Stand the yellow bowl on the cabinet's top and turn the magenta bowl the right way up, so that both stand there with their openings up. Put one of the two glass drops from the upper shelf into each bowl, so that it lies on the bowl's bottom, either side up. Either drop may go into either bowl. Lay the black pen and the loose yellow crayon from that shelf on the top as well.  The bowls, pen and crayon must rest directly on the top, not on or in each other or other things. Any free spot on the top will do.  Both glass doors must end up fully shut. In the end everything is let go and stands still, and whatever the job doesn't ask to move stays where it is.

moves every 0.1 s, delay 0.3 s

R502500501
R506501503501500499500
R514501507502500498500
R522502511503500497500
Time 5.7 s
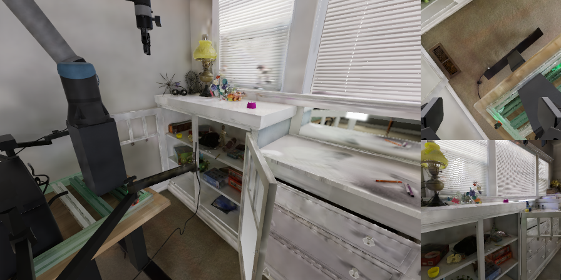C522 R415480495497600500521500402085

R530504514503500496500
R537505517504500495500
R545506520505500494500
R551507522506500493500
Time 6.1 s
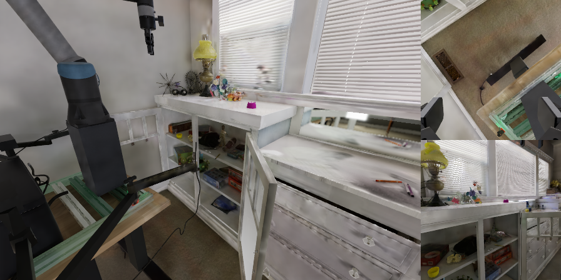C522 R421480498500600503522502402085

R557508523506500492500
R561509524506500491500
R566510524507500490500
R570512523507500489500
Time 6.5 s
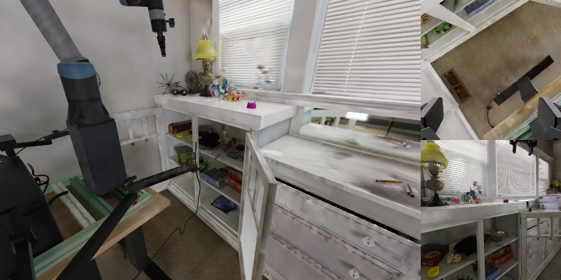C522 R437482506509599509522507403085

R573514522507500488500
R575516521507500487500
R576518519507500487500
R576519516507499486500
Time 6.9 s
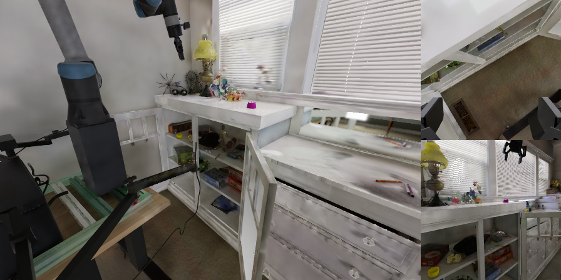C522 R461485515522596518523512404085

R575521513507499486500
R574523510507499485500
R572525507506500485500
R569527504505499484500
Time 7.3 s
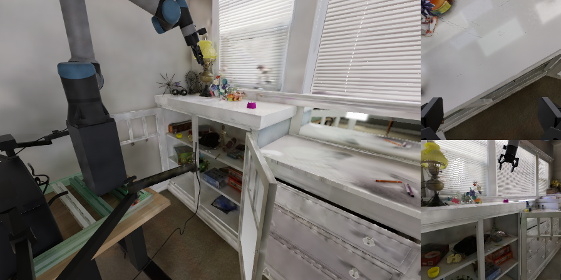C522 R488491522537589526527517405085

R564528500505499484500
R560530497505499484500
R555530494505500484500
R550532492504500484500
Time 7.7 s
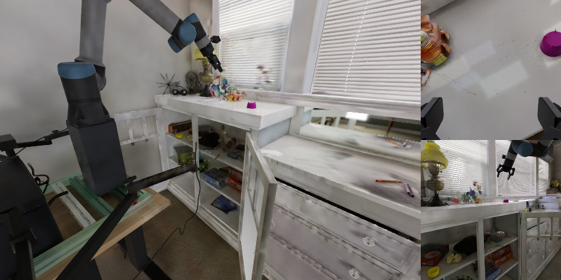C522 R514499525554577533531518407085

R544532489503500484500
R537533487502499484500
R531532485502499484500
R526532483502500485500
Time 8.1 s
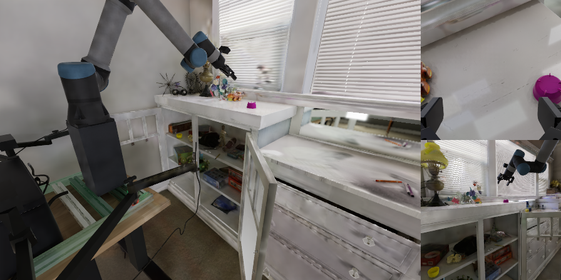C522 R533509523568562538535517408085

R521531483502500486500
R515531482501500486500
R510530482500500487500
R506529482500500488500
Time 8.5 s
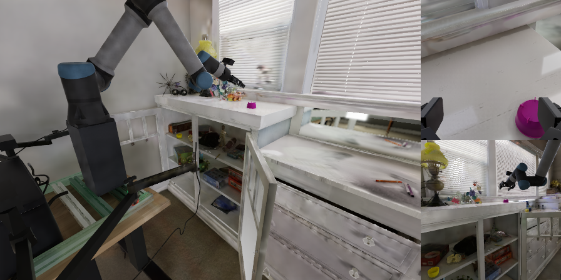C522 R544520519579546540539512409085

R503526484500500489500
R500525485500500489500
R498522486500501491500
R497520487500501492500
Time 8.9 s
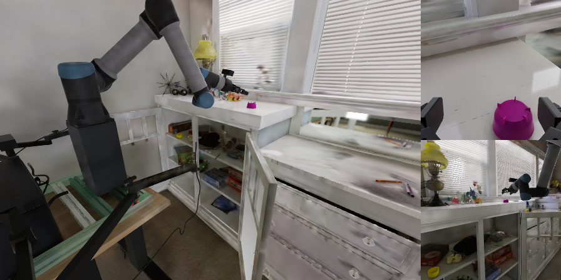C522 R548529513586532540540506409085

R497517489500500494500
R496514491499500495500
R497511493499500497500
R498508496
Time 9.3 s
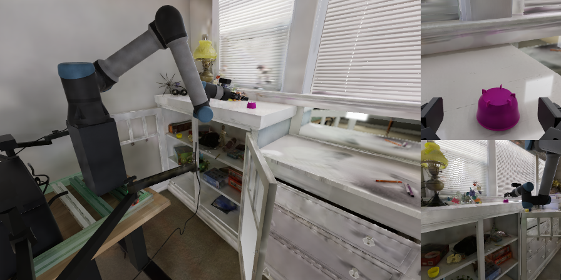C522 R548536508589521540540502409085

R499506497
R499503498
R499503499
R499503499
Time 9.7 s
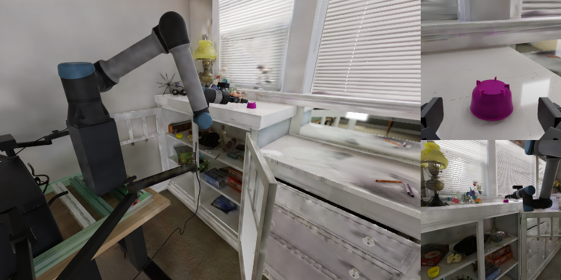C522 R547539506590518540540499409085

R499503499
hold
hold
hold
R511505504
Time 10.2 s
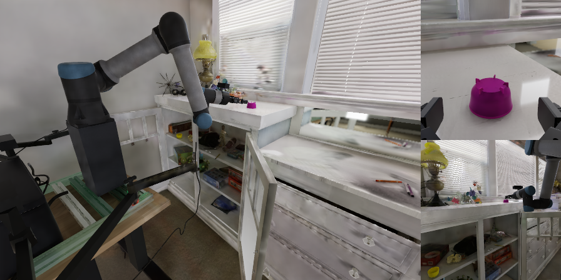C522 R547539506590518540540499409085

R536513514
R557519524
R552517525
R527509515
R507503506
hold
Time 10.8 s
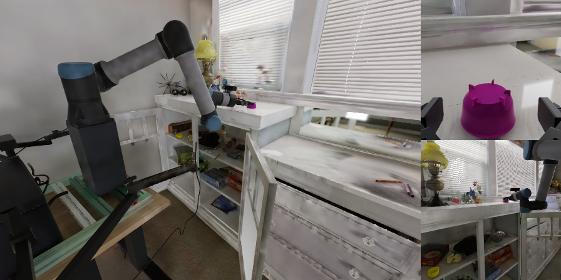C522 R560544511590518540540499408085

hold
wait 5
R500500500500500499460
R500500500500500499460
R500500500500500499460
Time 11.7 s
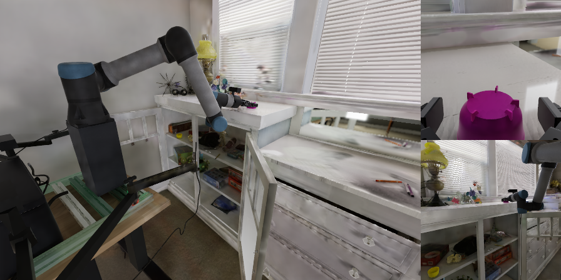C522 R564545513590518540540500409085

R501500500500500500460
R500499500500500500460
R500499500500500500460
R500499500500500500460
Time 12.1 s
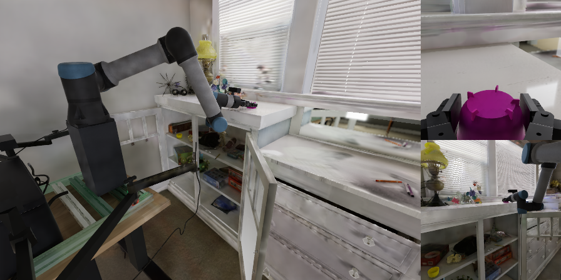C522 R564545513590517540540499409052

R500499500500500500460
hold
hold
hold
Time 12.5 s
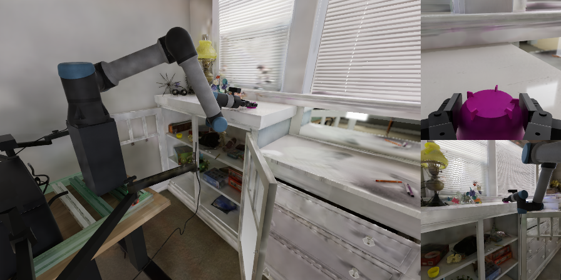C522 R564545513590518540540499409051

hold
R500495500
R499490499
R489480495
R479474491
R469470486
R466470484
R464471482
R465471482
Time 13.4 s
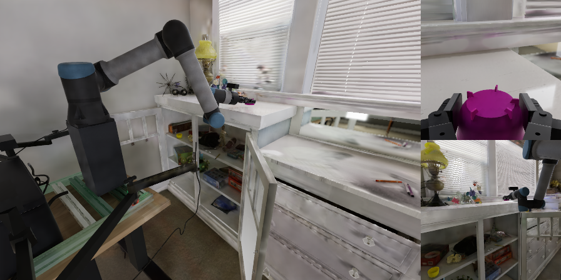C522 R559539512590518540540499409051

R478481488521504508490
R491491494541508517490
R501499498557511524490
R501500498557511524490
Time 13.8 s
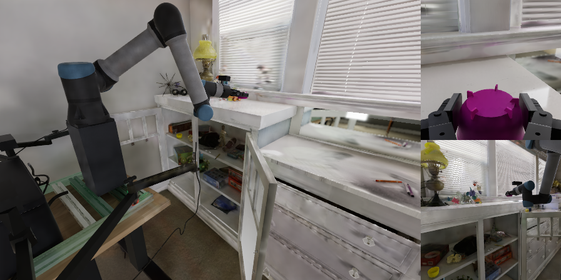C522 R547529506590518540540502408051

R500500498557511524490
R500500499557511524490
R500501499556511525490
R501501499556511524490
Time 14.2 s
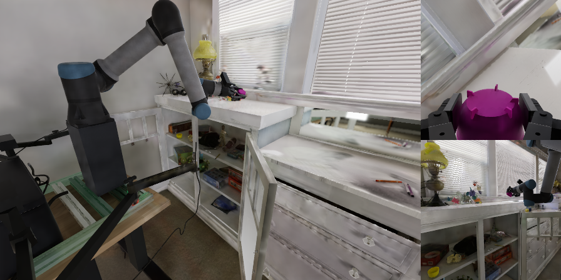C522 R545527506590517540520565427051

R501500499556511524490
R501500499557511524490
R500500499557511524490
R500501499557511524490
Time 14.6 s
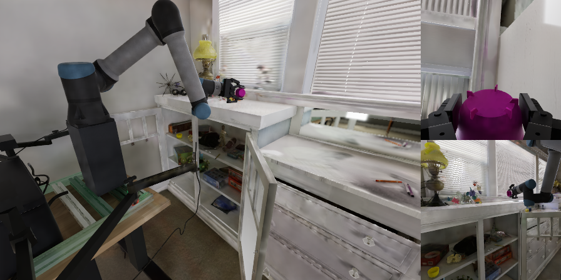C522 R545527505590518540486598487051

R500501499557511524490
R500501499557510525490
R500501499557510525490
R500502499556511524490
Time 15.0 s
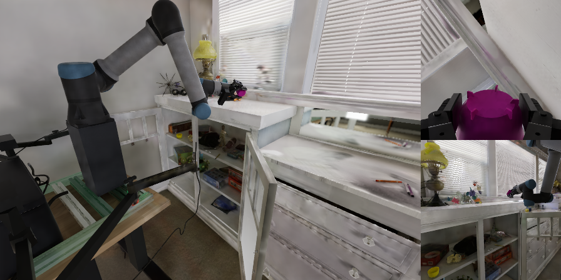C522 R546527505590517540461574556051

R500501499536507516490
R501501499516503507490
hold
hold
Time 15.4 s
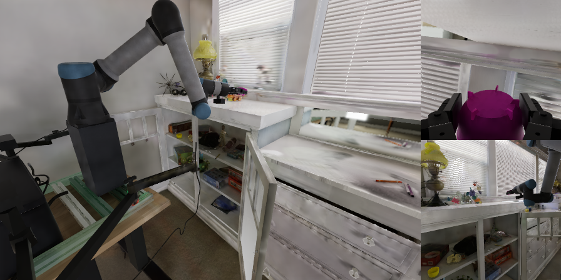C522 R545527505590517540458508590051

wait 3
R501519499
R501553500
R500568500
R499547500
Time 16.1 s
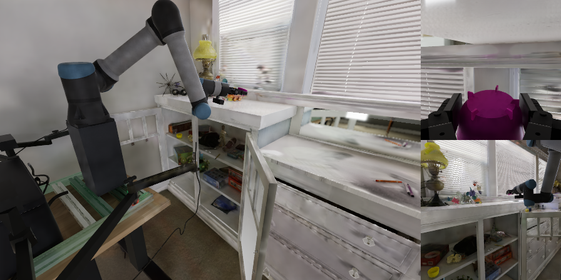C522 R546528505590517540459500591051

R499515500
hold
hold
hold
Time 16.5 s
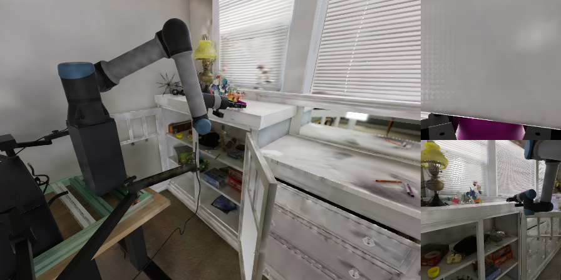C522 R546545505590518540459500591051

R500500500500500500534
R500500500500500500534
R500500500500500500534
R500500500500500500526
R500500500500500500514
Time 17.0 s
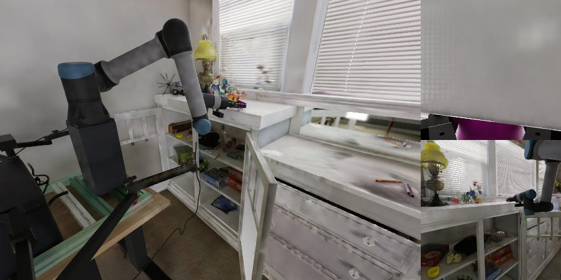C522 R546545505590518540459500591055

hold
hold
hold
hold
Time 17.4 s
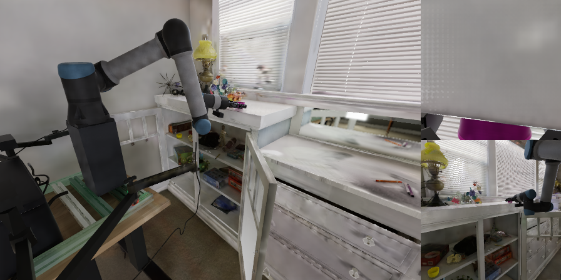C522 R546545505590518540459500591085

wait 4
R495495498
R489490495
R480481491
R474476488
R468470482498498501490
R466468476497496503490
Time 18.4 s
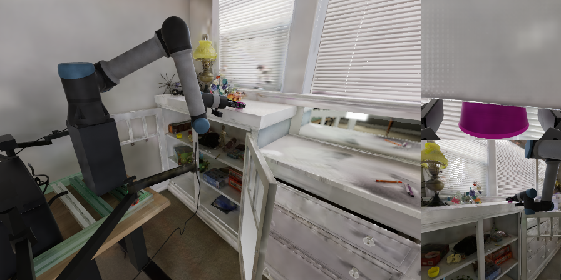C522 R543543504590518540459500591085

R463465469496493506477
R462464466496492507485
R461464464496491508471
R462464464496491507484
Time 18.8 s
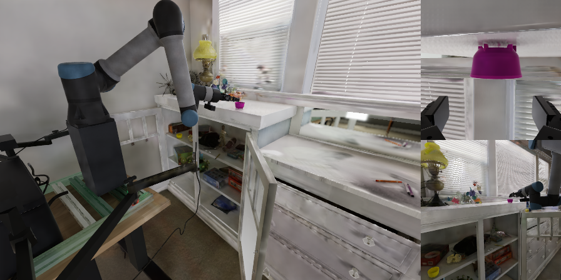C522 R532534498588521543456501590074

R462465464496490508470
R461464464495490507484
R475477477479486493486
R488489490464481477500
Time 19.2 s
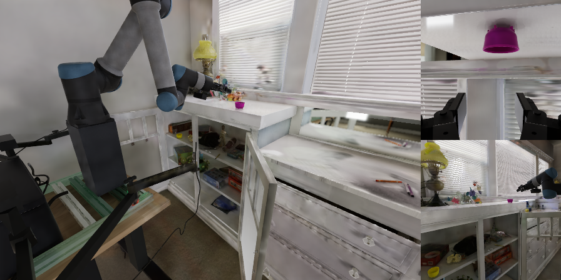C522 R518522485580532551446500584044

R500500500453476466500
R499500500453476466500
R500500500453477467500
R500500500453477466500
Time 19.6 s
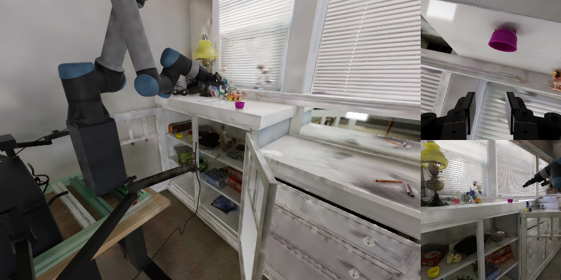C522 R511514477575538555434531568029

R500500500453477466500
R499500501453476466500
R500500500453477467500
R500500500453477467500
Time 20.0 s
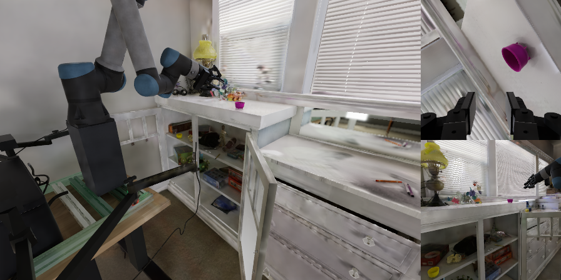C522 R511514477575538555447584514029

R500500500453477466500
R499499501453476466500
R499500501470484478500
R499500501487493491500
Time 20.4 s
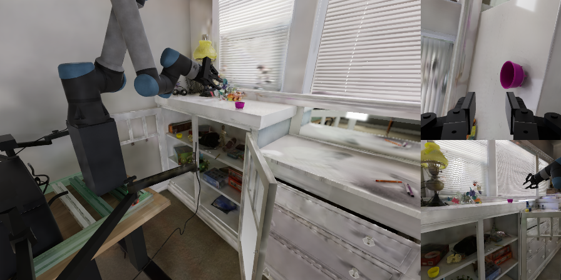C522 R511514477575538554491587452029

hold
hold
hold
hold
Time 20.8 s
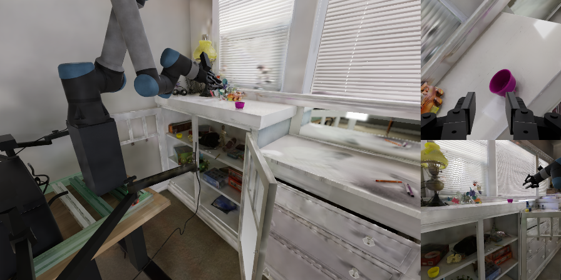C522 R510514478575537555521565427029

R500507504498499500500
R498526516494496500500
R494554534487491500500
R486583551480486500500
R474606563474481499500
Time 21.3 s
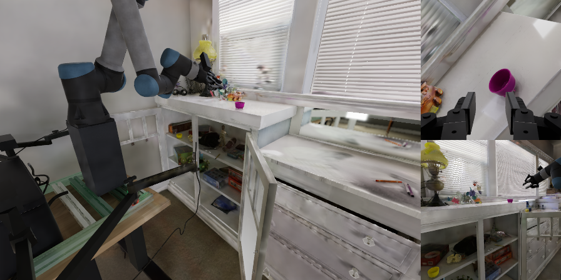C522 R510517479574539555522564426029

R459621569471477498500
R442629569469474498500
R458584543480483498500
R450582537480482498500
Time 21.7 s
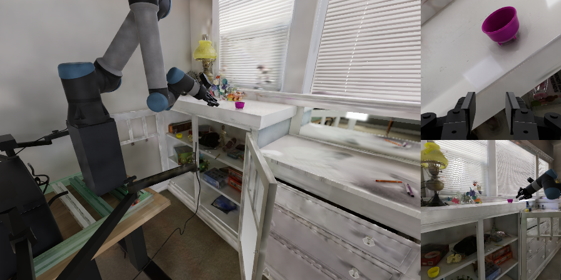C522 R504545496565552556536545418029

R443582531480480497500
R423604537474474497500
R435580522480479497500
R456550512487486498500
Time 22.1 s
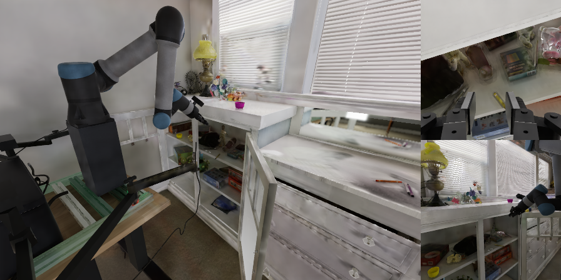C522 R486580513553566554557520420029

R480522504494494499500
R495506502
hold
hold
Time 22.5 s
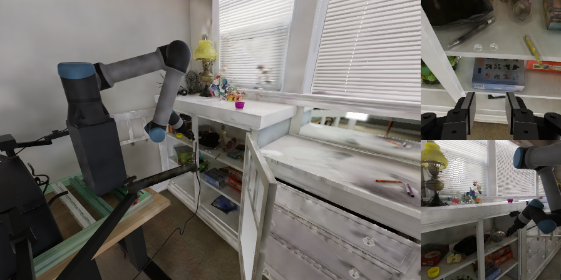C522 R465606521542576549575501434029

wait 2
R503505502
R511516506499503502500
R523531513498508504500
R534543522497513506500
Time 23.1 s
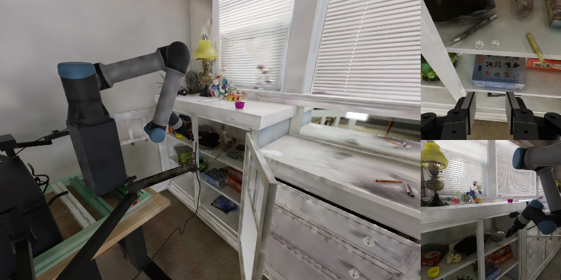C522 R464607521542577548575500434029

R541550530497516506500
R544551537496517506500
R544549542496518505500
R541542545496519504500
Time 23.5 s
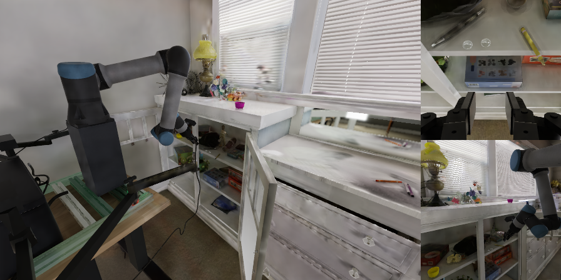C522 R473618526544580542568501426029

R536534545497518503500
R529525541498516502500
R521517533499512500500
R512510522499508500500
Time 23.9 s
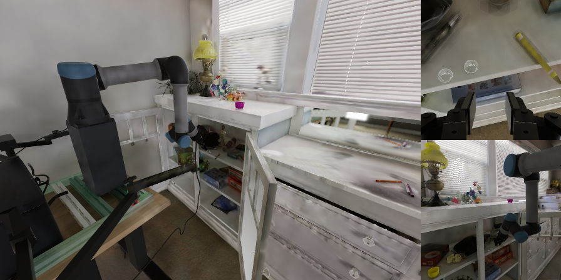C522 R489634542547584527549501413029

R504505510499503500500
R501502502
hold
hold
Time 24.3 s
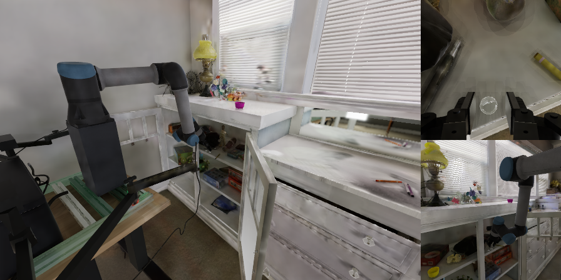C522 R496640553550585519537500407029

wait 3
R500502500
R501502500
R501503500
R502502501
R502502501
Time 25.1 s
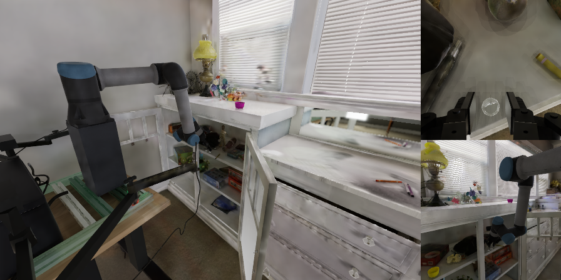C522 R496640553549585519537499407029

R503502501
R502502501
R503502501
R502502501
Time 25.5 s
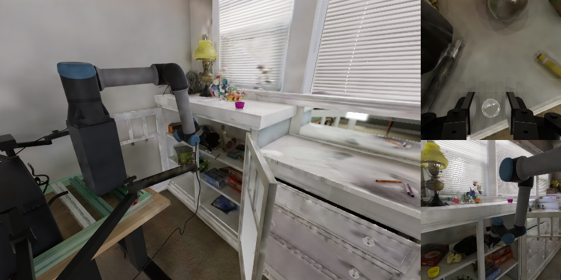C522 R496641553549585519537499407029

R502502501
R501502500
R501502500
R501503500
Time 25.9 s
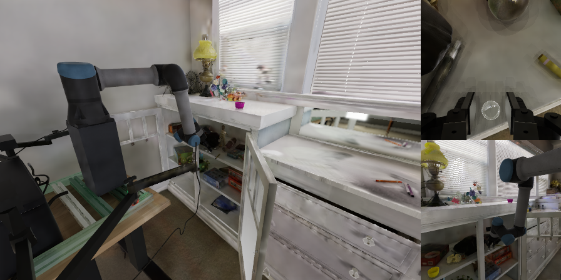C522 R497642553549585519537499407029

R502503501
R502502501
R501501500
R501501500
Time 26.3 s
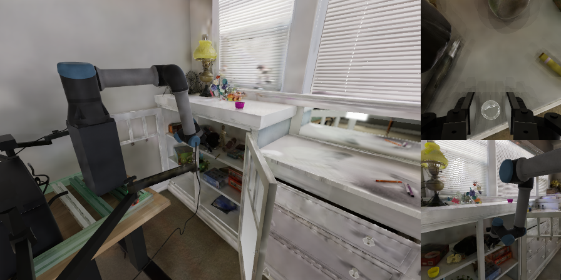C522 R497643553549585519537499407029

hold
R501502500
hold
hold
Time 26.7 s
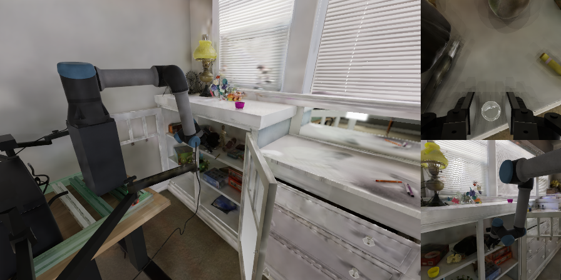C522 R497643554549585519537499407029

hold
R500501500
hold
hold
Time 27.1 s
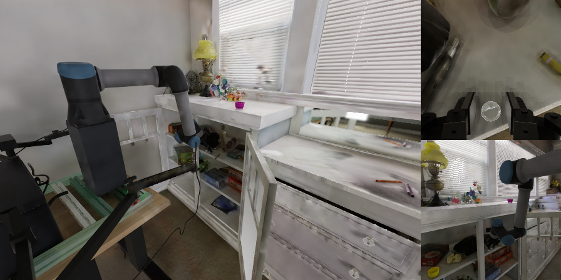C522 R497644554549585519537499407029

R501501500
hold
hold
R500501500
hold
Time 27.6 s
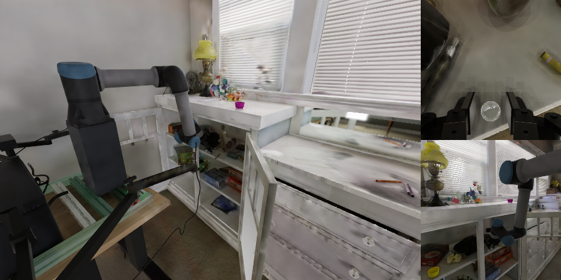C522 R497644553549585519537499407029

hold
hold
R500501500
hold
hold
R500500500
hold
hold
hold
R500499500
R500498500
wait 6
R501499500500500500471
R500499500500500499471
R500499500500500499473
R500500500501500500483
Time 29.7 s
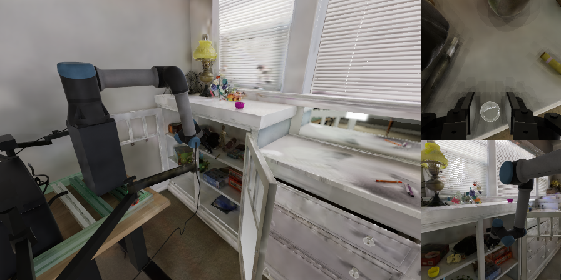C522 R498644553549585519537499407028

R499501500500500500483
R499501500500500500483
hold
hold
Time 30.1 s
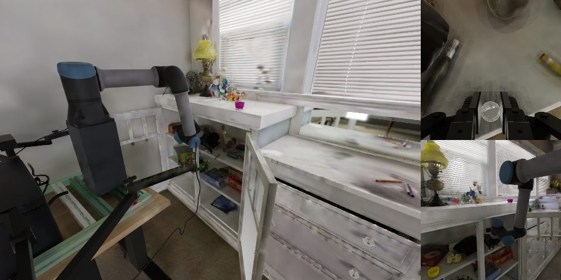C522 R498644553550585519537500407017

hold
R498496499
R495490498
R486479491501500499490
R479471484501500498490
R472467476502500496490
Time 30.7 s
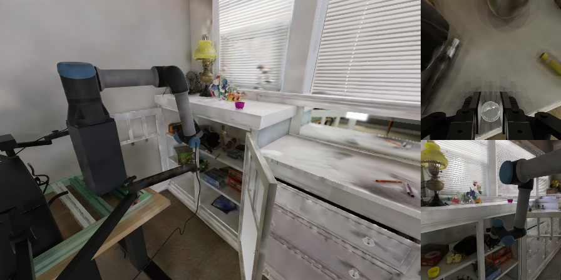C522 R497643553550585519537499407017

R471466473502500495490
R470466471502500495490
R471466470502500495490
R474464469501500496490
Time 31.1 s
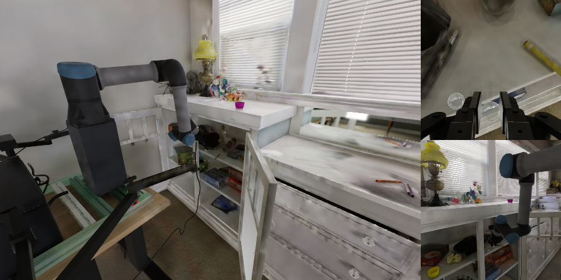C522 R489634547552583520537500407017

R476462468501500496490
R489455467501499497490
R500451466
R516447467500498500490
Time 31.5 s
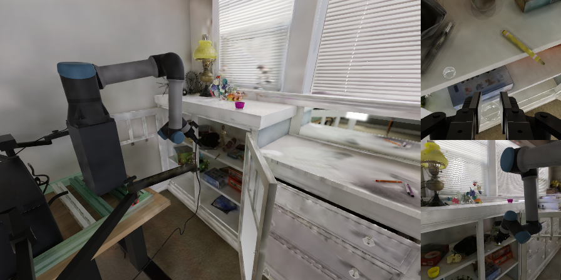C522 R478623536556580522537500407017

R523447469499497501490
R529447470499496501490
R530447470499497501490
R530447470499497502490
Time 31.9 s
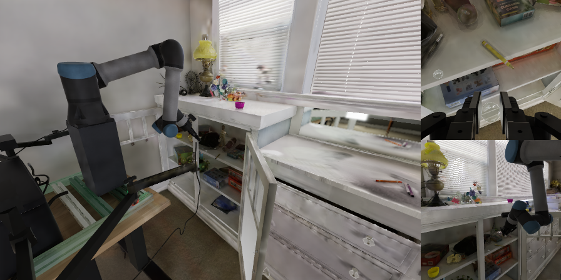C522 R478606524557579523539499408017

R529447470499497502490
R528448470500497502490
R528448470500497501490
R529448470499497502490
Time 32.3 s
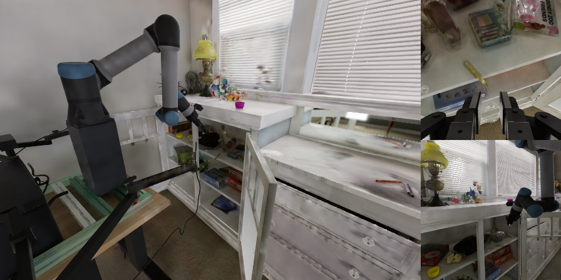C522 R489588513554581524542499409017

R529448469499497502490
R529447469499497502490
R529447469499497501490
R529447471499497501490
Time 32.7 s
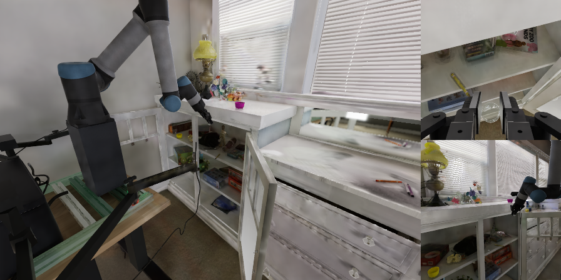C522 R499570503551582526546499411017

R530447471499497501490
R535448482499497501490
R539450493499497501490
R543456511499497501490
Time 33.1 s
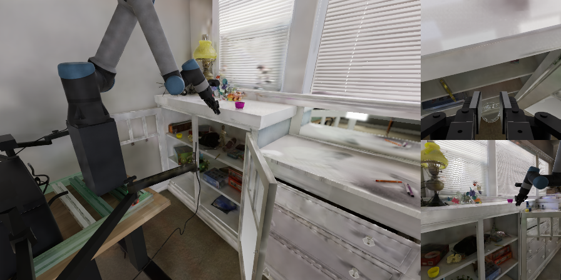C522 R509552492548584527549499413017

R543460519499497502490
R543463526499497501490
R542464527499497502490
R534472523
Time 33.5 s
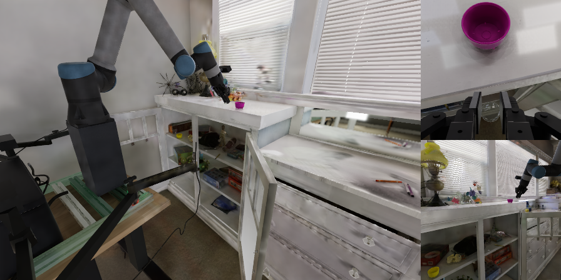C522 R522536491545585527553500415017

R527478518
R513490509
R507495505
hold
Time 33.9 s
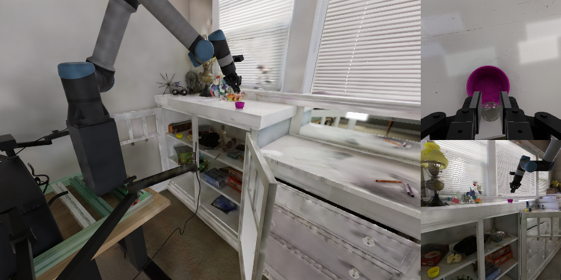C522 R536524500542586528555500417017

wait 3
R505520504
R511557510
R512573512
R507549508
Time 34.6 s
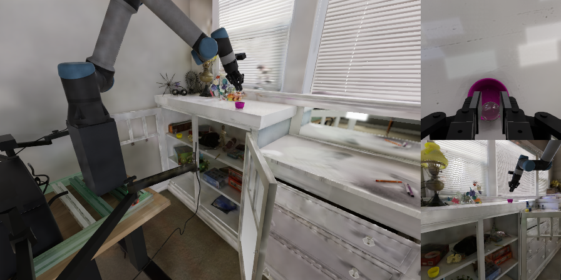C522 R538523502542586528555500417017

R502515502
hold
hold
hold
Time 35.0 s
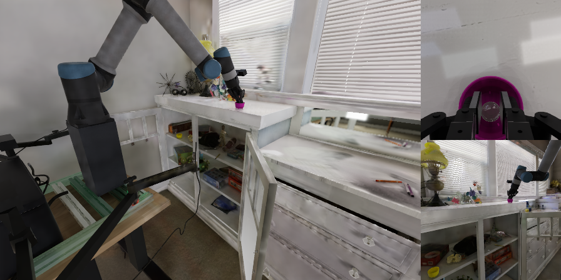C522 R541542505542586528555500417017

R501499500500499500514
R501499500500499500507
R500499500500500500507
hold
hold
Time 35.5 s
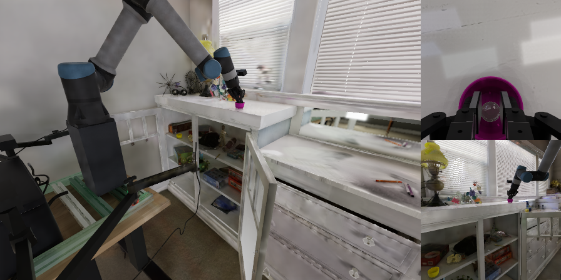C522 R541541505542586528556500417024

hold
hold
hold
hold
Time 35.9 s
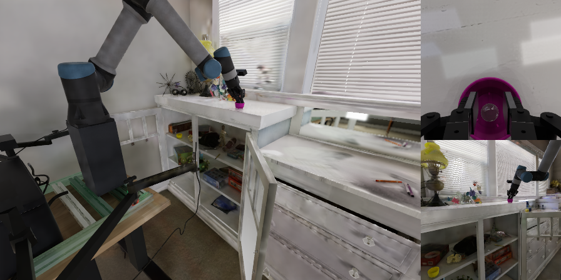C522 R541541505542586528555500417024

hold
R500495500
R500489500
R494476494502497498500
R488467489504495495500
R476462478507491491500
R470464471509489489500
R465465465510487487500
R465465466511487487500
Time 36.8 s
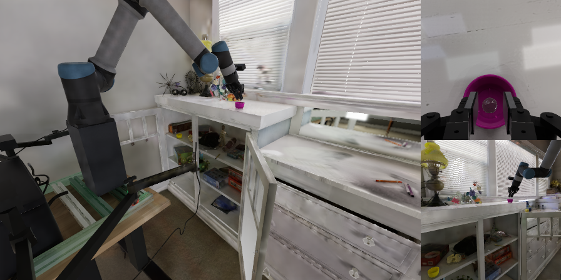C522 R538533502544584532559500419024

R471471472509489489500
R478478478507492492500
R490489488503496496500
R495495494
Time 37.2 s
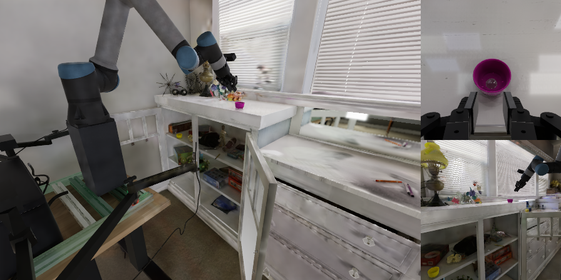C522 R526521491549572549571500429024

hold
hold
hold
hold
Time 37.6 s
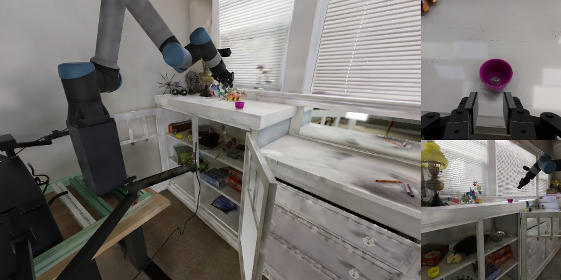C522 R522516487550567555574500433024

R500509500
R499530500499499501500
R495561501497499502500
R487591502496498504500
R475612504495498505500
R462623505494497506500
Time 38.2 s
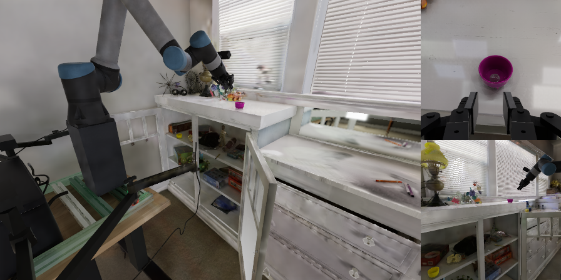C522 R522522487549568555575499434024

R449624506494496506500
R440617506494496506500
R435603506494496505500
R437584505494497505500
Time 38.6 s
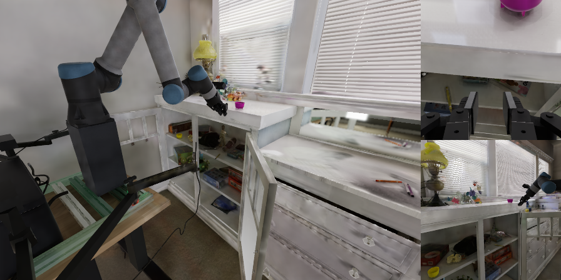C522 R513560487544574551576499436024

R446563504496497504500
R463539502498498503500
R481519502
R493506501
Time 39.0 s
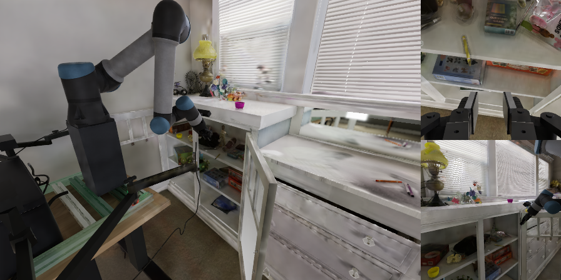C522 R492595489538579548579499439024

R498502501
R498502501
R498502501
R498502501
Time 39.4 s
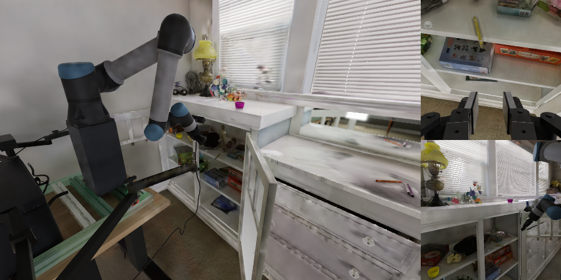C522 R485602489536581547580500440024

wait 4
R503504503
R511513510499498500500
R523527521499495501500
R533540534499493501500
R540549545499492501500
R541553555498491501500
R540553562498490501500
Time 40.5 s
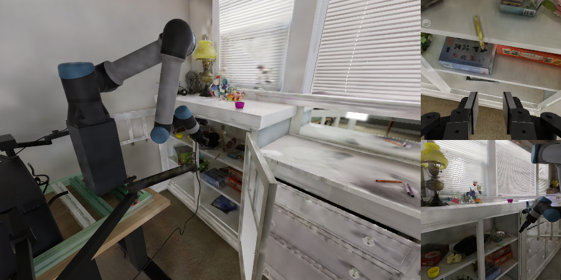C522 R490608494533581548582500443024

R535550567498490501500
R529544566499491501500
R521536560499493501500
R514527548499494500500
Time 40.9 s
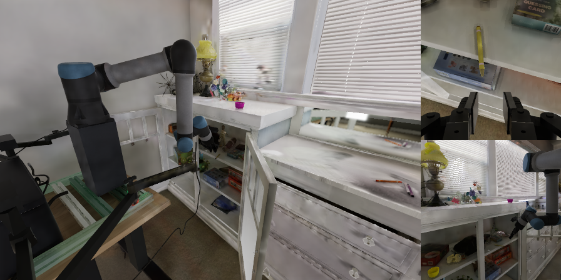C522 R505629517526583550589500454024

R508517531499496500500
R504508514
R502502503
hold
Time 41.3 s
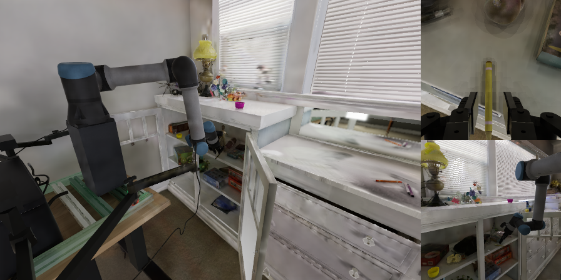C522 R510639534522584550592500461024

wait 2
R501504502
R502512505
R502515506
R501510504
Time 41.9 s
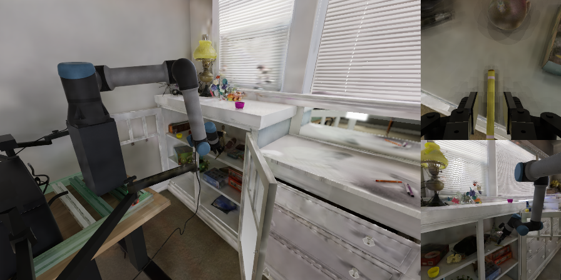C522 R511640536521584550592500462024

R500503501
hold
hold
hold
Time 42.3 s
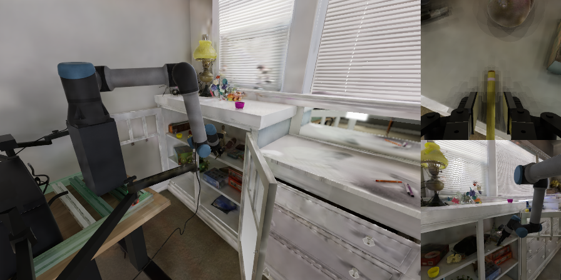C522 R511644537521584550592500462024

R500500500500500500476
R500500500500500500476
R500500500500500500478
R500500500500500500492
R500500500500500500493
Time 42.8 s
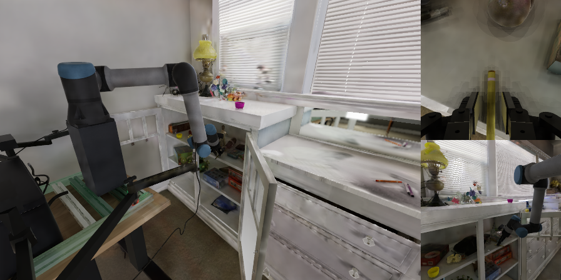C522 R511644537521584550592500462015

R500500500500500500493
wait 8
R499495497
R498489495
R490478486501500499493
R483470480502500499493
R475465472504500498493
R473464470505500498493
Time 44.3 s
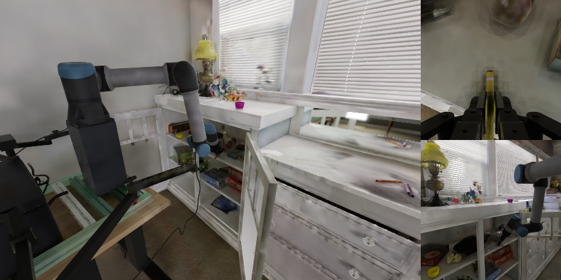C522 R510642536521584550592500462007

R471464469505501497493
R470464469505501497493
R468461475505500497493
R466458480505500498493
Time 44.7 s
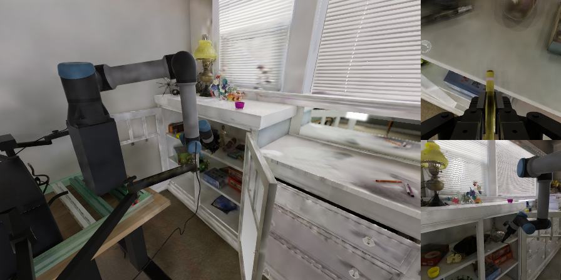C522 R501631527522581554592500462007

R464454498503500498493
R464453511
R465453527499500499493
R466454533
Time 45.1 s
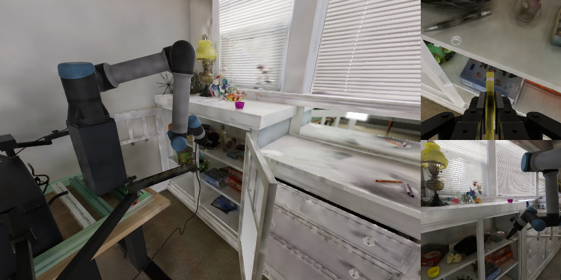C522 R488618518524578558592500461007

R467454538498500500493
R466454538
R466454538499500500493
R465455537499500501493
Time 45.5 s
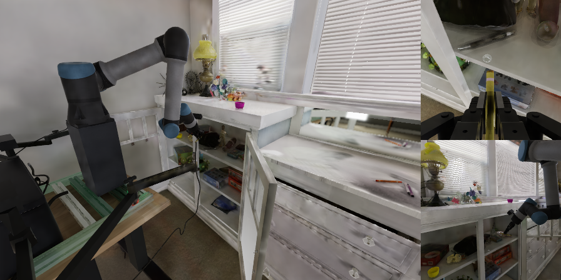C522 R475603527524578557592500461007

R466455537
R466455537498500501493
R465455537
R465455537
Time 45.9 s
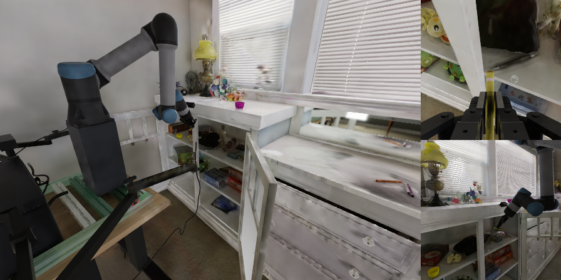C522 R463588540524579556592500461007

R465455537499500500493
R465455537
R465455537498500500493
R465455537
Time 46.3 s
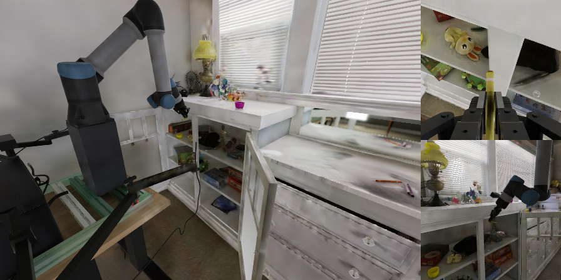C522 R450572553523581555592500461007

R466454538499500500493
R466454538499500500493
R471453540
R476453541499500500493
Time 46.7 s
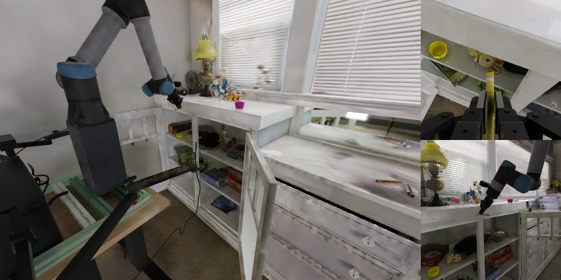C522 R437557566523582553592500461007

R495454542499500501493
R510456543
R520465535
R517473527
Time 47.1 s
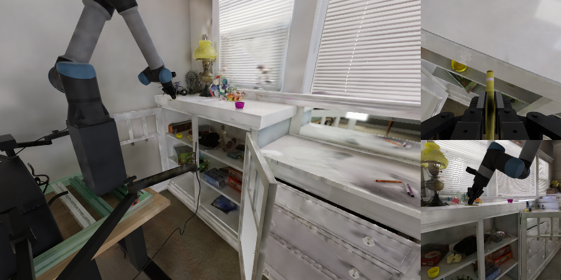C522 R427542580522583551592500461007

R510486513
R505493506
hold
hold
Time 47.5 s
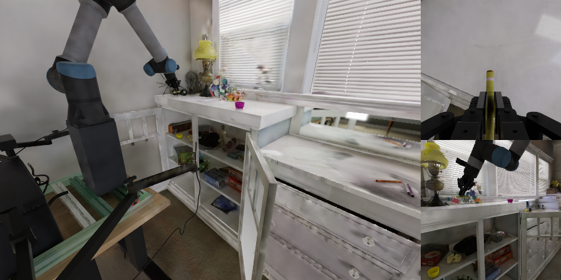C522 R432531592521584550592500461007

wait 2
R510507511
R528528534
R544549554
R540551549
R522530526
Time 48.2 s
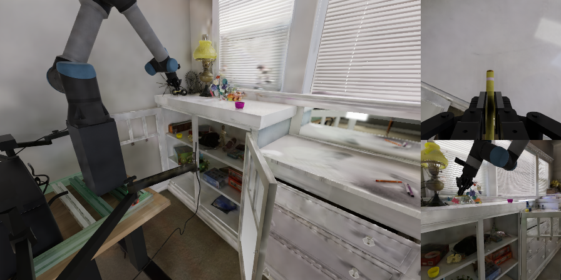C522 R435532595522583551592500461007

R506510506
hold
hold
hold
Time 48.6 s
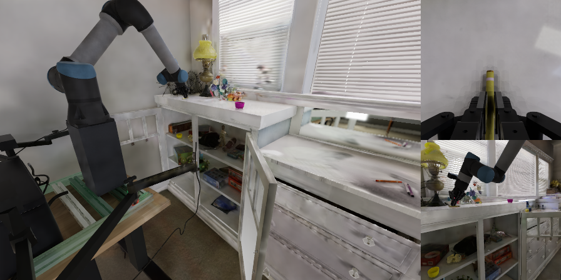C522 R446546609522583551592500461007

R501500500499500500516
R501500500499500500516
R500500500499500500516
R500499500500500500506
hold
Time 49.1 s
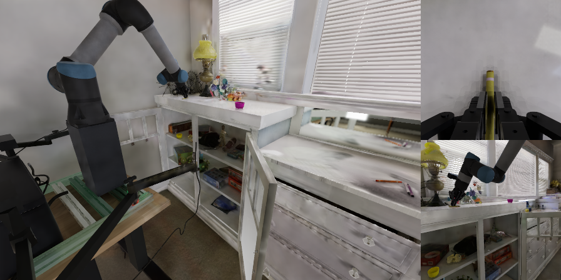C522 R446546609521584550592500461012

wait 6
R500495500
R500490500
R493478494504501498507
R486470488508501496507
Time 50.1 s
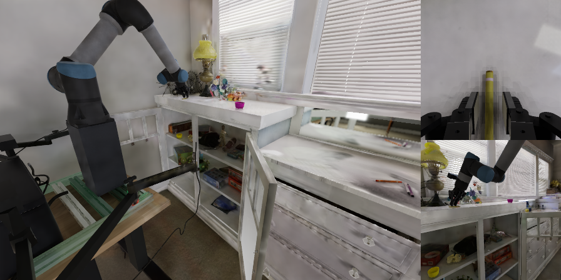C522 R446546609521584550592500461023

R477467480513503493516
R473470476515503492510
R470472473517504492520
R470471473517503492511
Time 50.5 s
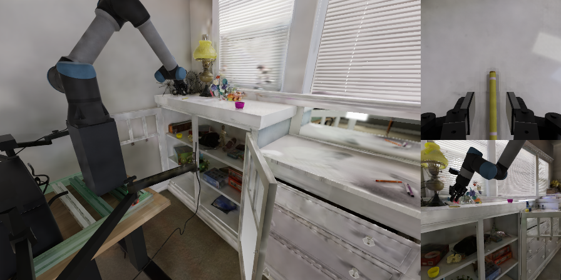C522 R443538606525580555592499460030

R469471473517504491520
R469472473517504491510
R469472472517504491519
R469472472517503492510
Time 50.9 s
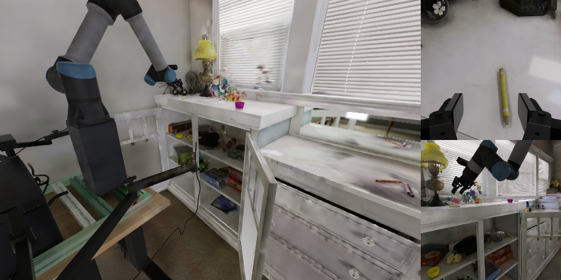C522 R433527597535564568590499456051

R474477477513503493515
R479483482510502495506
R489492491505501497505
R494497496
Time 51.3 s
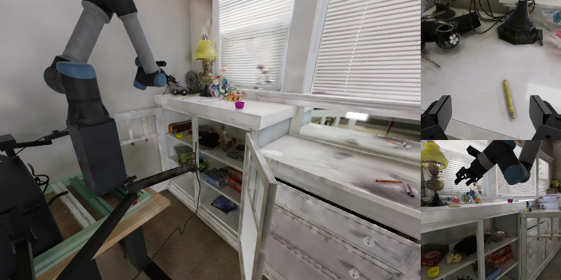C522 R423517587544544578587499451071

hold
R499502500
R499502500
R499502500
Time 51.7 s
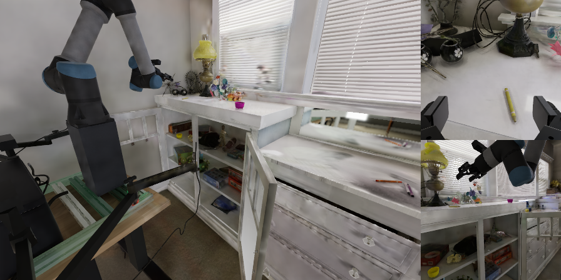C522 R419513584547537580587499450076

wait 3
R498510505499501502500
R493536519496501506500
R482572538491502511500
R469609551487503515500
R454635553483504515500
R466594533488503510500
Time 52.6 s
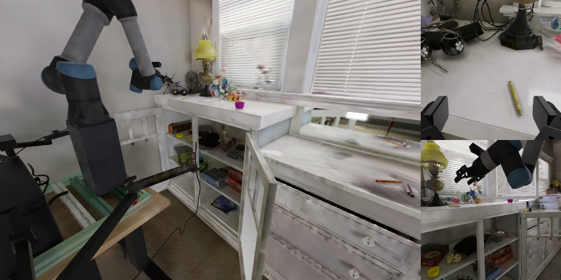C522 R418521587546542579586501449076

R459600525487503508500
R453608517486504507500
R457597515488504506500
R460584505489504504500
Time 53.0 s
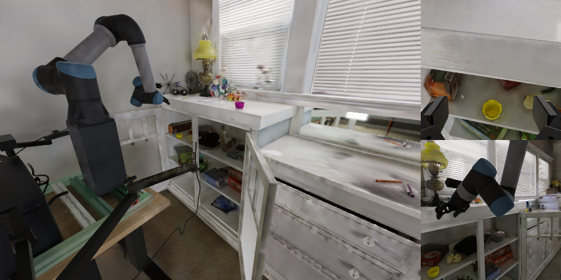C522 R404560603541561568583505445076

R465572500491503502500
R464574499491502502500
R483534498496501500500
R496508500
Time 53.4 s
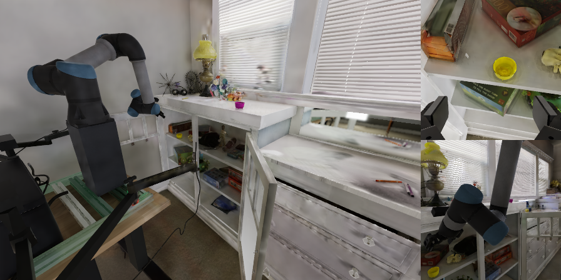C522 R387598606539575554580501440076

hold
hold
hold
R505504505500499501500
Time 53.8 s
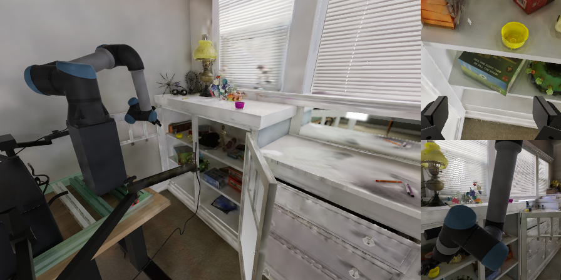C522 R383607606539576551580499439076

R517516517499497501500
R534531532498494501500
R551544544497491501500
R563550546497489501500
R568550543498488501500
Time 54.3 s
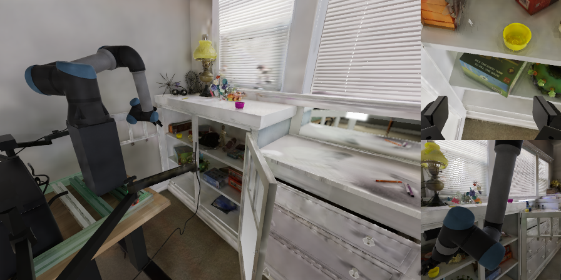C522 R386610609538577552581500441076

R566546534499489501500
R556537524500491501500
R538524513500494500500
R518511505500497500500
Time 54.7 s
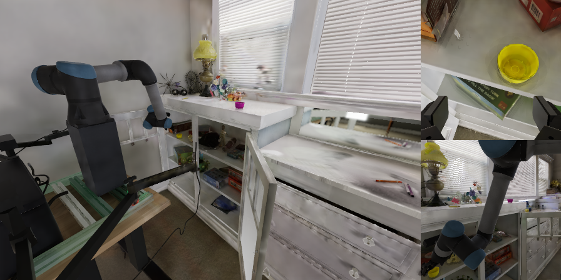C522 R407626626530579554588499453076

R505503500
R502501499
R502501499
R502501499
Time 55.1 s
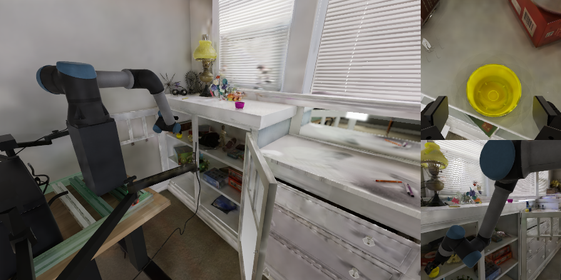C522 R419634631526579556591499459076

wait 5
R504508507
R510521518
R512527522
R507518514
R502506504
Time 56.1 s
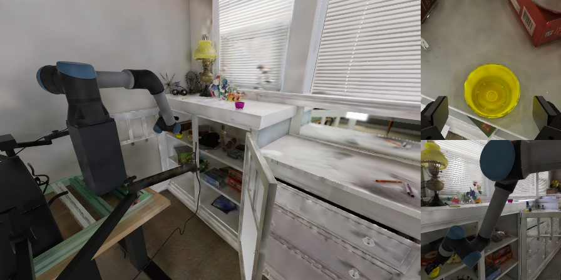C522 R420636632525579556591500459076

hold
hold
hold
R500499500500500500460
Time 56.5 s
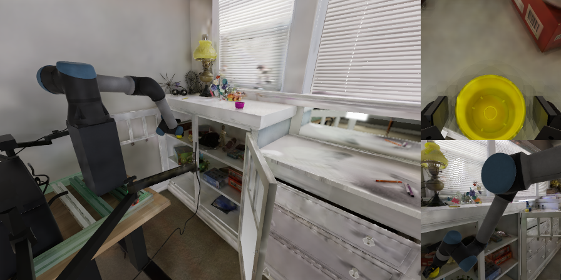C522 R422642636525579556591500459076

R500499500500500500460
R500499501500500500460
R500499501501500500460
R500499501500500500460
R500499500500500500460
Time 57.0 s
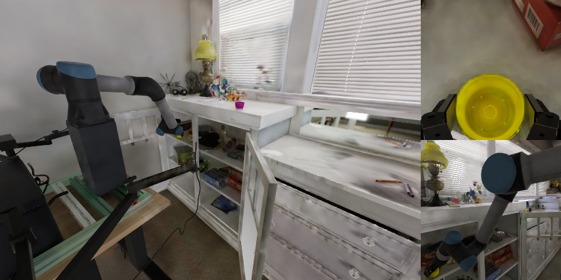C522 R422642636525579556591500459057

R500500500500500500460
hold
hold
hold
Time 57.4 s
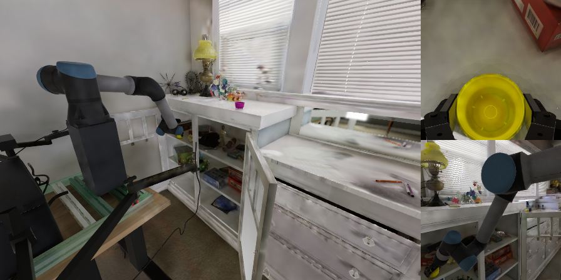C522 R422642636525579556591500459055

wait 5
R499495497
R497490495
R487479485501500499490
R478471479503500499490
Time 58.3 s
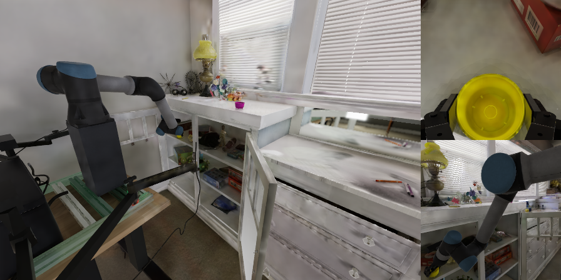C522 R422641636525579556591500459055

R470466472504500498490
R469465473504500498490
R468466473504500498490
R467466473504500498490
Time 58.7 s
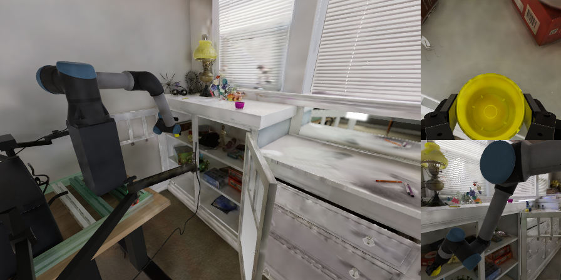C522 R417635630526578557591500459055

R469465472504500498490
R470464471504500498490
R481460468503500498490
R490456466502501499490
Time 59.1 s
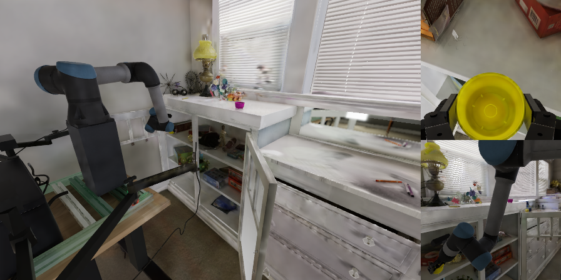C522 R406624620528574561591500459055

R508453465
R520452466500503500490
R530453467499503500490
R532453467499504501490
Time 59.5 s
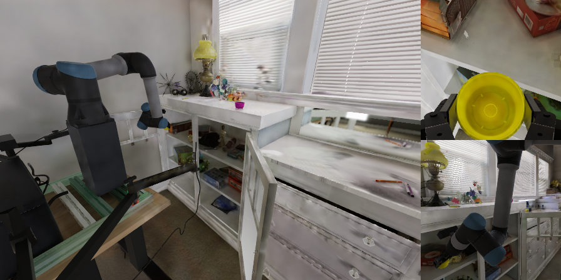C522 R400610608529572563591500458055

R532454467499503501490
R532454466499503501490
R532454466499503500490
R532454466499503501490
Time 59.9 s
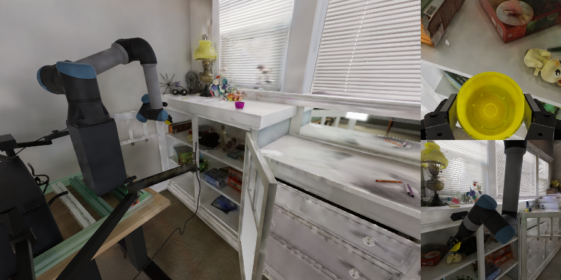C522 R410594596531573561589500455055

R532454467499503501490
R532454466498502501490
R532454466498503500490
R532455466498503501490
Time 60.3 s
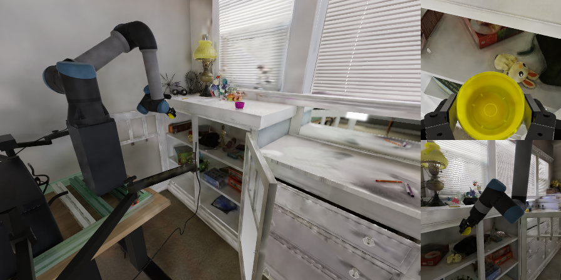C522 R421579584533574559587500451055

R531455466499503501490
R531455465499503501490
R531455465
R532455466498503501490
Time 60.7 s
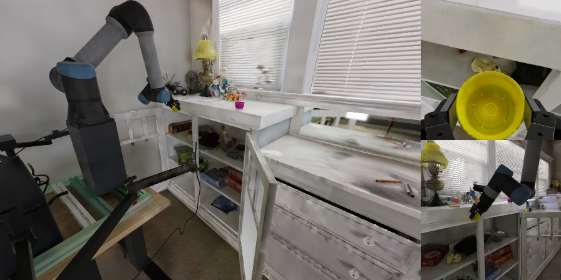C522 R433563572534576556585500448055

R533455468498503501490
R533455471498503501490
R536457485499503501490
R539459499499503501490
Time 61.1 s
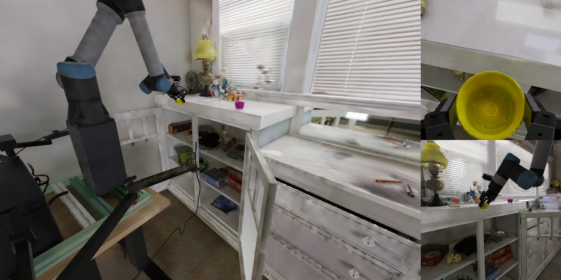C522 R445547560535577553584500445055

R534468511
R527476513499502500490
R513488508
R506493503
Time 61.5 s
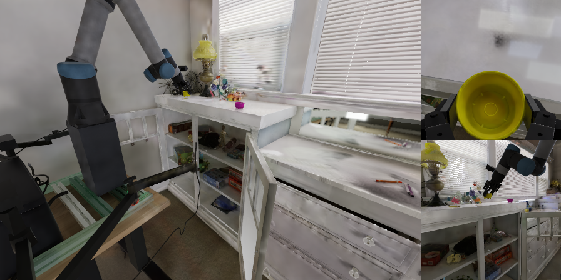C522 R458532556536578551581500442055

R499498500
hold
hold
hold
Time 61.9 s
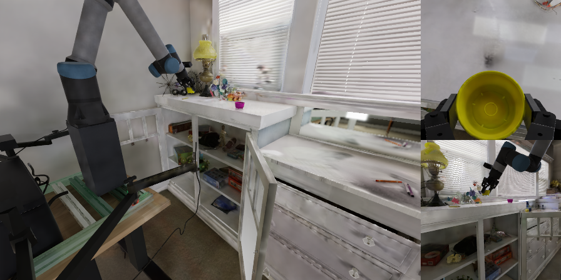C522 R463528559537579550581500441055

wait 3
R512508508
R537529526
R558552540
R554554537
R529533519
R509511505
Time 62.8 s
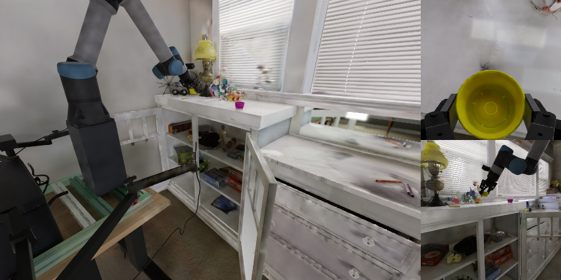C522 R470533564537579550581500441055

R501502499
R501501499
hold
hold
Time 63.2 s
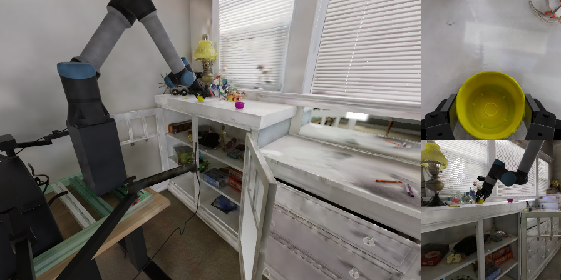C522 R480544572537579550581500441055

hold
R500501500500500500521
R500501500500500500521
R500501500500500500521
R500501500500500500514
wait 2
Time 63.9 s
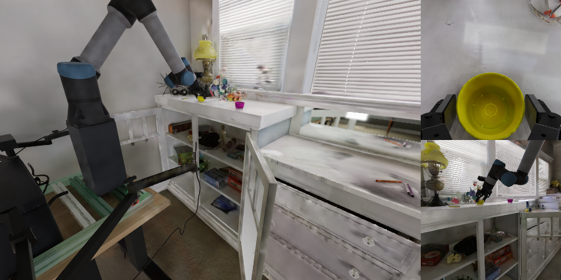C522 R480544571537579550581500441068

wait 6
R500494500
R500488500
R495475495502500498500
R491466491504500497500
R479460480510499492483
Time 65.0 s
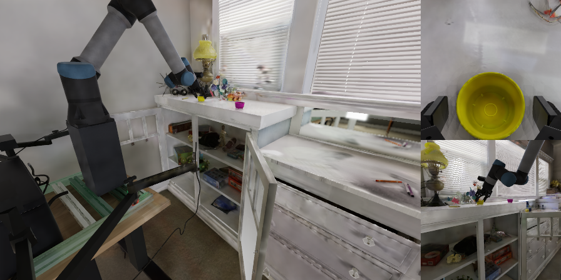C522 R480543571537579550581500441076

R470460472514499489483
R462461465518499487473
R462460465518499487487
R463461465518499487477
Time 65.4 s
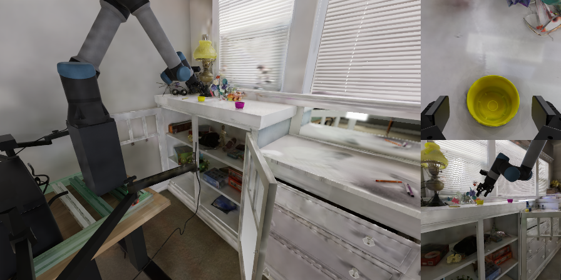C522 R476533567541573555581500441067

R462461465517500487487
R469468471514500490483
R476474478511500492494
R488486489506500496494
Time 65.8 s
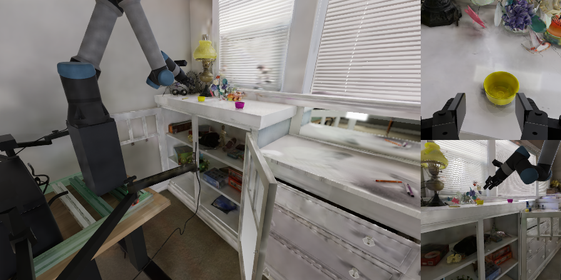C522 R462519554550551570582499442040

R495493495503500498500
hold
hold
hold
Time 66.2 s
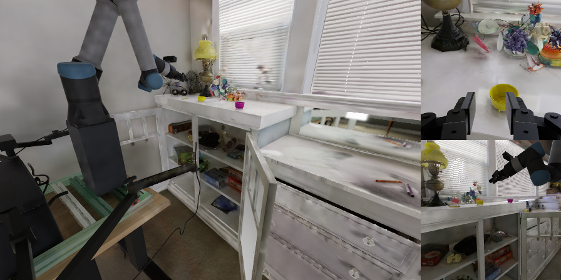C522 R455511547554538575582499442029

hold
R501506500499500501500
R506525499496500503500
R513553498492501505500
R518581496488501508500
R517602492485501510500
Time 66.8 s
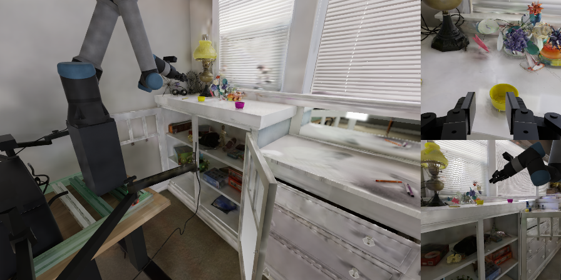C522 R455513547553538575582500442029

R512616487483500512500
R504624481482500512500
R496625476482499512500
R488617473484499512500
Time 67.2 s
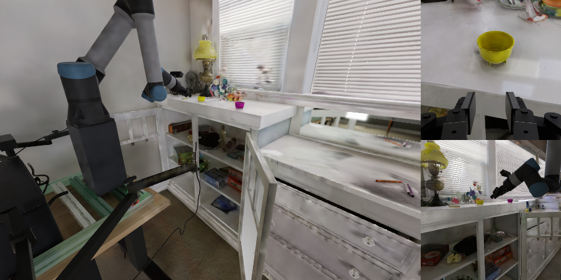C522 R460542545549554568581499442029

R483602474486499511500
R483580478489499509500
R488551485493499505500
R494523492497499502500
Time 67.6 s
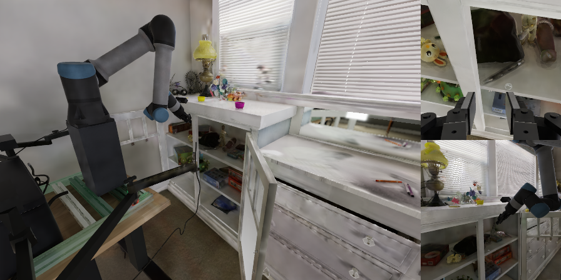C522 R458585537539574555582499443029

R499506498
hold
hold
hold
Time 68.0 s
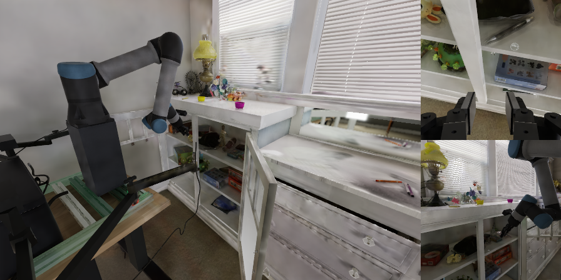C522 R454602532533581549583500444029

hold
R504504502
R512514507499500501500
R524528516
R535540524498498501500
R542549530498498501500
R546553534498497502500
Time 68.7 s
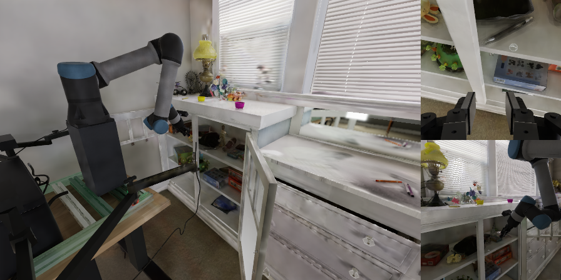C522 R457604533533581548583500444029

R547554537498498502500
R546551537498498502500
R540545534497498501500
R534538530498498501500
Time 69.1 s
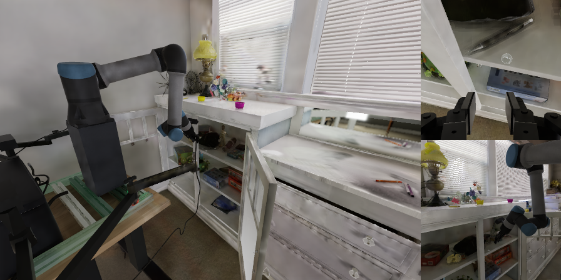C522 R472621544531583547584500446029

R525528524
R515518516499499501500
R505508507
R499503503
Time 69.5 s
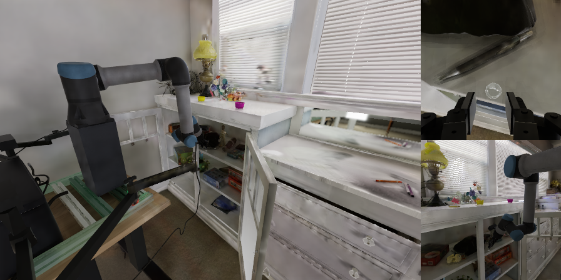C522 R486637556529584546585499448029

R498501501
R498501501
hold
hold
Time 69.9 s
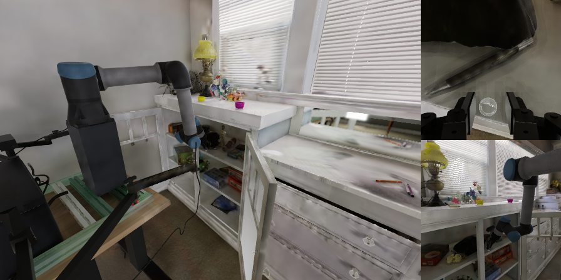C522 R489640558528585545586500448029

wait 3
R500504502
R502512505
R503515506
R502510504
R500503501
hold
hold
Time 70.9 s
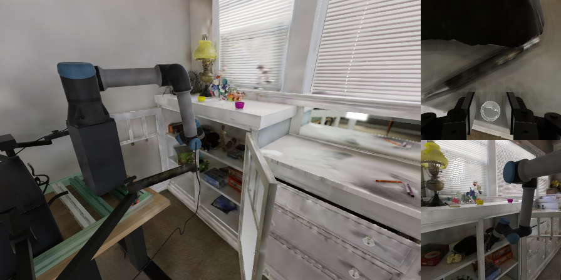C522 R490643560528585545586500448029

hold
R500500500500500500471
R500500500500500500471
R500500500500500500473
R500500500500500500483
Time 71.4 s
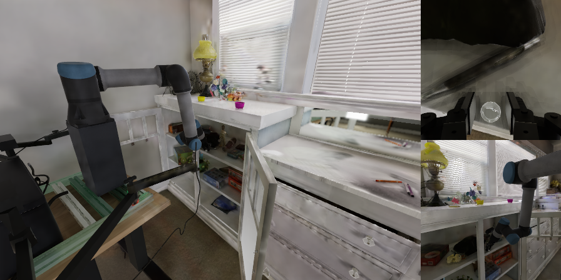C522 R490644560528585545586500448028

R500500500500500500482
R500500500500500500482
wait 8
R498495498
R497489495
R489478487501500499490
R483470480503500498490
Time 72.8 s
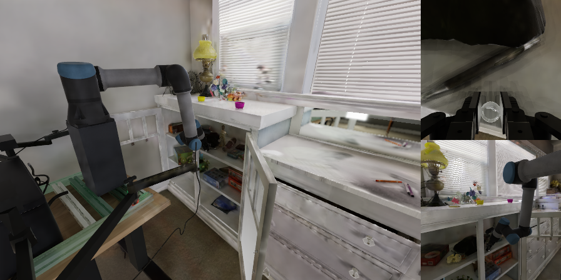C522 R489644560528585545586500448017

R475465473504500497490
R472464471505500497490
R471464470505500497490
R471464470505500497490
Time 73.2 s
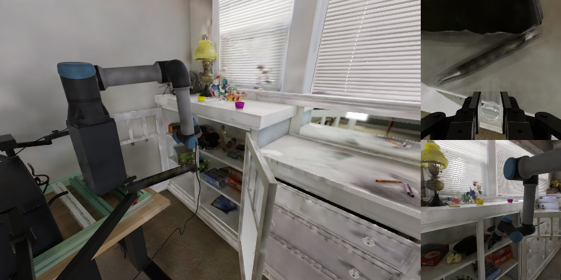C522 R484637555528584546586500448017

R473459472504500497490
R474454474503501497490
R480445484502502499490
R485439491
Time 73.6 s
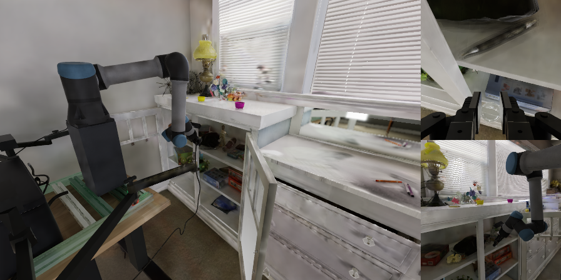C522 R473625544531580551586500448017

R492433500500503500490
R495432503499503500490
R496431507498504501490
R496431507498503502490
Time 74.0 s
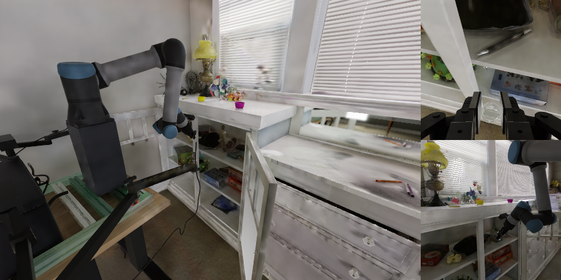C522 R465604538532579552585500447017

R495431507498503501490
R495431506498503501490
R495432506498503501490
R495431506498504501490
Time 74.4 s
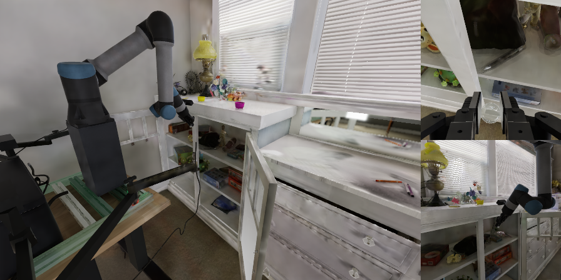C522 R463583540533581548582500443017

R496432507498504501490
R496432508498504501490
R505438517499503501490
R513443525499503501490
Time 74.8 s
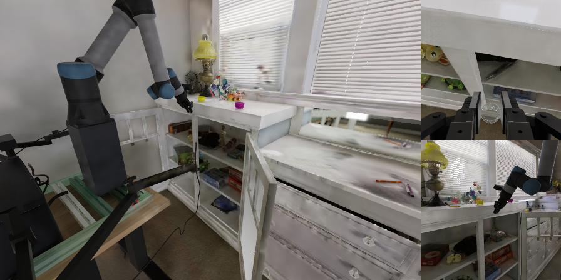C522 R461560542534583545580500440017

R524452535499503501490
R528457538498503501490
R532462541498503501490
R532463541498503501490
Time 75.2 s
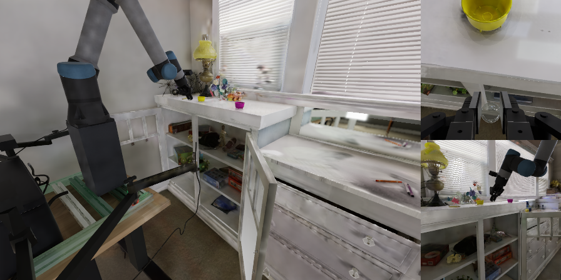C522 R464537550533585541577500436017

R526471533
R520477526499502500490
R510488513
R505494507
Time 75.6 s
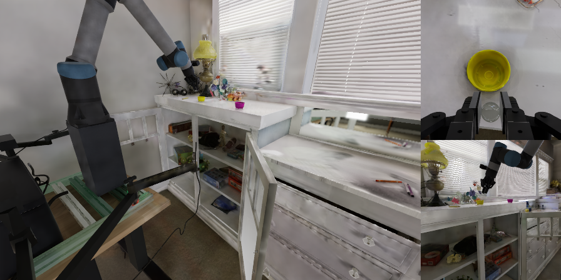C522 R473526563534586538575500434017

hold
hold
hold
hold
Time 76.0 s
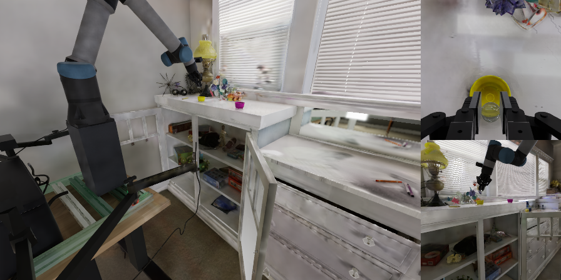C522 R477522568534587536574499433017

R505519505
R512557513
R514575516
R508551510
R502516503
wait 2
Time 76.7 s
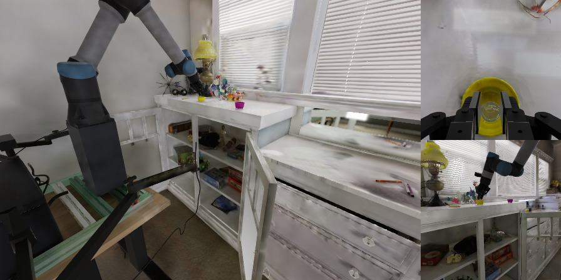C522 R480540571534587536574499433017

hold
R500499500500500500514
R501499500500500500506
R501499500501500500506
hold
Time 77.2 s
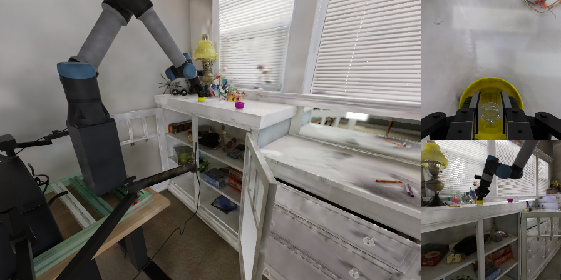C522 R481542572534587536574499433017

hold
hold
hold
hold
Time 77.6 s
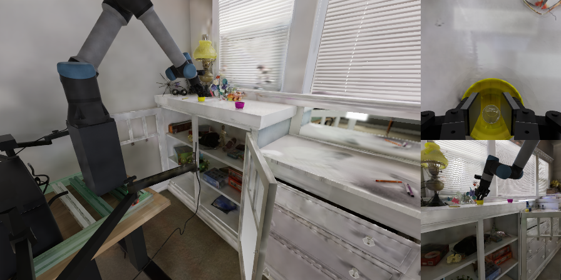C522 R481541572534586537574500433023

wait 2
R500494500
R500488500
R496476492503497498500
R492467484507495496500
R487464472512491492491
R484467466514489490491
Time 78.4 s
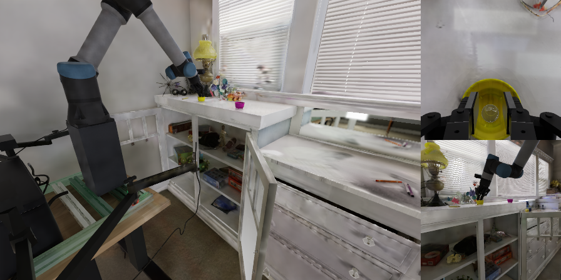C522 R481539572534586537574500433023

R482470462515488489486
R482469462515488489494
R482470462516488490489
R482470462516488489494
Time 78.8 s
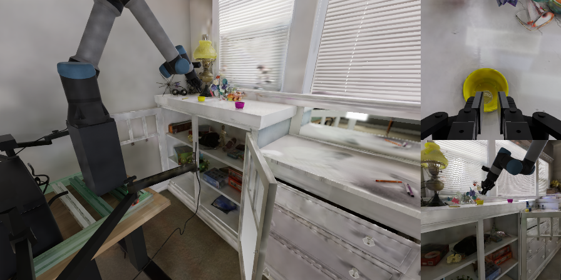C522 R476527562537577553581501442014

R485476469513490491492
R488481476510493493500
R494491488505496497500
R497496494
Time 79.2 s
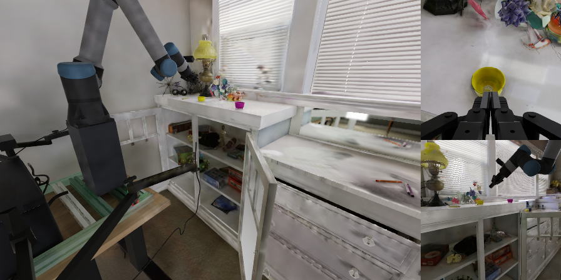C522 R470516548536559572589501455002

hold
hold
hold
hold
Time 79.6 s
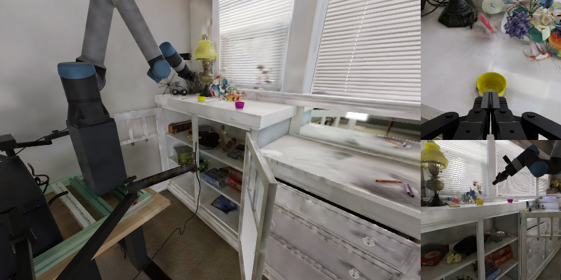C522 R468513544535553577591500459001

R501508499499500500499
R504528496496498501499
R506558492492496501499
R506587486488494502499
R502608481486492502499
R494620476485490504499
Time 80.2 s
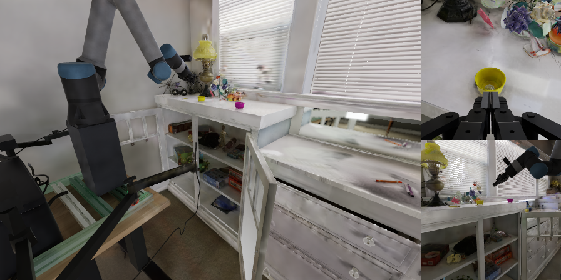C522 R468518543534555576592499460001

R484625472485488504499
R473621470486488505499
R466612470487488505499
R463595472490489505499
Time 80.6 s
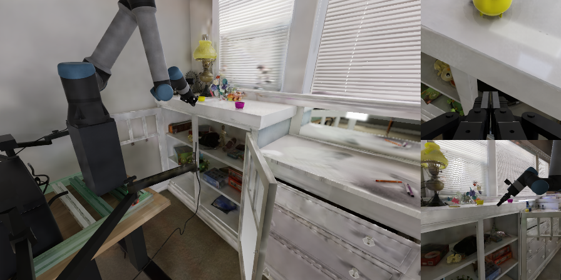C522 R468556536524568569596496471001

R467573477492490504499
R477545485496494502499
R489521494498497501499
R498506498
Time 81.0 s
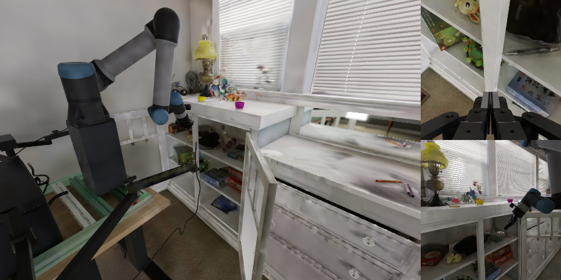C522 R456594526510579560599499486001

hold
hold
hold
hold
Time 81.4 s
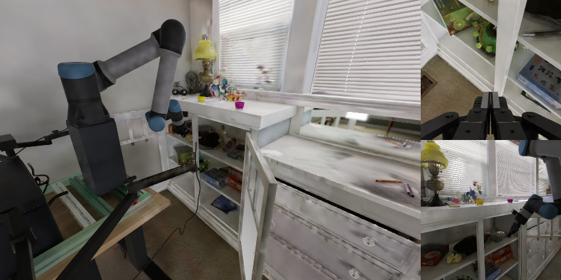C522 R451602523506581559599500490001

R503503503
R510509509502500500499
R521517517504500499499
R531525526506499499499
R538532534508499499499
R541536541509498499499
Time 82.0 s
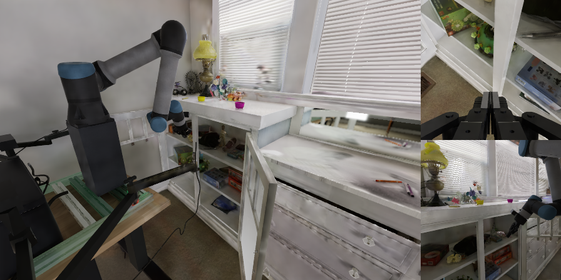C522 R454603525507580560599499489001

R541539544511498499499
R539540546511497500499
R535540546511497500499
R530537545510497500499
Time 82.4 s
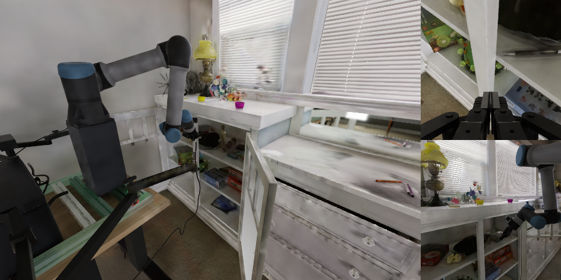C522 R468614537507573568600498491001

R524533542510497500499
R519529537509496501499
R513524530507496501499
R507519523505497500499
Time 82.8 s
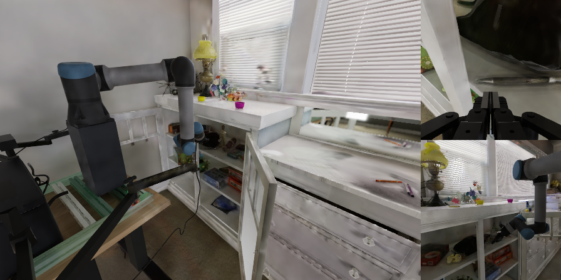C522 R482627553506564577600499494001

R502512514503499500499
R499507507
R497503502
R497502502
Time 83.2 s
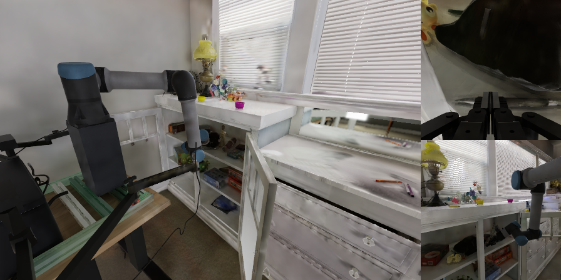C522 R487634563503557582600499498001

R497502501
R497502501
R497502501
R497502501
R498501500
hold
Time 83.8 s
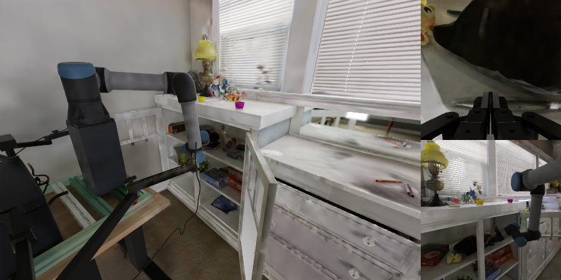C522 R487635564503556583600499498001

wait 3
R502508512
R502523534
R501529543
R499520529
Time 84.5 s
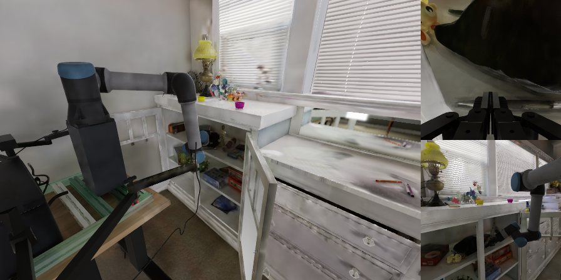C522 R487636564502556583600499498001

R499506509
hold
hold
hold
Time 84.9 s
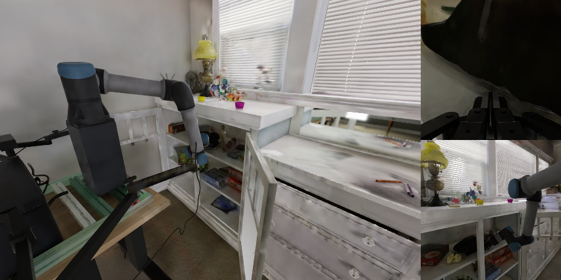C522 R487643575502556583600499498001

hold
R501500494
R502500489
R502499484
R503498484
R503498483
R504499482
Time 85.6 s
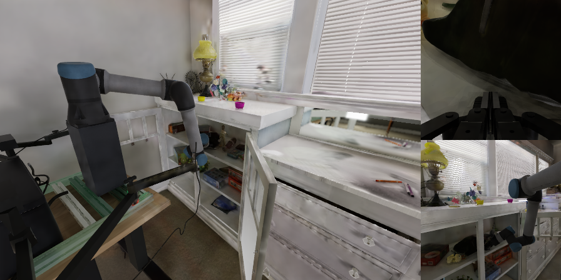C522 R486644573502556583600500498001

R504499482
R504499482
R503499485
R503499488
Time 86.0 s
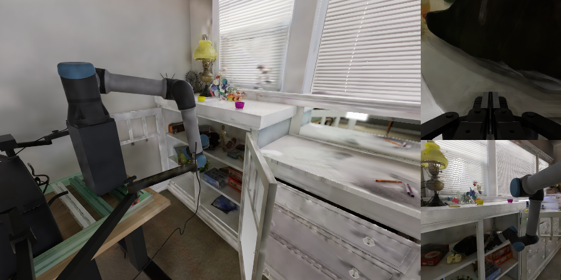C522 R487643568502556583600499498001

R502495494
R502491498
R502482493500500500514
R502476485500500500506
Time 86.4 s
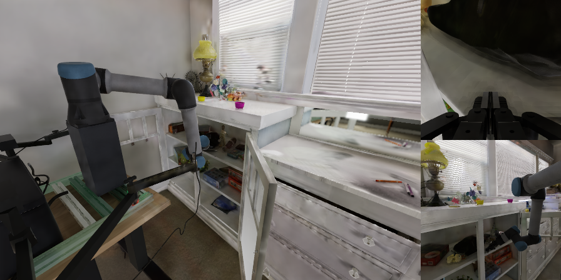C522 R487643563502556583600499498001

R501471472500500500518
R501471465501500500507
R502475467501500500517
R503480474501500499507
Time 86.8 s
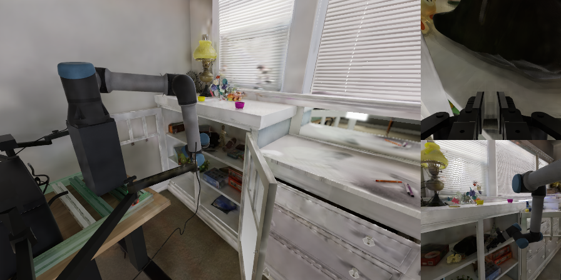C522 R487638560502556583600500498011

R503489487500500499505
R503494494
R503497499
R503497499
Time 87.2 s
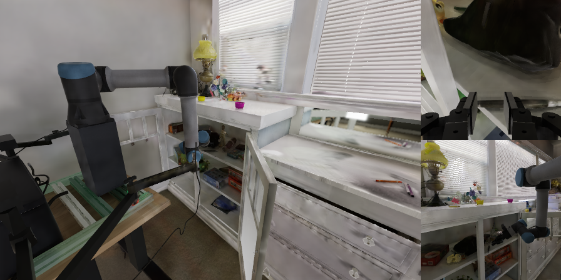C522 R487630549502556583600500498026

R502497499
R502498500
hold
hold
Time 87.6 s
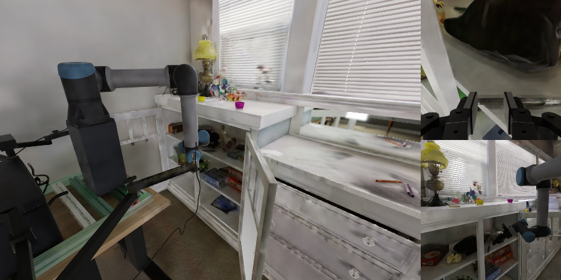C522 R487629549502556583600500498025

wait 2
R500501500499501501500
R500503501498502502500
R501507503496505504500
R501511505494507506500
R501514507492510508500
R500517507490512510500
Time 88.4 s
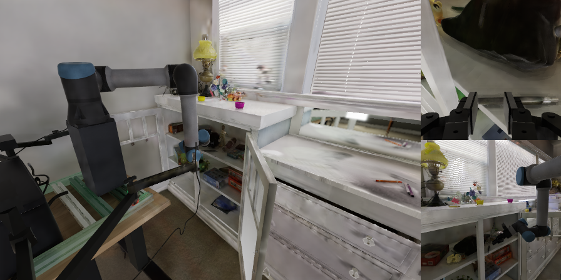C522 R488630549502557582600501496025

R502517508489515510500
R503517508489517510500
R505516509489520510500
R505515509489522510500
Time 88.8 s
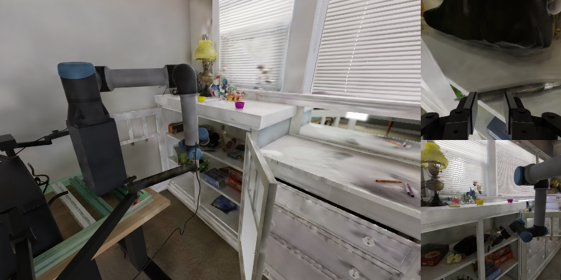C522 R489634550506566575598510483025

R506514508489524509500
R506511508490525507500
R507508507492527506500
R507505508493528504500
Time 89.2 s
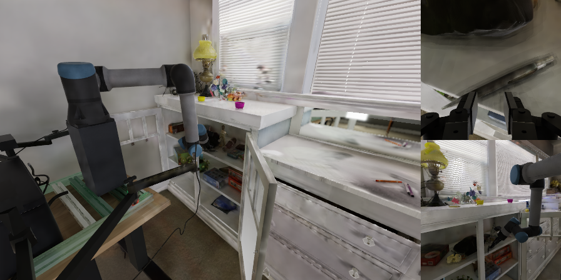C522 R490640553515577562589518457025

R507502507495528502500
R506499507496527501500
R506497506498526500500
R505495506498525499500
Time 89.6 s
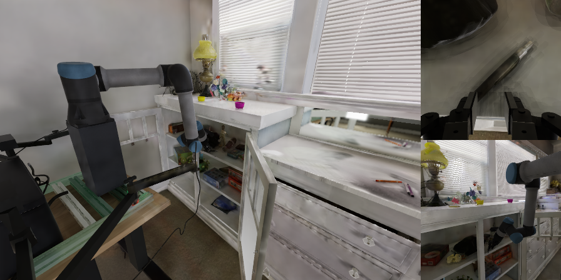C522 R493643555528584547568517429025

R505494506499523498500
R503493506500520497500
R503493506502517497500
R501493505502514497500
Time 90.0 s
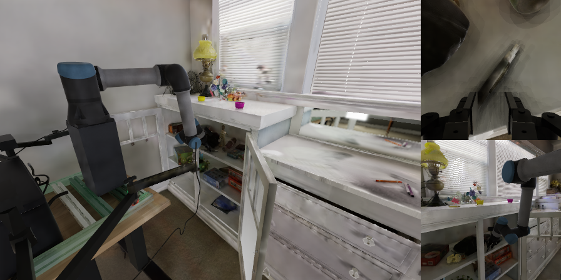C522 R495642556541585533541515410025

R501495504501511498500
R499497503500506498500
R500498503
R499499502
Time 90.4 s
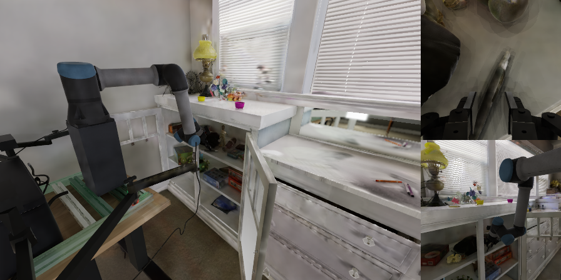C522 R496640557549584524522515404025

hold
hold
hold
hold
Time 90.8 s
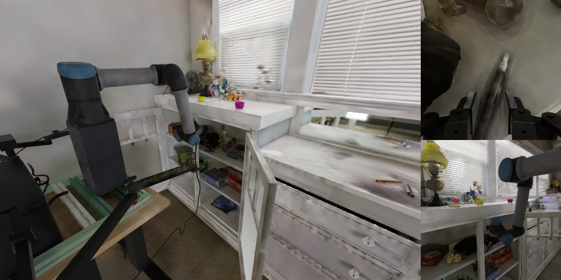C522 R497639558551583522518515403025

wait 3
R500502500
R501502500
R502503500
R502503500
R501504500
R501504500
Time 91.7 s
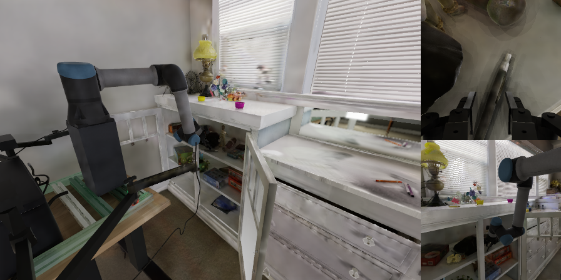C522 R497639558552583523519515403025

R501504499
R502504499
R501504499
R501505499
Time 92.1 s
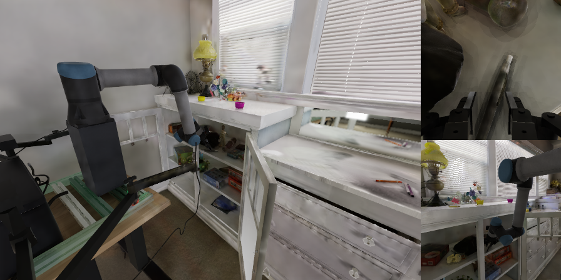C522 R497640559552583523519515403025

R500505498
R500505498
R500505498
R500505499
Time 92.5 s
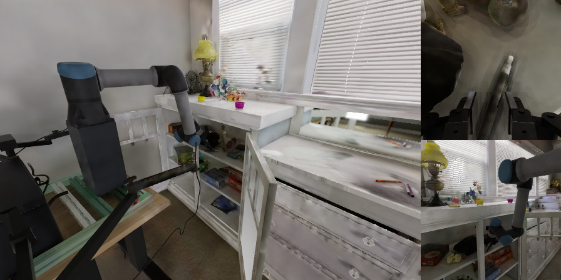C522 R498640559552583523519515403025

R500505499
R500504498
R500505498
R500504498
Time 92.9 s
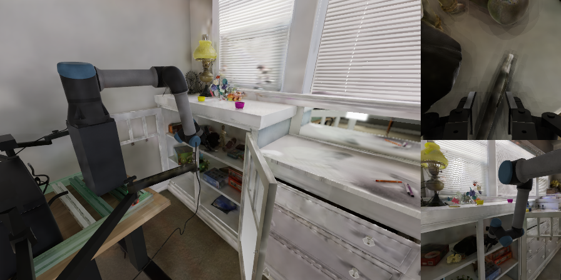C522 R498642559552583523519515403025

R500504498
R500503498
R500503498
R500502498
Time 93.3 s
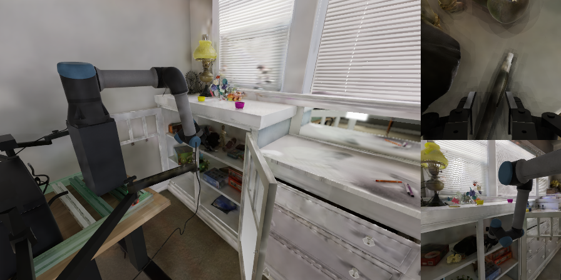C522 R498642559552583523519515403025

R500502498
R500502499
R499503499
R500502499
hold
R501500500
R500501501
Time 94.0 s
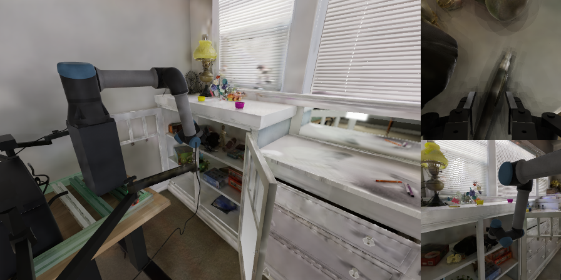C522 R498643559551583522519515403025

hold
hold
R500500500
hold
hold
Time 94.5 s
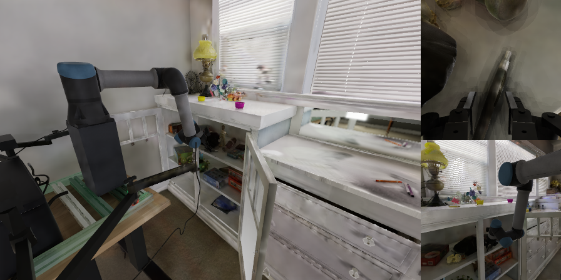C522 R498643559551583522519515403025

hold
R500499500
R500498500
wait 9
R500500500500500500474
R500501500501501500474
R500501500501501500476
R500501500500500500490
R500501500500500500490
R500501500500500500490
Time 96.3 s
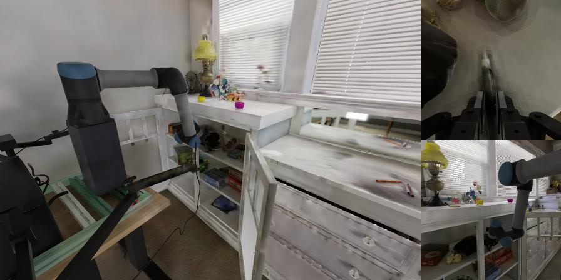C522 R498643559551583523518515403010

hold
hold
hold
R496495496
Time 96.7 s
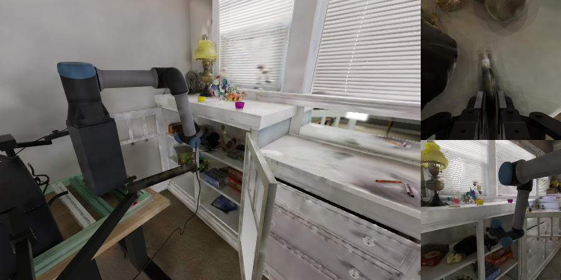C522 R498643559551583523518515403010

R491489492
R481479482500500498490
R474472476500500497490
R469467471501501496490
R469465471501501497490
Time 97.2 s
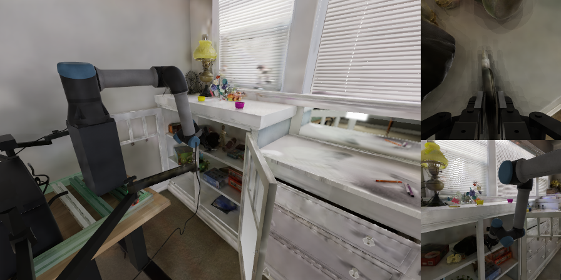C522 R495641557551583523518515403010

R470465470501501497490
R470465470500500497490
R470466470501500496490
R469466470501501496490
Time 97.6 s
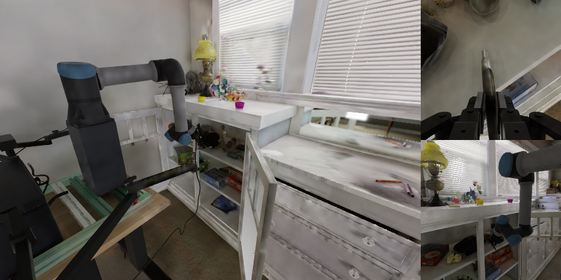C522 R485631547555581523518515403010

R469466469501501496490
R470465470500501497490
R475460470
R480455470500500498490
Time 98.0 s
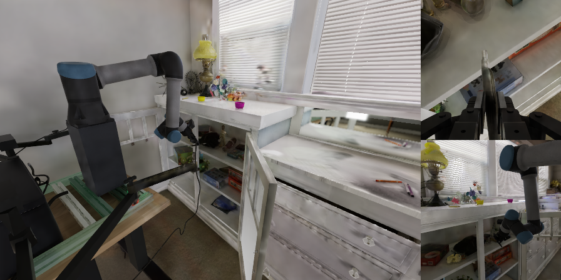C522 R472618534558578523518516403010

R493447472
R502443475
R513439478500500501490
R516439479
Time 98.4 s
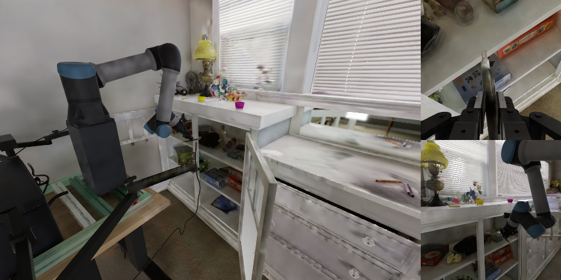C522 R465606525560577523518515403010

R519438480500500503490
R518438480
R518438480500500503490
R518439480
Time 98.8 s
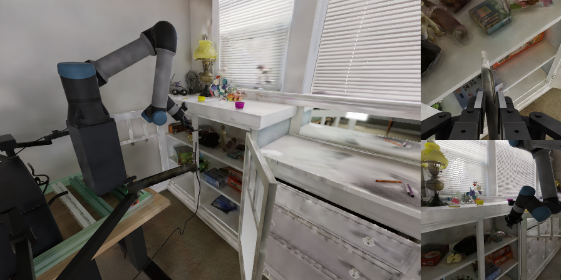C522 R469585517559577523518515403010

R518439480500499502490
R517439480499499502490
R519440483
R521441487499500502490
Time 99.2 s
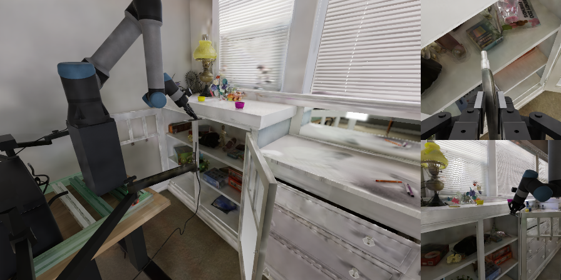C522 R475564510557579523518516403010

R528447501
R533452512500500502490
R538459524
R539462527500499502490
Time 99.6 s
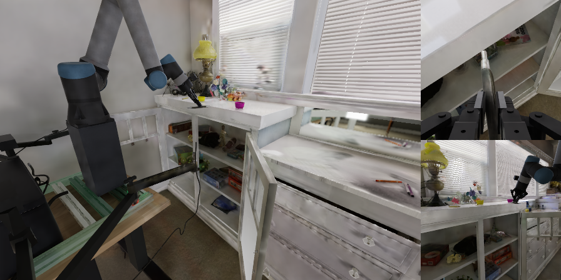C522 R483543505554581522518515403010

R532471526
R525477520
R511488511
R505494506
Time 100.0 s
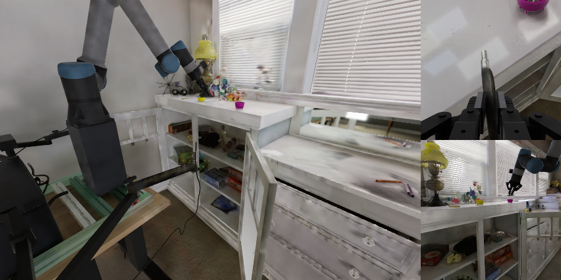C522 R496529512552582522518515403010

R499499502
hold
hold
hold
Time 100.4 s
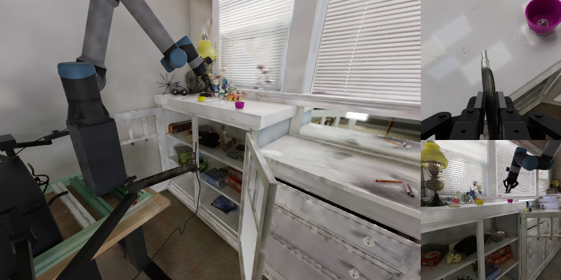C522 R500525516552582523518515403010

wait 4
R507504505
R525517517
R546535532
R557551541
R552555540500500501490
R535544529
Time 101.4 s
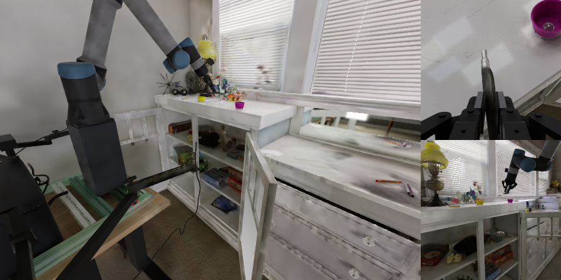C522 R505528520552582523518515403010

R516524514
R503509504
R500503500
R500502500
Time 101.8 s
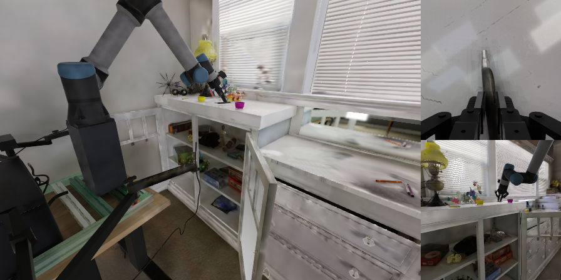C522 R522544532551583523518515403010

R500502500
R500502500
hold
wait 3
R500500500500500500516
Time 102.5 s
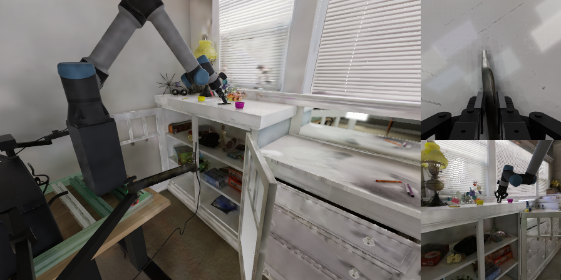C522 R522545533551583523518515403010

R500500500500500500516
R500500500500500500516
R500500500500500500507
hold
hold
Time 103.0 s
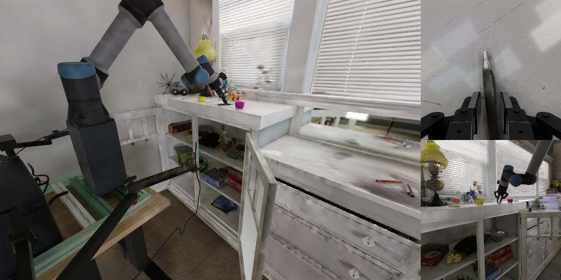C522 R522545533551583523518515403023

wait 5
R500495499
R500490499
R497478489499500501500
R494469479498500502500
R490464465496500504493
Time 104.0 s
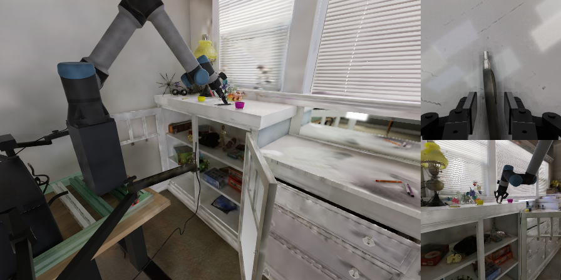C522 R522545533551583523518515403026

R488465458495500505493
R486467452495501505489
R486467452496501505495
R485467452496501505492
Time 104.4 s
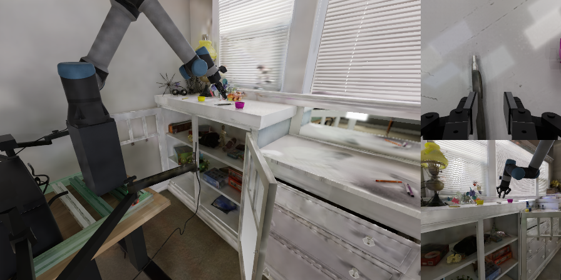C522 R520535525549585520518513402022

R485467452495500506500
R485467452495500505492
R485468452495500505500
R485468452495500505492
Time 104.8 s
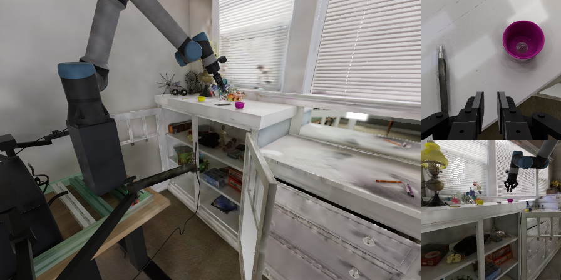C522 R515523508543589514516508402012

R484468452495500506500
R487474460496500505494
R490479469497501503500
R495489483
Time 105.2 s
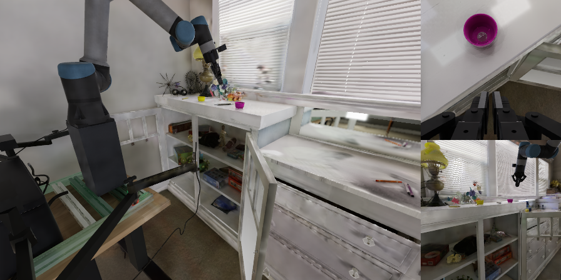C522 R511512492537592509516503401004

R497494492
R498500498
R498500499
R498500499
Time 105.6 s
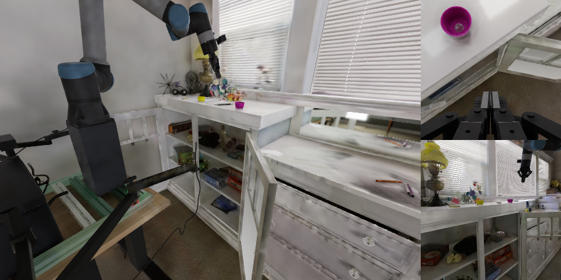C522 R508506482534594505516500401001

R499499499
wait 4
R505504497
R521514491
R543529481
R564545469
R577561458
R581575448
R578587441
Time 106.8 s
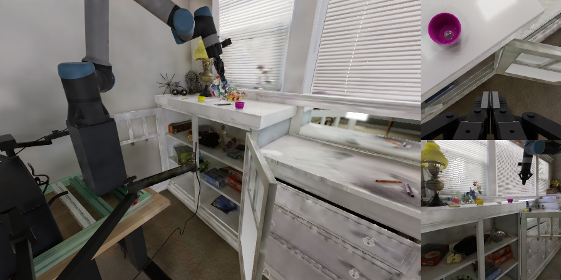C522 R520514476534594505515500401001

R569593436
R558593436
R544585442
R530570454
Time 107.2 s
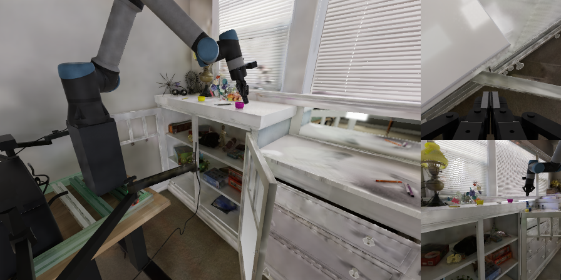C522 R544538459534594505515500401001

R517547471
R508522487
R503507497
R502501501
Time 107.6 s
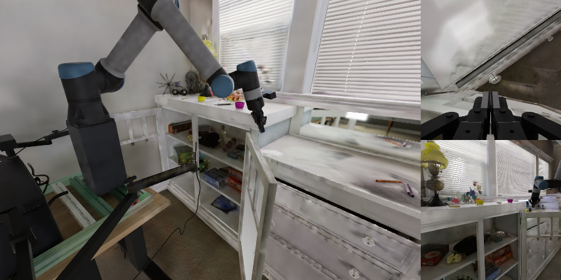C522 R559566440534594505515500401001

R502501501
R501501501
R501502501
hold
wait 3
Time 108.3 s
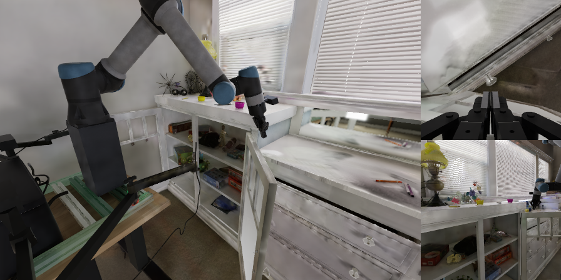C522 R560570438534594505515500401001

R500506500
R500512500
R500517500
R500517500
R500517500
R500512500
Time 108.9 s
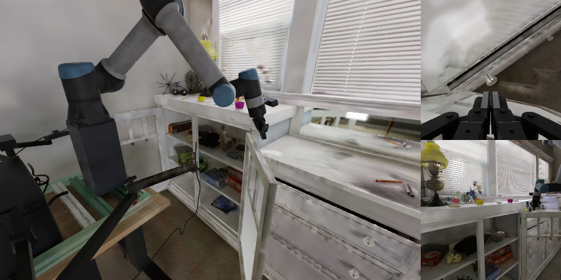C522 R560573438534594505515500401001

R501511500
R501511500
R494510500
R488505501500499500499
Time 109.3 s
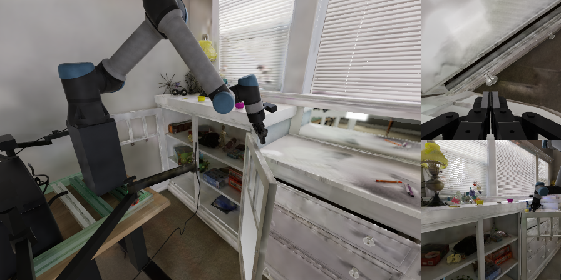C522 R560578438534594505515500401001

R483501501
R485499500
R485498500500499500499
R484498500500498499499
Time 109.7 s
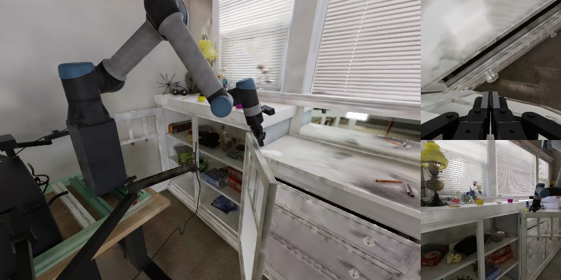C522 R558581438534594505516500401001

R484497500
R484498501500498499499
R484498502500498500499
R485498502500497500499
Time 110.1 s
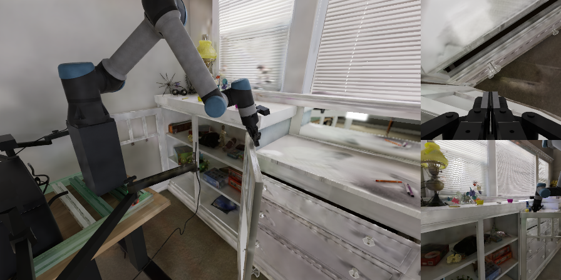C522 R553581439534594506518500402001

R484497502
R484497503500498499499
R485497503500498499499
R485498504500497499499
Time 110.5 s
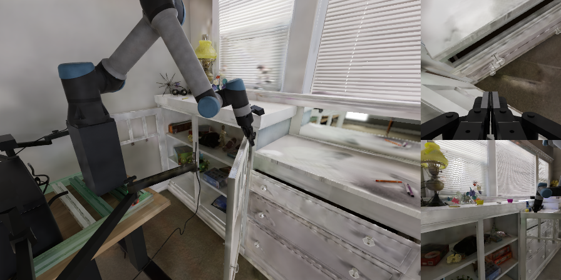C522 R547581440534594507521500402001

R485498505
R486497505500498499499
R486497506
R486497507500497499499
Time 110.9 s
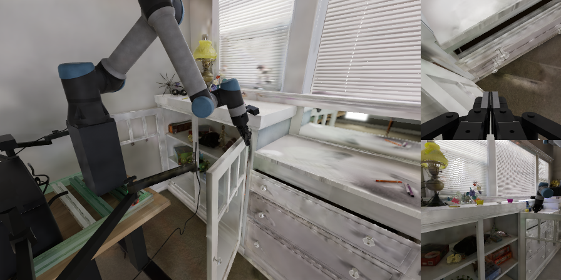C522 R542581441535593508523500403001

R486498508
R486498509500497500499
R486498510500498500499
R487497510500497499499
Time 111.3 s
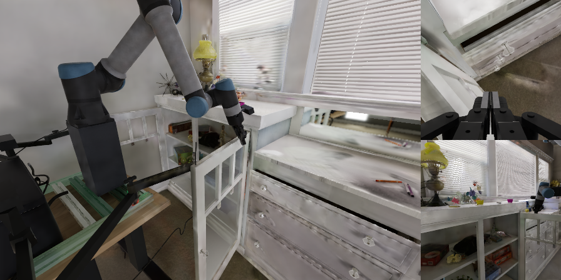C522 R537581443536593509526500403001

R487498511
R487498512500497499499
R487498512
R487498513500497500499
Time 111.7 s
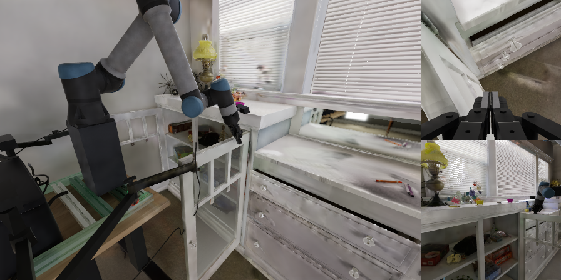C522 R533581446536593510528500404001

R488498514
R488498514500497499499
R489498514
R489498514501497499499
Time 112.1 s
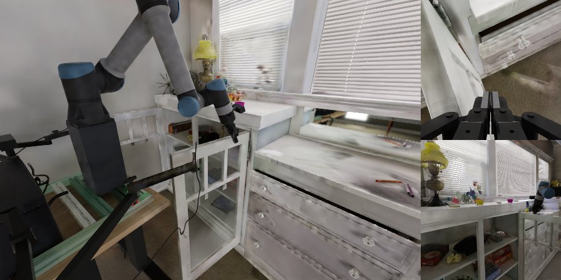C522 R529581450536593511531500405001

R490497515
R490498516500497500499
R491497516
R491498516500497499499
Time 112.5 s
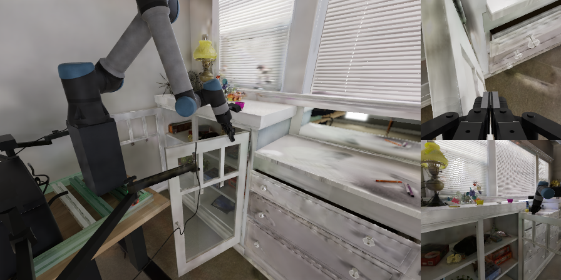C522 R525581454537592513533500406001

R491498516
R492498517500497499499
R493499515
R493499515500497500499
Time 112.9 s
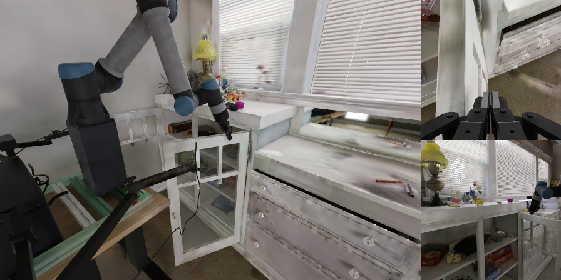C522 R523581459537592514536500407001

R494499515500497500499
R494499515
R495498516501498498499
R496498517502498497499
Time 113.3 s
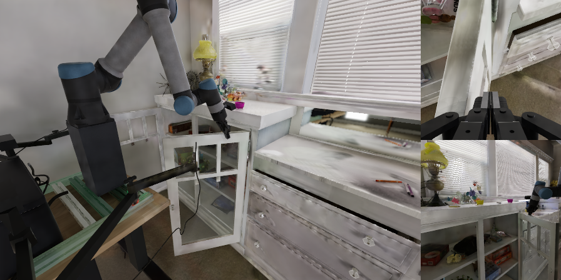C522 R521581464537592515539500408001

R496499516502497497499
R496500517502497496499
R496500517503497494499
R497500517503498493499
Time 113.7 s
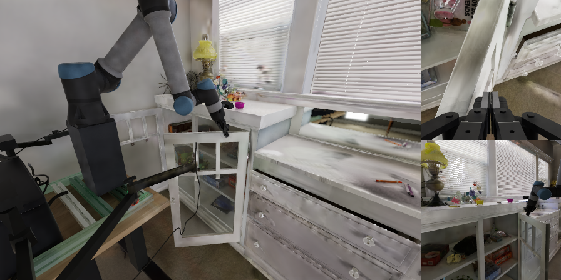C522 R520580470539590517541500409001

R497501517503498493499
R498502518503498493499
R498502517504497493499
R498502517504497494499
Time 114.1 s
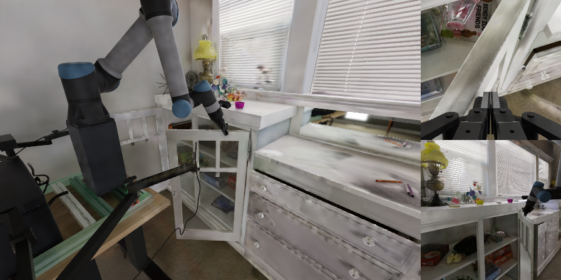C522 R519580475545587522544499410001

R499502517504497493499
R499502516503498494499
R501502517504498493499
R502502517504498494499
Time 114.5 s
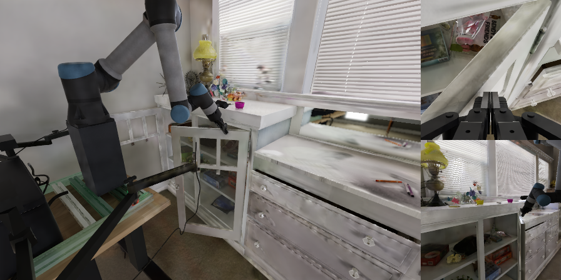C522 R520580480552581527546499411001

R503502516504497494499
R503501515504497494499
R503501514504498494499
R503501514504498494499
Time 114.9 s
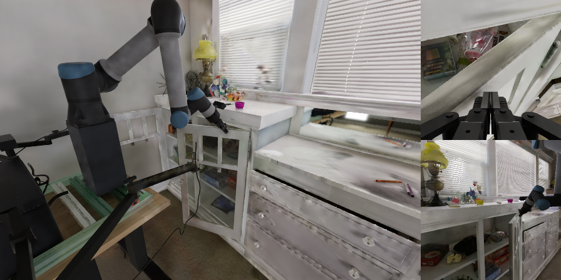C522 R520581486558575532548499413001

R502501511502498496499
R503501510502498496499
R503501509502499496499
R504501510503499496499
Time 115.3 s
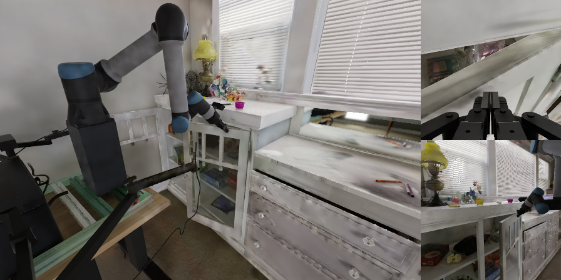C522 R522581490562569537551500414001

R503501509502499496499
R503501508502498497499
R502501507502499497499
R502500506502499498499
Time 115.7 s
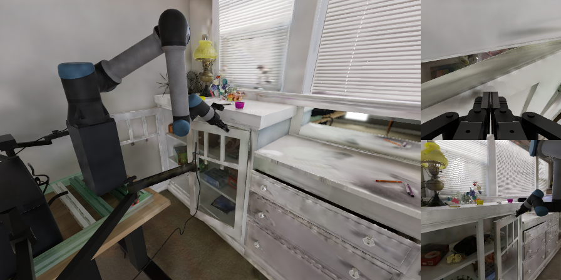C522 R523581493565565539552500415001

R502500506502499497499
R502501505501499497499
R502501505502499497499
R502501504
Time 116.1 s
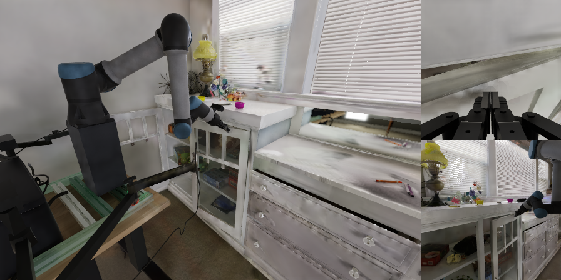C522 R524581495567562542553500415001

R502500504502499498499
R501500504
R501500504
R501500503501499499499
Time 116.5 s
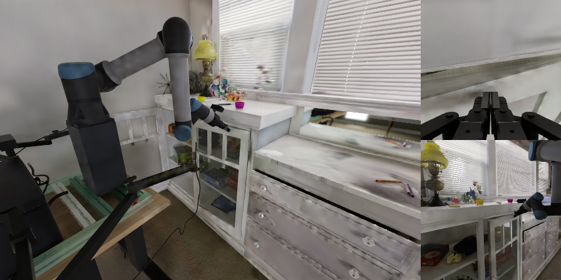C522 R525582497568559543554500416001

R502501503
R501501503501499498499
R501501502
R501500502501500498499
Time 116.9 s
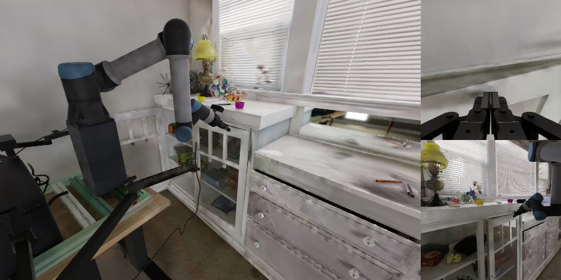C522 R525582498569557545555500416001

R501500503501500498499
R501500504
R501501504501499498499
R501501503
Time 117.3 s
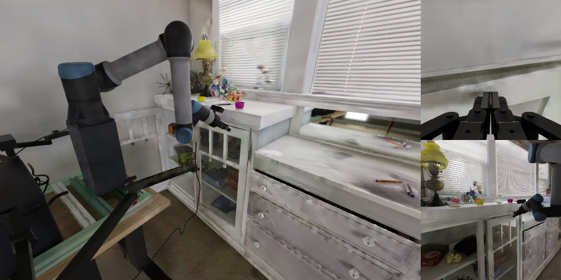C522 R526582498570555546555500416001

hold
hold
hold
hold
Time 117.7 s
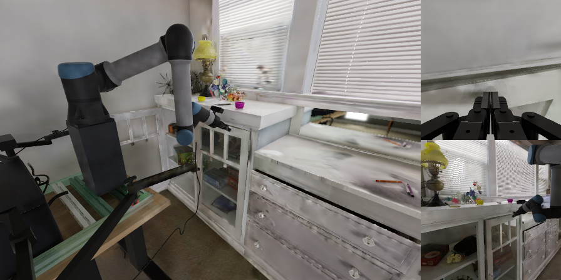C522 R526582499571553547556499417001

hold
R500500500
R501500501
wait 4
R501500501
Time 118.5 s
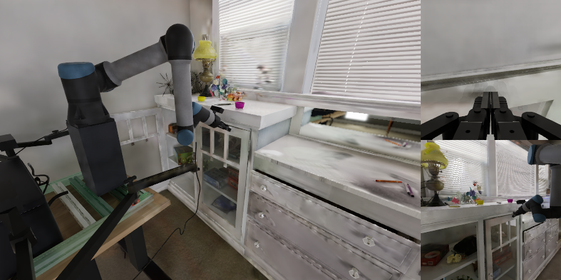C522 R527582500571553547556499417001

hold
hold
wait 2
R501499501
hold
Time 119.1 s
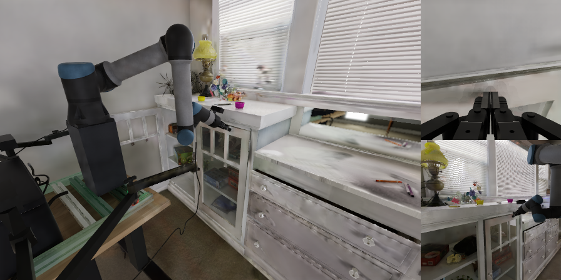C522 R527582500571553547556499417001

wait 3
R501499501
hold
R501499501
hold
R501499501
R501500501
R501500501
R501500500
R501500500
hold
R500500500
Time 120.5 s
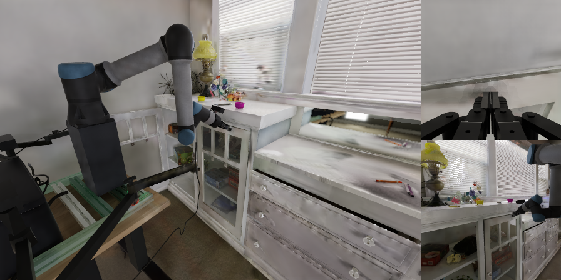C522 R527582501571553547556499417001

hold
R499500500
hold
R495497497
R492494495
R485488490
R481485487
R477482485
R476481485
R468475495499497500499
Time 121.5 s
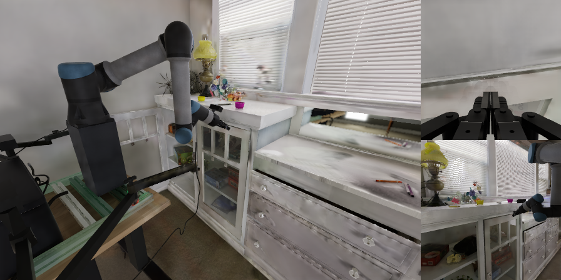C522 R524579499571553547556499417001

R460471505498494500499
R453467516497492501499
R452467519497491501499
R451466520497491501499
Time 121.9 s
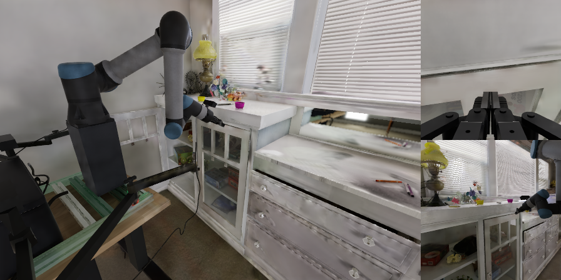C522 R514572495570553548557499418001

R451466520497490500499
R451466521497491501499
R451466521497491501499
R451467521497491501499
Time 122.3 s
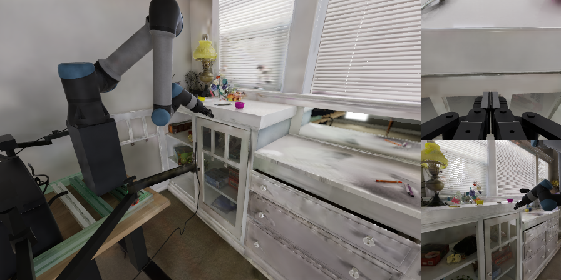C522 R498560502564556553566496425001

R450467521497490501499
R451467521497490501499
R450467521497491501499
R451467520496491501499
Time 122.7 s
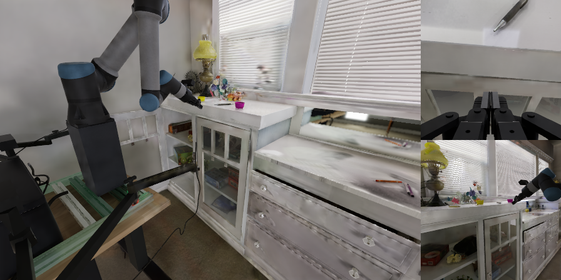C522 R481547509557558558574494433001

R450467521496491501499
R451467520497490501499
R450468520497491501499
R459474516497492501499
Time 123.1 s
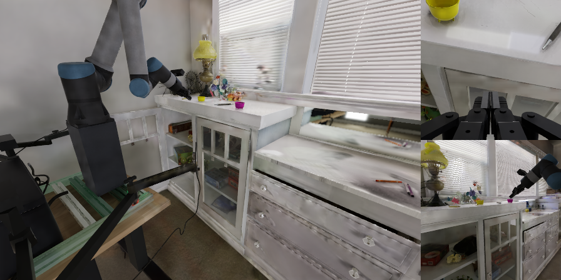C522 R463535516550561561581492442001

R467479513498494500499
R483491506499497500499
R491497502
R498502499
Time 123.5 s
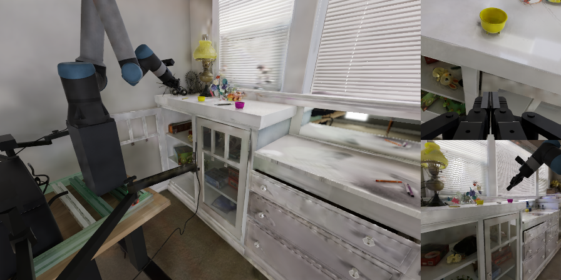C522 R448524523543564564587491451001

R499502499
R499502499
R499502500
R499502500
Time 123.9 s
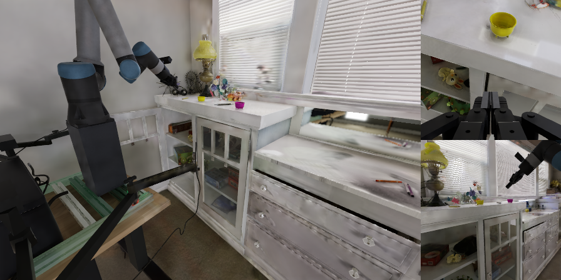C522 R445522524542564565588490453001

hold
hold
hold
hold
R500501503500499500499
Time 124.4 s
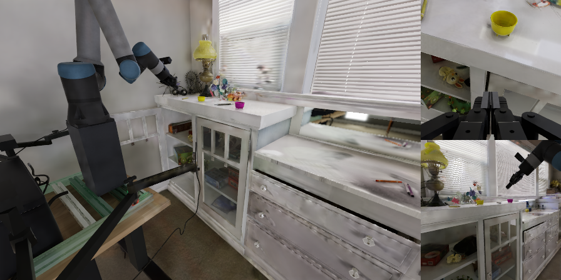C522 R444522524542564564588491453001

R501503514499496501499
R501507531498492502499
R500511551497488503499
R495517568496484503499
R487521584495481503499
R475526598494478503499
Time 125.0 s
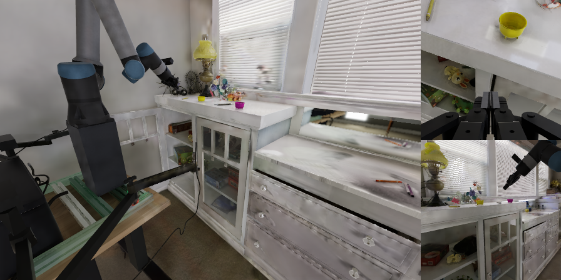C522 R444525533535566566591492460001

R460530608493476503499
R442534615492474503499
R424538616491473502499
R406540613491473502499
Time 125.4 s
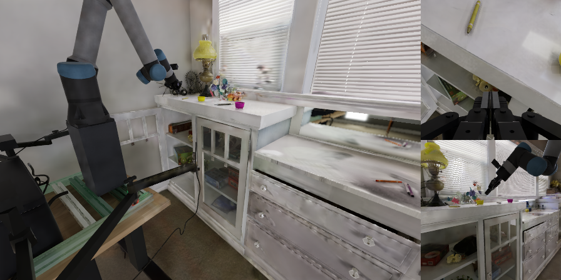C522 R438532560518571568598493481001

R392543604491473501499
R426527563494483501499
R421528554495484500499
R410529550495483499499
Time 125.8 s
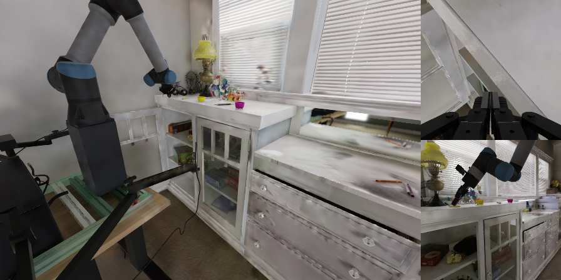C522 R405547605491579560598497519001

R377539562493478499499
R385535546493480498499
R401530532495484499499
R423523520497488499499
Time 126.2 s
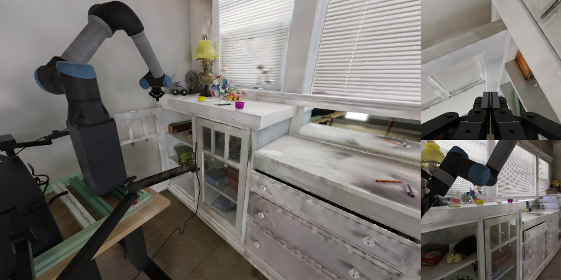C522 R377557622481583552593498537001

R452515510498493499499
R478507505499497499499
R494502502
hold
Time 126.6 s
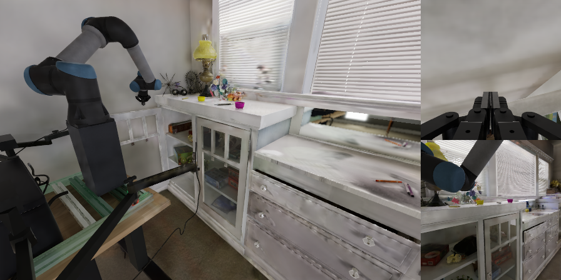C522 R344567633473586543584500554001

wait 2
R498506502
R497511503
R496516504
R496516504
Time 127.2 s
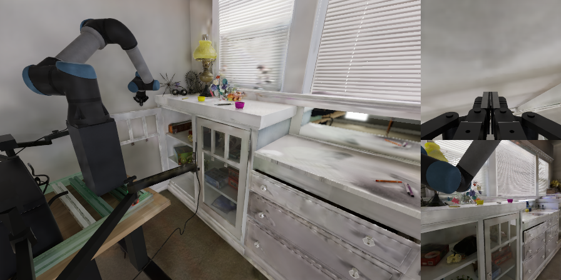C522 R341568633473587542583499556001

R496516504
R497513503
R498512502
R499513501
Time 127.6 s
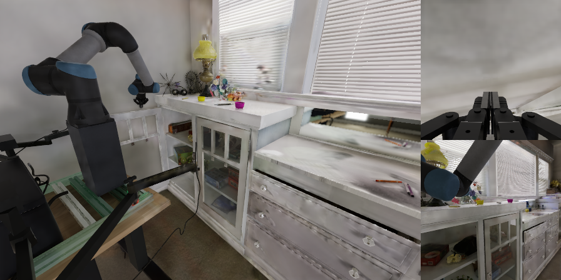C522 R339573634473587542583499556001

R504510496500502500499
R508506492500503500499
R511502489499505500499
R513501490499507500499
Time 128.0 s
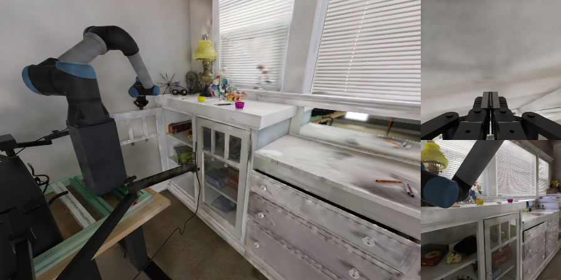C522 R339578635473587542583499555001

R514502489499510500499
R514502489500510499499
R515501489499510499499
R516500489499510499499
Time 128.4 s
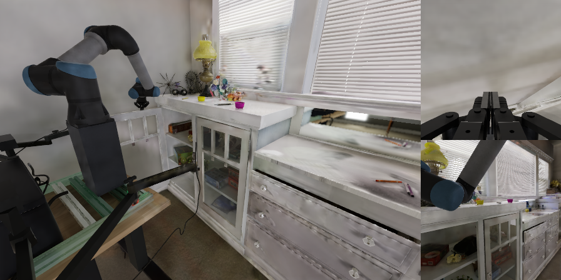C522 R342579632475587543587500550001

R516498490499510500499
R516498490499510500499
R517498491499510500499
R518498491499511500499
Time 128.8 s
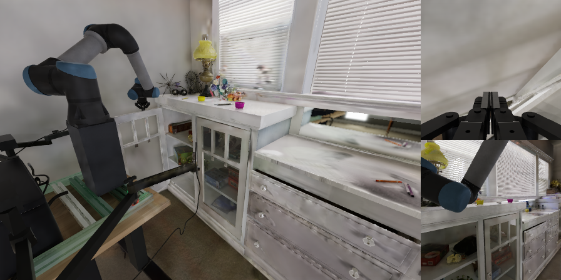C522 R346580628481587545592500539001

R518498491500511500499
R518498491500510500499
R518498492500510499499
R513497495499507499499
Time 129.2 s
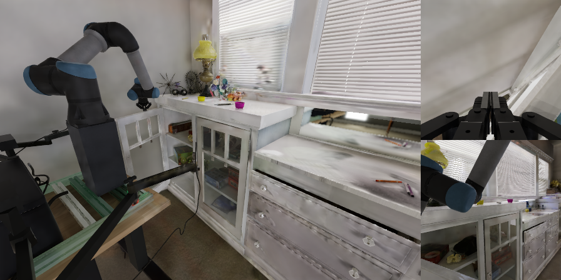C522 R351580625487588546596500528001

R514497495499507500499
R515497495499507500499
R519497494500509500499
R514497496500507499499
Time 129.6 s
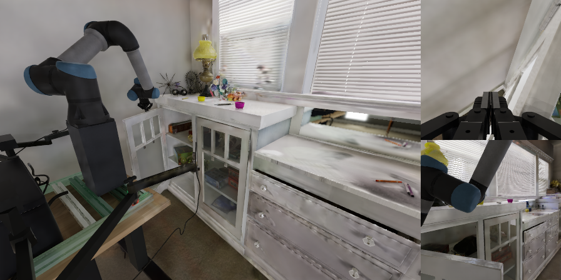C522 R356580622492589546599500517001

R515497497500507500499
R516497497499508500499
R519497496499510500499
R515497496500507500499
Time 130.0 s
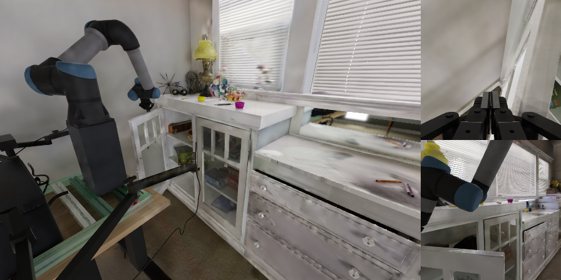C522 R361580621496589546600500509001

R516497497502507500499
R517497498504507500499
R519497498506509499499
R514499498504506499499
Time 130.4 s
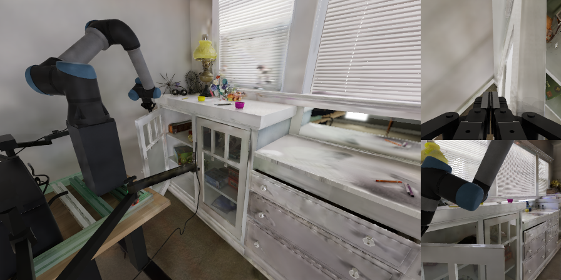C522 R366580620500589546600500500001

R514500498504505499499
R516501498505505500499
R519501498507506500499
R520502498507506499499
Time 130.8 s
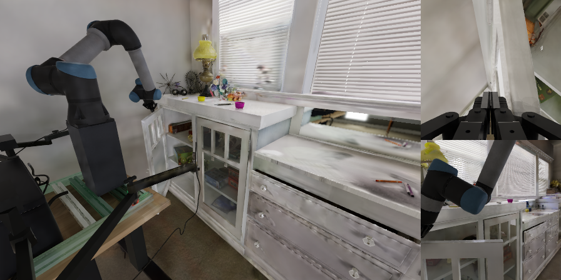C522 R370579620505586551600499492001

R519502499506506499499
R520503499506506499499
R520503499506506499499
R520503500506506498499
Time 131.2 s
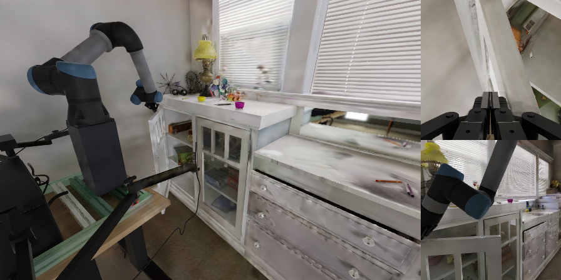C522 R376579620508582557599500486001

R520503500506506498499
R514503500504504499499
R514502501504504499499
R515502502505504499499
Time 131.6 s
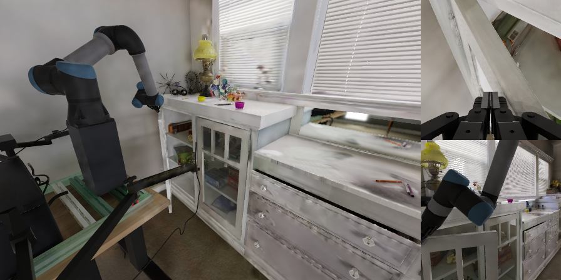C522 R382579621514577563598500479001

R519502503507506498499
R518502504507506498499
R517501504506506498499
R516501504505505498499
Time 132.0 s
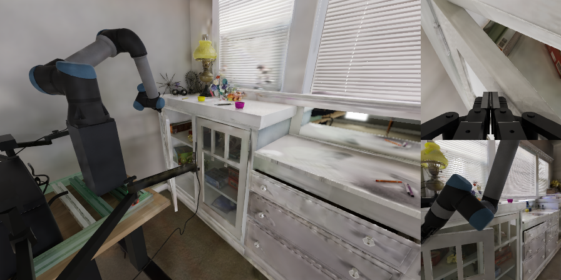C522 R386580622518572567597500474001

R514501503504504498499
R513501504504504498499
R512500504504503499499
R512500504504503499499
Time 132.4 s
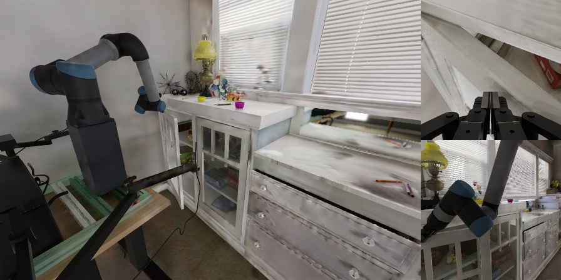C522 R391581623524567570595500468001

R511500503503503499499
R510501503503503499499
R509501503503503499499
R507500502502502499499
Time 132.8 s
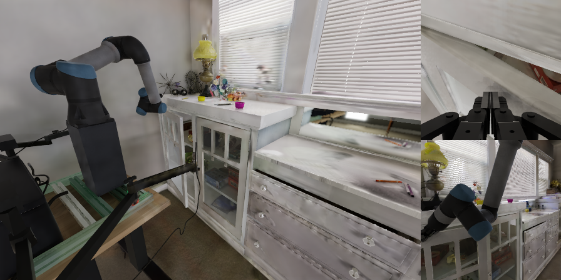C522 R395581625528563573594500465001

R507500502502502499499
R506500501502502499499
R507500502503503499499
R506500502502503499499
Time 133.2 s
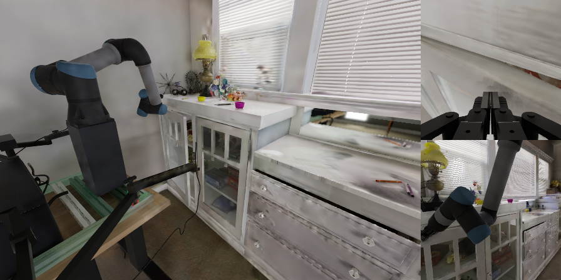C522 R396581626530561574593500463001

R506500502502502499499
R504500502
R504500501502501499499
R504500501
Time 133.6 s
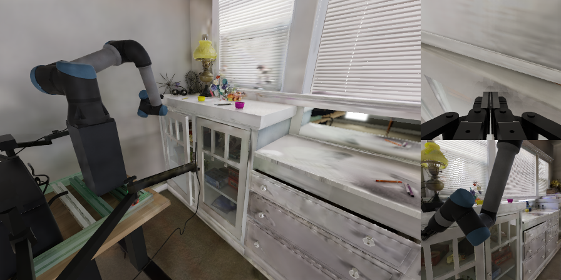C522 R398581626533558574592500460001

R504500501502502499499
R504500502
R504500502502502499499
R504500501
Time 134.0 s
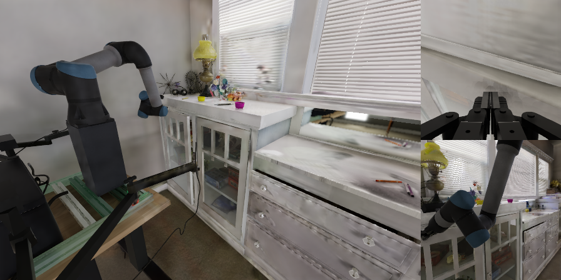C522 R399581627534557575591499459001

R504500501502502499499
R504500501
R504500502502502499499
R504500501
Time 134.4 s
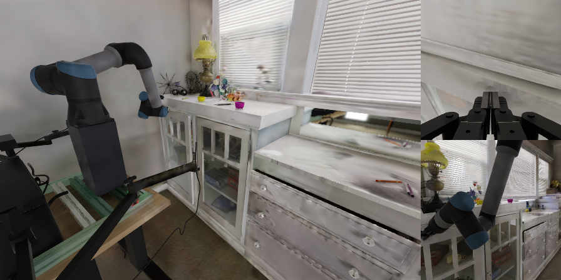C522 R400581627536555575591499458001

R503500501
hold
hold
hold
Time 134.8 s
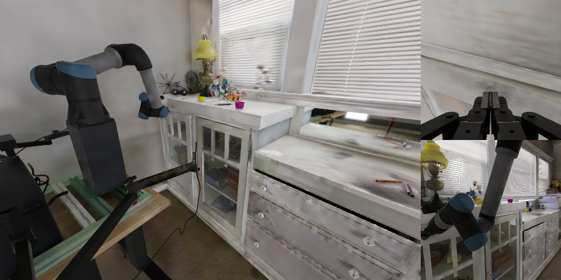C522 R401581628537553576590499456001

hold
hold
R502500500
hold
R502500501
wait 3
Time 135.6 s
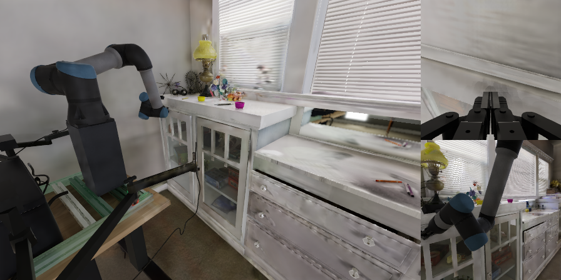C522 R401581628538553576590499456001

hold
R501501500
hold
R501501501
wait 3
R500500500
hold
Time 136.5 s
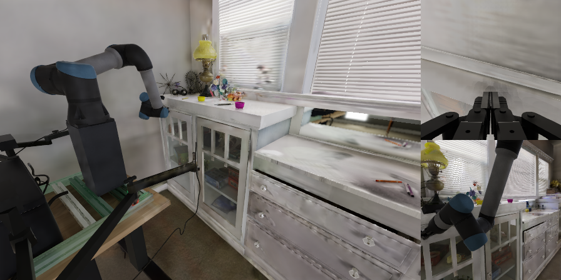C522 R402582628538553576590499456001

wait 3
R499499501
R499498501
R499498502
R499498502
R499498502
R499498501
R499498501
R500498501
hold
R500499501
R500499501
R501499501
hold
R501500501
hold
hold
R500500500
R500500500
hold
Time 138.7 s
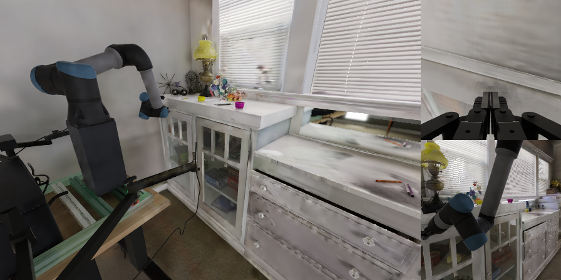C522 R402581628538553576590499456001

R499502498
hold
hold
R493495493
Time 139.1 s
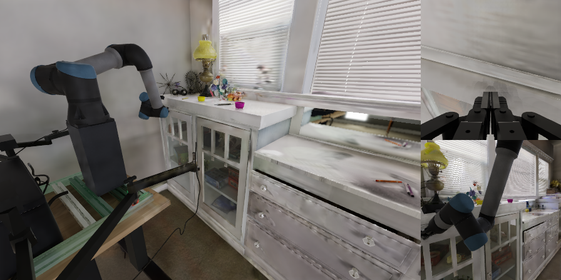C522 R402581628538553576590499456001

R487489487
R476477476500500500514
R470470469
R468465461500500500534
R472466459500500500523
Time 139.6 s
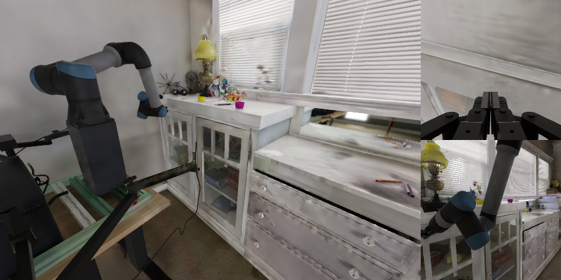C522 R399579625538553576590499456001

R475466457500500500540
R476466456500500500539
R480471463500500500540
R485478472500500500535
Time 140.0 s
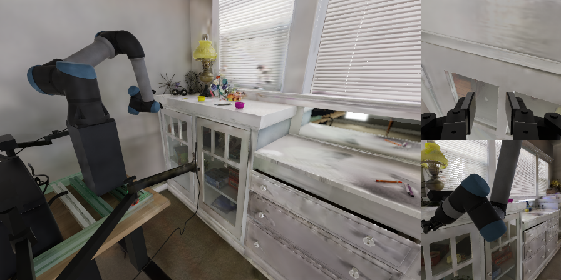C522 R388568612538554576590499456033

R492489486500500500524
R496495494500500500512
hold
hold
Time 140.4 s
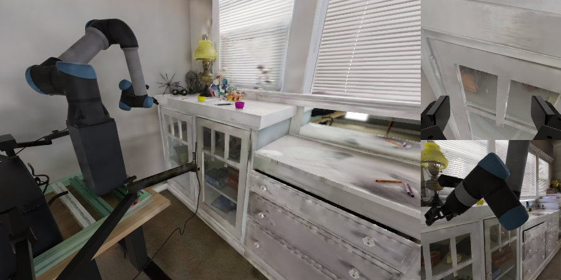C522 R382558599538554576590499456079

hold
hold
hold
hold
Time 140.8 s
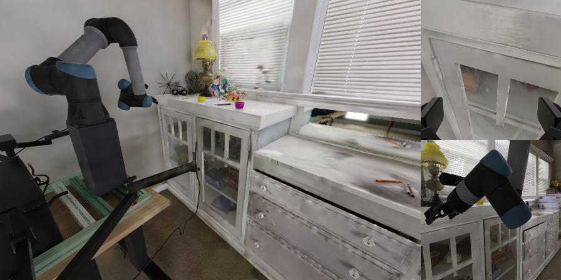C522 R381558599538554576590499456084

hold
hold
hold
hold
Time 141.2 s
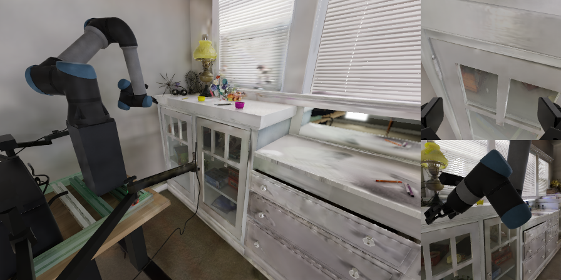C522 R381558599538554576590499456084

hold
hold
hold
hold
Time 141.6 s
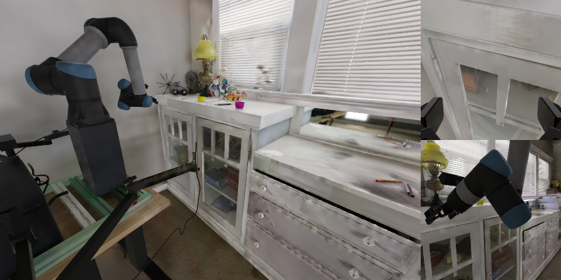C522 R381558599538554576590499456084

done
